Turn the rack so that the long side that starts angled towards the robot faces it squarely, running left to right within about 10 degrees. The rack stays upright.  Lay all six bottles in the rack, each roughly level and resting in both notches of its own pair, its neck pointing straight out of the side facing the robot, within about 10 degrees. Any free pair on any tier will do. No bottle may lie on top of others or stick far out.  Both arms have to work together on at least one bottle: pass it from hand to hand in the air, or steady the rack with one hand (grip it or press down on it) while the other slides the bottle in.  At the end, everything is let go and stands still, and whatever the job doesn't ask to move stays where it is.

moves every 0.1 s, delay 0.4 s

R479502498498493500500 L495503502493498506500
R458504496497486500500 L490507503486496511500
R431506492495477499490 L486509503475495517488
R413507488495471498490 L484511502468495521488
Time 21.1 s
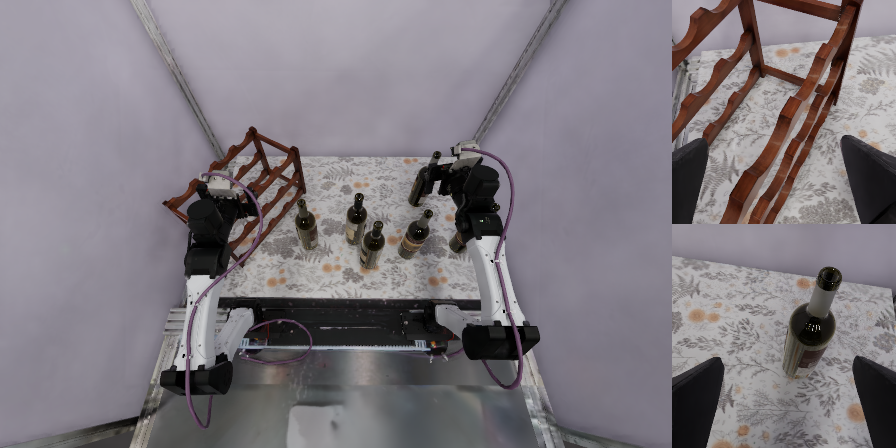C560 R578652383490521597599491512088 L429654366503514599600505497088

R406505484496469497487 L484517497460497525485
R406499481498469496494 L483525491455499528493
R408492481503471496491 L482528484452502529495
R410488481506473496494 L482527479451504530500
R410491480507475496500 L484524477454506527500
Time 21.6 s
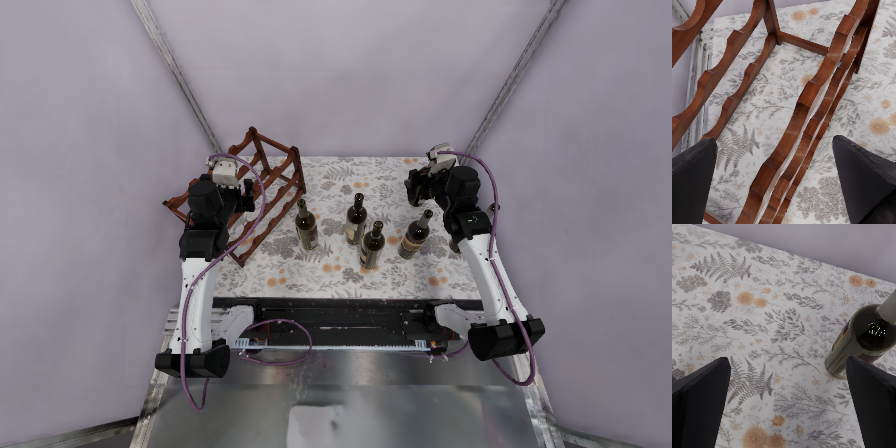C560 R554658379465529589592492538077 L426656370495540592598519497075

R411490481509478497500 L486521475457507525500
R411492479506482502500 L488515475466506519500
R412493478503486506500 L490509476474505515500
R420499478499492509500 L491502479485503509500
R427508478494496510500 L493497483492500505500
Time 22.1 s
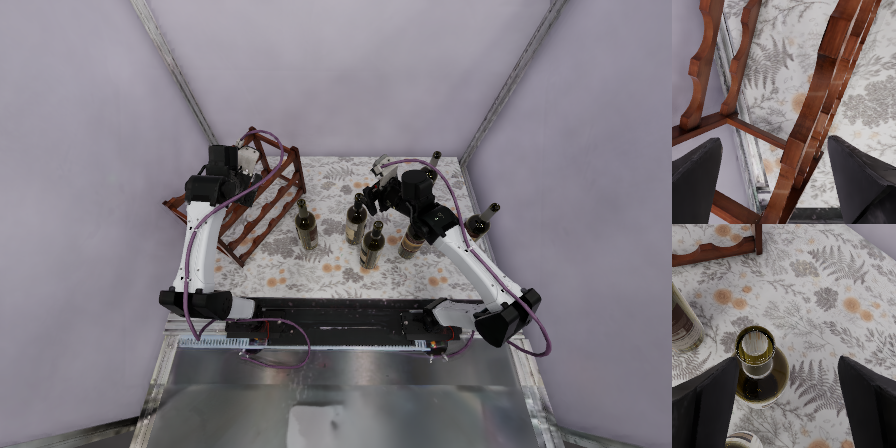C560 R516664369436536568569489571068 L423666371481578559588540475071

R445505485494500510500 L495494488497500503500
R459498491495502510500 L496493492
R478487500499504509500 L496493495
R490480505502504508500 L497493495
R495475507504503508500 L497493495
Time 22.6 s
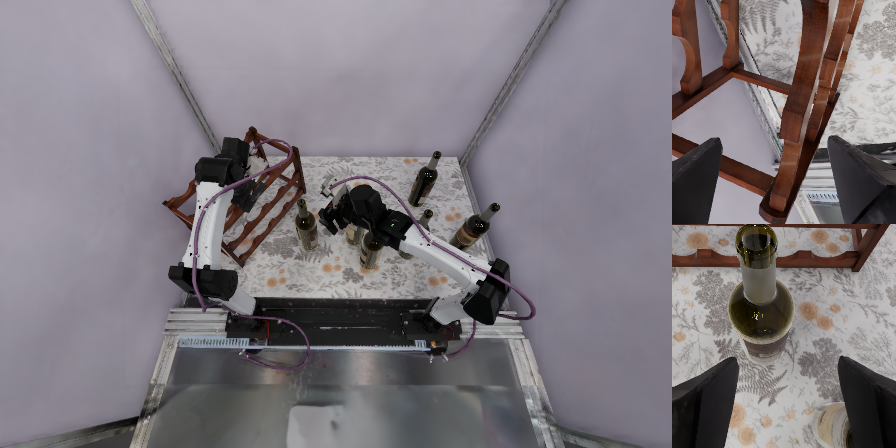C560 R486675356424541551554495584068 L421670366475587542583541463070

R495475507505502507500 L497493496
R495476506504502507500 L498494497
R496476506504502507500 L499496498
R496476506504502507500 L500498499
R496476506504502507500
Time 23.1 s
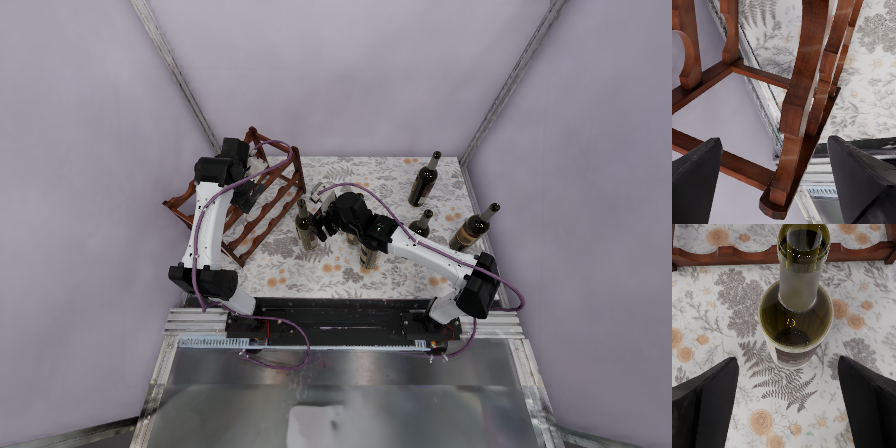C560 R482678355424542550555500583068 L420669365474587541583542463070

R496477505504502506500
R497481504504502505500
R499488502502501503500
R501496501
hold
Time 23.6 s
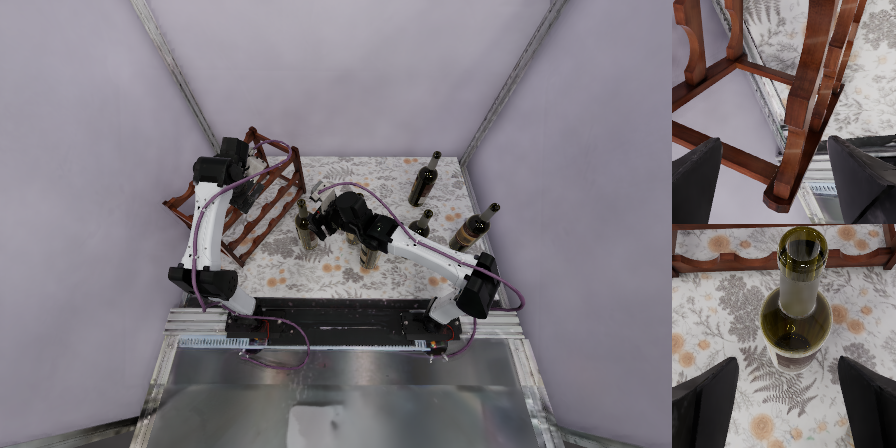C560 R481675355423539551556500583068 L420669365473587541582543463070

hold
hold
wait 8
R500502499
R500502499
R500502499
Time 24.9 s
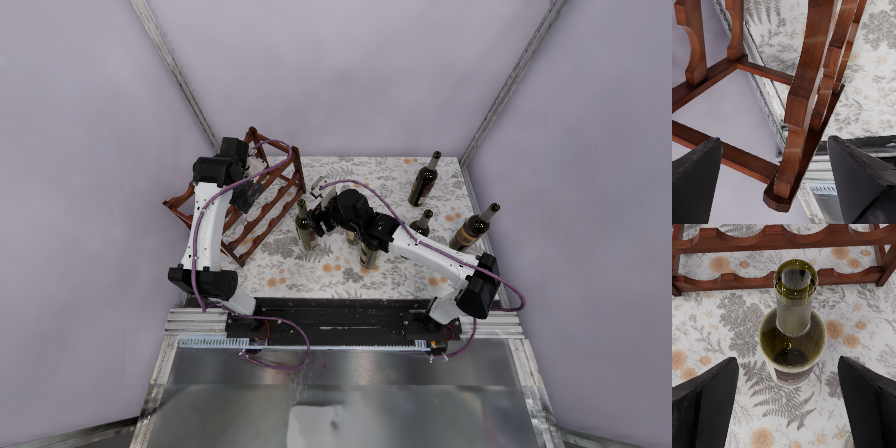C560 R481671356423535553557500582068 L420668365473587542582543463070

R500502499
hold
hold
hold
R490500513502501501500 L502513501493505493500
R481498527503501502500 L504526503486510486500
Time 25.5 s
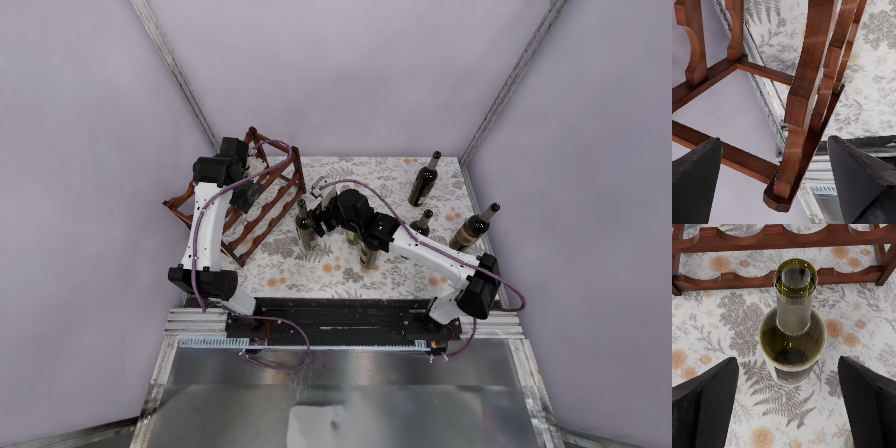C560 R481672356423536553557500582068 L420668365473587542582543463070

R469504535503501502500 L502539502482510483500
R461517540 L499549502478508482500
R466527534 L500550499479506485492
R472525526500500498500 L501547496480505487492
R482515514501500499486 L503533494486503491482
R489505506501500501486 L503519496492501494487
R494503503501500501476 L503512495494500496475
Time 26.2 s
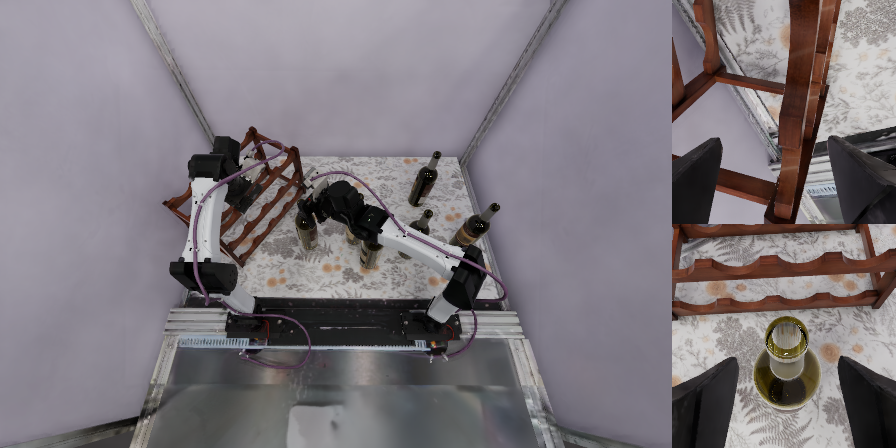C560 R472672365423534554558500582068 L419676366489594532584526453068

R494504503501500501485 L501511496494500497483
R495504504501500501460 L501511496495500498474
R495504504501500501460 L500511495495500498484
R495504504501500500467 L500511495494500498469
R495505504501500500473 L499510496495499498479
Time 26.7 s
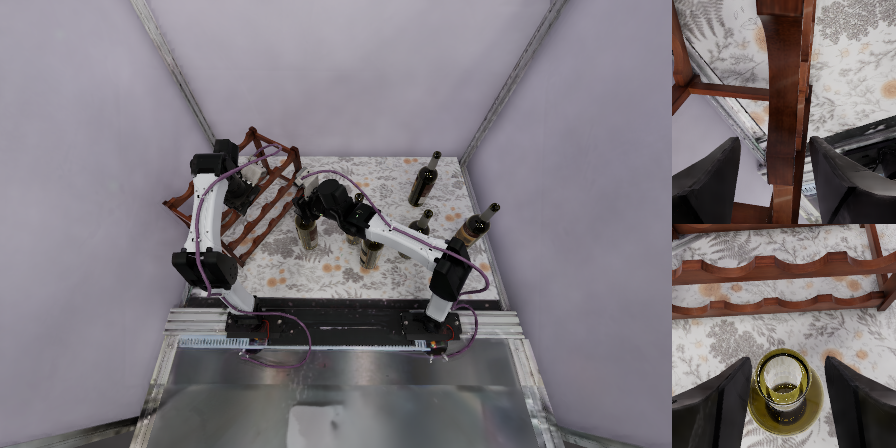C560 R469675367424535554558500582041 L420681366495596526584518449036

R496495506502500500472 L499510497495499499483
R497486509502500500472 L496509498496499501483
R498471508502500501490 L494508498496499502484
R499457504503500502490 L494508498496499502490
R500457500504499504490 L494508498496499502490
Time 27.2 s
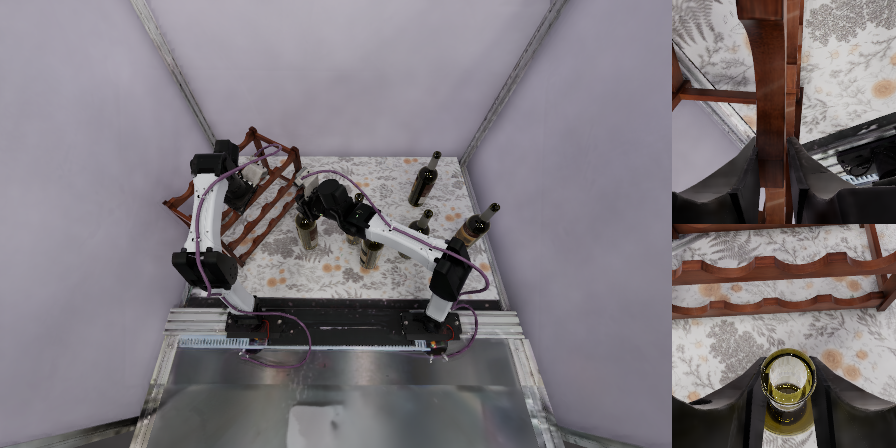C560 R469675367424535554558500582028 L422681366499597525584514448017

R499457498505499507490 L494508498496499502490
R498462499506499508490 L494508498496499502490
R498465499506500508490 L494508498496499502490
R498464500507500508490 L494508498496499502490
R497462501507500509490 L494508498496499502490
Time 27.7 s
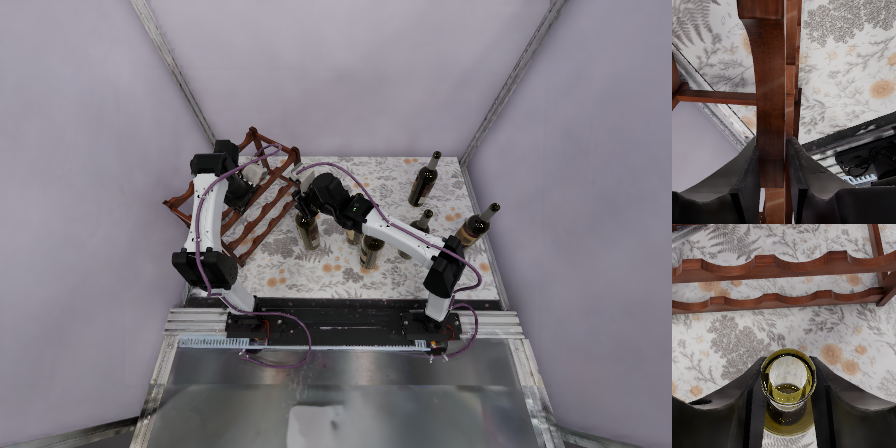C560 R468672368425540553558500582028 L422681366499597525584514448017

R495461493512497507490 L491495498500501509490
R492460483517494504490 L489483498504504517490
R489455469521491503490 L492473501508511521490
R486450455524489503490 L493464504512518524490
R487445444526486505490 L491467505512524521490
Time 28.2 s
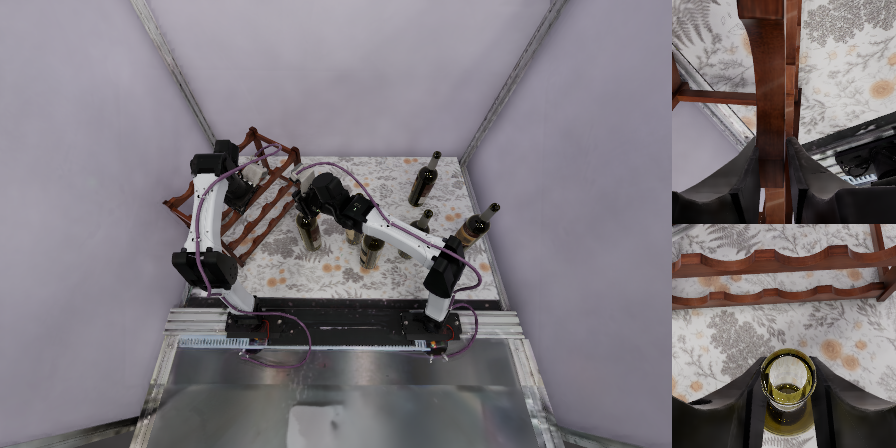C560 R468674367426542552558500582028 L422681366499597525584514448017

R490441439527485506490 L488471505511528516490
R492441440529485507490 L486473505510531512490
R494444442531485507490 L487474507511532509490
R495451444533485506490 L489474510511533507490
R495457446534485505490 L491474511512533506490
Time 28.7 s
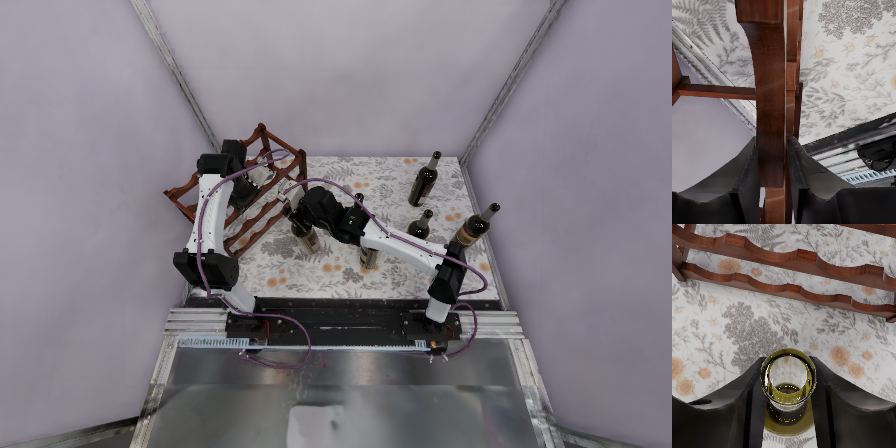C560 R462670350420539545543484589028 L422680366492596527574524437017

R496462450535486505490 L493471514514533505490
R498464453536486505490 L495470515515532505490
R500467458537487505490 L496470516515532504490
R501467461538487506490 L498470519515531502490
R501470465539488506490 L499470521516530502490
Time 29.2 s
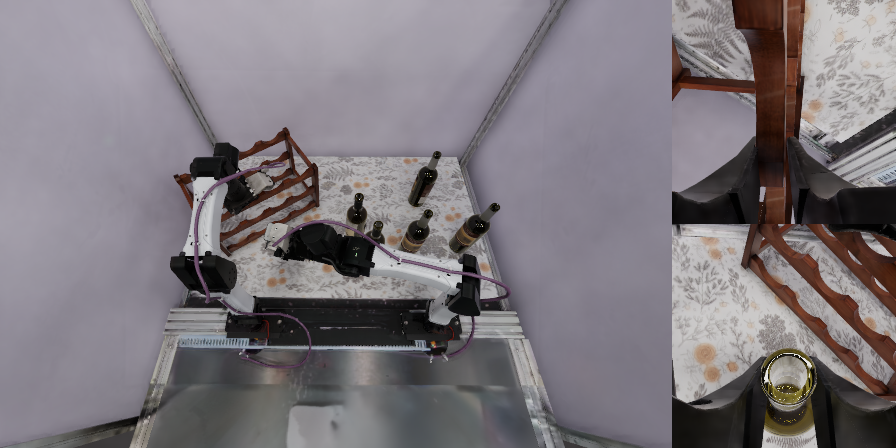C560 R458666324411532533518459589028 L418681366500597525550522416017

R501473468539488506490 L500470524517530501490
R501479471539489505490 L501470527518529500490
R502484474539489505490 L502470529518528499490
R501492477539490504490 L503470530518527499490
R500497480540490503490 L505470528518526498490
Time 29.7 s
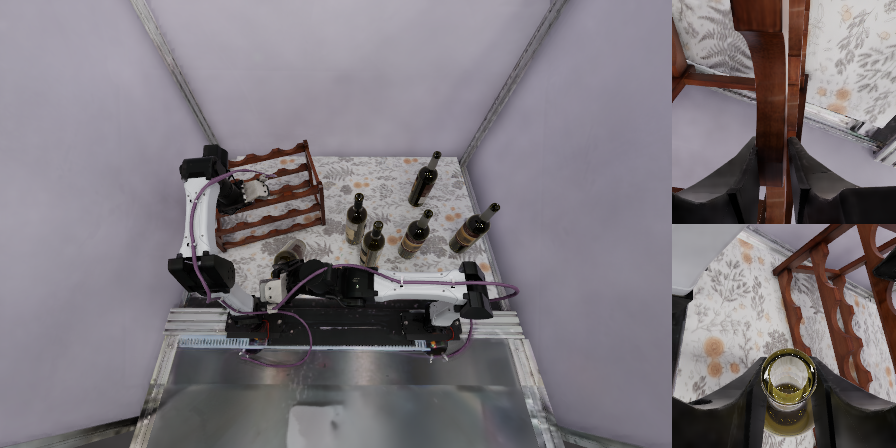C560 R456671305407531521494433574028 L415681364507597522525520405018

R499498484540491503490 L506472525517522497490
R498500487540491504490 L506473522515518496490
R496507494539493503490 L506482520511510496490
R495516500539495501490 L506490518506504497490
R494523510537498499490 L509496515503500497490
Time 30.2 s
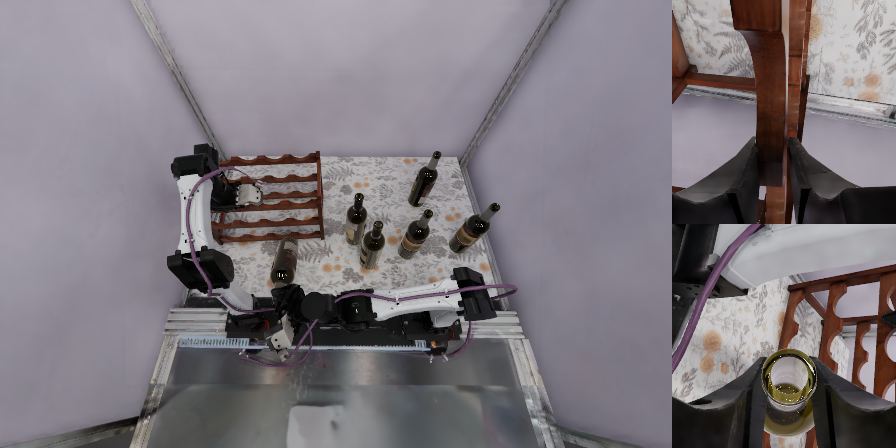C560 R456681291407534512475414545028 L411681367512597520502520402018

R495524517534500498490 L510503513501499497490
R496519523531502499490 L509506512499497497490
R496512528528503501490 L509510511498495497490
R496504526524504503490 L508514511496494497490
R497500526521504504490 L508517511495494497490
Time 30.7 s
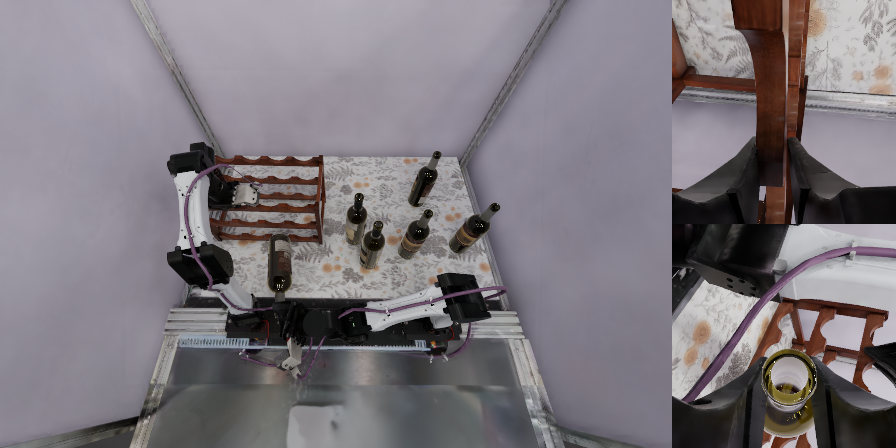C560 R456696288409539512463408514028 L410681368513598518498518402018

R496483520516504508490 L507513512497495496490
R495468513513503511490 L507510513500497495490
R496465510511503511490 L507510513500497495490
R497466510511503511490 L507510513500497495490
R497467510511504510490 L508510514500498495490
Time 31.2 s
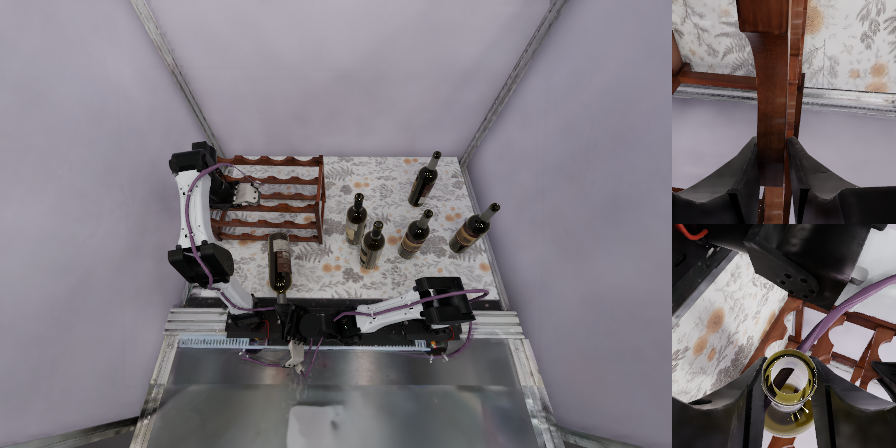C560 R455707292411543515457410501028 L410681368511598516500517401018

R497468510511504510490 L508510514500497495490
R497468510511504510490 L508510514500497495490
R497468511511504510490 L507510514500497495490
R498469511511504509490 L507510513500497495490
R498473509510503508490 L507510513500497495490
R499478506508502506490 L508510514500497495490
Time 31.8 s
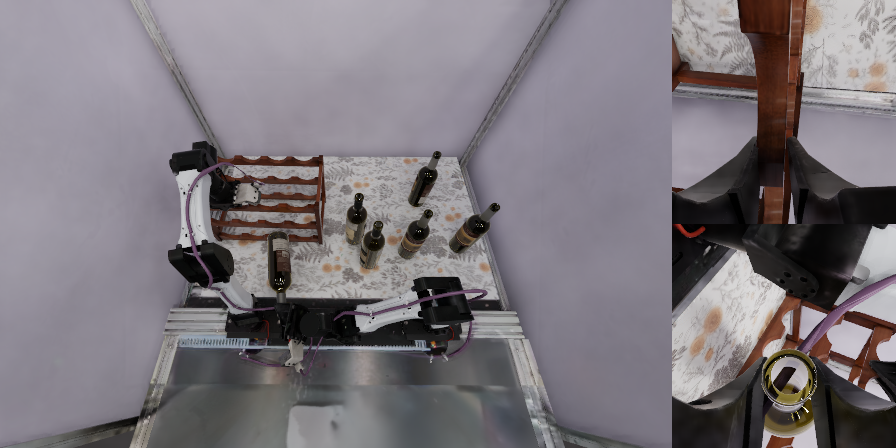C560 R454706292410541515458409500028 L410681368511598516500516401018

R500483503505500504490 L508510513500497495490
R500489501502499502490 L507510513500497495490
R500493499 L507510513500497495490
R500498497 L507510513500497495490
R500502497 L508510514500498495490
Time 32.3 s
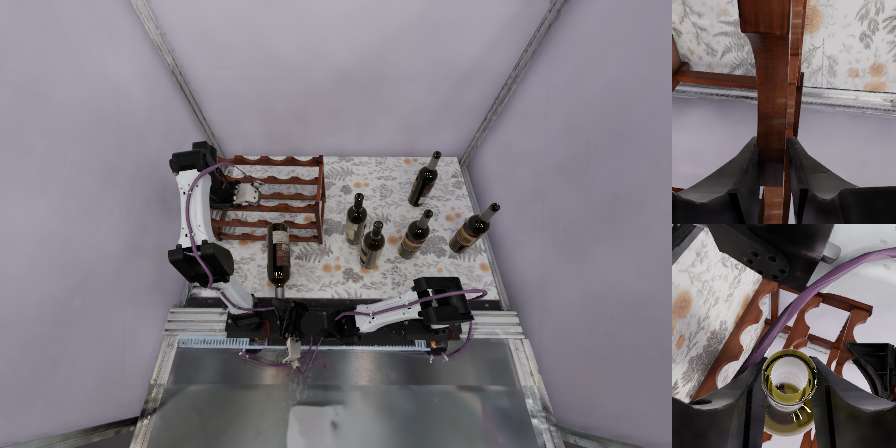C560 R453700295409533523464407493028 L410681368511598516500516401018

R500504497 L508510514500497495490
R500504498 L508510514500497495490
R500504497 L507510514500497495490
R500504497 L507510513500497495490
R500504497 L507510513500497495490
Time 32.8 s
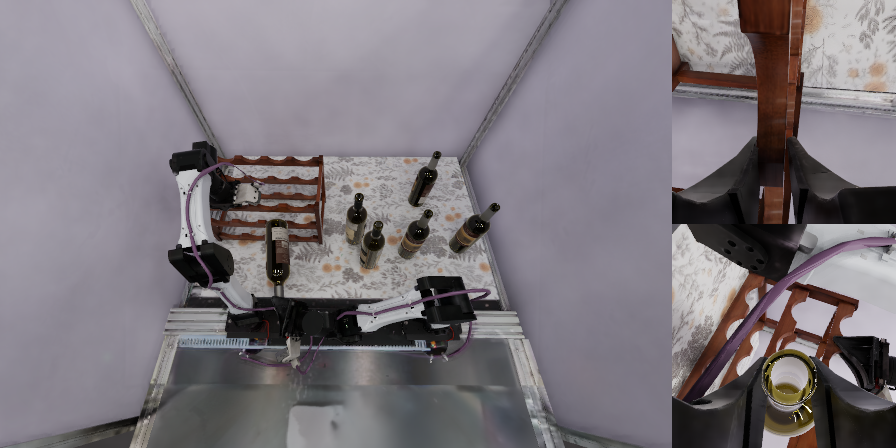C560 R453698295408531523466406492028 L410681368511598516500516401018

R500504498 L508510514500497495490
R500504499 L508510514500497495490
R500503499 L508510514500497495490
R501503500 L507510513500497495490
R501502500 L507510513500497495490
L507510513500497495490
L508510514500497495490
L508510514500497495490
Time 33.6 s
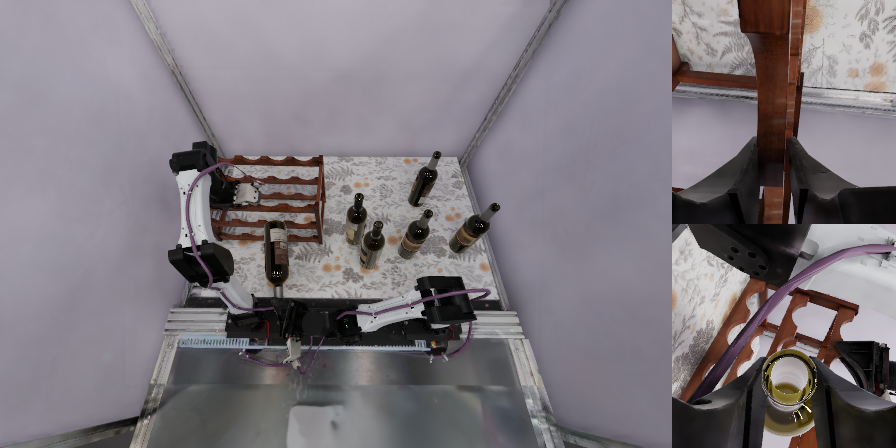C560 R453698294408532521466406492028 L410681368511598516500516401018

L507510513500497495490
L507510513500497495490
R495497502 L507510513500497495490
R490494504501502501490 L508510514500497495490
R490494509 L508510514500497495490
R489493514 L508510514500497495490
R490497519 L507510513500497495490
R491501522 L507510513500497495490
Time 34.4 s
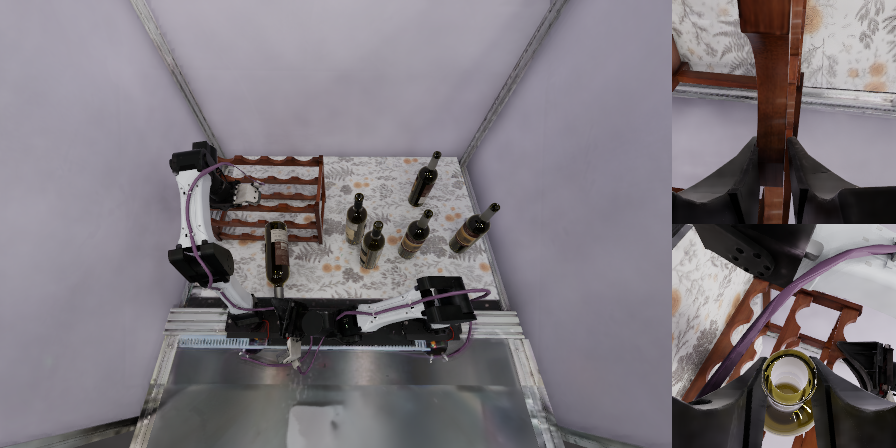C560 R453699294408533521465407493028 L410681368511598516500516401018

R491502520 L507510513500497495490
R490502517 L508510514500497495490
R491502511 L508510514500497495490
R492503508 L507510513500497495490
R492503504 L507510513500497495490
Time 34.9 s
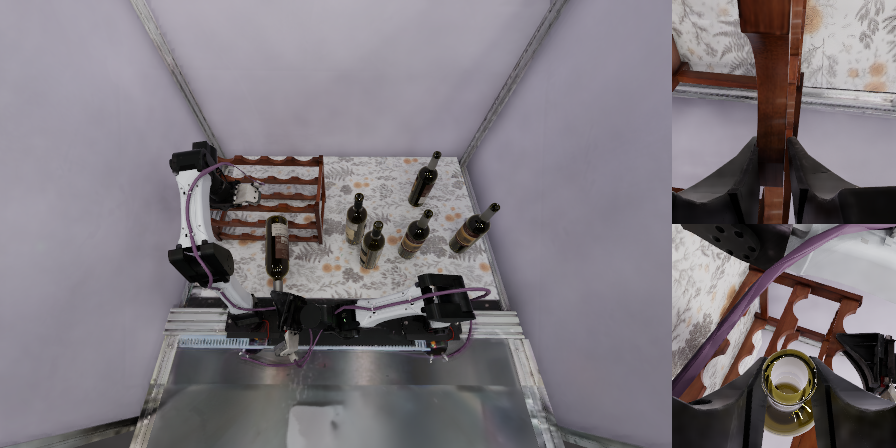C560 R452696300408532523466406494028 L410681368511598516500516401018

R492503502 L507510513500497495490
R492503502 L508510514500498495490
R492503502 L508510513500497495490
R494504501 L508510513500497495490
R496504500 L507510513500497495490
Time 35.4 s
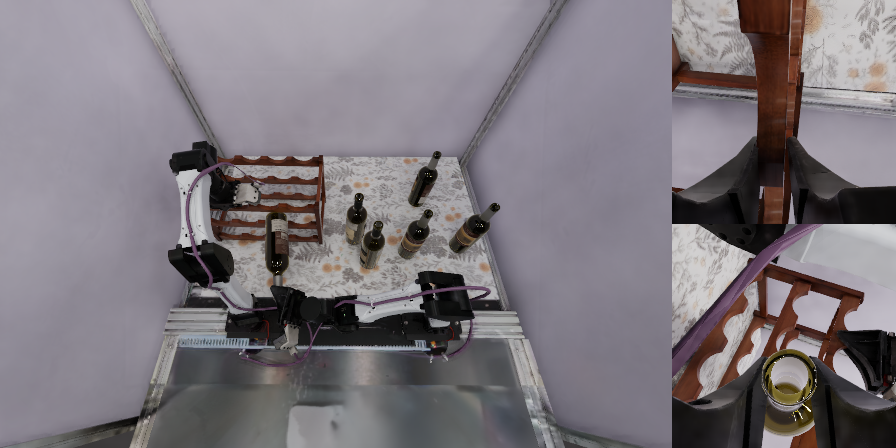C560 R452696302408532523466406494028 L410681368511598516500516401018

L507510513500497495490
R499498500 L507510513500497495490
R499496500 L508510514500498495490
R500496500 L508510513500497495490
R500496500 L508510513500497495490
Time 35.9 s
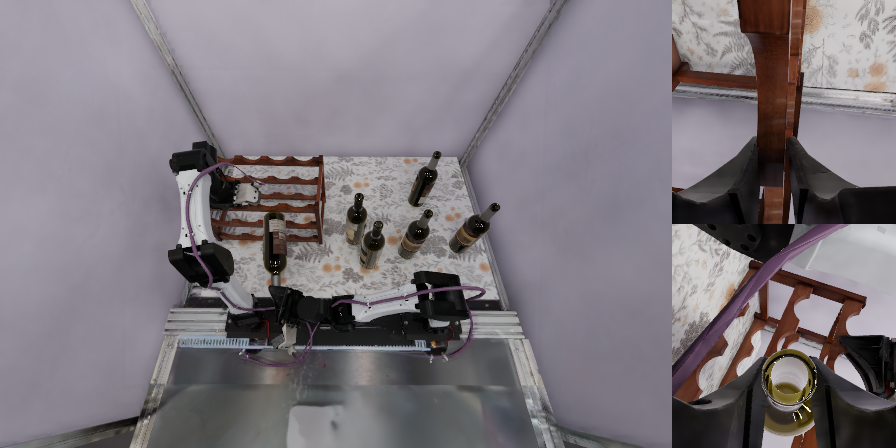C560 R450698303408533523465407493028 L410681368511598516500516401018

R500496500 L507510513500497495490
R500496500 L507510513500497495490
R500496500 L507510513500497495490
R500497500 L508510514500498495490
R500497500 L508510514500498495490
R500498500 L508510514500497495490
L507510513500497495490
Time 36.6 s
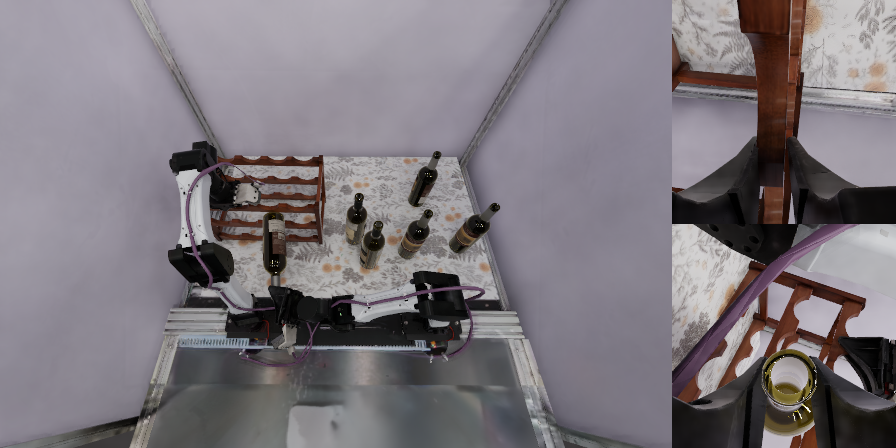C560 R450698303408533523465407493028 L410681368511598516500516401018

L507510513500497495490
R493502512500499500490 L507510513500497495490
R485504524 L508510514500498495490
R483505547500501500490 L508510514500498495490
R485507563500503499490 L508510514500497495490
R487511568500506498490 L508510513500497495490
R486511566500507497490 L507510513500497495490
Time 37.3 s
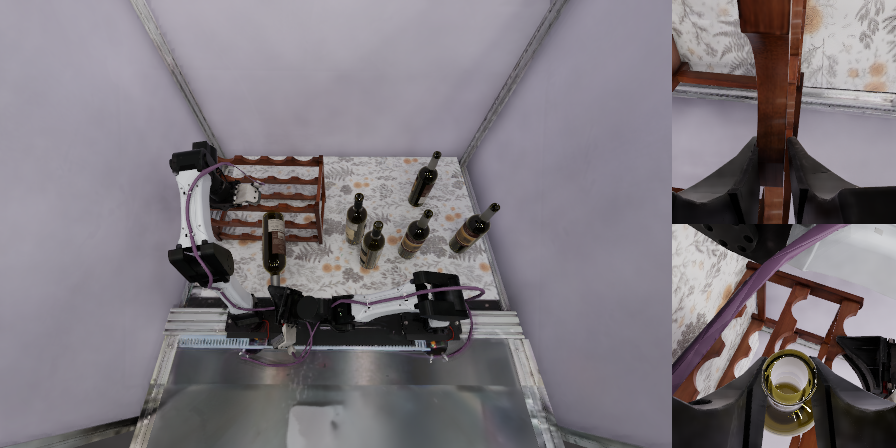C560 R449697305408531522466406493028 L410681368511598516500516401018

R483511557500506497490 L507510513500497495490
R483511548499504496490 L507510513500497495490
R487513539499502495490 L508510514500498495490
R491514534499500494490 L508510513500497495490
R496514530499499494490 L508510513500497495490
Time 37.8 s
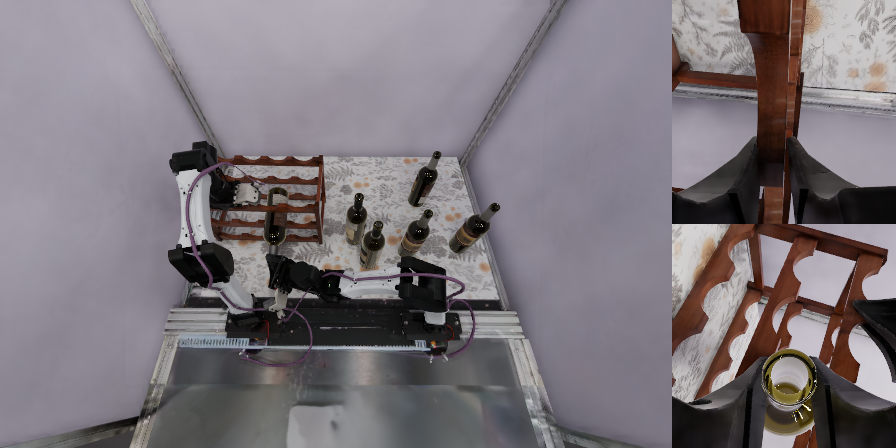C560 R443697334411529535468405497028 L410681368511598516500516401018

R498514528499498495490 L508510513500497495490
R499509526501498498490 L507510513500497495490
R498504526503498500490 L507510513500497495490
R499515518505498499490 L507510513500497495490
R499525511506498498490 L508510514500498495490
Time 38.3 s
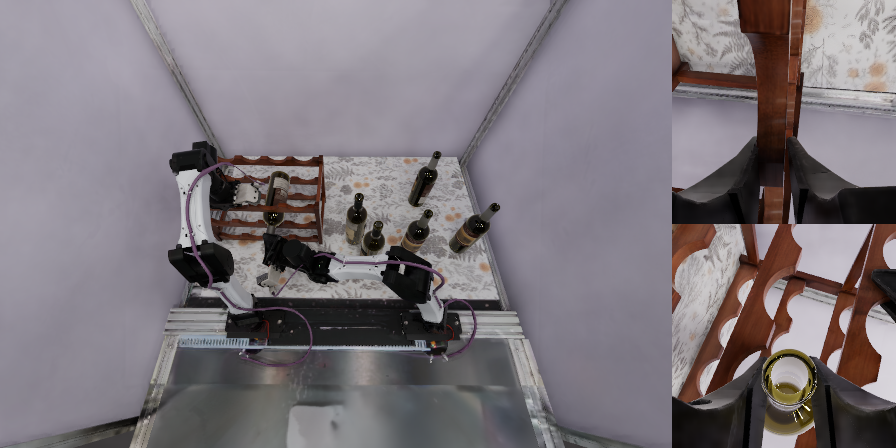C560 R440697350413529540468405499028 L410681368511598516500516401018

R499529505507498499490 L508510514500498495490
R500531502507498499490 L508510514500497495490
R503536501506499497490 L507510513500497495490
R505539501504499496490 L507510513500497495490
R503523498503499498540 L507510513500497495490
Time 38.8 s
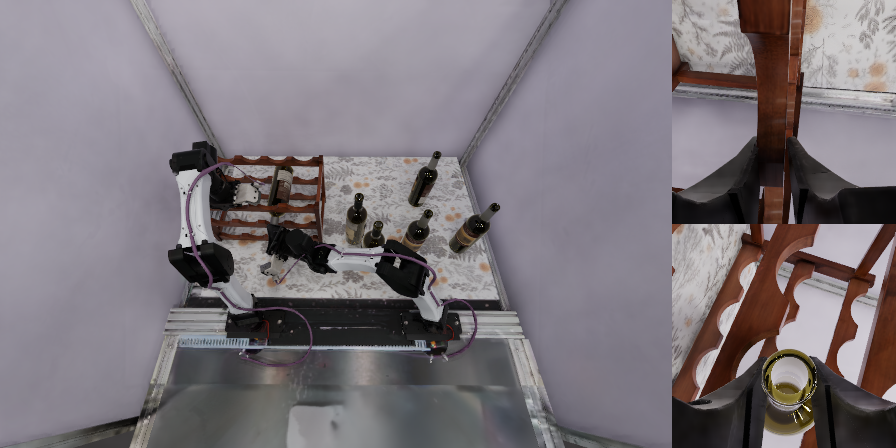C560 R440701358414529542466406495028 L410681368511598516500516401018

R501508496502499501540 L508510514500498495490
R502505495500499501540 L508510514500498495490
R505522494493500496516 L508510514500497495490
R506529493491500494512 L502505506500499498514
R506532493489500493507 L496499498501501502513
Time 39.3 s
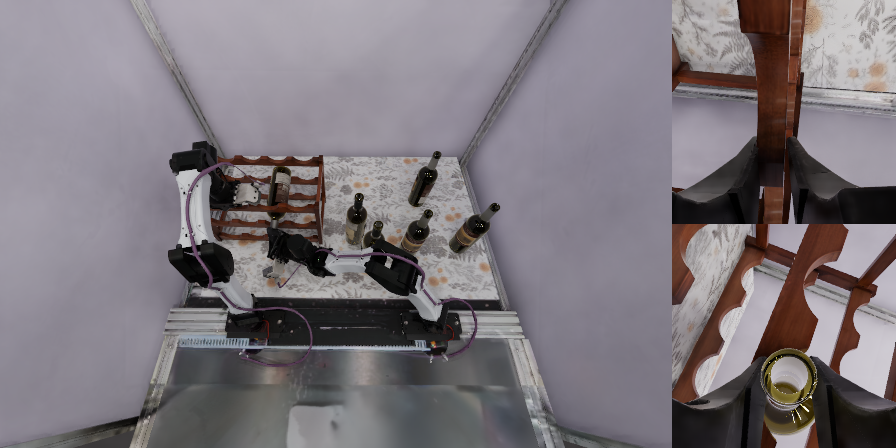C560 R438703359412521544469407482064 L410681368511598516500516401018

R506533494489500493500 L499500499500500501522
R507533494489500493500 L503498499501500499512
R522531489488501494500 L505494501502500498512
R538528483487501494500 L505494501502500498505
R548518474483499497500 L505494501
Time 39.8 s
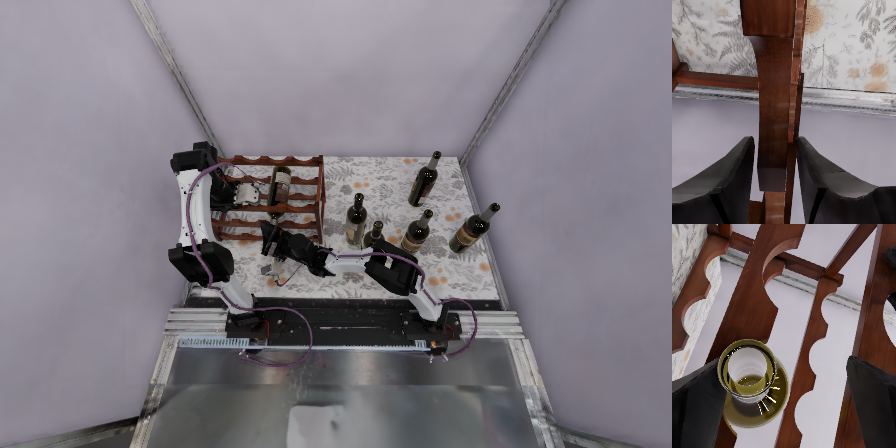C560 R438700359412517544472407479079 L409683368510598515499515401032

R548501470481496501500 L505494501
R547482475473495506500 L508475506513500494500
R547476480466495507500 L510455511524501490500
R550466493456496509500 L508442506531496486500
R553463502449498509500 L506432499536492485500
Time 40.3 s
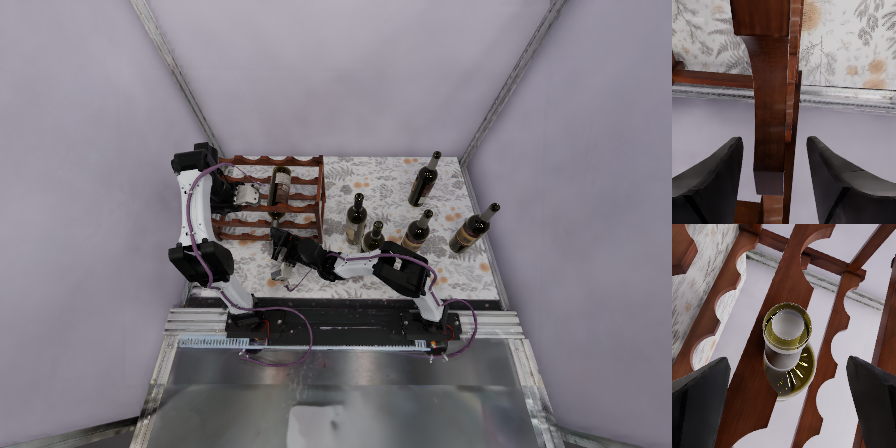C560 R450702355413522544469406486079 L409683368510598515499515401043

R556477506440501509500 L517436492532490483500
R555489507434504509500 L529446492526490481500
R553504507430508510500 L553465493516491477500
R553515509428511510500 L569478495509492474500
R554523512428516512500 L586488494503494472500
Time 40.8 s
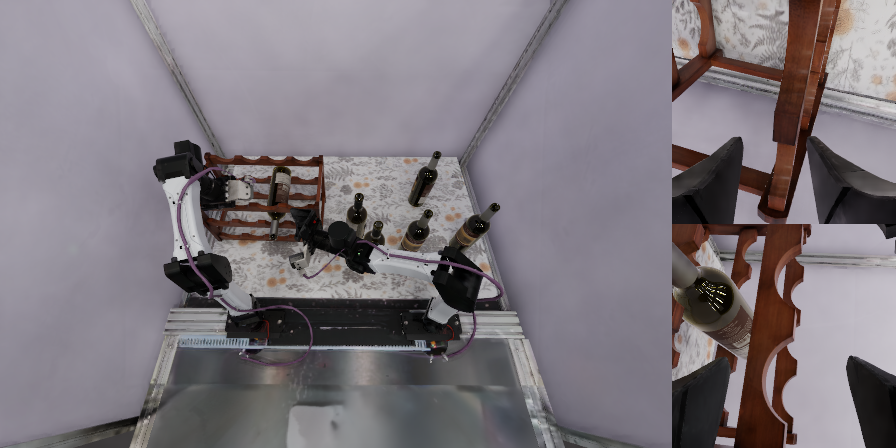C560 R470669356408509539496401515079 L408669368516589542509541409043

R555525516430520514500 L593489491500494472500
R559524520433525518494 L595491489498494472507
R561521523437529520494 L595492488496493472507
R566521527443532522492 L594493488495493472514
R570520530447535522500 L592492488495493473509
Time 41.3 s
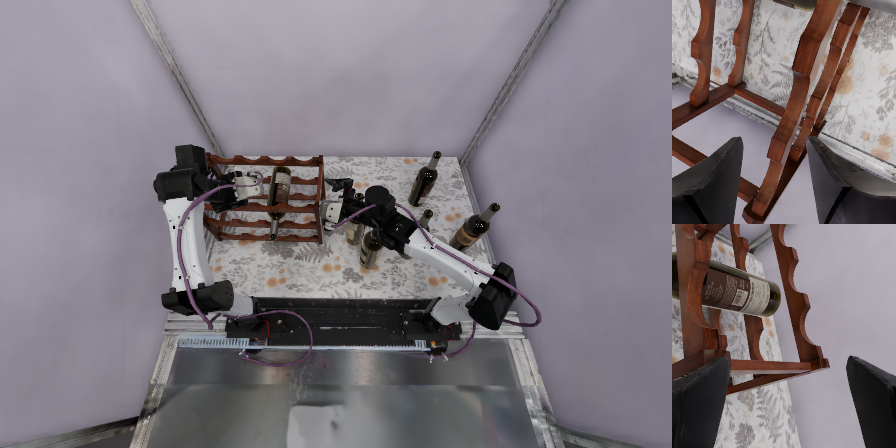C560 R493654366414511549528430565079 L430663364532580551525544414043

R576531533453537518494 L592490487496492474515
R579540535457537514500 L592488486496492474509
R581551534462536508500 L594488486497491473507
R581559533464535505500 L595489487497490473500
R582563532467533502500 L595490485497489473500
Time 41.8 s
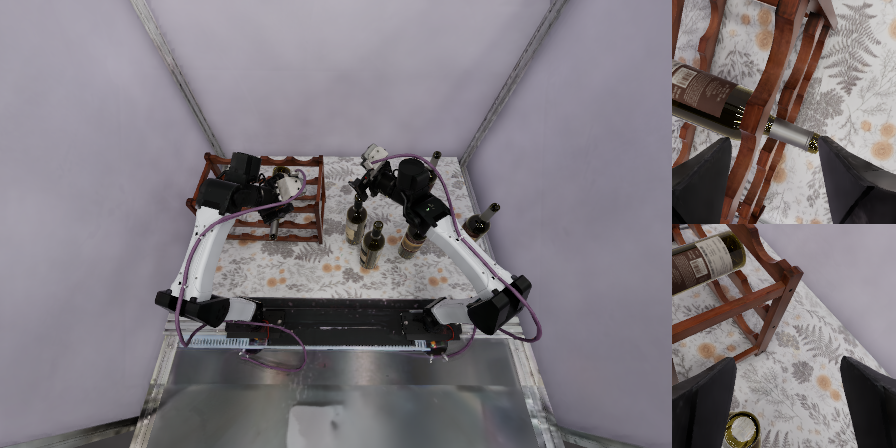C560 R520647381434516574571479567070 L467666357551575541533527410060

R582563529469532501500 L595489483498489472500
R584560526472530501500 L588492481497489474500
R584558524475530502500 L580494480497489476500
R577555520478526503500 L562492484498491480500
R570552517480524504500 L547491487499492483500
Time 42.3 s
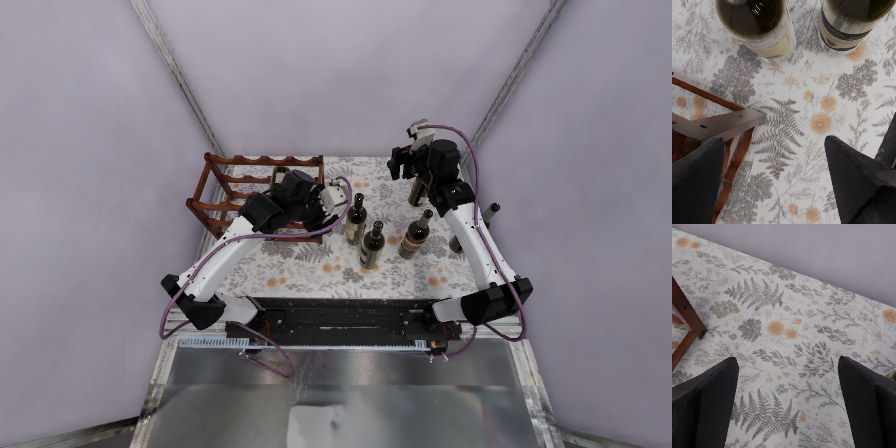C560 R553652397470530591595497532068 L501669347565566538540512409067

R551547511482517505500 L528484496501494486500
R537542507484513505500 L516478501503496488500
R516535500486506504500 L511478503503498490500
R502528496488501502500 L509480502503499491500
R496527494488499502500 L509481501502499492500
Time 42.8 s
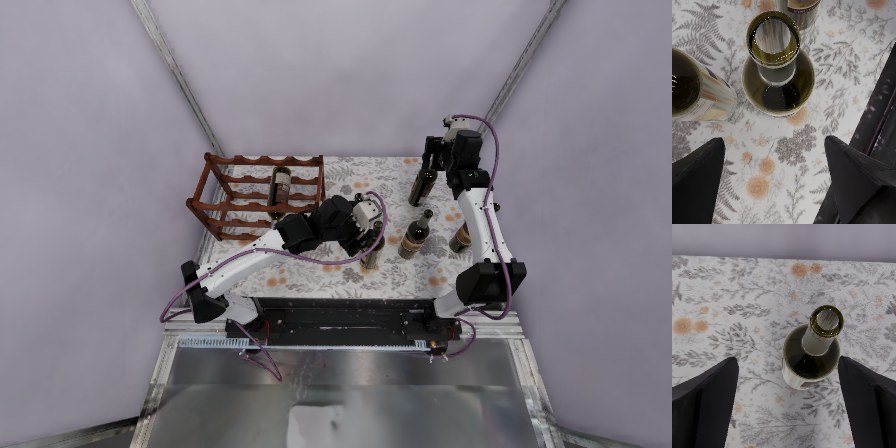C560 R585660408502539592600498498068 L521673338571559539547502412067

R496528494488499503500 L509481500502499492500
R497528494488500503500 L509482500502499492500
R497528494488500503500 L509482500502499492500
R496528494488500503500 L508483500502500493500
R497528494488500503500 L506485499502500494500
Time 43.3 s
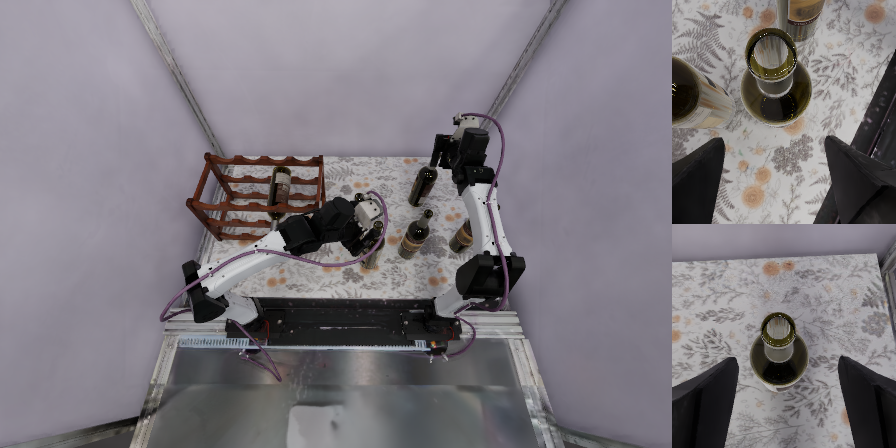C560 R589661410507540591600497494068 L521672339571557541548502412067

R497528495489500503500 L504488498501501496500
R498526495490500503500 L502491498501501497500
R498521495491500503500 L500492498
R498515495494500503500 L500494498
R497507497497499502500 L499495498
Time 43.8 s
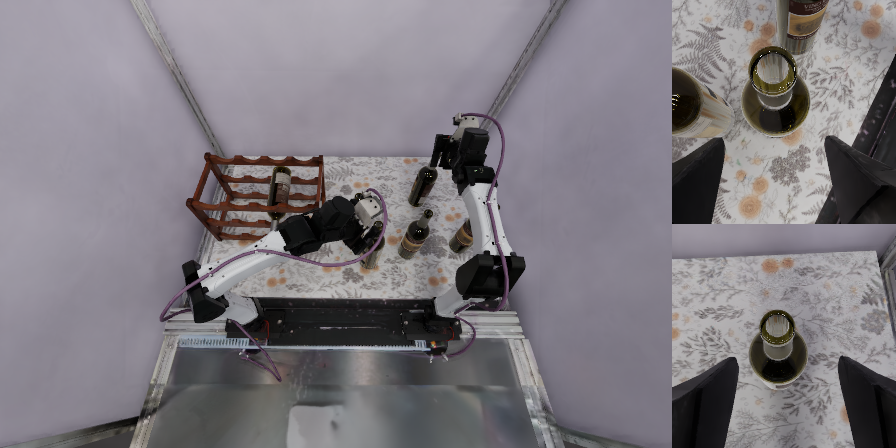C560 R590662409507542590600497494068 L523670340574553542549501413067

R497501499 L499496498
R498499500 L499497499
R498498500
R499498500
R499498500 L499503500
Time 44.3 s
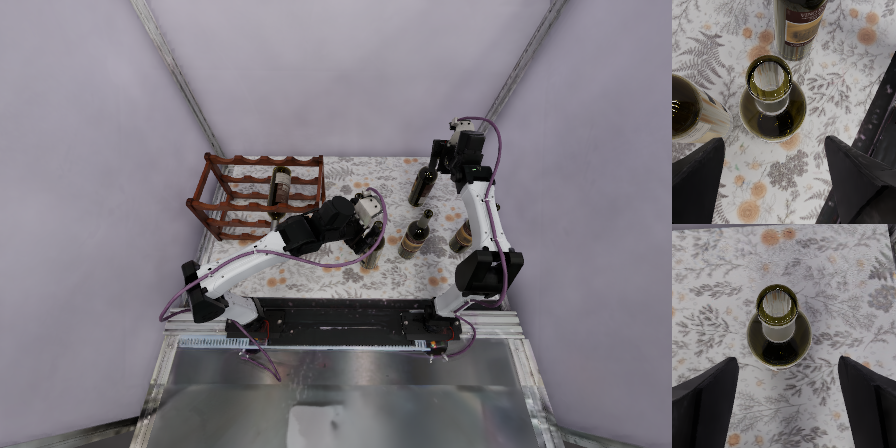C560 R589668408506550586600498493068 L524668339575552542549501413067

L499503500
L499503500
L499503500
L499503500
L499503500
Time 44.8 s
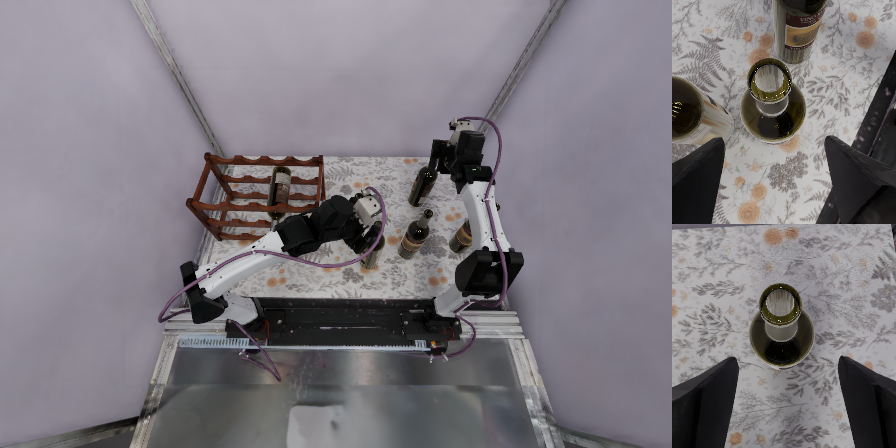C560 R589668408505550587600499494068 L524667339575551543549501413067

L499503500
R497498514504500500500 L511506507501500499500
R495498527506500500500 L524509513501501497500
R496506538506500500500 L534517518
R497517546503500500500 L541526522500501500500
R497518541501500500495 L536526520
R498513533501500500495 L529518516500500500500
R499507519501500500487 L517506510501500499487
R501504509500500500490 L509499506501500498487
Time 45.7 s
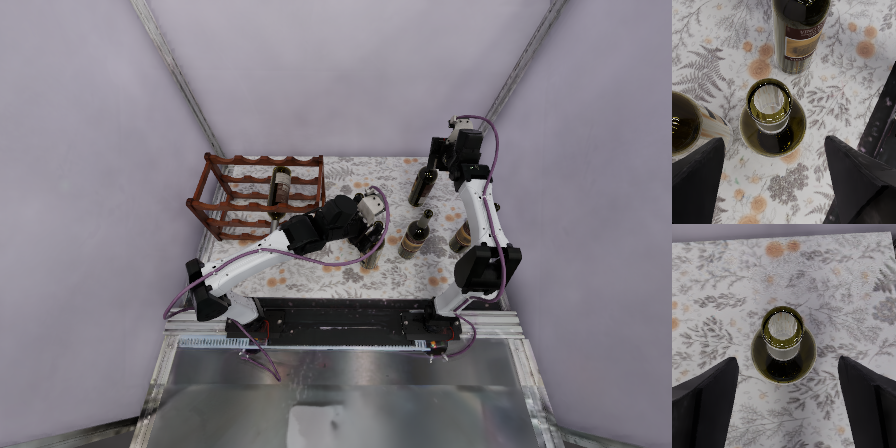C560 R589671415505547588600499495068 L530671343575550542549500413067

R500501505501500500479 L506498504501500498476
R500501505501500500485 L505500504501500499485
R501501505501501500460 L505501504501500499460
R501501505500501500460 L505501504501500499460
R501502504500501500467 L505501503501500499468
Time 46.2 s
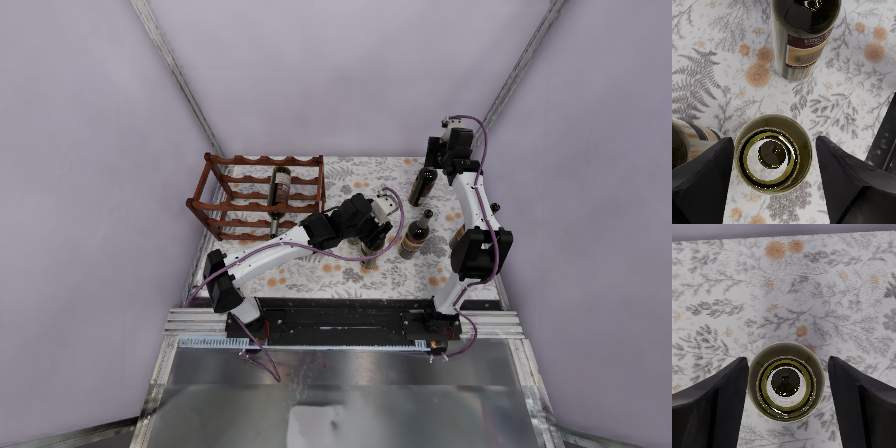C560 R589677421505550587600500495051 L535676345575552542549500413051

R501502504500501500473 L505501503501500499471
R499487505502500499473 L505492503500500499471
R497472506504500499473 L506482503500500499471
R497458505504500499490 L505468503501500498490
R497444502506500499490 L502453502502500497490
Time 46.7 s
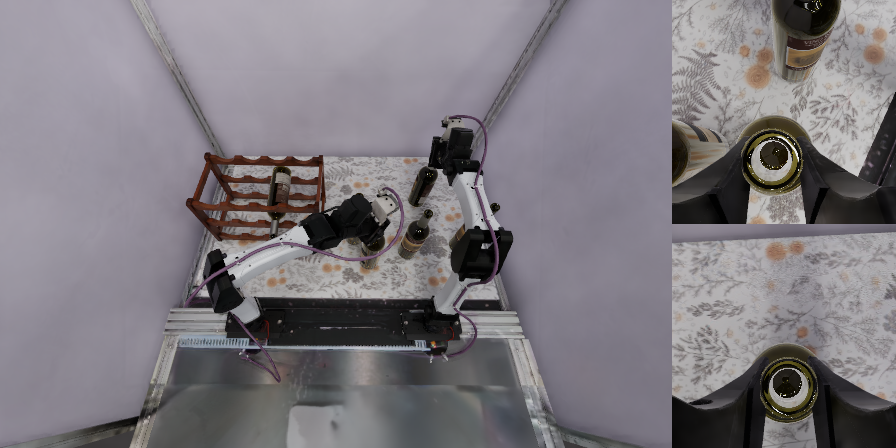C560 R589677421505550587600500495028 L535676345575552542549500413029

R499449500507500499490 L499453500503500495490
R501458499508501499490 L499456500504500492490
R501468500508501499490 L500467501505500492490
R501473499507501499490 L500474501504500493490
R501471501509501499490 L500473501504500493490
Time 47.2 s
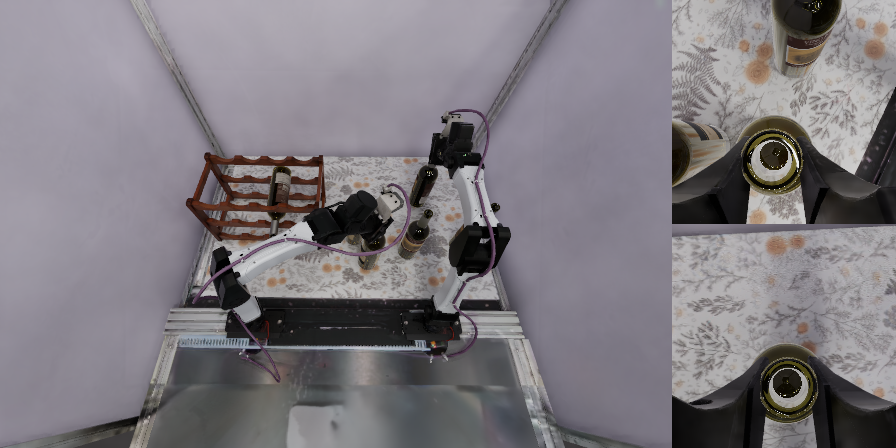C560 R589673422504554584600500495028 L536672346572556541549500413029

R501468503510501499490 L501472502504500492490
R501467505511501499490 L502472502505500492490
R501467505511501499490 L502472501505500492490
R501467505511501499490 L503472501504500492490
R501468505511501499490 L502472502504500492490
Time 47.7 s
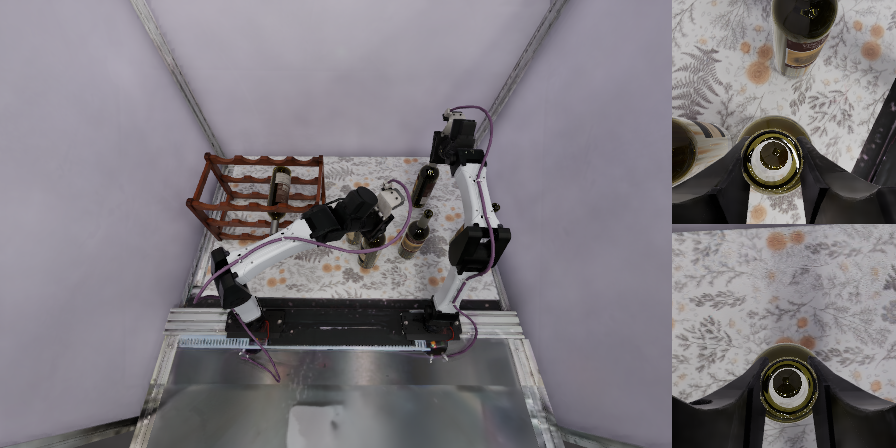C560 R589673421504556583600500495028 L535671346572556541549500413029

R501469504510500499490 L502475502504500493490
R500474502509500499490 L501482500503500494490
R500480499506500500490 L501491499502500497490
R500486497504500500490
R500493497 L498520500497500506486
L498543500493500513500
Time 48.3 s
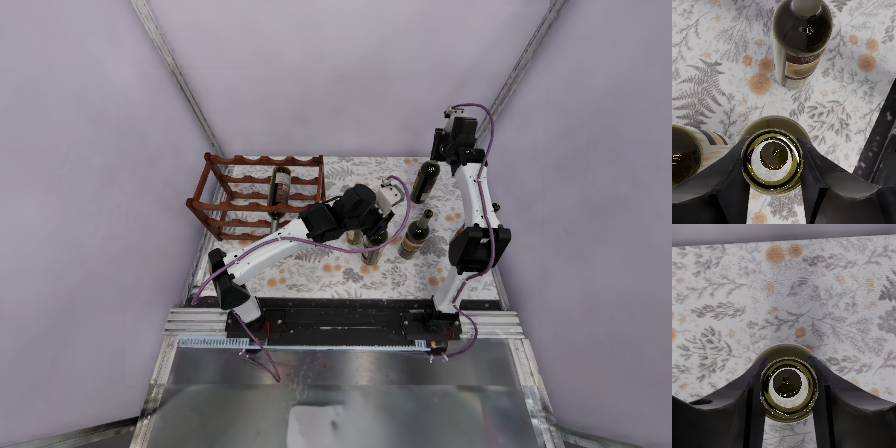C560 R589669423505551586600500494028 L536664346576550543549500413029

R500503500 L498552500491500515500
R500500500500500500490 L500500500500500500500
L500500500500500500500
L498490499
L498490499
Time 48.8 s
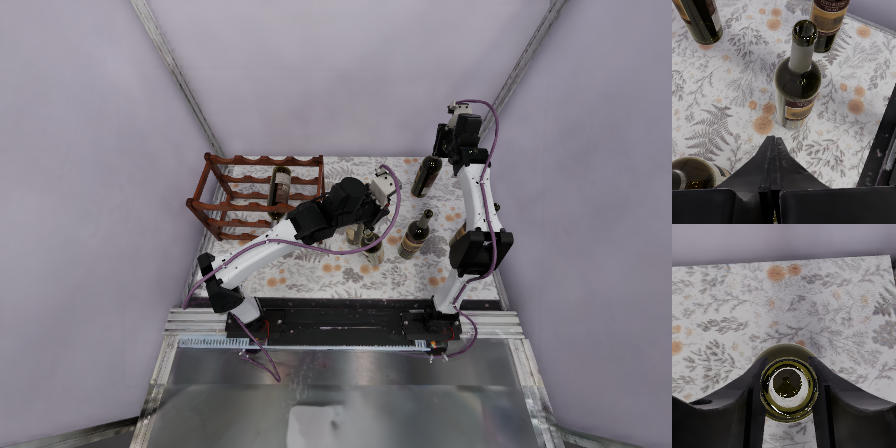C560 R589664422505546588600500494028 L537652347581536546549500413000

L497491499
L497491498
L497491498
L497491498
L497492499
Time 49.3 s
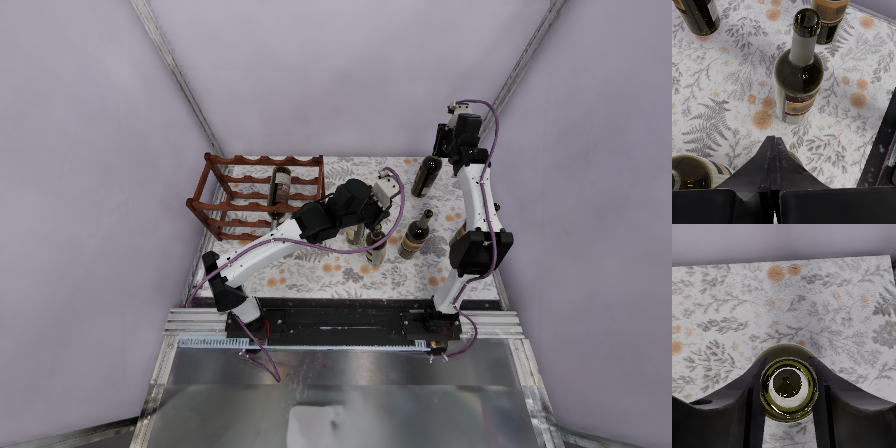C560 R589664422505546588600500494028 L538655347581538545549500413000

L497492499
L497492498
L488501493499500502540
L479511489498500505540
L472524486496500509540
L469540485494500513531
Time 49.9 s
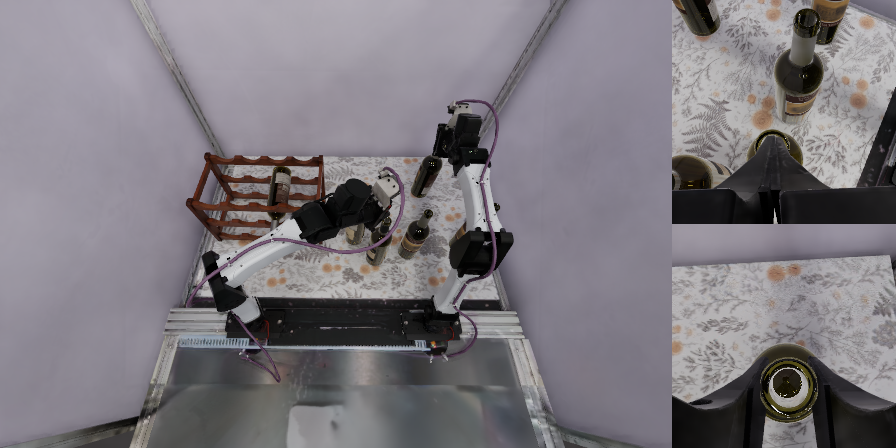C560 R589664422505546588600500494028 L538654347581538545549500413000

L478550490493500515526
L487554494493500515515
L495545498494500512500
L498534499495500509500
L499525500496500507500
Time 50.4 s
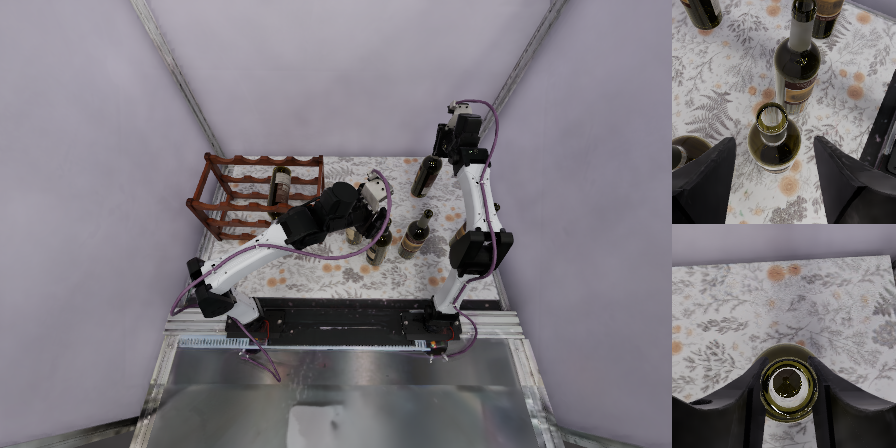C560 R589664422505546588600500494028 L530654343580539545549501413067

L499523500497500507500
L500523500497500507500
L499523500497500507500
L499523500497500507500
L499523500497500507500
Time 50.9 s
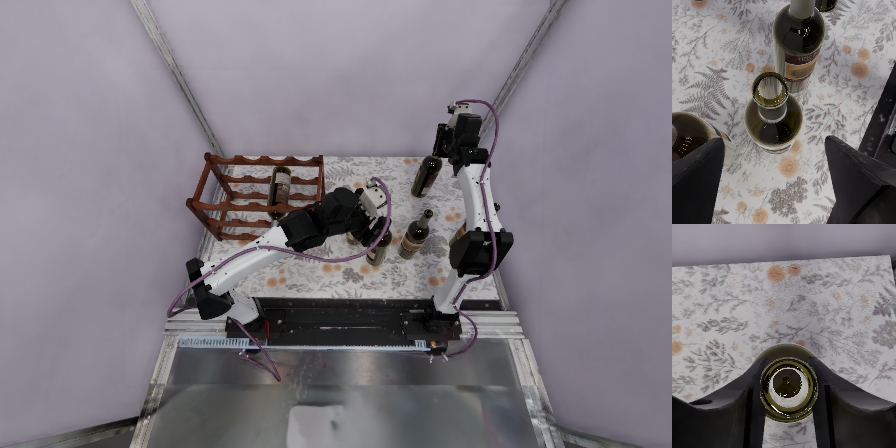C560 R589664422505546588600500494028 L529660342578544544549501413067

L499523500497500506500
L500521501497500506500
L500517501498500505500
L501508500
hold
L500496500
L500496500
L500496500
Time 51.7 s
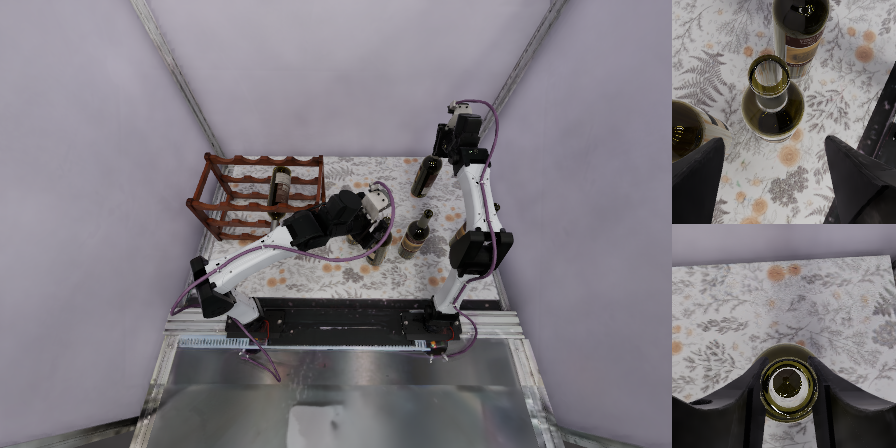C560 R589664422505546588600500494028 L529666342575551542549501413067

L500496500
L500496500
L500496500
L500496500
L500496500
L500496500
L512499507501500497500
L525502515502500495500
L536511520502500496500
L543520523501500498500
L538518520
L530509517501500498500
L518497511501500496487
L511489506502500496487
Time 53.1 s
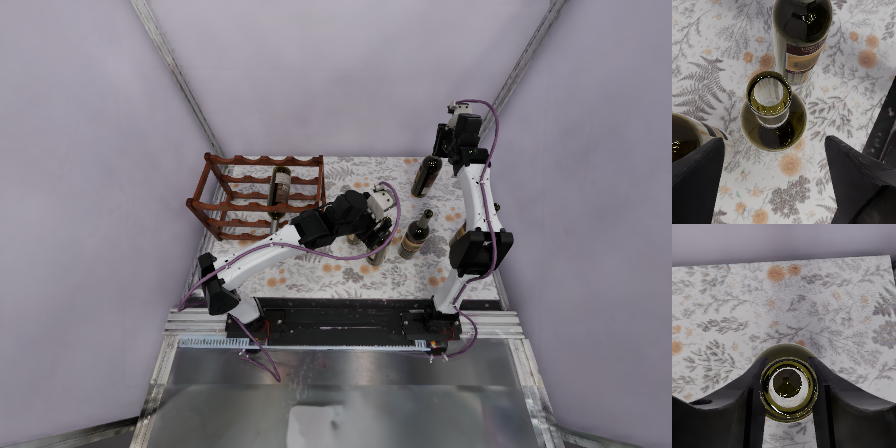C560 R589664422505546588600500494028 L535671346575551542548501413067

L507489503502500496476
L506490502501500497485
L506491503501500497460
L506490503501500497460
L506491502501500497468
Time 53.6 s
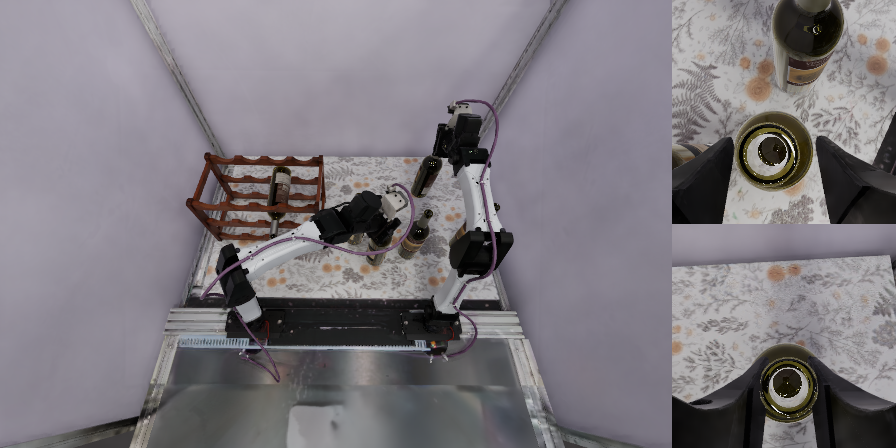C560 R589664422505546588600500494028 L541677349574552542548501412051

L506491502501500497471
L506482503501500497471
L506473504501500497471
L504458503502500496490
L502444501503500493490
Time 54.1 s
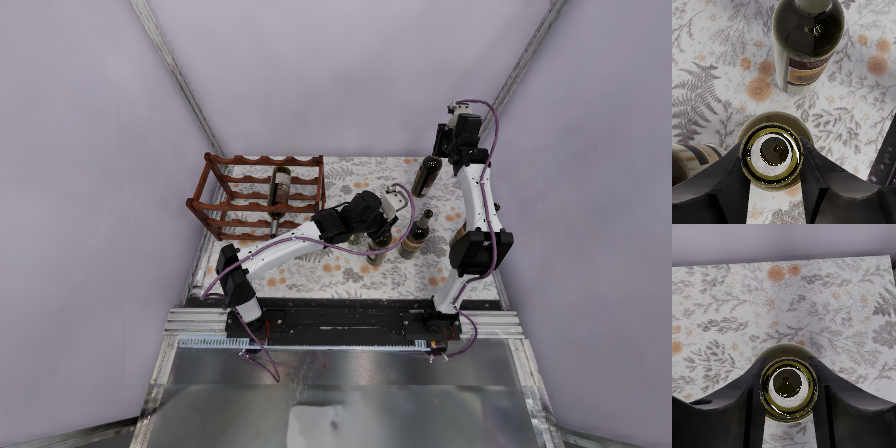C560 R589664422505546588600500494028 L541676349574552542549501413030

L501445499505500491490
L501453499505500490490
L501468499504500492490
L500475500504500493490
L501473500504500492490
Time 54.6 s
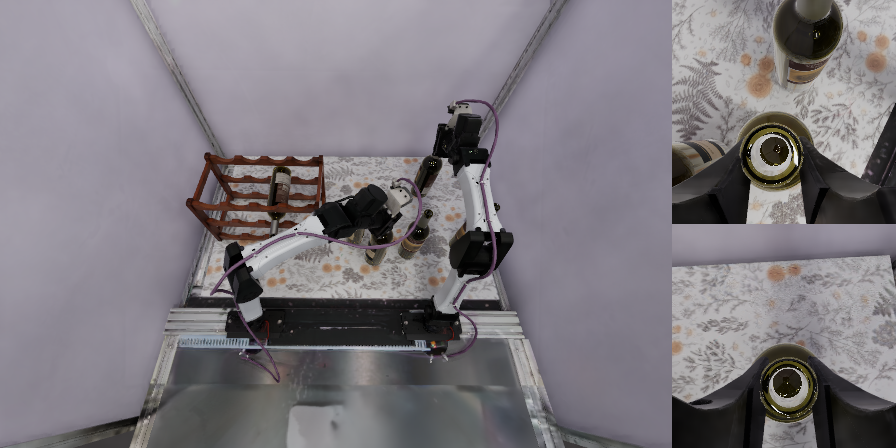C560 R589664422505546588600500494028 L542670349573555541549501413030

L503471501505500491490
L503470501505500491490
L503470502505500491490
L503471502505500491490
L503472502505500491490
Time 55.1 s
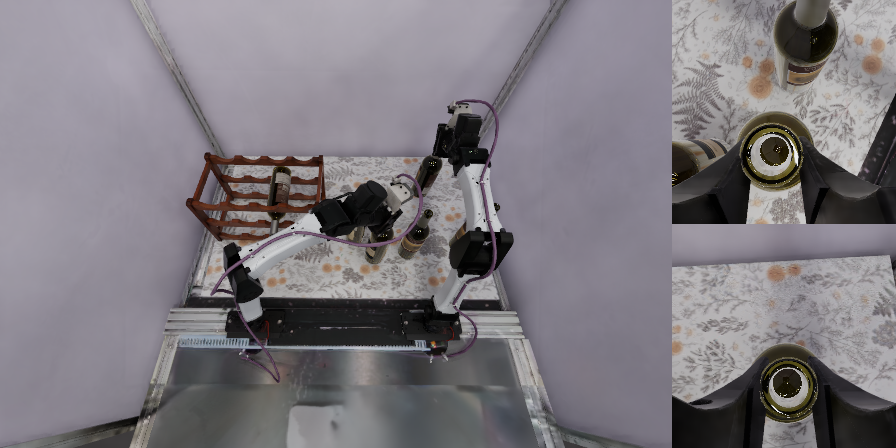C560 R589664422505546588600500494028 L541669349572556541549501413030

L502475500504500492490
L500481500503500494490
L500489500501500497490
L500498500
L501505500
L501509500
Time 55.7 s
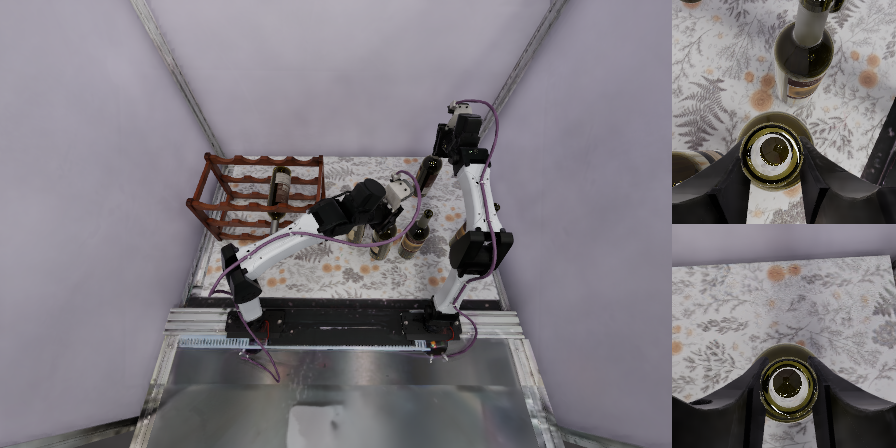C560 R589664422505546588600500494028 L542663349576549543549501413030

L501510500
L501510500
L501510500
L500509500
L500509500
L501509500
L501509500
L501508500
L501508500
L488497500493492497490
L474484500487484492490
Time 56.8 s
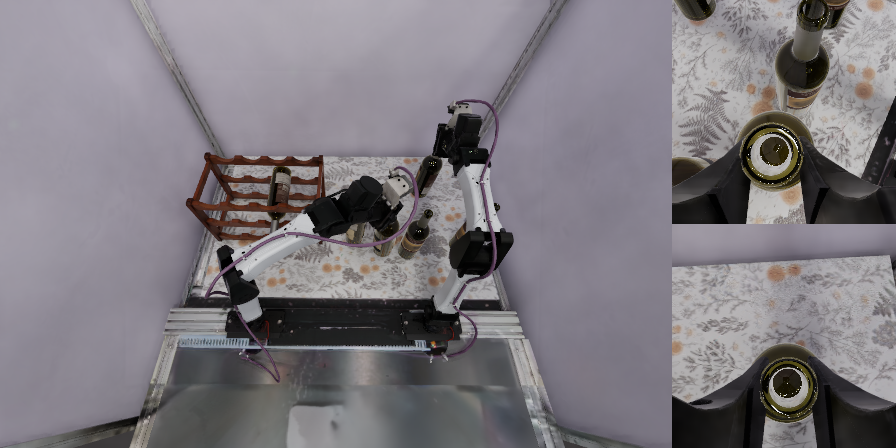C560 R589664422505546588600500494028 L542660349577546544549501413030

L453463498485477486490
L433442495486472482490
L415424495489469478490
L407416495491467475490
L406423497492466473490
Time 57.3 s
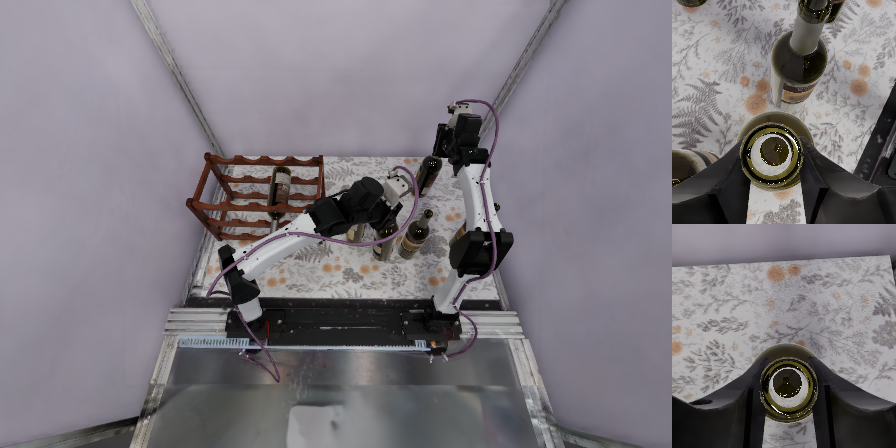C560 R589664422505546588600500494028 L540662349575550544555492417030

L410433498492466472490
L412442498492466471490
L412445497493466469490
L414445498496465465490
L415443498498465461490
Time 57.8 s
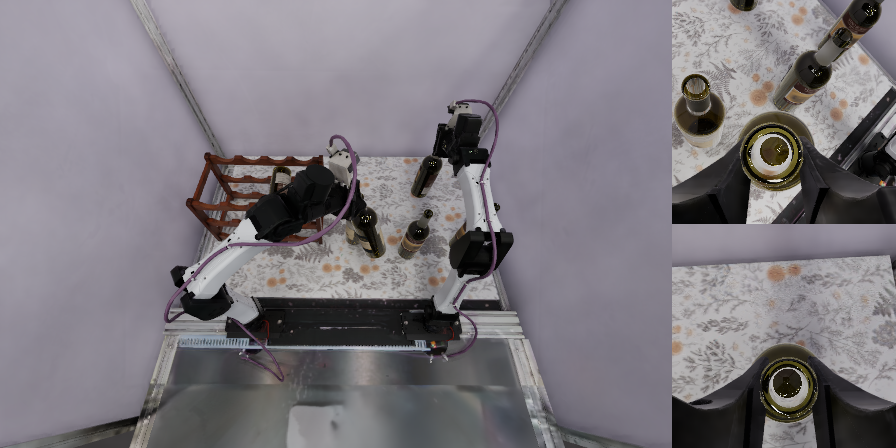C560 R589664422505546588600500494028 L510635347567536565575468442030

R489496497501498491490 L420443499501465457490
R479493493502495482490 L426446501503466455490
R454481485505490477490 L434455505504467454490
R435471478508486474490 L440463511505468454490
R426464473511484474490 L445473520507467454490
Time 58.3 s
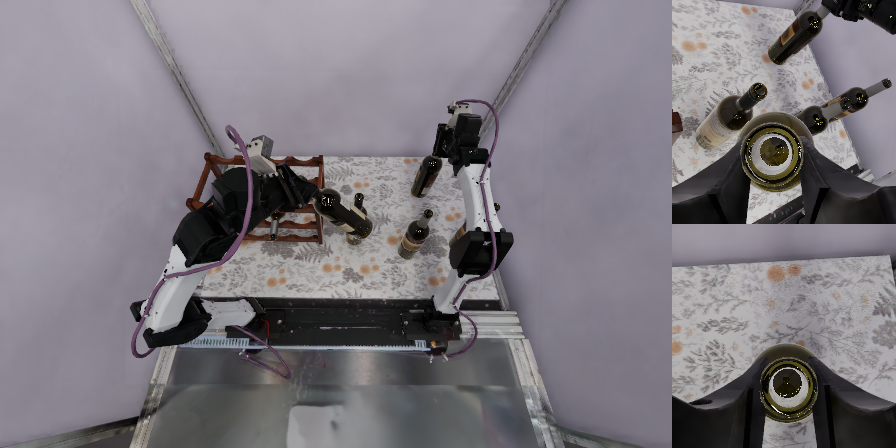C560 R589664422506546588600499494028 L478617346546520587576441474030

R425462472514483474490 L447477525509466454490
R431465470515484473490 L447484527512465453490
R436470470516486471490 L445487526514465452490
R438474468517487470490 L442492525519465451490
R438476467518487469490 L440494522523464451490
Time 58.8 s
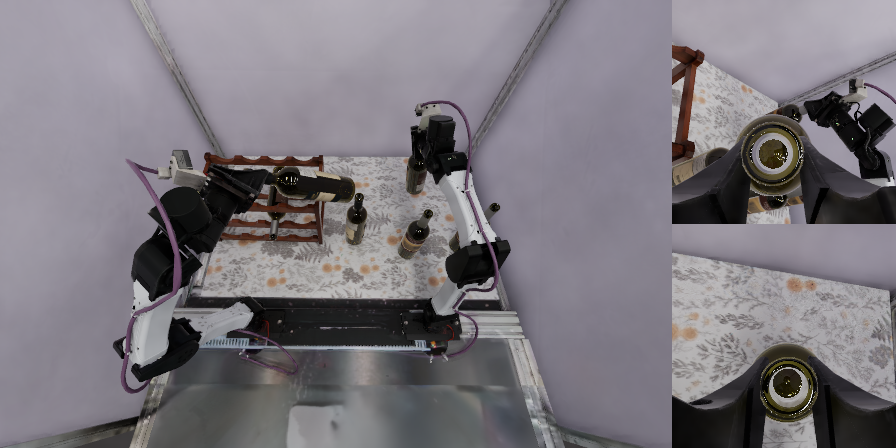C560 R561653413497536593596475513028 L454611347513507599555416499030

R438476464520488469490 L440497519528465452490
R439474461522488468490 L440498516532466454490
R440475457524488468490 L437502514537466459490
R441476455526489467490 L433505510540466463490
R444482450526490466490 L428515505538465474490
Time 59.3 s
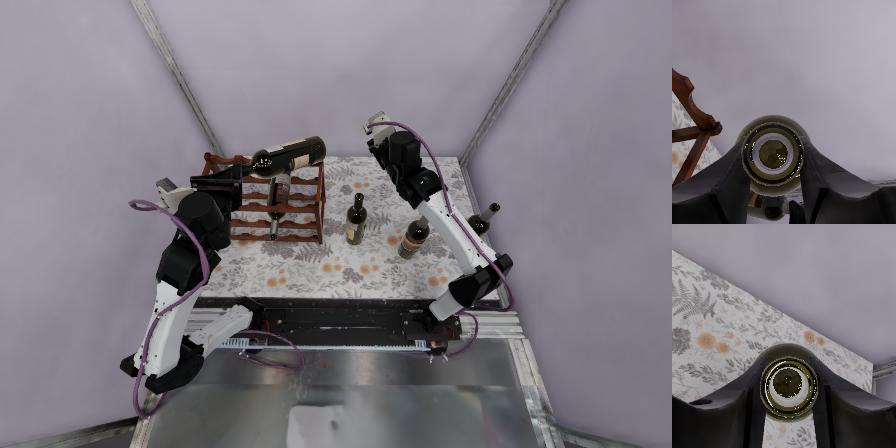C560 R530642397479520596580448528028 L434622358471506596521403513030

R445487448527491464490 L424521501534465482490
R450497443526491462490 L427525494529467489490
R453503439526492460490 L431526490526471493490
R460512434526493459490 L449517491524479494490
R464517431526494458490 L464510493523486494490
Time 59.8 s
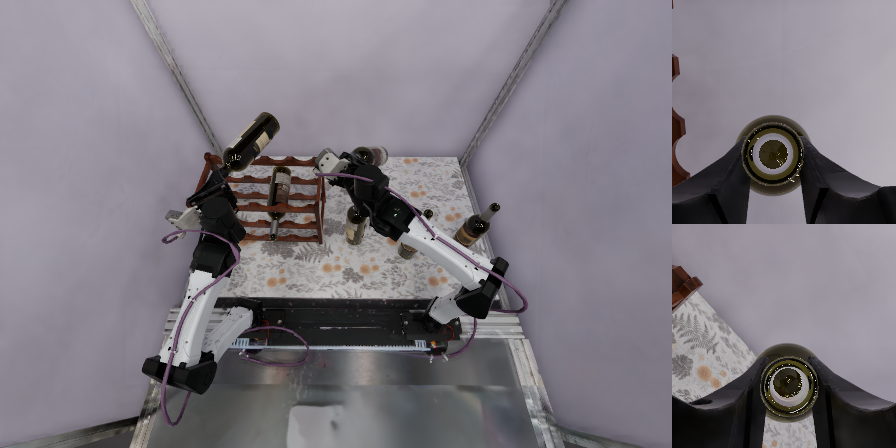C560 R502633375460502592555421526028 L411642366435502576497400500030

R471524428525495458490 L483485492525494495490
R475529427525496459490 L495465491529498496490
R481539426523498461490 L500460491529500496490
R484546426521499463490 L500462491527500496490
R489555425517500469490 L499468491524500496490
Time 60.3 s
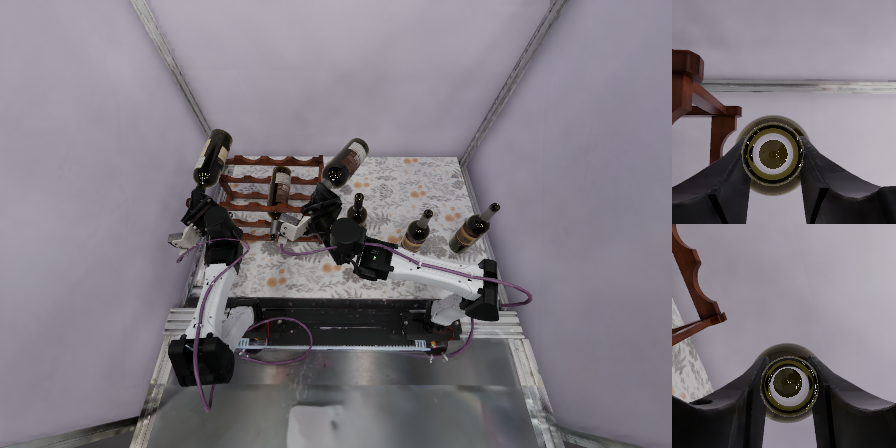C560 R484635346445494583523403509028 L390661364415502553497400499030

R493561425514501473490 L499471491522500496490
R491572426509499480490 L499472491522500496490
R487583426506496484490 L500472492521500496490
R475594430505489484490 L500473492521500496490
R466599434505482484490 L500477493518500497490
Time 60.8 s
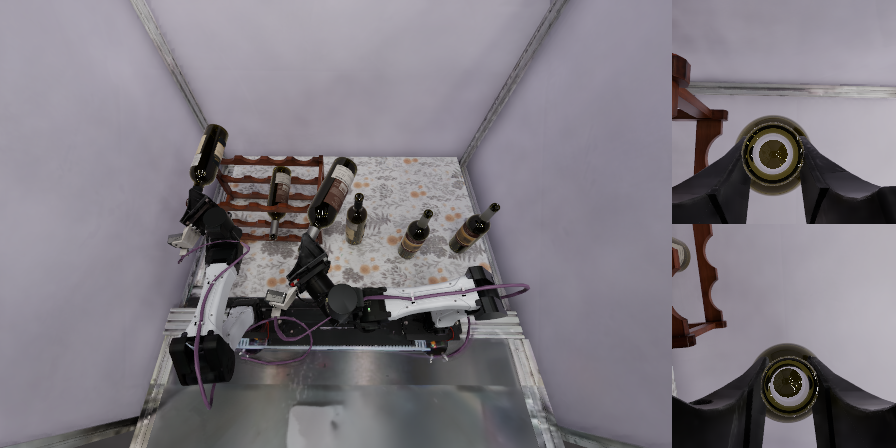C560 R479644314437492577507400495028 L390658364415499553497400492030

R461598453506478484490 L499483495514500497490
R459597469507476484490 L499490497509500498490
R461596490508477481490 L500497500504500499490
R463597504510478478490 L500502501
R471587514511483476490 L500504502
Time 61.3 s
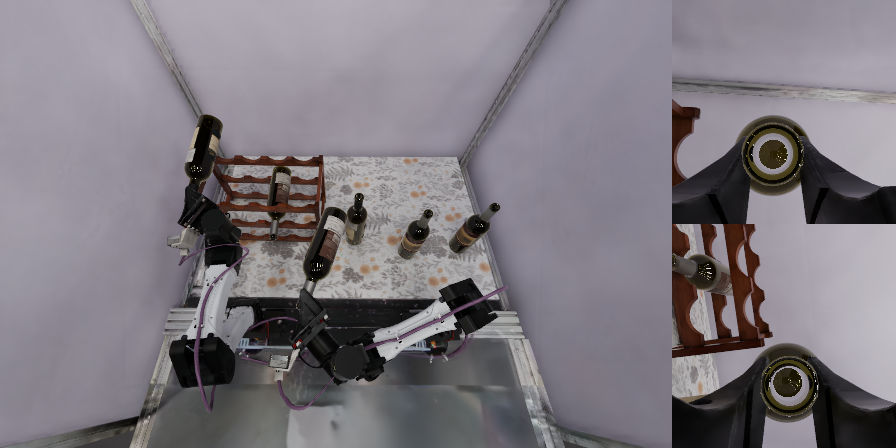C560 R475666288429493570514401504028 L390652362415493553494403477030

R479578516511486476490 L500505502
R485553505510489480490 L500505502
R489532494510490485490 L500505502
R491525491510492486490 L500505502
R494526494510494486490 L500504502
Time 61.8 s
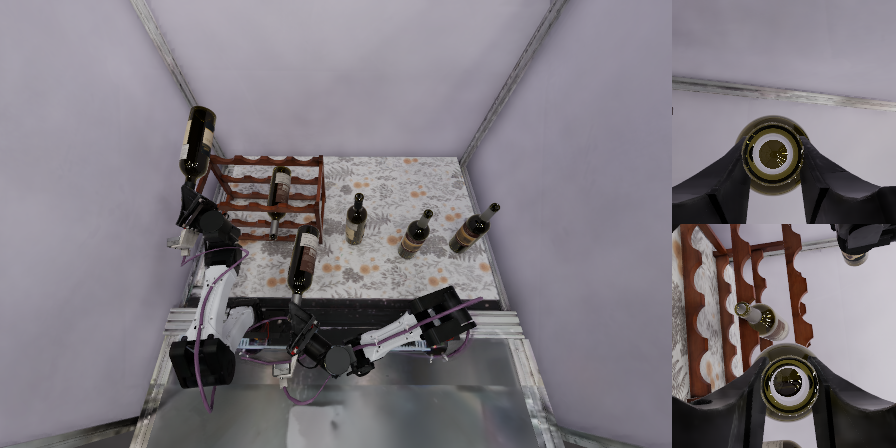C560 R466688290417497556509401507028 L390650361415491552493404471030

R495527496511496485490 L500503502
R496528497511497485490 L500502502
R496528498511497485490 L500502502
R496528498511497485490 L500502502
R497528498511497485490
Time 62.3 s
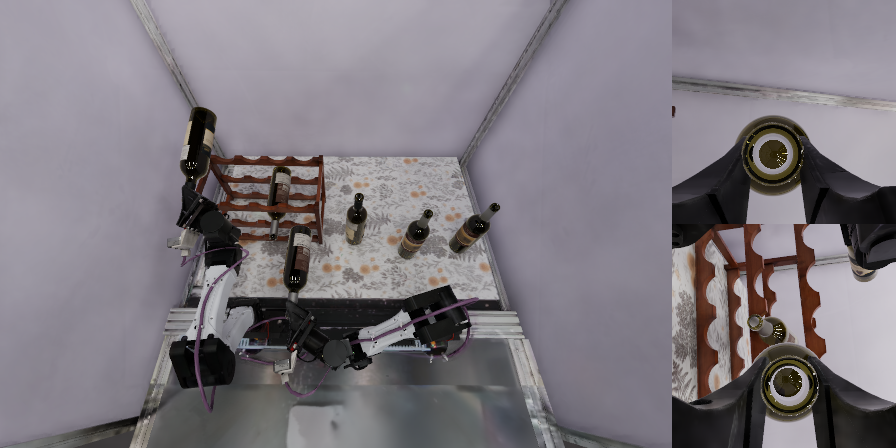C560 R464689290414497552509401509028 L390650361415491552493404472030

R498525498510498486490
R500519499508499488490
R501510501506500492490
R502502502504501496490
R502499502
R503498502
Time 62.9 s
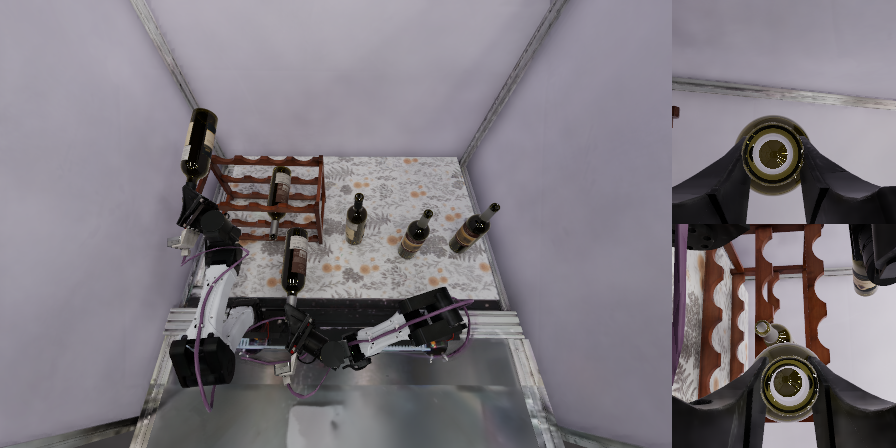C560 R462695289412502548499400503028 L390651362415491552494404474030

R502497502
R502498503
R502497503499502502490
R502497502
R502497502
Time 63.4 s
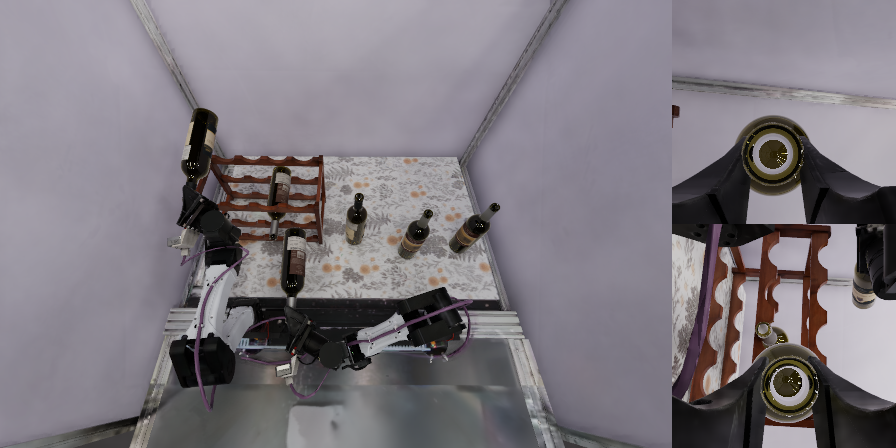C560 R462696289412504547494400498028 L390651362415491552494404474030

R502497501
R501497501
R500498500
R500498500
R500498500
R500498500
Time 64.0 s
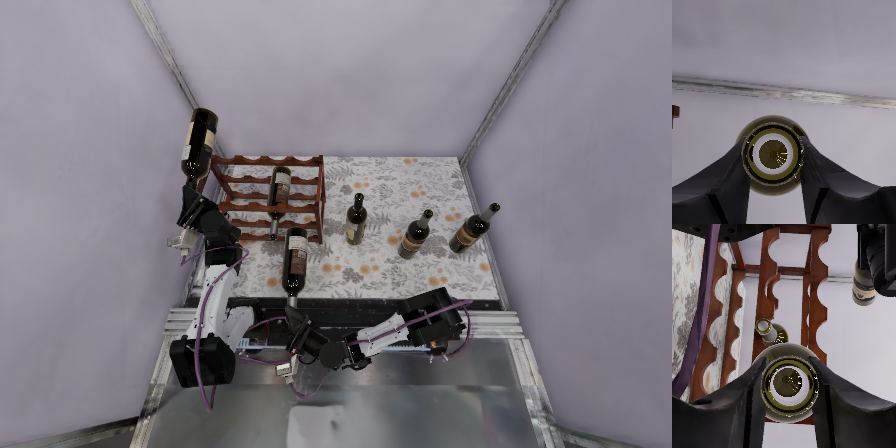C560 R463696289413504549494400498028 L390651362415491552494404474030

hold
hold
hold
hold
R500500507
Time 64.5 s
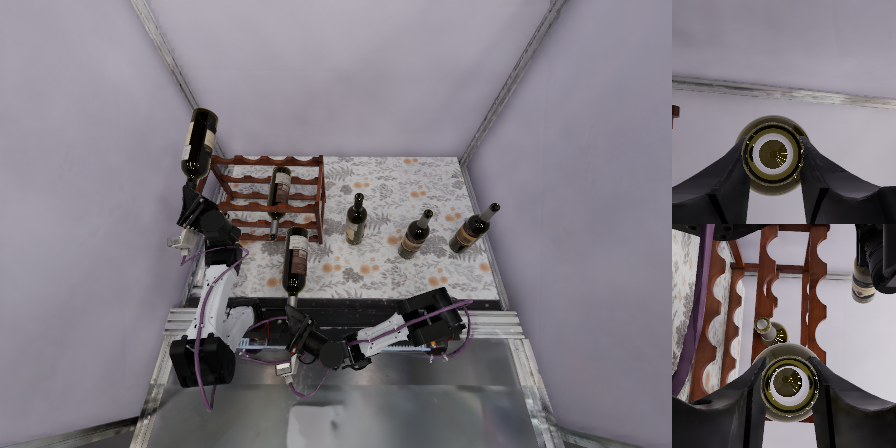C560 R463696289413503549495400498028 L390651362415491552494404474030

R501500514
R501499519
R500497523
R499493522
R499489518499497503490
R498487515499497504490
R498484514499496505490
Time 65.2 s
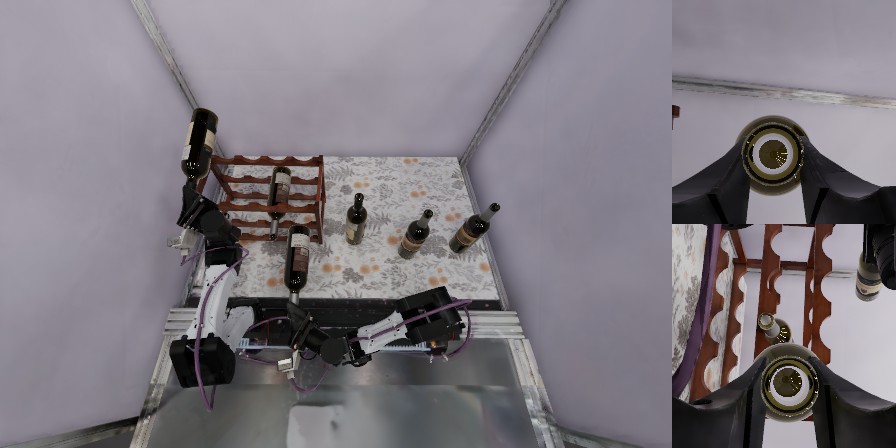C560 R464699294414505550493400498028 L390651362415491552494404474030

R498482515499497505490
R499481515499497505490
R500481511499498505490
R500483507499499505490
R500484503499499505490
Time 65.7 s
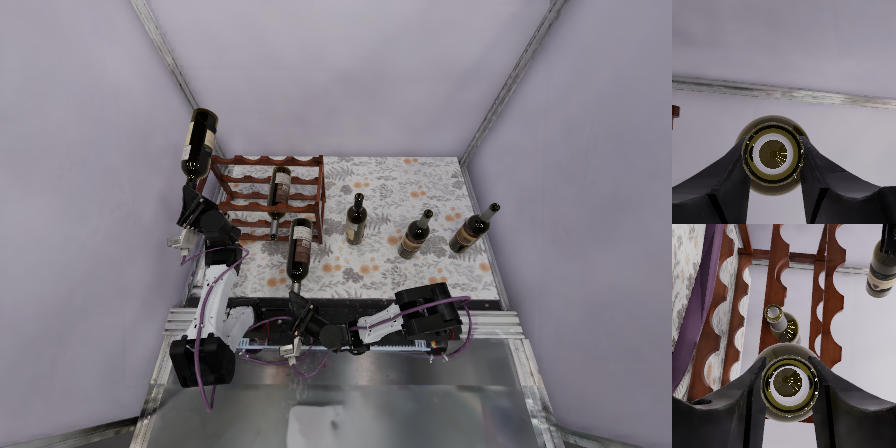C560 R464701301414507550491400498028 L390651362415491552494404474030

R500485501499499505490
R500485501499499505490
R500485501499499505490
R500485500499499505490
R500487501499499504490
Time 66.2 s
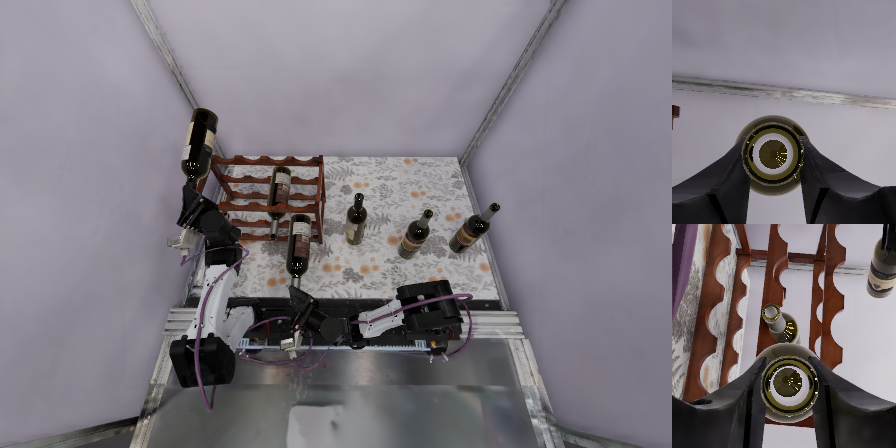C560 R464700304413507549491400498028 L390651362415491552494404474030

R499491500499499503490
R499496500
hold
R499502499
R499501499
hold
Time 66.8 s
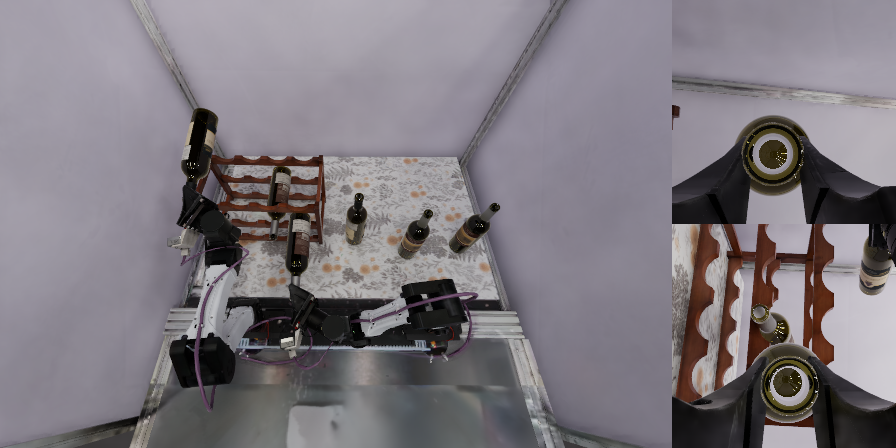C560 R464696305413504549495400499028 L390651362415491552494404474030

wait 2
R495500511501499500490 L504518495491498501490
R491498523501497500490 L507537489482496502490
R491498541 L508550489481496502490
R494498552 L506556490483497502490
R495498557 L503552495487498502490
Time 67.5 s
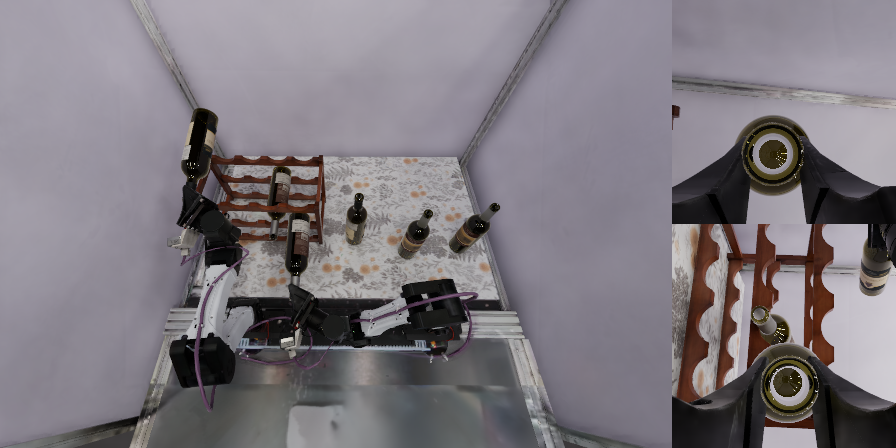C560 R464696304412504548496400500028 L390651362415492552493404474030

R495497556502497500490 L501545498491498501490
R494498553502497500490 L501528499497498501490
R493499550502497499490 L501515500
R491499542502496499490 L501518499498498501490
R489500537502497499490 L501522499496498501490
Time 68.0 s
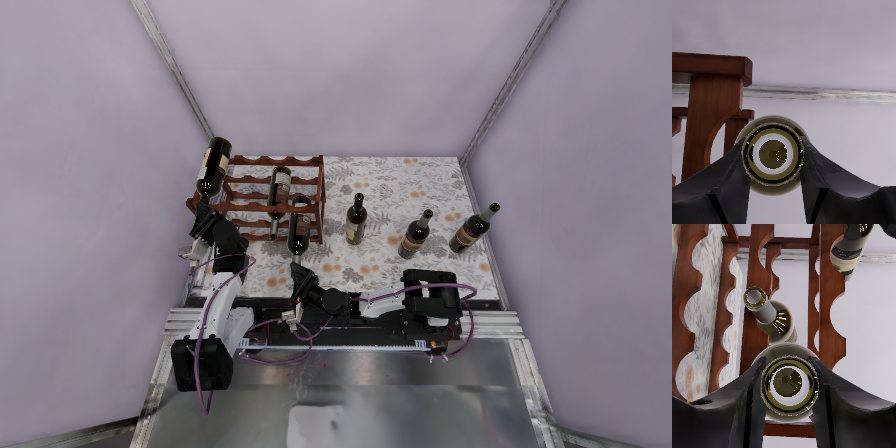C560 R464696327414504550496400501028 L392673360414502552495400494030

R488501531502497499490 L501513499498499500490
R488501529502497499490 L501503499501500499490
R489495527504497501490
R491488528506498503490
R492490525508499504490 L501502499
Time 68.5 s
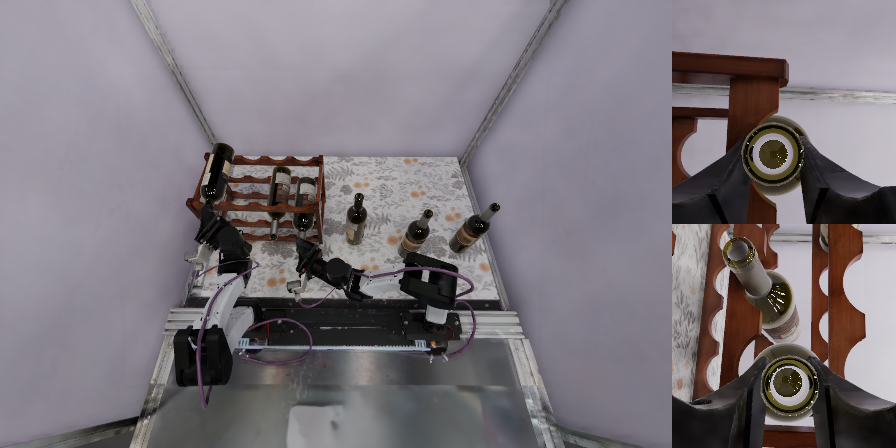C560 R466696345414504551496400501028 L392677360414499552495401489030

R491492522510500504490 L501502499
R491499515510500504490
R493504511510500504490
R494504509510501505490
R495507507509500505490
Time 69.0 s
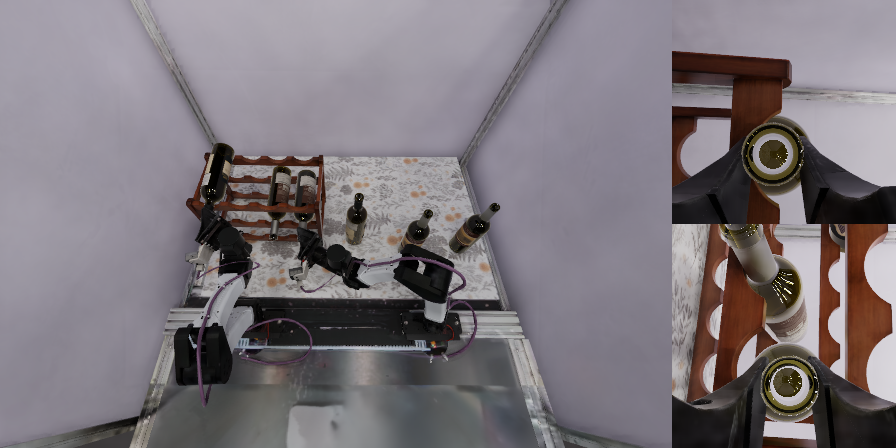C560 R466698354413506549494400501028 L392677360414499552494401488030

R495511506507500503490
R495514506506500502490
R495509504504501502540 L500501500498499500540
R495505502502501502540 L499501500498499500540
R495503501500501503540 L499501500498499501540
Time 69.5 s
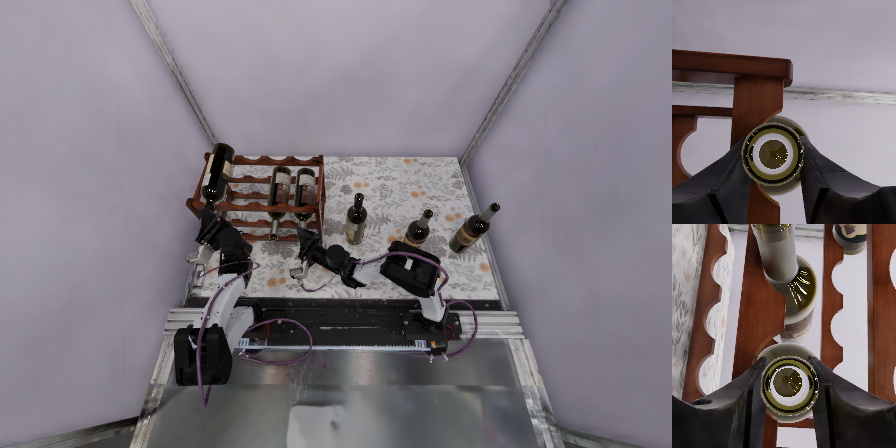C560 R465704357413502550493401492028 L392677360415499552494401488030

R496514501495500500516 L500515503488500503515
R496521501493500498512 L500521505486500503510
R496522502493500498507 L500520505486500503506
R496525502492500497500 L500519504487500503500
R496525501492500496500 L500516503489500502500
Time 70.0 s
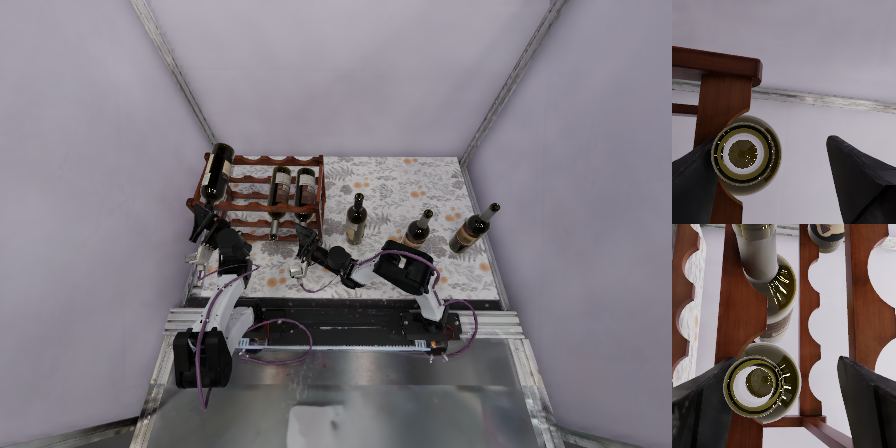C560 R464700358414494550497401483072 L392672358414495550492403477074

R510519494493500499500 L510519488487497502500
R525513486494501501500 L520523474485493503500
R539516478491501501500 L535519473488498503500
R549516473488501500500 L539516476490502504500
R550497482484503505500 L537499492489511507500
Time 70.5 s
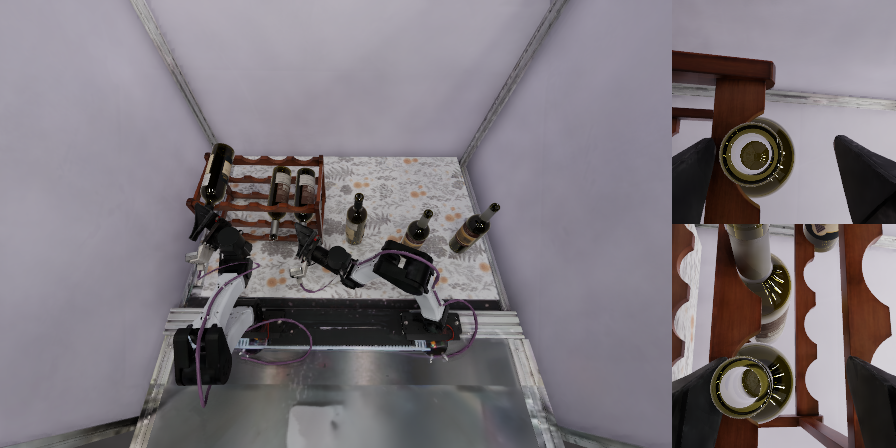C560 R464699358414492550499401483079 L393675359414498551494401485079

R549483492481505508500 L535482506488519510500
R547460506477507513500 L520465513482523517500
R547451516472508514500 L511449517477527521500
R548455521465508514495 L502453516469528527486
R546467520460506512495 L501467516462530530485
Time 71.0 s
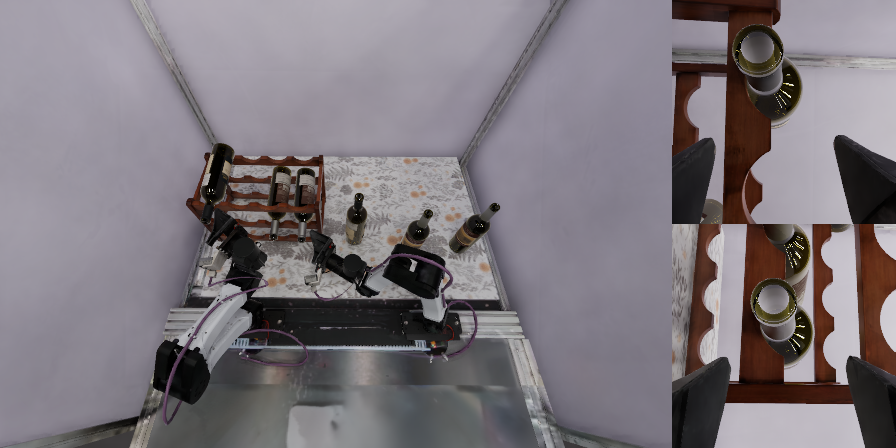C560 R480699351415494552503400492079 L409674355421498561498400494079

R542481516454504511490 L503482514458531531478
R541491514450503511493 L503491512457532530488
R540506509445504513494 L501491506461532526492
R538517505441504515500 L499487500466531522500
R533534500437504517500 L497485495473528517500
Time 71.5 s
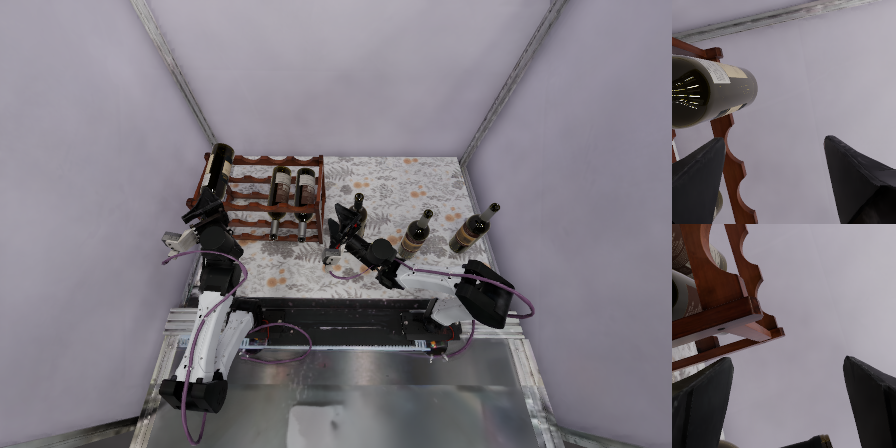C560 R497667357423481561532406511074 L406649356435494576522403511064

R530545498435505520500 L497484493479525513500
R526554496435508520500 L499490494485521508500
R523558494437510521500 L501493494490516504500
R518557492443510518500 L509494497496512501500
R515556492449510515500 L513491497502508499500
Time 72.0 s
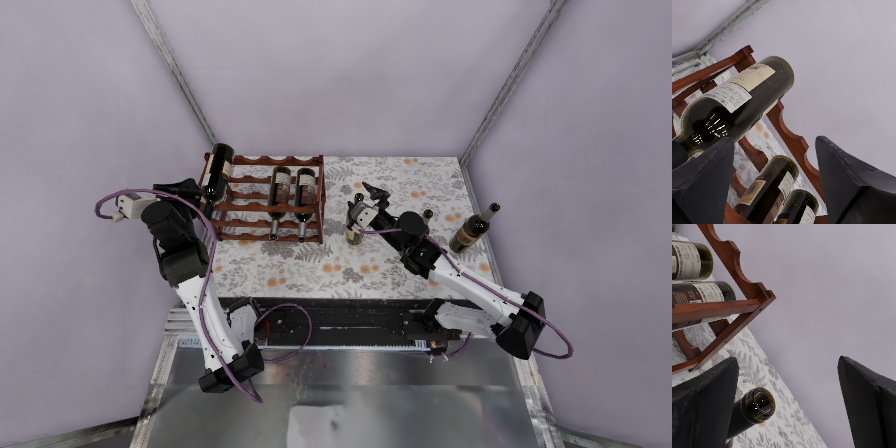C560 R515651362433494574561439551068 L396637356454514588555427540055

R510550492459508510500 L513488497504506500500
R507543492467506506500 L509487497505503500500
R505537491478503500500 L506488497504502500500
R504531491485501497500 L504489497504501500500
R503526492489500496500 L503489498504501500500
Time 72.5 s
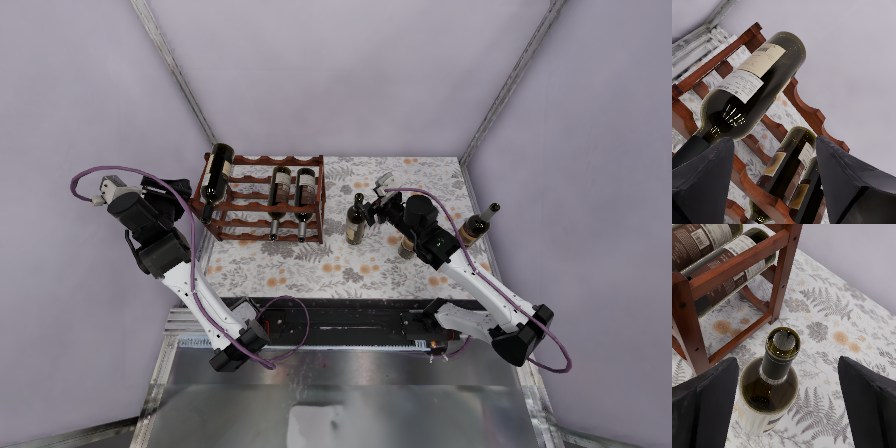C560 R522660363440519578578489562068 L396637356465522591561431540055

R503523493491500496500 L502489498504500501500
R502523493491500496500 L502490498504500501500
R502522493491500496500 L501491498504499501500
R502522493491499496500 L500493499503499500500
R502521494492500496500 L499495501
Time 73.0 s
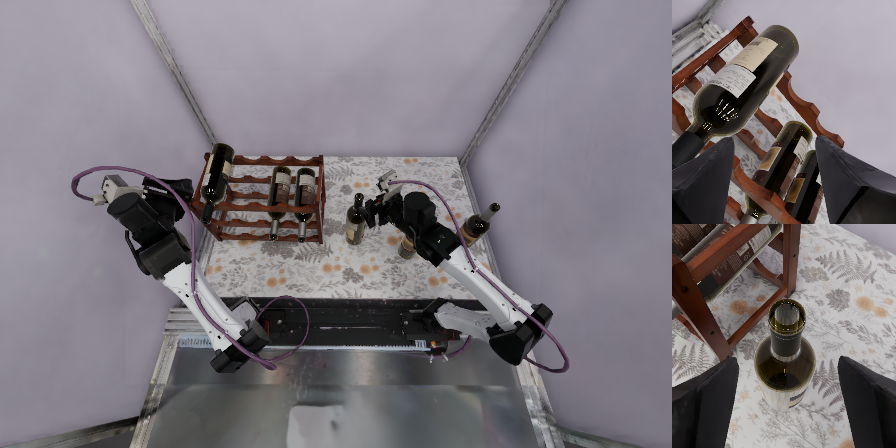C560 R523664362442526577579498561068 L397636356467521592562431538055

R502517496494500497500 L497497502
R500513497495500498500 L497498502
R501509499497500499500 L498500502
R500507500 L498500502
R500504500 L499501501
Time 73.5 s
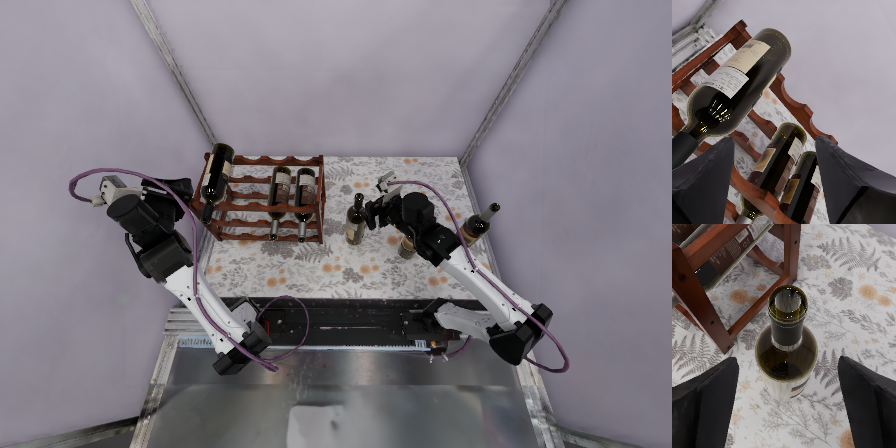C560 R524667361443531576580499561068 L398634355467518593562430536055

R499503500 L499502501
R499503500
R499502500
hold
hold
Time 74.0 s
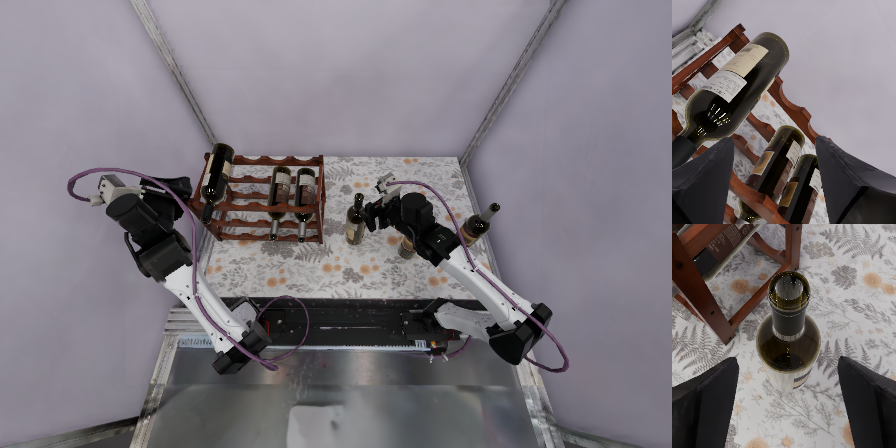C560 R524669361443533575580500561068 L397634355467518593562430536055

R500498501
R500498501
R500498501
R499498501
R499498501
R491491514505501502500
R484485528508502504500
R477492537507502503500
R474497540506501502500
R478492534506501502500
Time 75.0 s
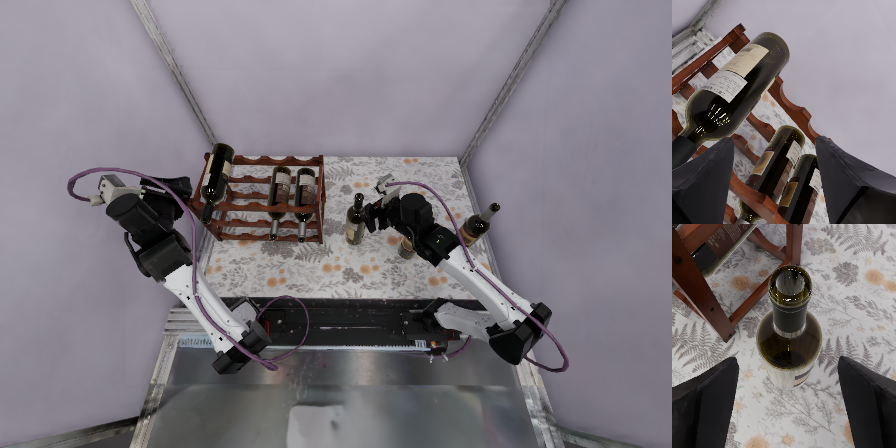C560 R524670361443534575579500561068 L397634355467518593562430536055

R482485528506501502500
R490484517505501502486
R496486509504501502486
R500487504503501502476
R500487503503501501485
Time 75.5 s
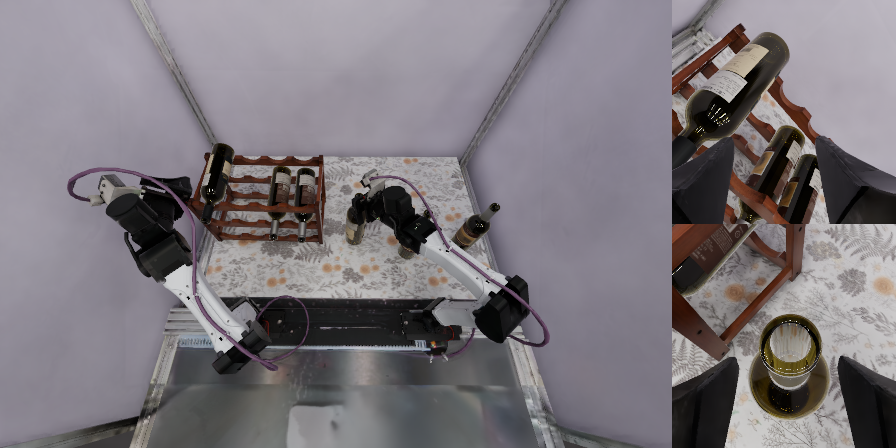C560 R515679372443537574579500561068 L397634355467518593562430536055

R500488502503500501460
R500487502503500501460
R501487503503501501468
R500487502503501501472
R500472503505501502472
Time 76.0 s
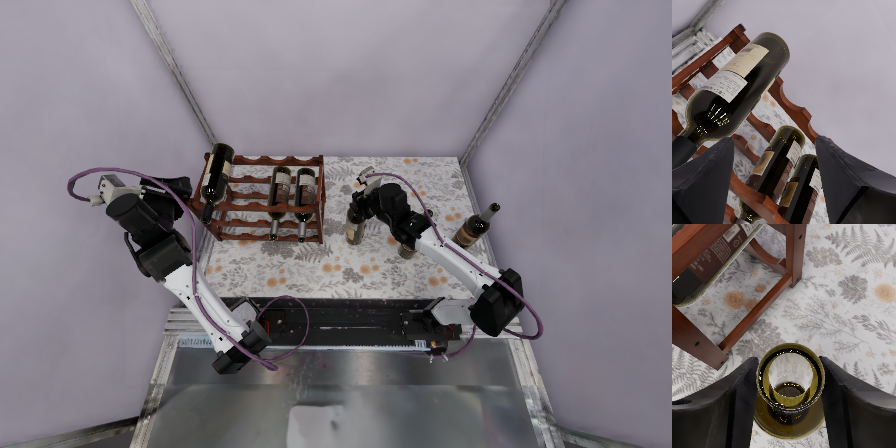C560 R514678374443536574579500561032 L397634355467518593562430536055

R500457504506501502472
R501443504507501503490
R500430505509501505490
R499439505510501506490
R498456504509500506490
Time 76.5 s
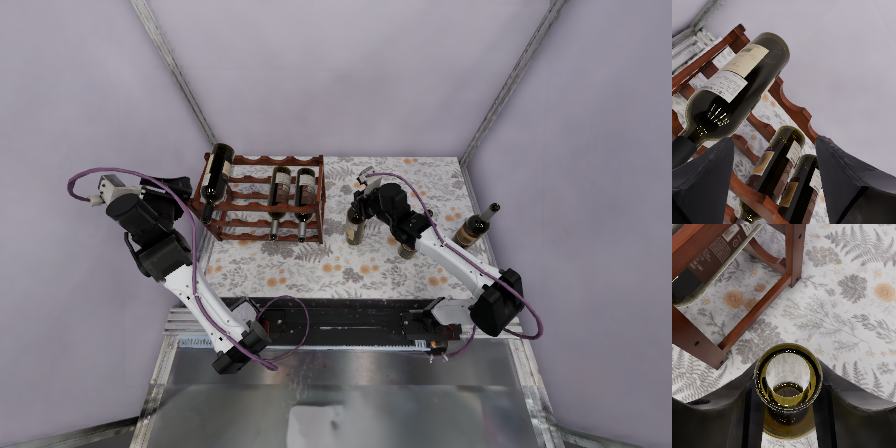C560 R515678373444538573580500561029 L397634355467518593562430536055

R499472504508500505490
R500478503507500504490
R498476504507500505490
R497474504508500505490
R492469505516494494490
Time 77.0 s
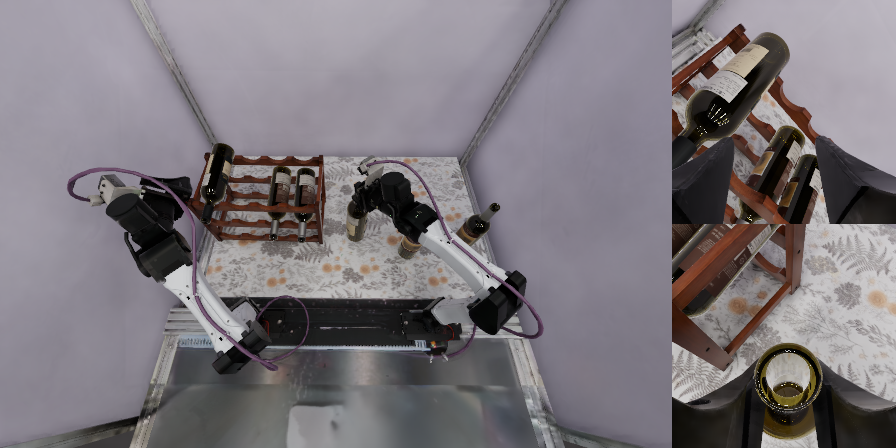C560 R515669373444538574580500561029 L397634355467518593562430536055

R487465505524488482490
R477450502531483476490
R469434496536480474490
R467424492538479475490
R469421490539480475490
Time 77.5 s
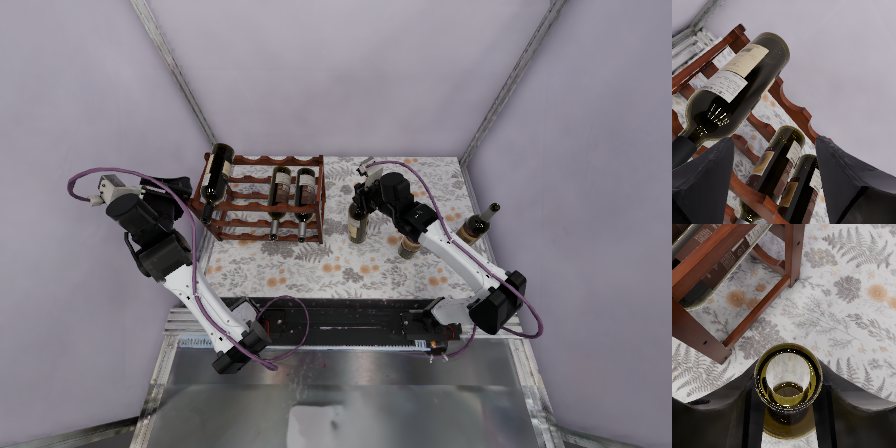C560 R514670373444540572577493563029 L397634355467518593562430536055

R473428491540483473490
R476436491540485470490
R477445491539487468490
R479449492539488467490
R478452494541490467490
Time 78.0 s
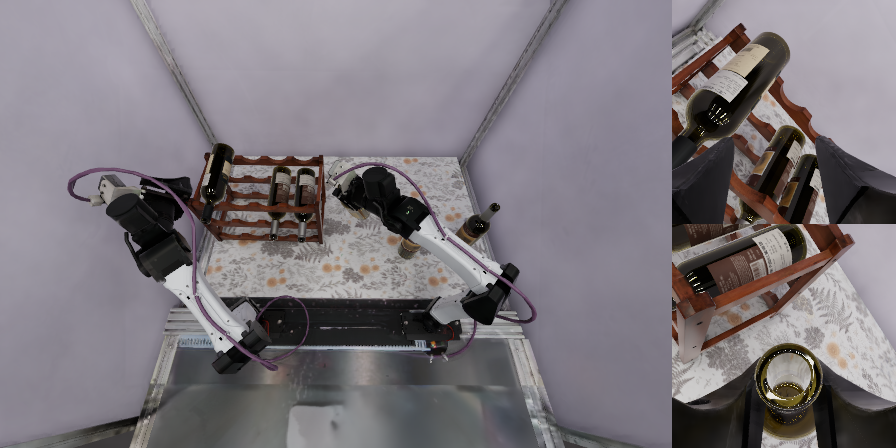C560 R500653368434535567548451573029 L397634355467518592562430536055

R478454494542491466490
R474457496543492467490
R470459497543493468490
R461460498543493473490
R454460499542493478490
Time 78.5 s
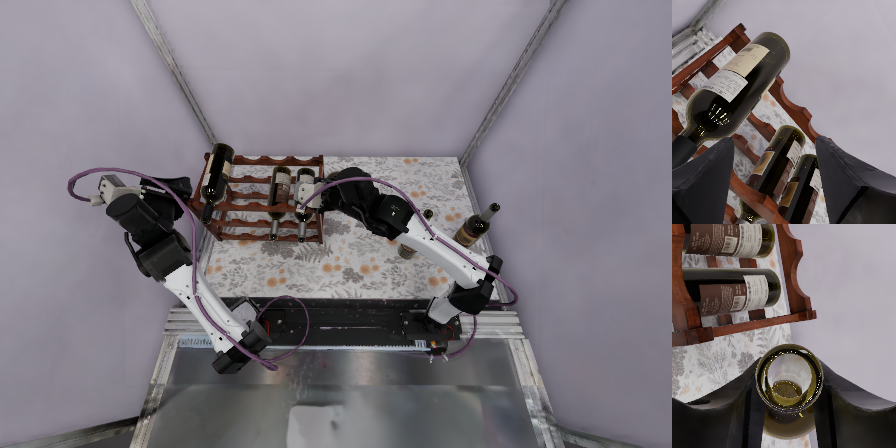C560 R486644362432537564509418557029 L397634355467518592562430536055

R439466499539489486490
R426468500537486494490
R418470501535483503490
R415469501533481510490
R417470501531479516490
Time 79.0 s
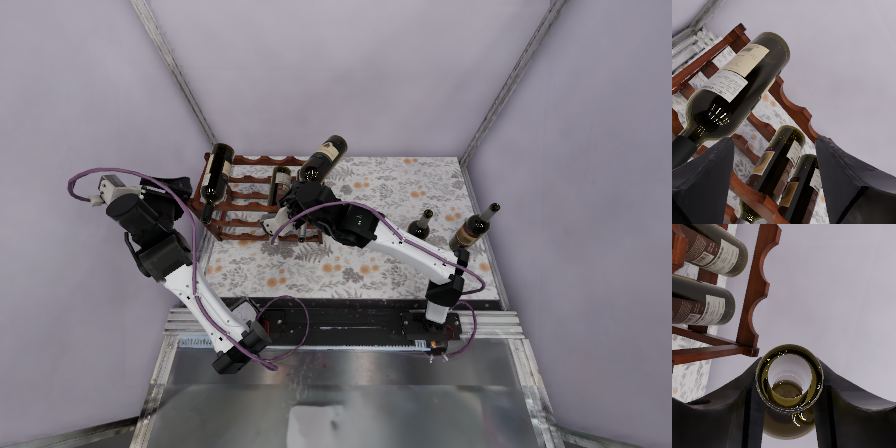C560 R466644358432537563472407525029 L397634355467518593562430536055

R419466501530478522490
R431467505529479524490
R442466509529480525490
R462459509526485524490
R477448511524489523490
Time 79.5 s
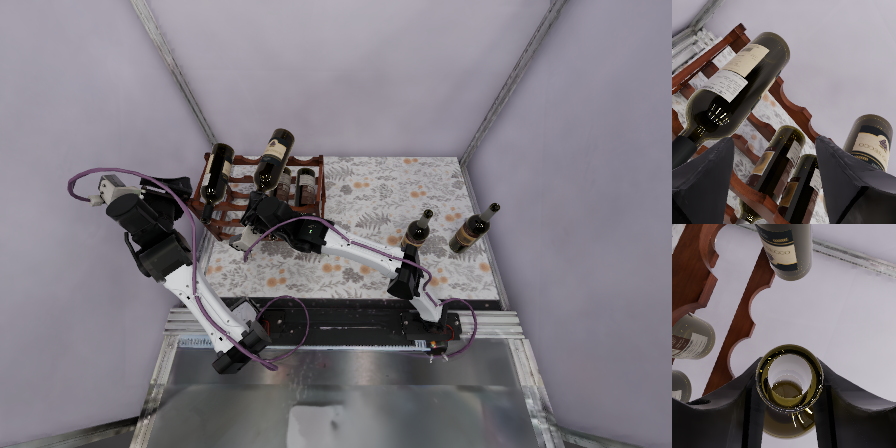C560 R436658360421530554465406502029 L397634355467518593562430536055

R495422507521495525490
R504405499517496526490
R506408492516497523490
R507412492516498521490
R508414494516499520490
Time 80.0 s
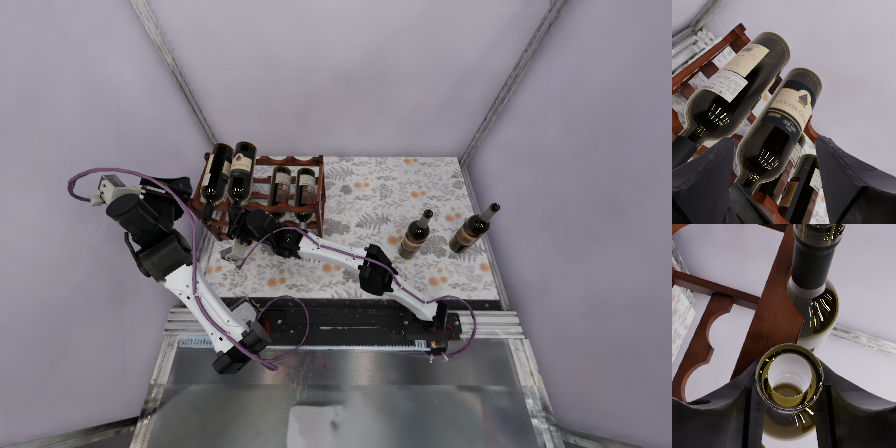C560 R414676364410519539474404487029 L397634355467518593562430536055

R509414495516500520490
R509414495516500520490
R509414496516500520490
R509417496515500520490
R509425496515500518490
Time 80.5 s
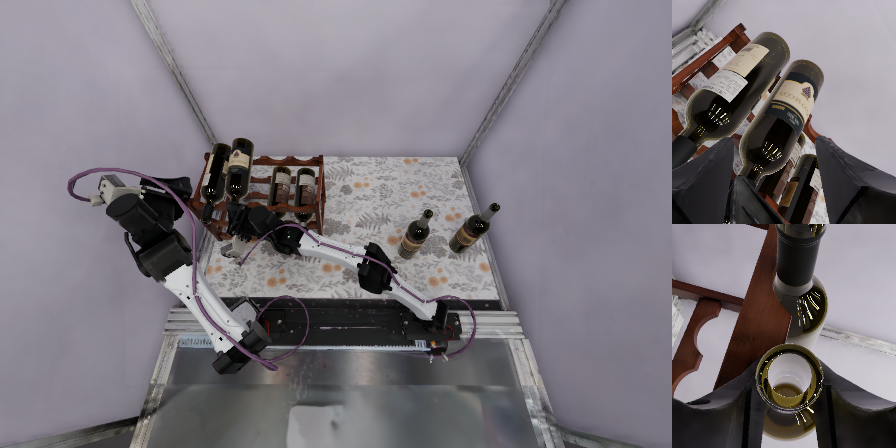C560 R413675364408517536477404486029 L397634355467518593562430536055

R509438496512500515490
R508453496509501511490
R507463497506501509490
R506474498503501506490
R503486499501500504490
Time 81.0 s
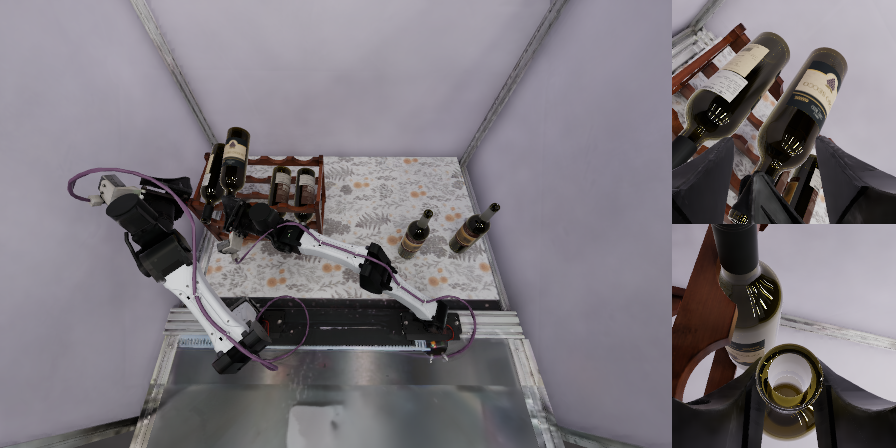C560 R413663364407504537487403478029 L397634355467518593562430536055

R500497500
R498505500
R497509500
R497509500
R497509500
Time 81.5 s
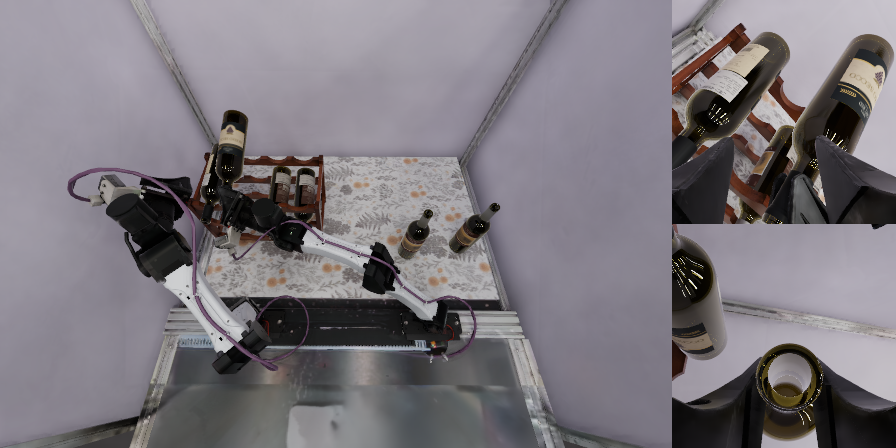C560 R416651363407494537494404472029 L397634355467518593562430536055

R497509500
R497509500
R497508500
R497508500
R497508500
R497508500
R497508500
R498507501
R498507501
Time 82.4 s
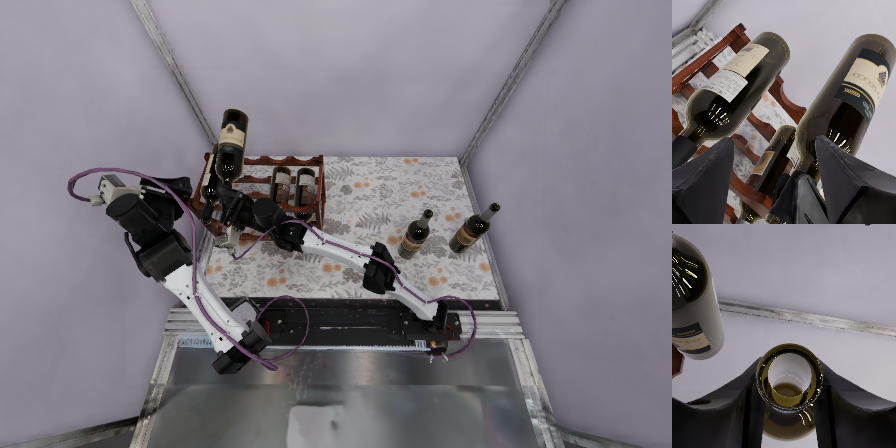C560 R416651363407494537495404472029 L397634355467518592562430536055

R498518497490501502490
R498527494481501506490
R497545493479501504490
R499553491481501501490
R503539493488501501490
R507520497495502504490
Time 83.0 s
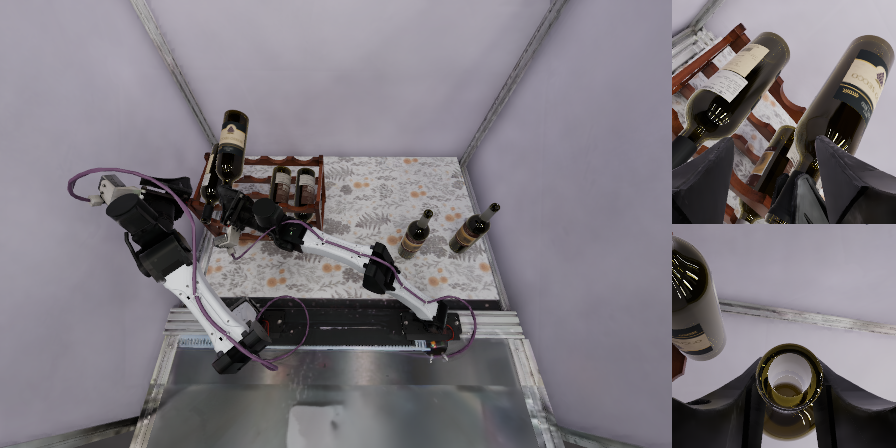C560 R415654363408494538497403477029 L397634355467518592562430536055

R508504500499502505490
R507511500499502502490
R505522501498502498490
R504532501497502495490
R505521503498501494540
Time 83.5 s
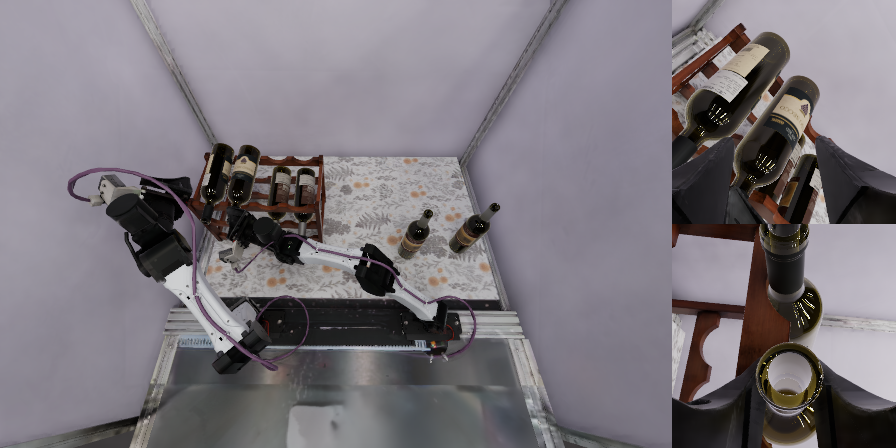C560 R413676360408501538495401491029 L397634355467518592562430536055

R505509504499501494540
R505510505498501493540
R503521505494501491515
R502526505492501491511
R501528504492501491507
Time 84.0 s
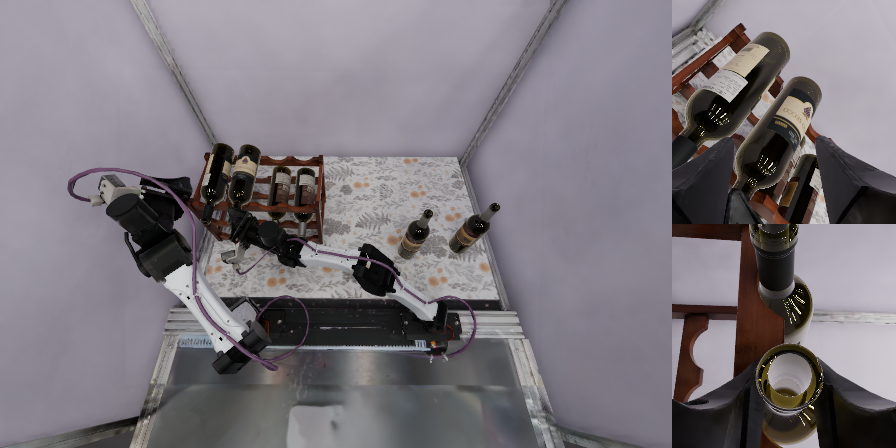C560 R414673360408492538503401485064 L397634355467518592562430536055

R501528505492501491500
R502527505492501491500
R509527499491501493500
R517527492491501494500
R527531484489499493500
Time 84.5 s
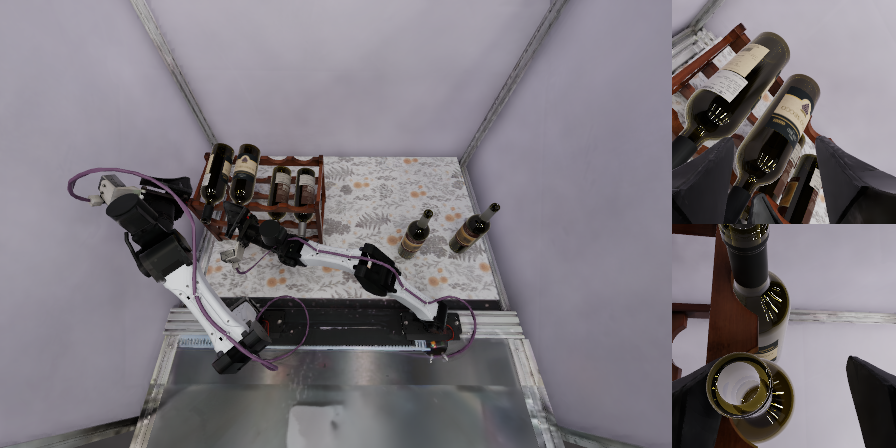C560 R414671360408491538503402483079 L397634355467518592562430536055

R533536482486497493500
R548537486480497492500
R559537490474496490500
R572533494464496488500
R581527498456497488500
R587531501450500486500
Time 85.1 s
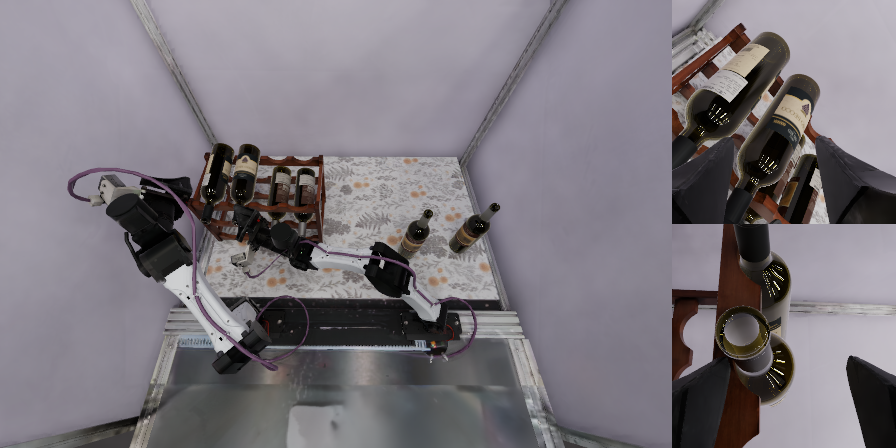C560 R427672355407494538502401489079 L397634355467518592562430536055

R587542499445501484500
R584558494443503483500
R583572491440505482500
R585579489440509483495
R586576488441512486495
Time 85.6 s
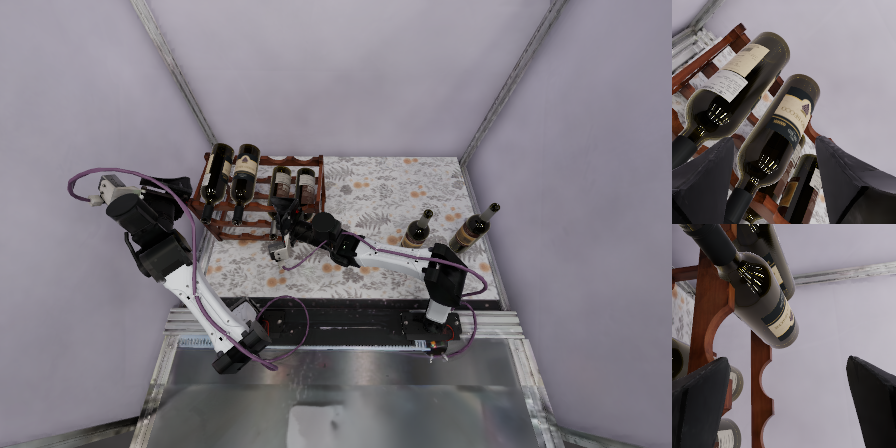C560 R460656353407500536508403521079 L397634355467518592562430536055

R588570486444516490493
R588565485446519492500
R589563486449525496494
R590562487451529498500
R590564487453534501500
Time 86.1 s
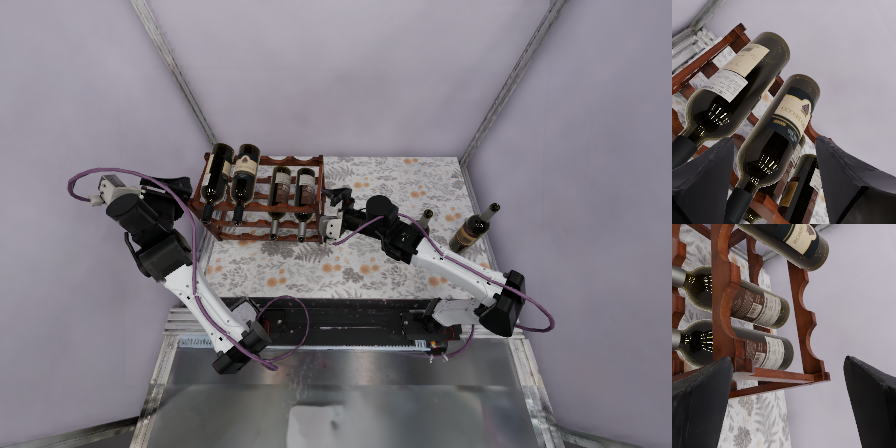C560 R495653352410513542517422560075 L397634355467518592562430536055

R590562487455538504500
R590562487458542508500
R590562488461545512500
R582567490462546515500
R573570493463545518500
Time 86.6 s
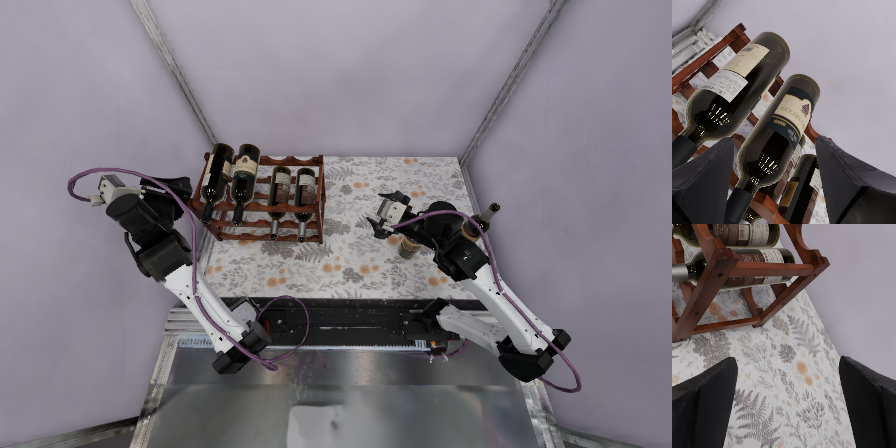C560 R527649348423514562546445570069 L397634355467518592562430536055

R557576500463540520500
R548583507462537521500
R534580509464529517500
R525572507468522514500
R512555504475512508500
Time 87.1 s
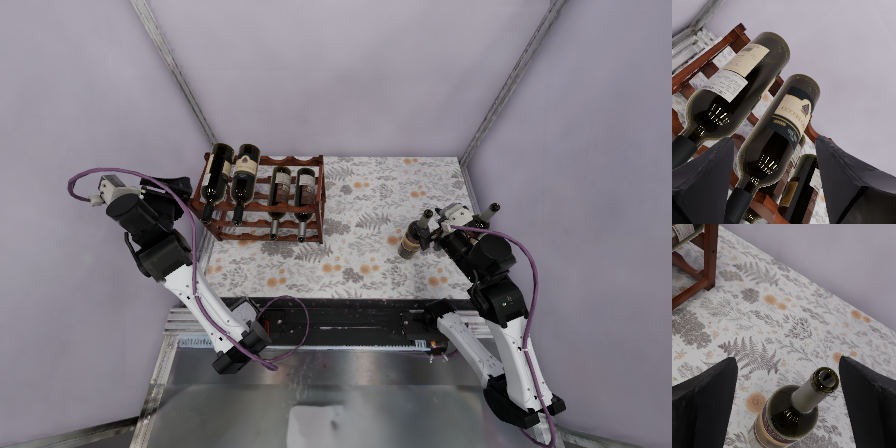C560 R563650341463508593590477538069 L397634355467518592562430536055

R504543503480505502500
R501540502481502500500
R501540503481501499500
R501541504480502499500
R500541503480501499500
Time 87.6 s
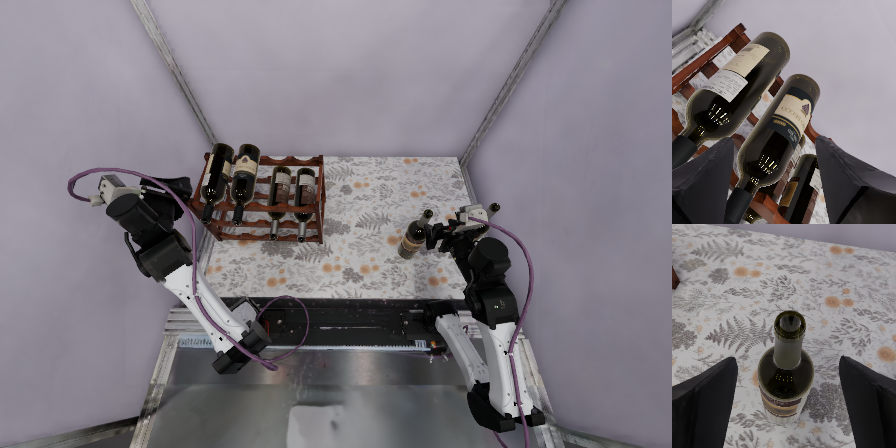C560 R571659343482516597598497518069 L397634355467518592562430536055

R500541503480501499500
R501541504480502499500
R500539503481501499500
R500535501483501500500
R502527498488502500500
R501517495492501500500
R501511496496500500500
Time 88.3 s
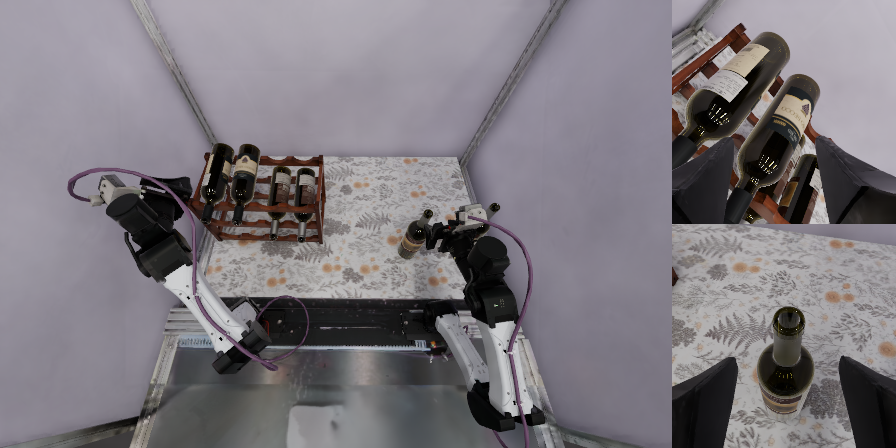C560 R571662344483521596598498518069 L397634355467518592562430536055

R501506497
R501502499
hold
R499497500
R499497500
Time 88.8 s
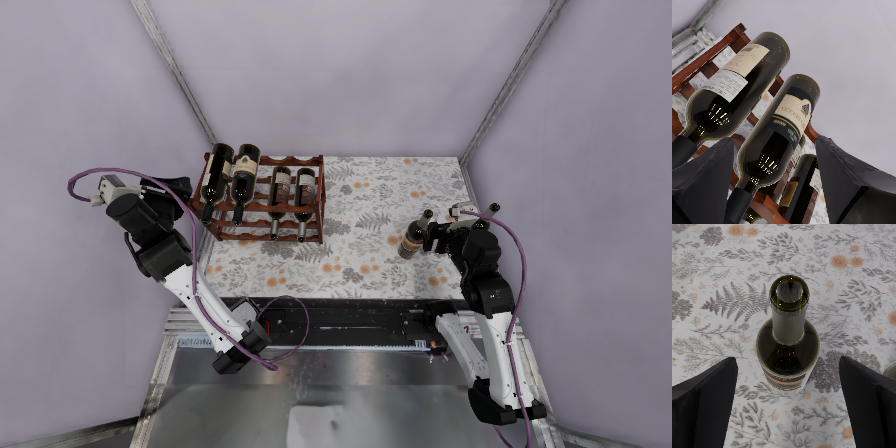C560 R571669344484532593599500517069 L397634355467518592562430536055

R498497500
R498498501
R499498501
R499498501
R499498501
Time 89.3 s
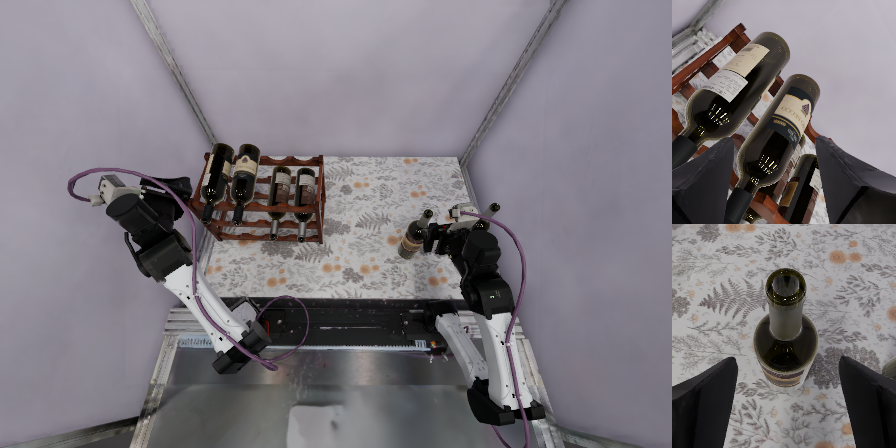C560 R572670343484532593599500517069 L397634355467518592562430536055

R500498501
R500498501
R498495516504501500500
R495493531508501500500
R493502543506501500500
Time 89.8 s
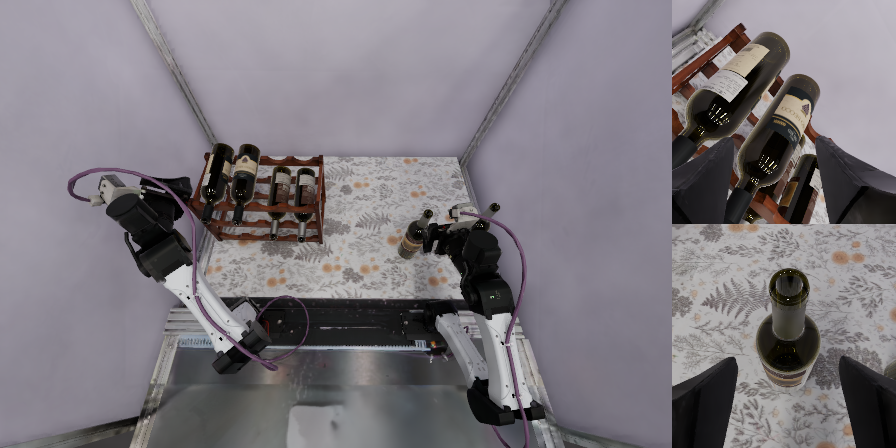C560 R571670343484532593598500517069 L397634355467518592562430536055

R493513547502501500500
R494514540500502499494
R496510531501502499494
R498503517502502500486
R501498508502501500489
R502496503502502501478
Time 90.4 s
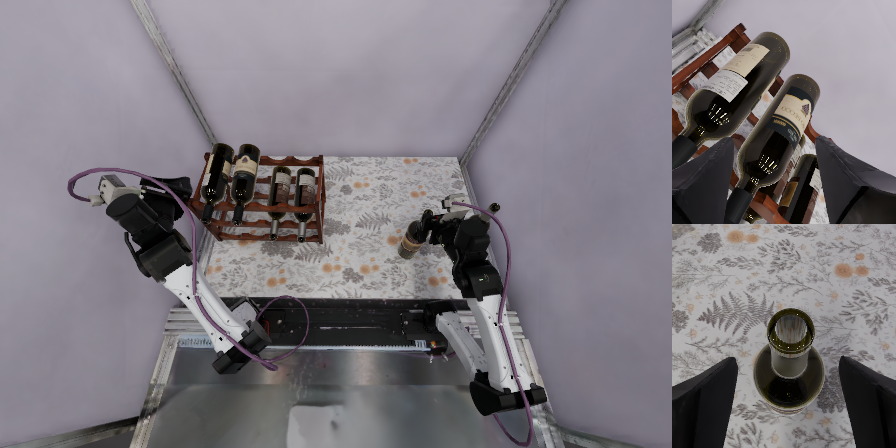C560 R569675355483533593598500518068 L397634355467518592562430536055

R502497502502501500485
R500497502501501500460
R500497502501501500460
R500498502501501500468
R501498501501501500473
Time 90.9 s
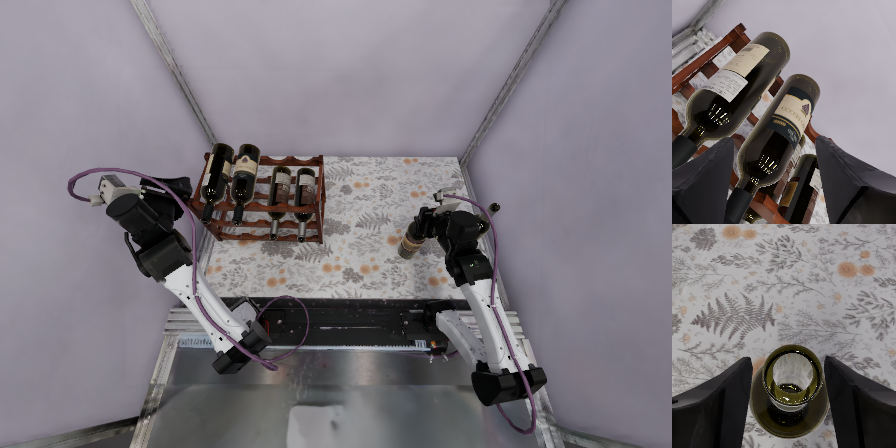C560 R568677359483535592598500518040 L397634355467518592562430536055

R501483502503501500473
R501468502505501500473
R501454501505501500490
R501439500507501500490
R501445500509501501490
R501454502511501502490
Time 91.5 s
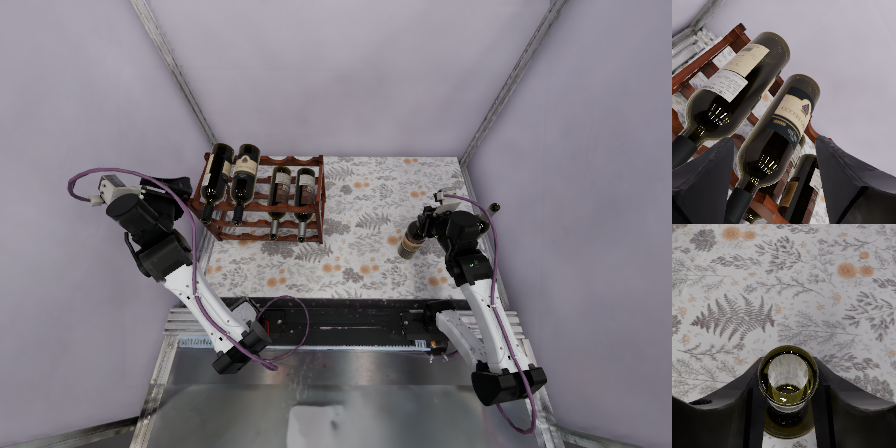C560 R568677360484535592598500518028 L397634355467518592562430536055

R501465503511501502490
R501470502510501502490
R500468503511500502490
R499466504512500502490
R486459509516490494490
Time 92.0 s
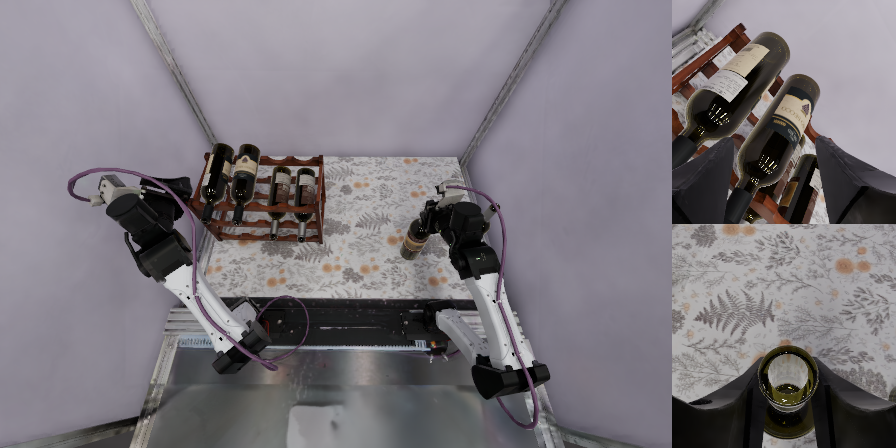C560 R569672359484540590598500517028 L397634355467518592562430536055

R472453513519480486490
R455443514525471480490
R441433515529465479490
R434426512534463479490
R433422510536463480490
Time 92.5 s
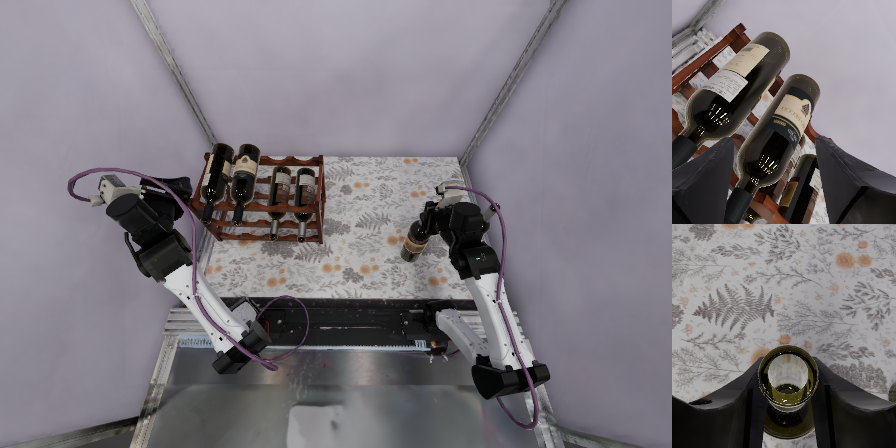C560 R568673359482541589598496521028 L397634355467518592562430536055

R435423509539466478490
R437424507540468478490
R437427506543471477490
R438427505545474476490
R438427504548476476490
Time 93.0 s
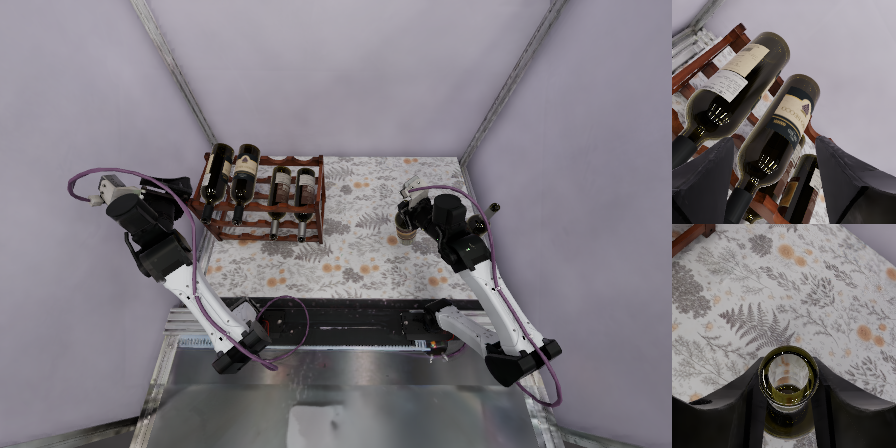C560 R544664361452535581574466558028 L397634355467518592562430536055

R440426505550479477490
R442426506552483477490
R443426507554486478490
R442426507556489479490
R442427507557491480490
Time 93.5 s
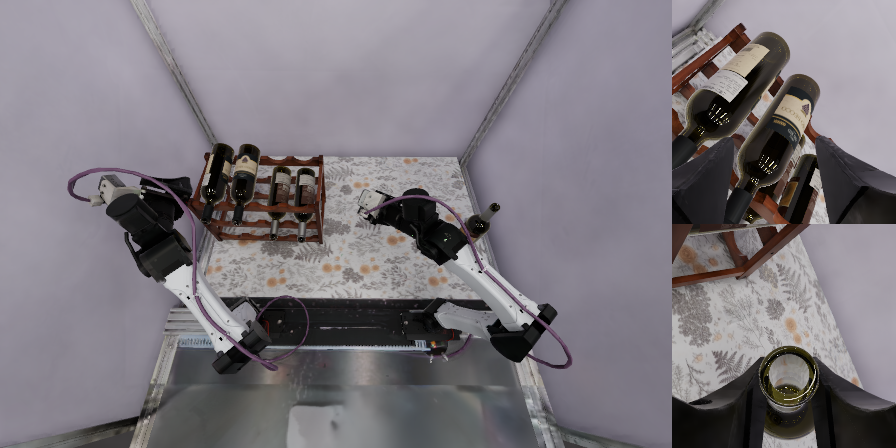C560 R518658359432533565531431566028 L397634355467518592562430536055

R440428507558493482490
R438428506558494485490
R427434503554492492490
R418439499550488499490
R414446496543484508490
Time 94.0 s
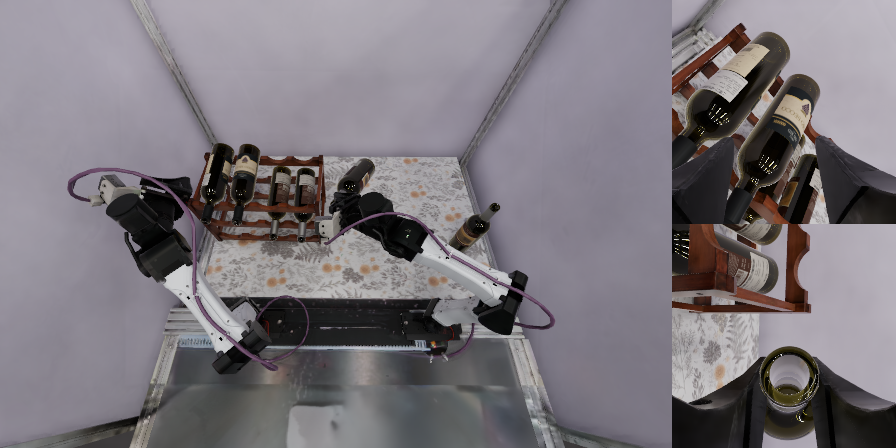C560 R492655358426531559489407535028 L397634355467518592562430536055

R413451494537481514490
R423456498531480518490
R432456502528480521490
R451450505525483521490
R466443507524487521490
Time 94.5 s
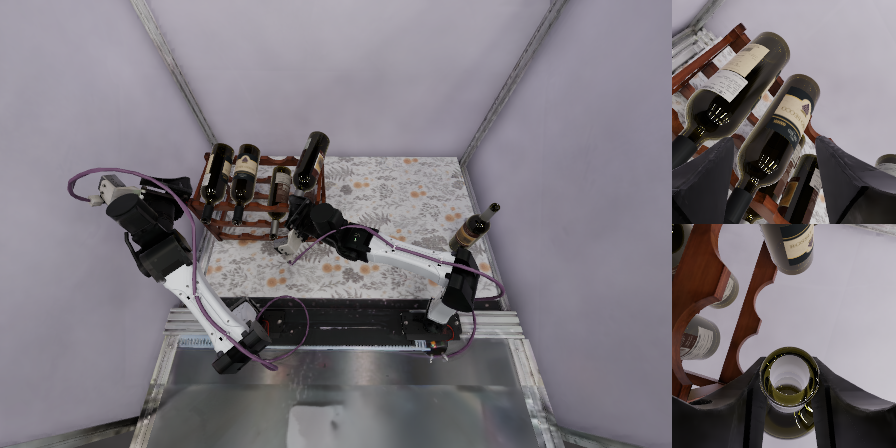C560 R459662359419524553470405498028 L397634355467518592562430536055

R485423503522492523490
R498406501520497524490
R502404497519498523490
R501406494519498522490
R503410495519499521490
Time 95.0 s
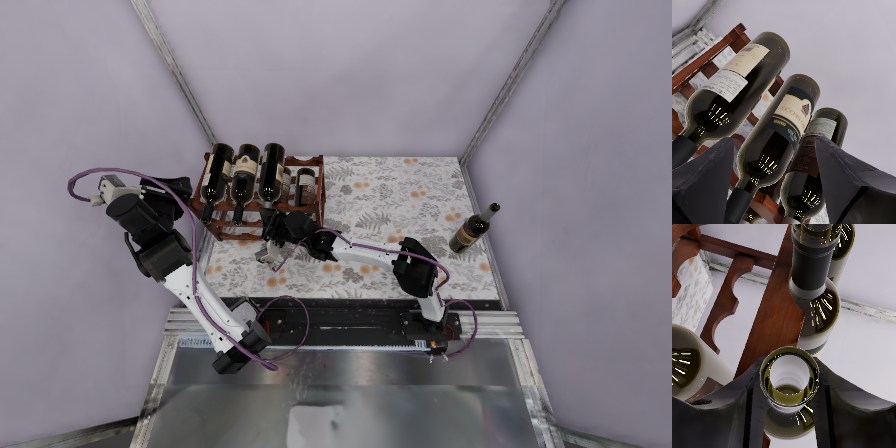C560 R439678361410520538474404489028 L397634355467518592562430536055

R504412495518499520490
R504413495518499520490
R504413496518499520490
R504416496518499520490
R505425496517499518490
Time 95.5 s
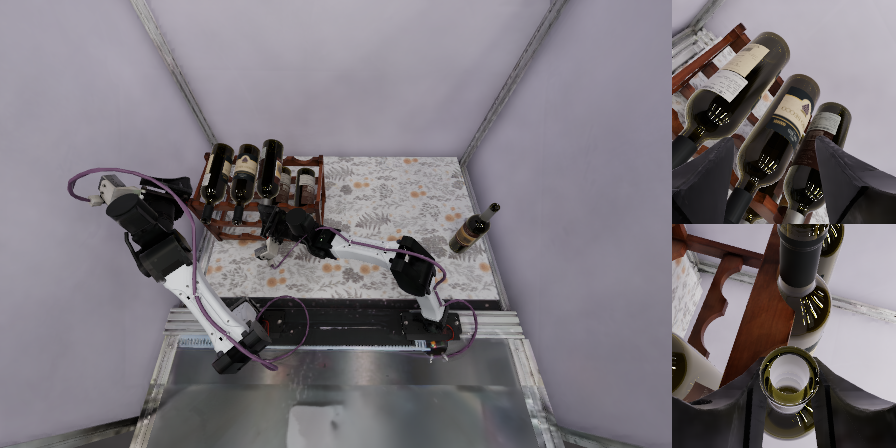C560 R438675362409518537477403488028 L397634355467518592562430536055

R506439495514500514490
R507455495511500510490
R505469496507500507490
R503483499504500505490
R500496500
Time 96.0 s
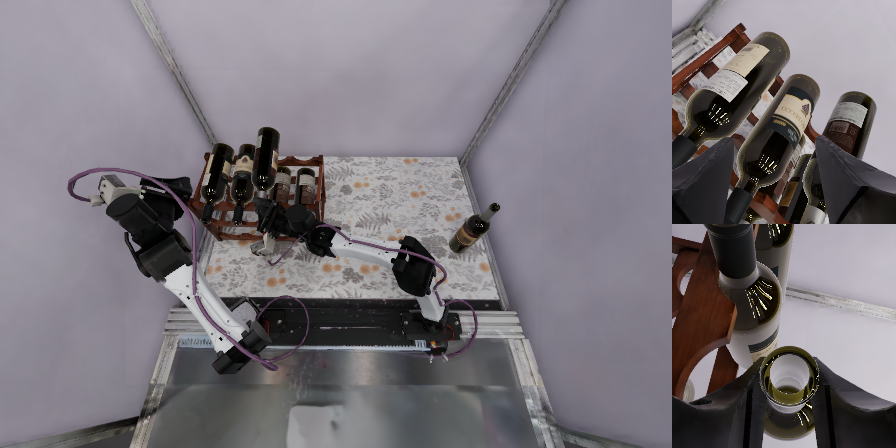C560 R438662362407504537487403479028 L397634355467518592562430536055

R498506501
R498509501
R498509501
R498509501
R498509501
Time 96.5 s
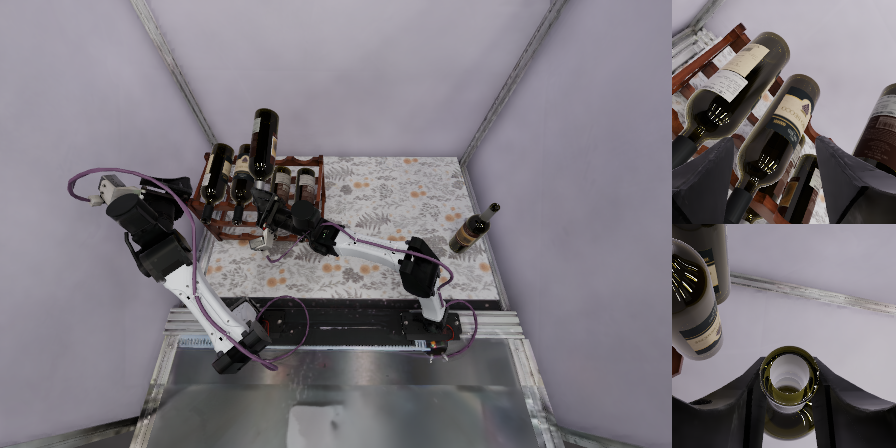C560 R439651361407494537494404471028 L397634355467518592562430536055

R498509501
R498509501
R498508501
R498508501
R498508501
R498508501
R498507501
R498507501
R498521497490500502490
R498534494480500504490
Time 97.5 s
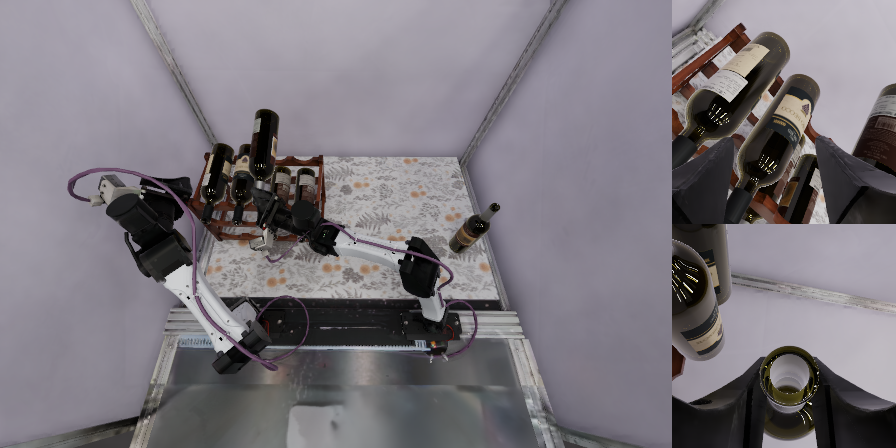C560 R439651361407494537495404472028 L397634355467518592562430536055

R496556495479500502490
R494570495481501499490
R495563496488501498490
R496552497493501499490
R498533499498501501490
R500519499501501502490
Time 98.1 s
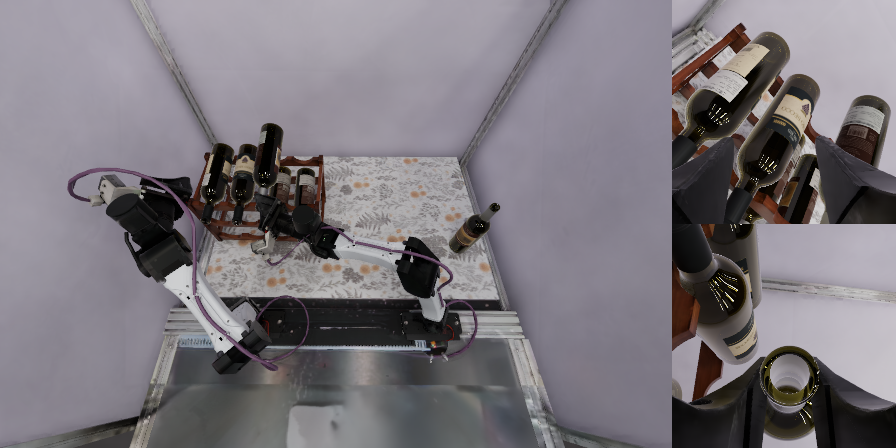C560 R439664360407500537495401488028 L397634355467518592562430536055

R500526500
R499532500499502497490
R500520503500502497540
R501508504501502498540
R502507504500502497540
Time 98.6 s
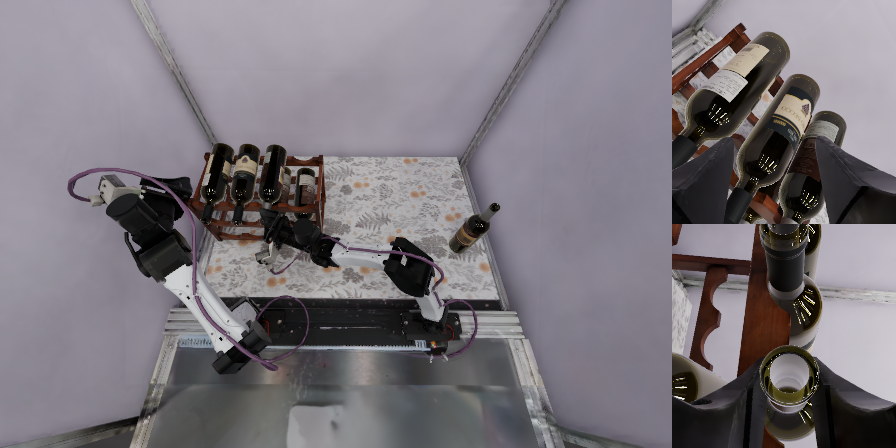C560 R439677359407501537496400491028 L397634355467518592561430536055

R501520504494501494516
R500527504492501492512
R499527503491501492507
R499529503490501491500
R499529503490501491500
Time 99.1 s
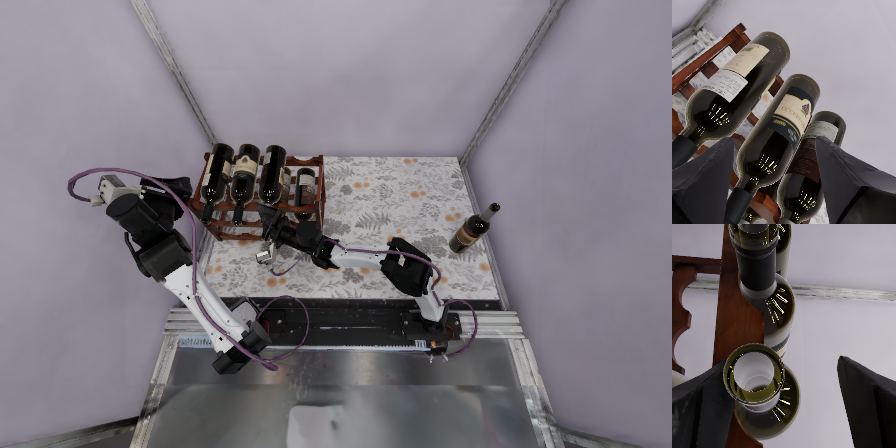C560 R439672359407492536502402482072 L397634355467518592561430536055

R513533495488500492500
R526537486486499492500
R546537480482497493500
R558528479480495494500
R570517486470495495500
R579512494461495494500
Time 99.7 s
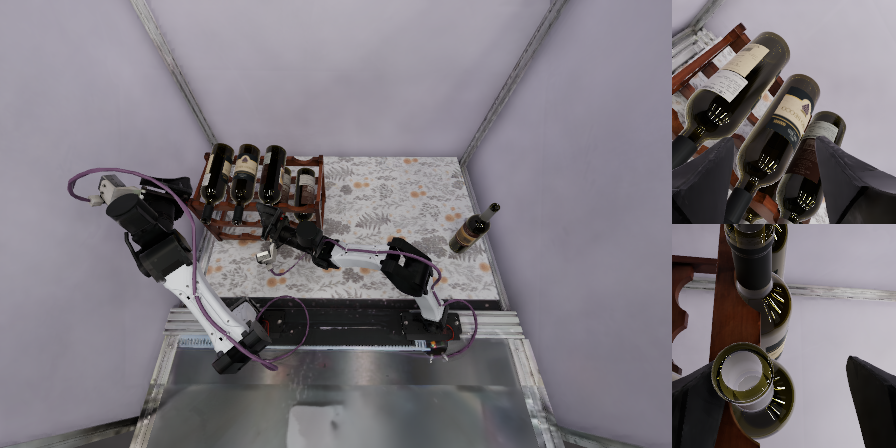C560 R441674357407493536501401484079 L397634355467518592561430536055

R586516505450498493500
R588530508442500490500
R586546507435504489500
R584561505430507489500
R585571501428513491500
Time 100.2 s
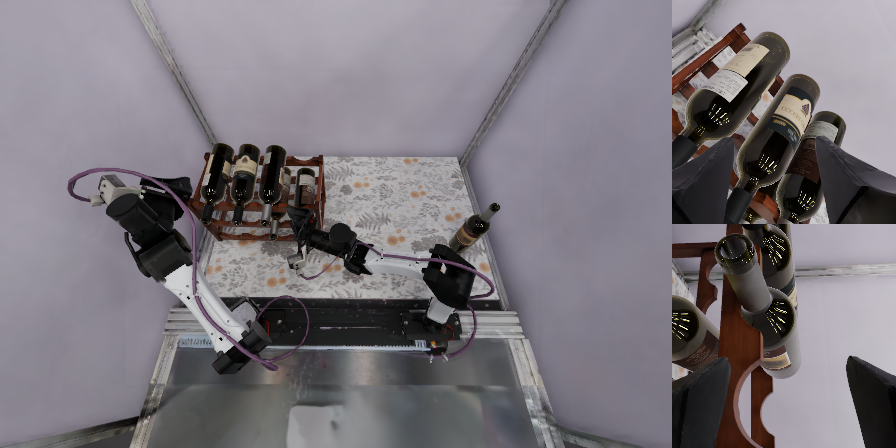C560 R466667353406495535506400502079 L397634355467518592561430536055

R587570498428518494500
R590564494431525498495
R593557492434531502495
R594551488439537507492
R596548486443541510500
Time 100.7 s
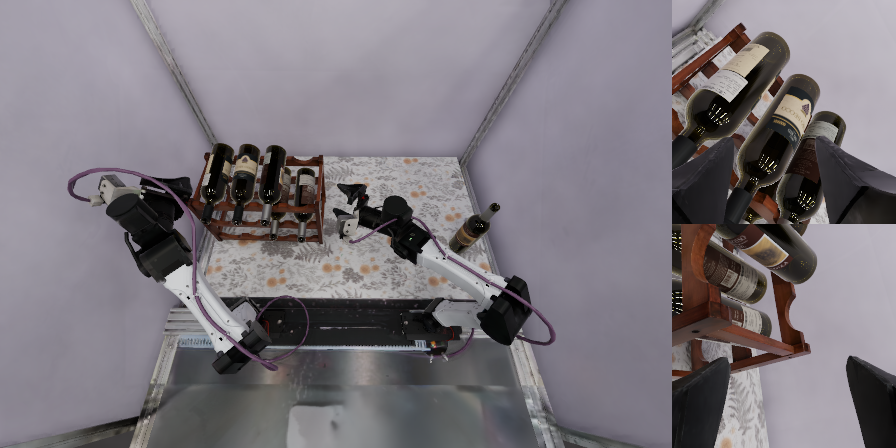C560 R505660362412510547520418554079 L397634355467518592561430536054

R596547482448546513494
R596544480452549514500
R595542476457552516500
R595539474462554518500
R594537471467557519500
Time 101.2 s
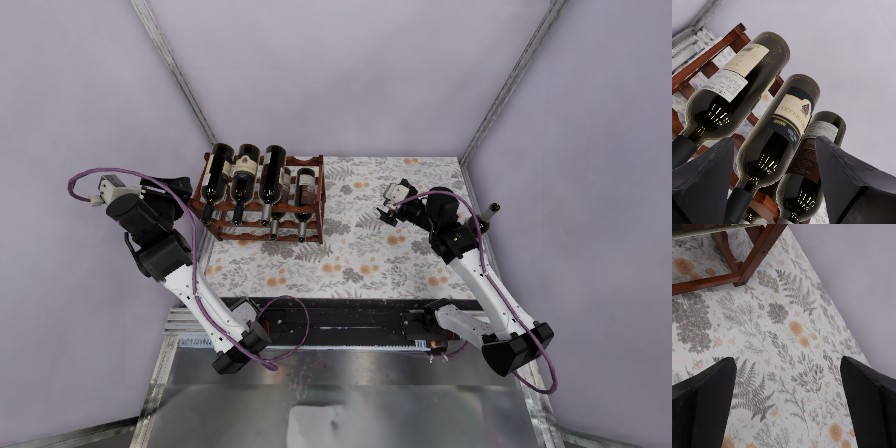C560 R542662365437527573559456568070 L397634355467518592561430536054

R592535469472558519500
R590530470479557519500
R590526471484556518500
R584526474487550516500
R576527477489545515500
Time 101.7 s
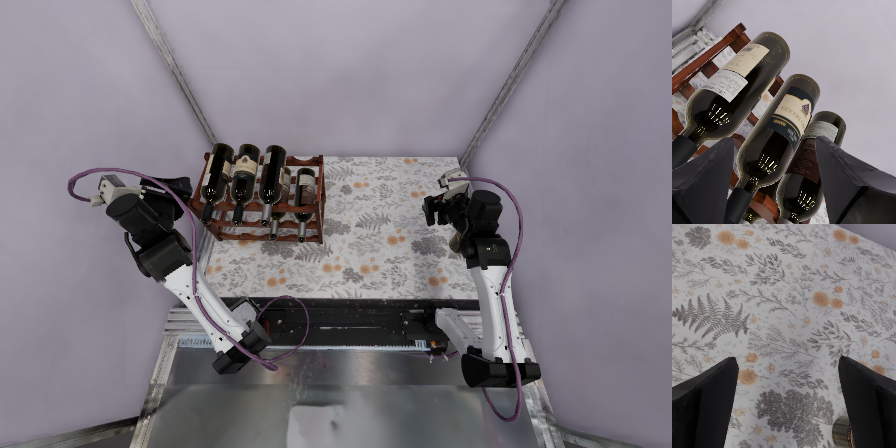C560 R580663361487537592597485520069 L397634355467518592561430536054

R557531483489533514500
R541532486489525513500
R519525490491513509500
R504519491492504505500
R498517493492501504500
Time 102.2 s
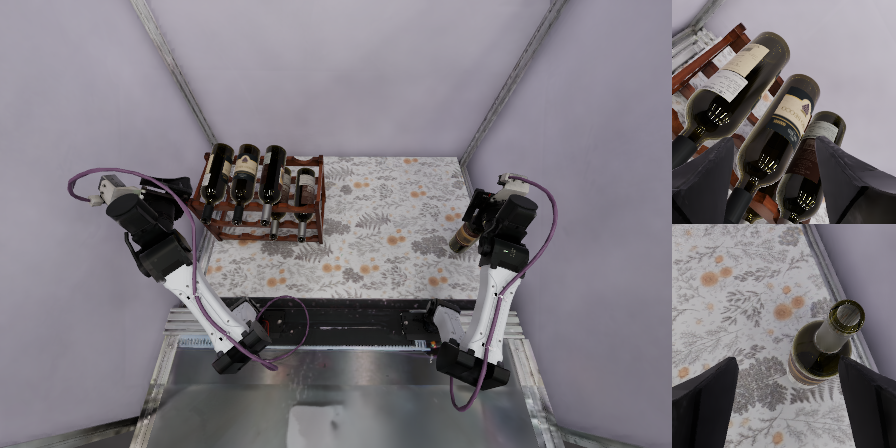C560 R613663355537541584592498461069 L397634355467518592561430536054

R497519493491500505500
R497520493491501505500
R497521494490501506500
R497522494490501506500
R498521493490501506500
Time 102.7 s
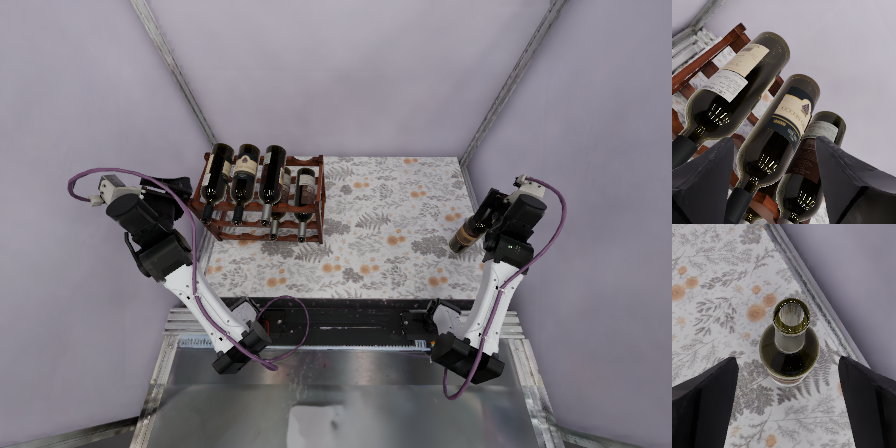C560 R618663354543541580588500453069 L397634355467518592561430536054

R498522493490501506500
R497521493491501505500
R497518493492500505500
R497513493494500504500
R498510495496500503500
R498505498
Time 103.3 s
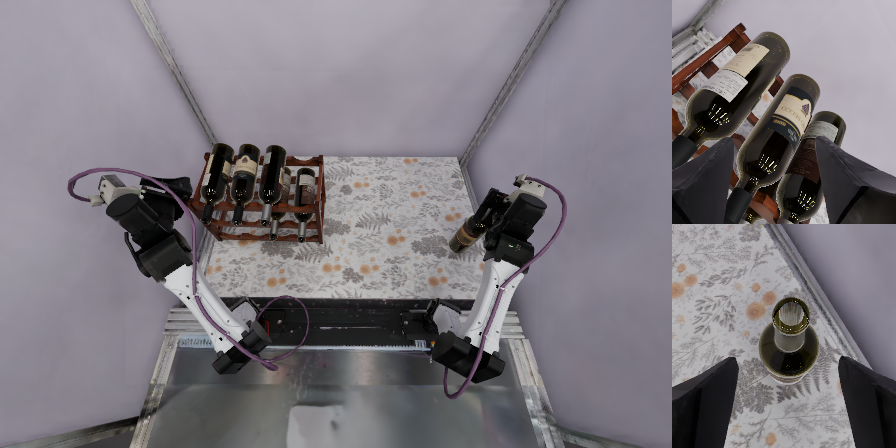C560 R618665354543544579588500453069 L397634355467518592561430536054

hold
hold
hold
hold
hold
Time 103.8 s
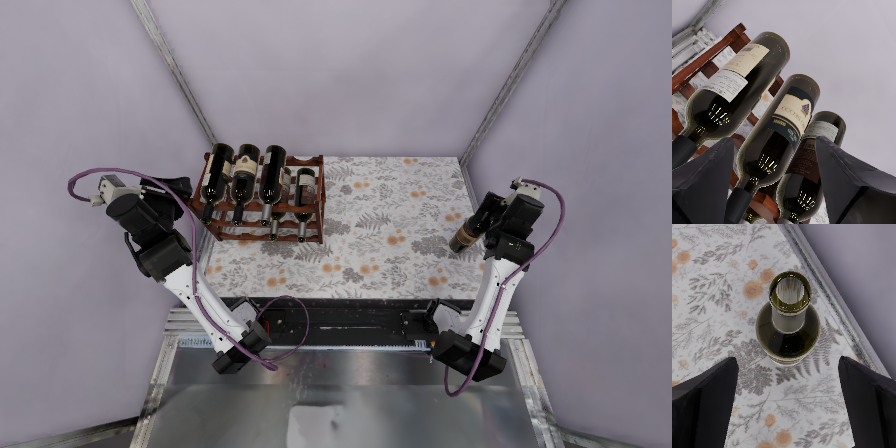C560 R617669352541550576588499452069 L397634355467518592561430536054

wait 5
R508498514504500498500
R515498527507500496500
R520509536506500497500
R522522539502500499500
R517529531499500501495
R513528524498500501495
R506519513499500501486
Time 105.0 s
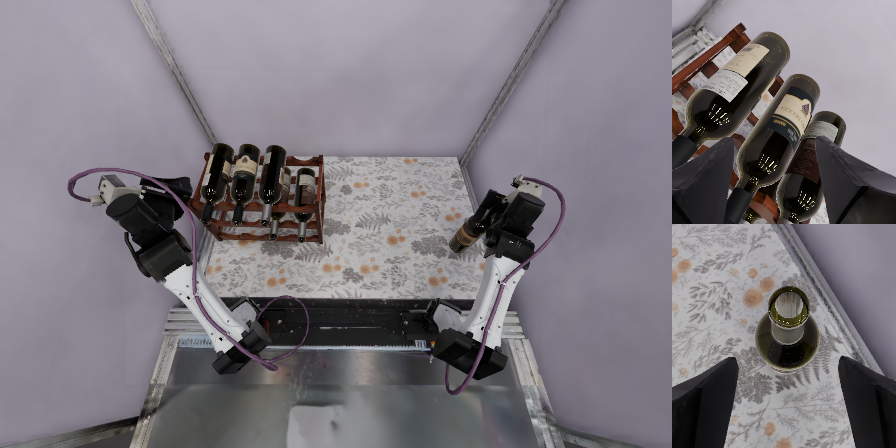C560 R620668357543546578588500452069 L397634355467518592561430536054

R502513505499500501489
R500511501499500501478
R500511500498500501485
R500511500498500501460
R500511500498500501460
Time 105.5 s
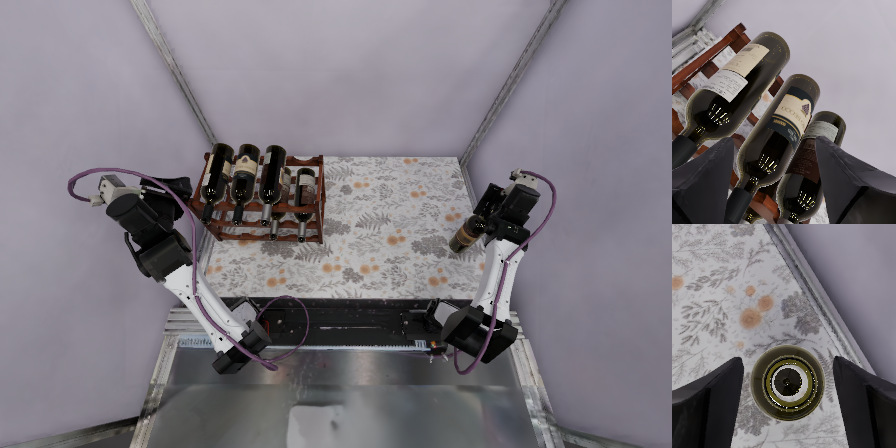C560 R625674365542548577588500452054 L397634355467518592561430536054

R500511500498500501468
R500511500498500501473
R500496501500500500473
R500482501501500499472
R500467500
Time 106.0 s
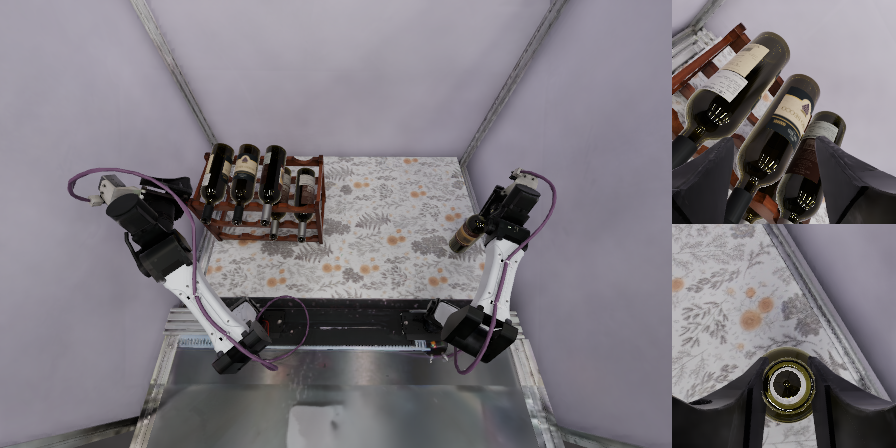C560 R625674365542548577588500452028 L397634355467518592561430536054

R500452499502500498490
R499458498503500498490
R499464499506500497490
R500469501508500496490
R501470502508500495490
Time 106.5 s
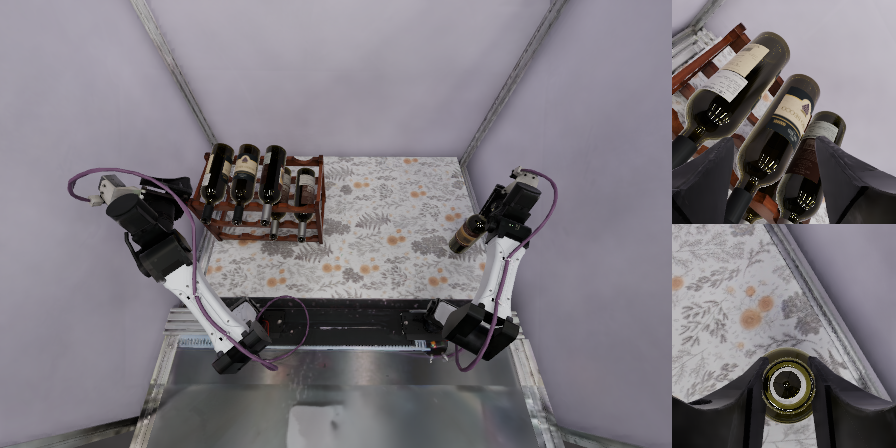C560 R625674366541552575588500452028 L397634355467518592561430536054

R502467504509500495490
R503466505510500494490
R486458511511490488490
R469451517511480483490
R444441522514469478490
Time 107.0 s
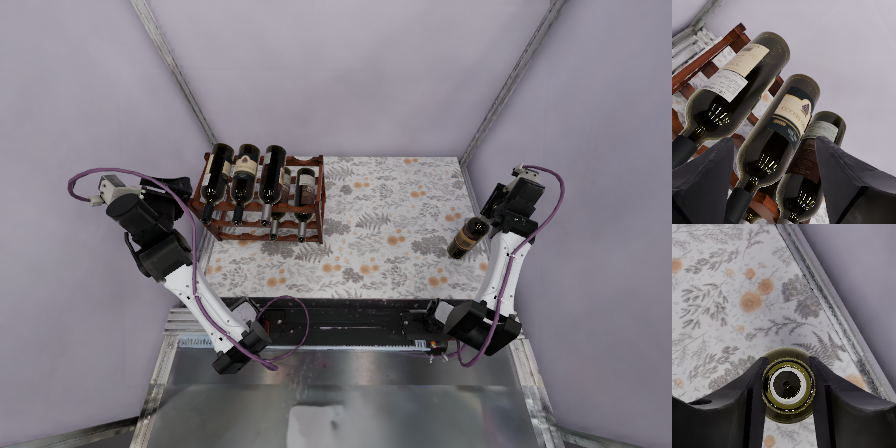C560 R624674364540556573588500452028 L397634355467518592561430536054

R424432525517462476490
R415426522521459476490
R416424518524458476490
R420426514526460475490
R423427511528461474490
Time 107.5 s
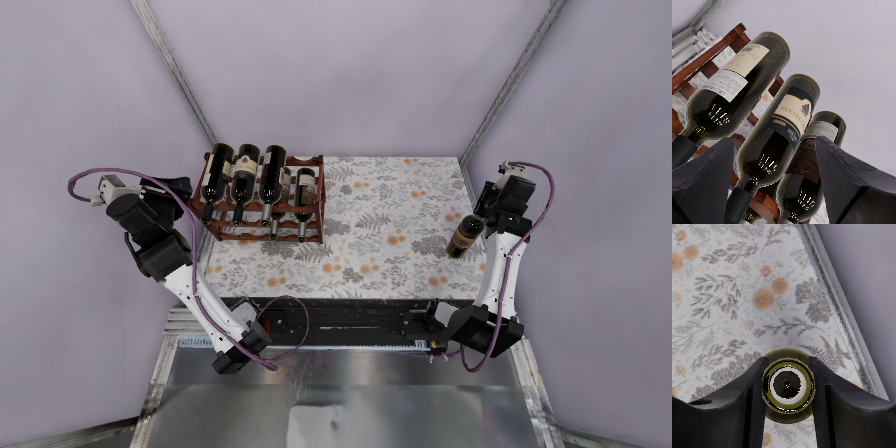C560 R611671368527554580596491473028 L397634355467518592561430536054

R424427509530463473490
R425427506532464474490
R427430506534466473490
R429433506535468473490
R429436505538469472490
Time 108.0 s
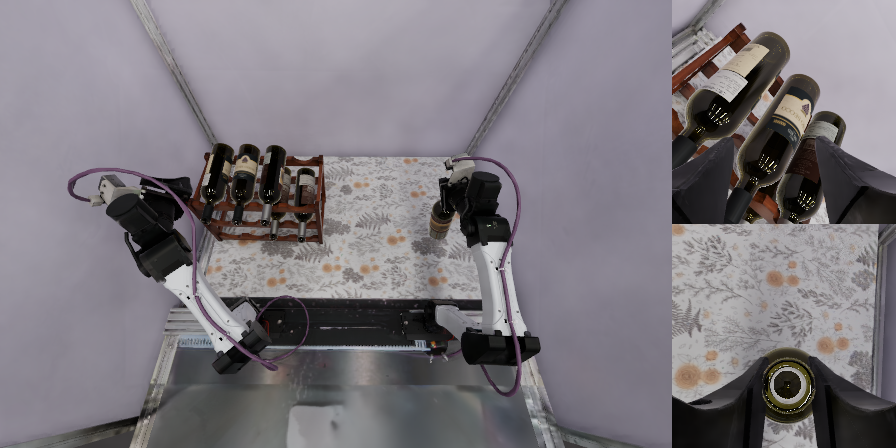C560 R578662372490543590593471524028 L397634355467518592561430536054

R429439505539471472490
R429441504542474472490
R429441502545477472490
R429441500549480473490
R429440498552483474490
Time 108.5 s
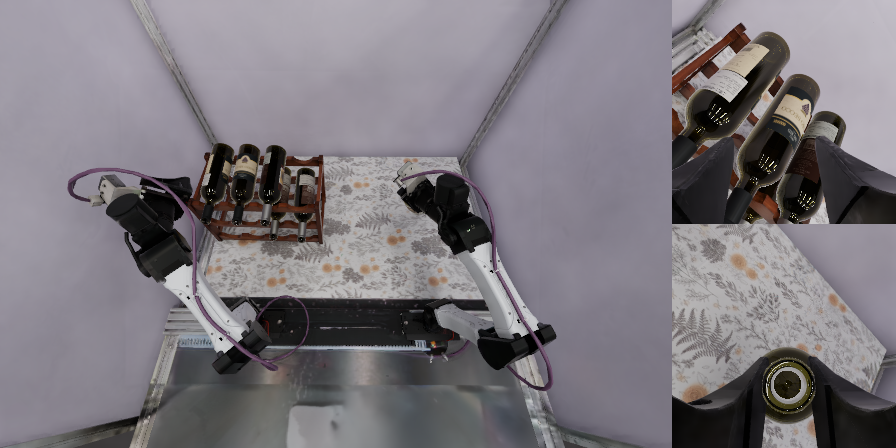C560 R547655370456533583560442555028 L397634355467518592561430536054

R429442496554486476490
R430441495556489477490
R429442491558492481490
R428441488559493485490
R422450483556490492490
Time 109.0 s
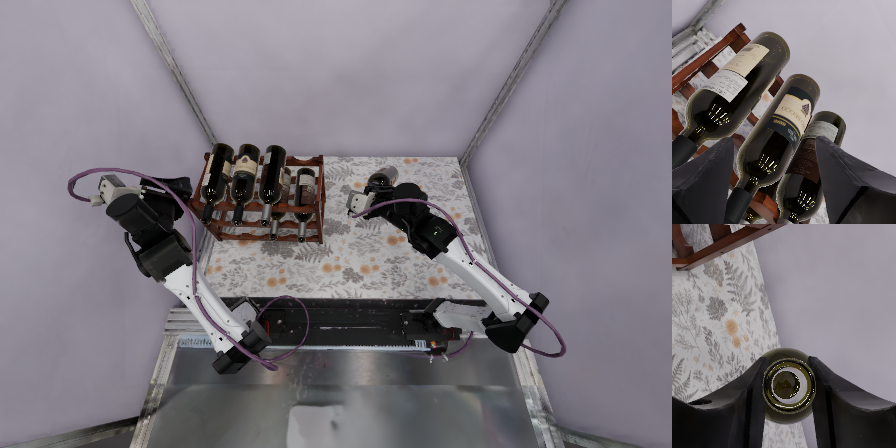C560 R515653366436527572515413546028 L397634355467518592561430536054

R417458480551487498490
R428471487543486503490
R439481494536485506490
R462479503529488508490
R478472508525492510490
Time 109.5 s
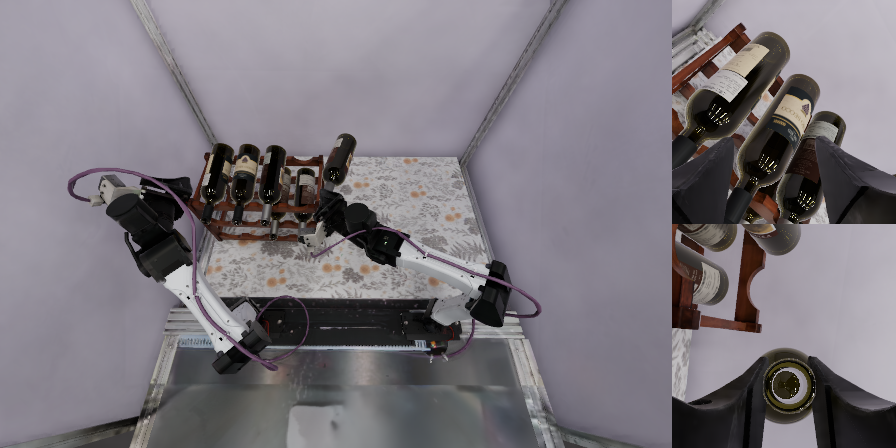C560 R481657361424515563484401505028 L397634355467518592561430536054

R495445505523496515490
R505421501522499520490
R507415497521500521490
R506417493521500520490
R506420493520500518490
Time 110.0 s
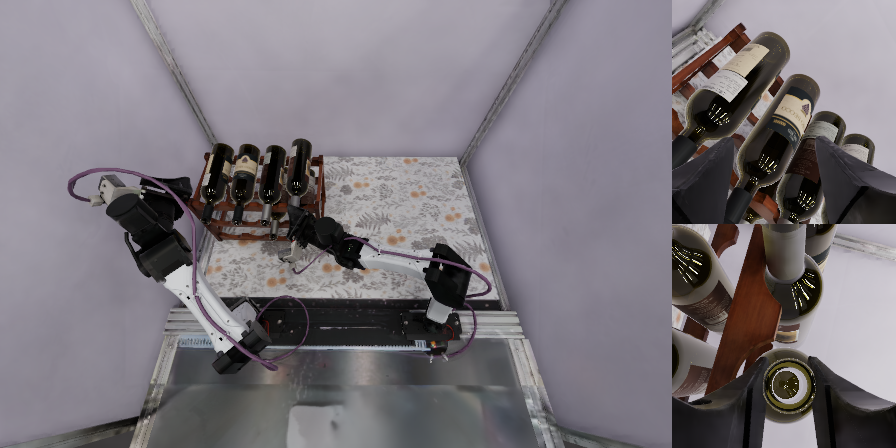C560 R462675361415516551477403491028 L397634355467518592561430536054

R507422493520500517490
R507424493519501517490
R507424493519501517490
R507425494519501517490
R509428496518501516490
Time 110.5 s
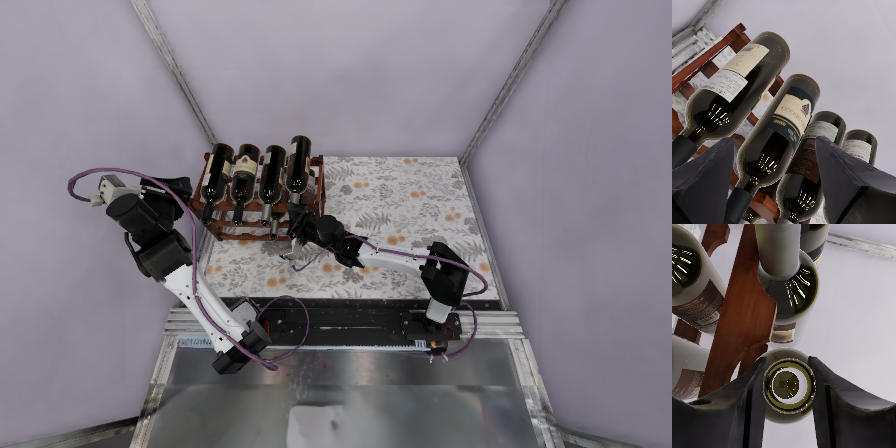C560 R462672362415512551480403490028 L397634355467518592561430536054

R508434496516501515490
R507445497514501513490
R504462499510501510490
R501484500505501505490
R498503501
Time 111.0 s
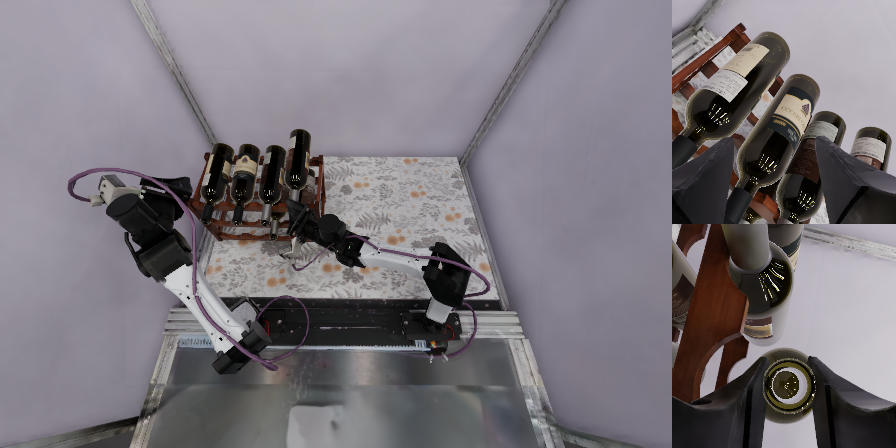C560 R463663362414503551486403482028 L397634355467518592561430536054

R495513501497499499490
R494515500497498498490
R494515500497498498490
R495515500497498498490
R495514500497498498490
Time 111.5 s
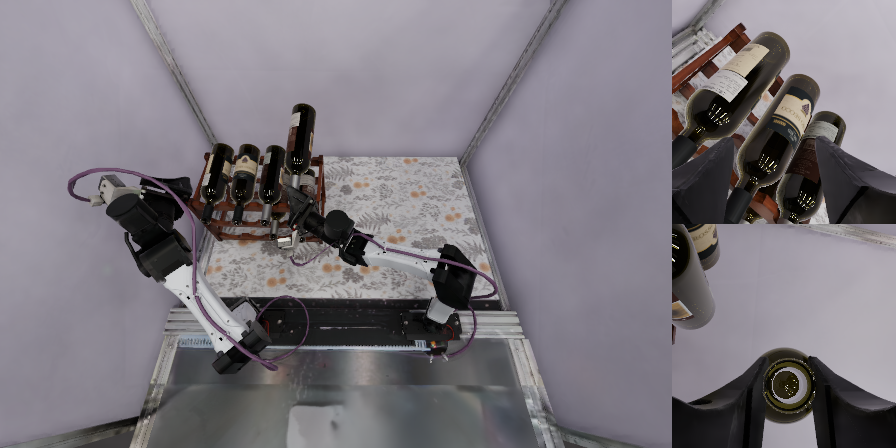C560 R465649362416488553495405471028 L397634355467518592561430536054

R495514500497498498490
R495514500497498498490
R495513500498499498490
R497511500
R498508500
R500504499
R501502499
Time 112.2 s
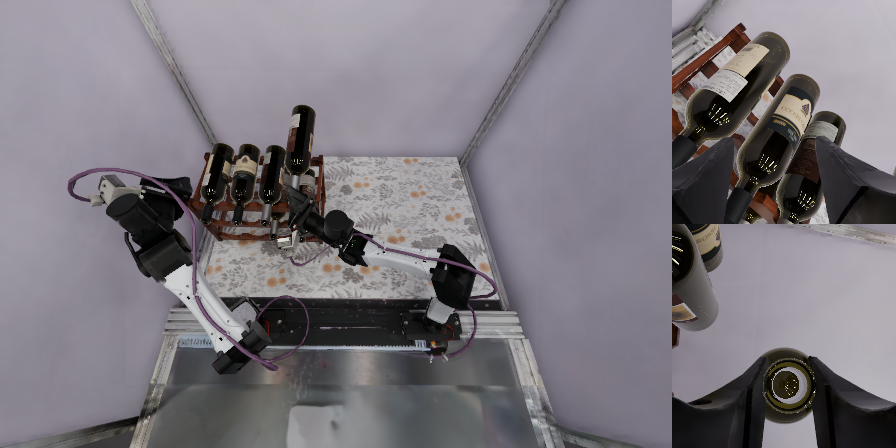C560 R464651362416489553495404472028 L397634355467518592561430536054

R501502499
hold
hold
R501497499
R501497499
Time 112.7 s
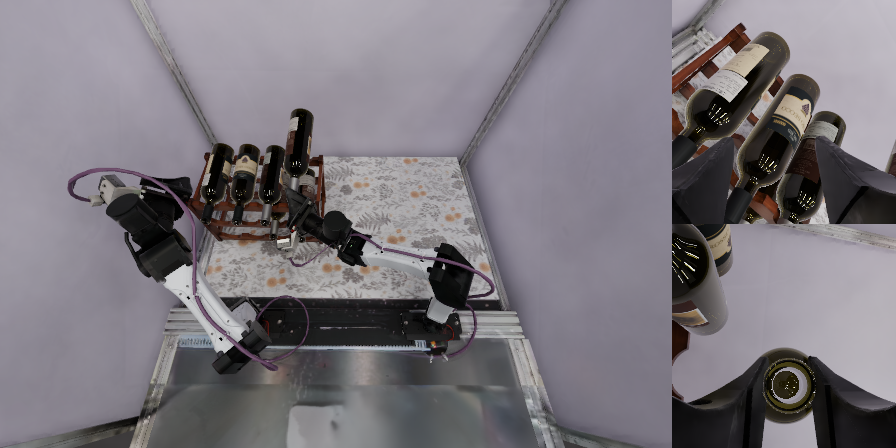C560 R463653362415491553494404473028 L397634355467518592561430536054

R501497499
R501497500
R501497500
R499512491492497502490
R497527482484493505490
R496548482482493503490
R496560486483495501490
R498549493489497501490
R499534499494500503490
R500522503499501504490
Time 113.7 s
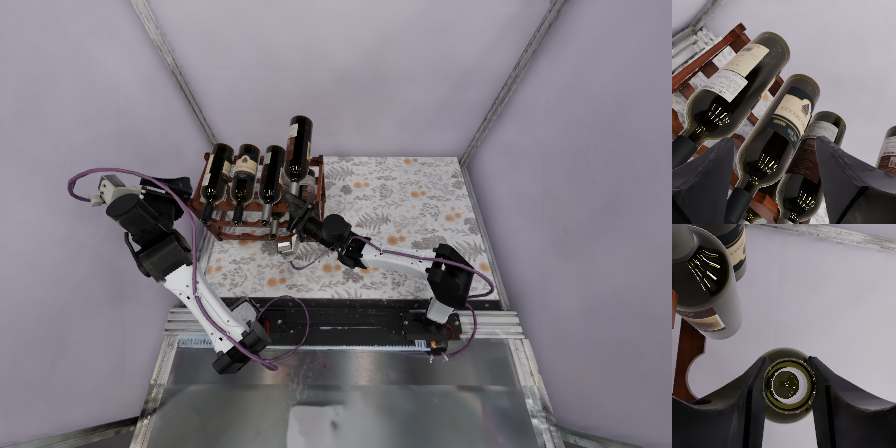C560 R463662359414496550494402482028 L397634355467518592561430536054

R500520502500500503490
R499525502
R499530502499500499490
R500518504500501499540
R501506506500501499540
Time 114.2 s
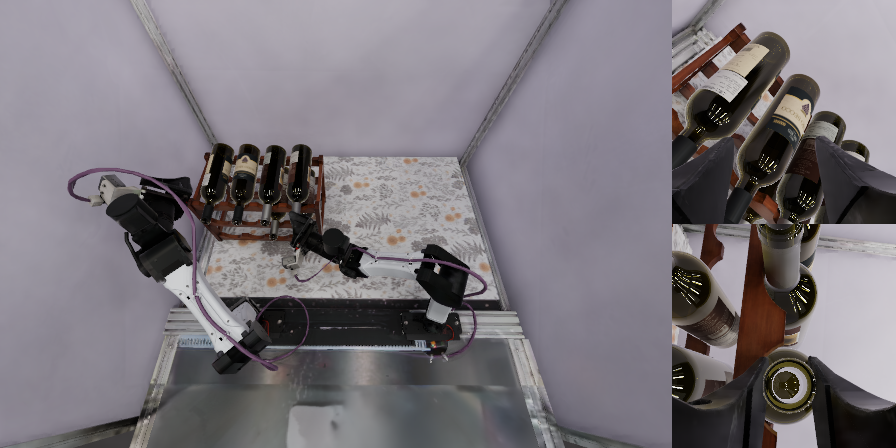C560 R463676356413500549494401489028 L397634355467518592561430536054

R501505506499501499540
R500518507493501496516
R500523507491501494512
R499525508489501494507
R500526508489501494500
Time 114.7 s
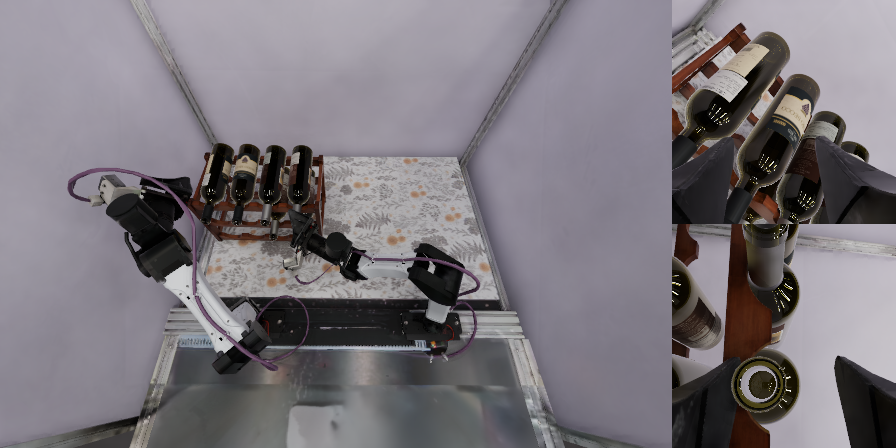C560 R463674356413491548499402480066 L397634355467518592561430536054

R499526508489501494500
R514531497488501493500
R529535486487501493500
R544531478487501492500
R552523474488502492500
R543514481489502492500
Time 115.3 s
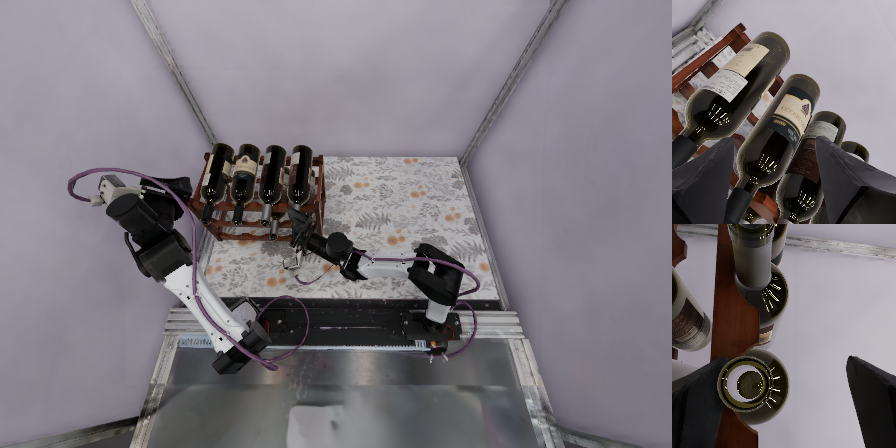C560 R463672355413489547501402478079 L397634355467518592561430536054

R532517485489502490500
R515527493489501488500
R503539500490501486500
R497550503489501485500
R495552504489501485500
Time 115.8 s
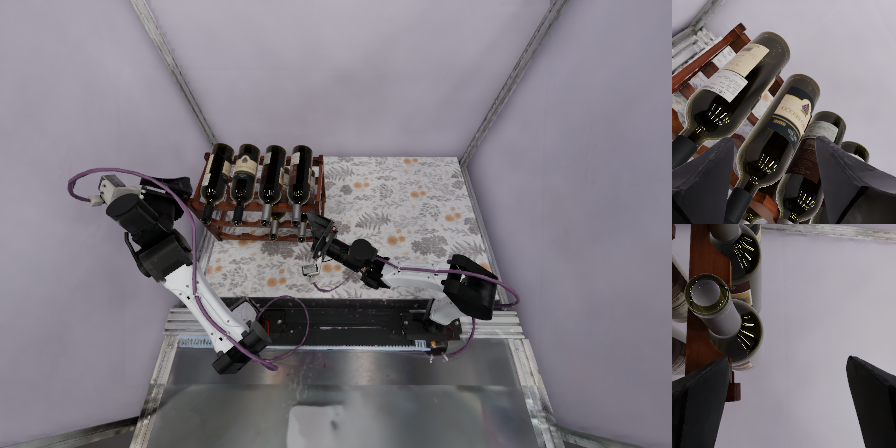C560 R479664348413484548506403478079 L397634355467518592561430536054

R495551504489501485500
R495551503489501485500
R496551503489501485500
R496550504490501485500
R496548503490501486500
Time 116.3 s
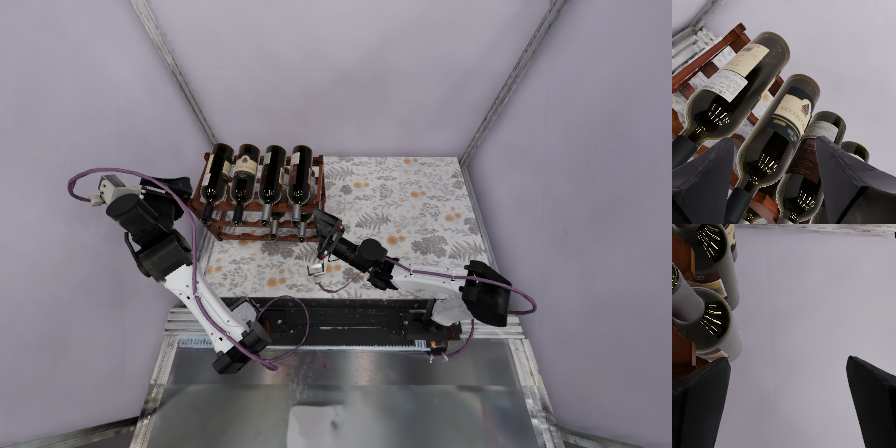C560 R483659346414482548508403477079 L397634355467518592561430536054

R496543502491500488500
R497534502493500490500
R498522501495500494500
R499510500498500497500
R499502500
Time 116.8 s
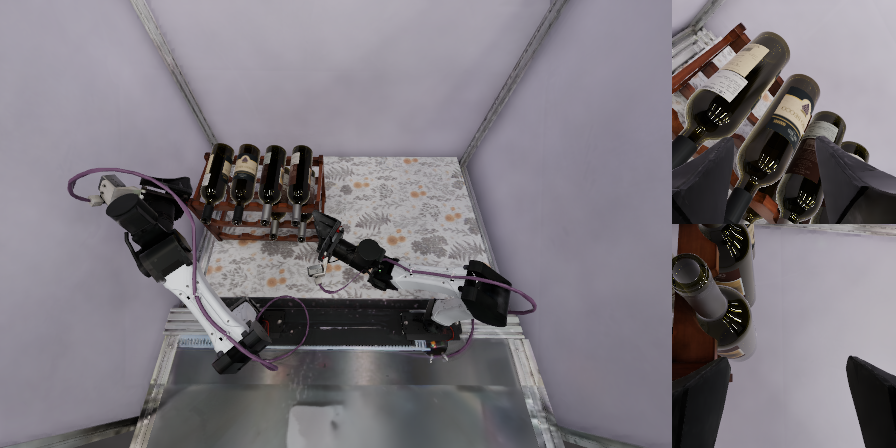C560 R482666347413490549501402482079 L397634355467518592561430536054

hold
hold
hold
R500498500
R500498500
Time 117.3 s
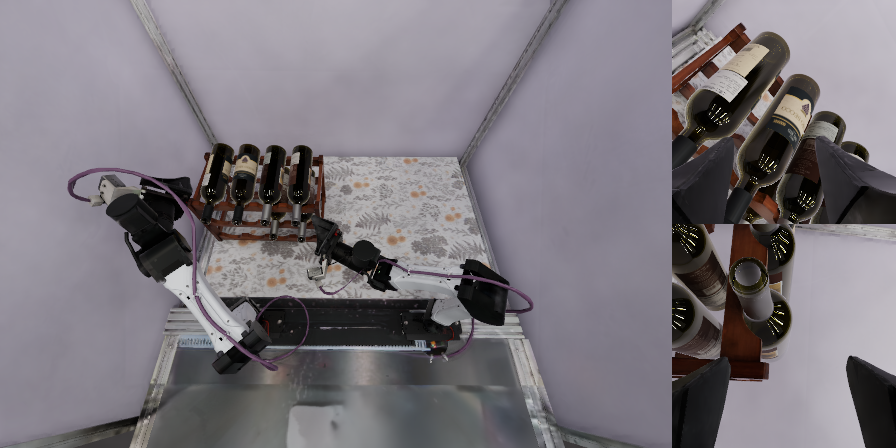C560 R482672347413498549495401487079 L397634355467518592561430536054

R500498500
R500497500
R500497499
R500497499
R500497500
R500497500
R500497500
R500498499
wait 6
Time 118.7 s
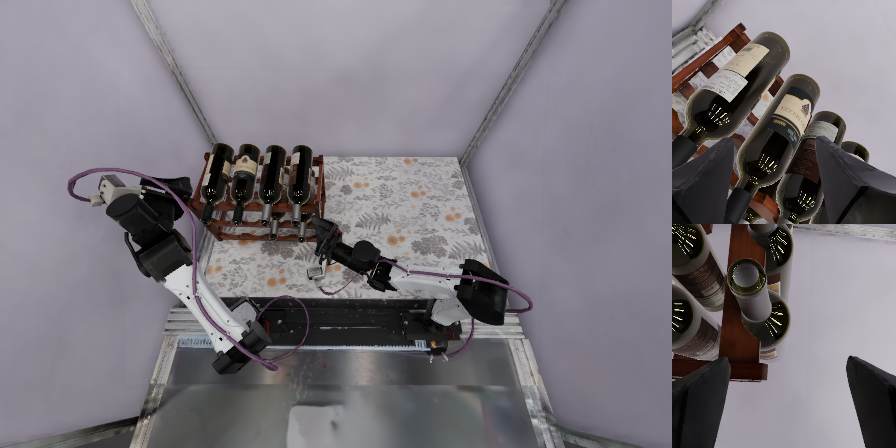C560 R482672347413497549496401486079 L397634355467518592561430536054

done
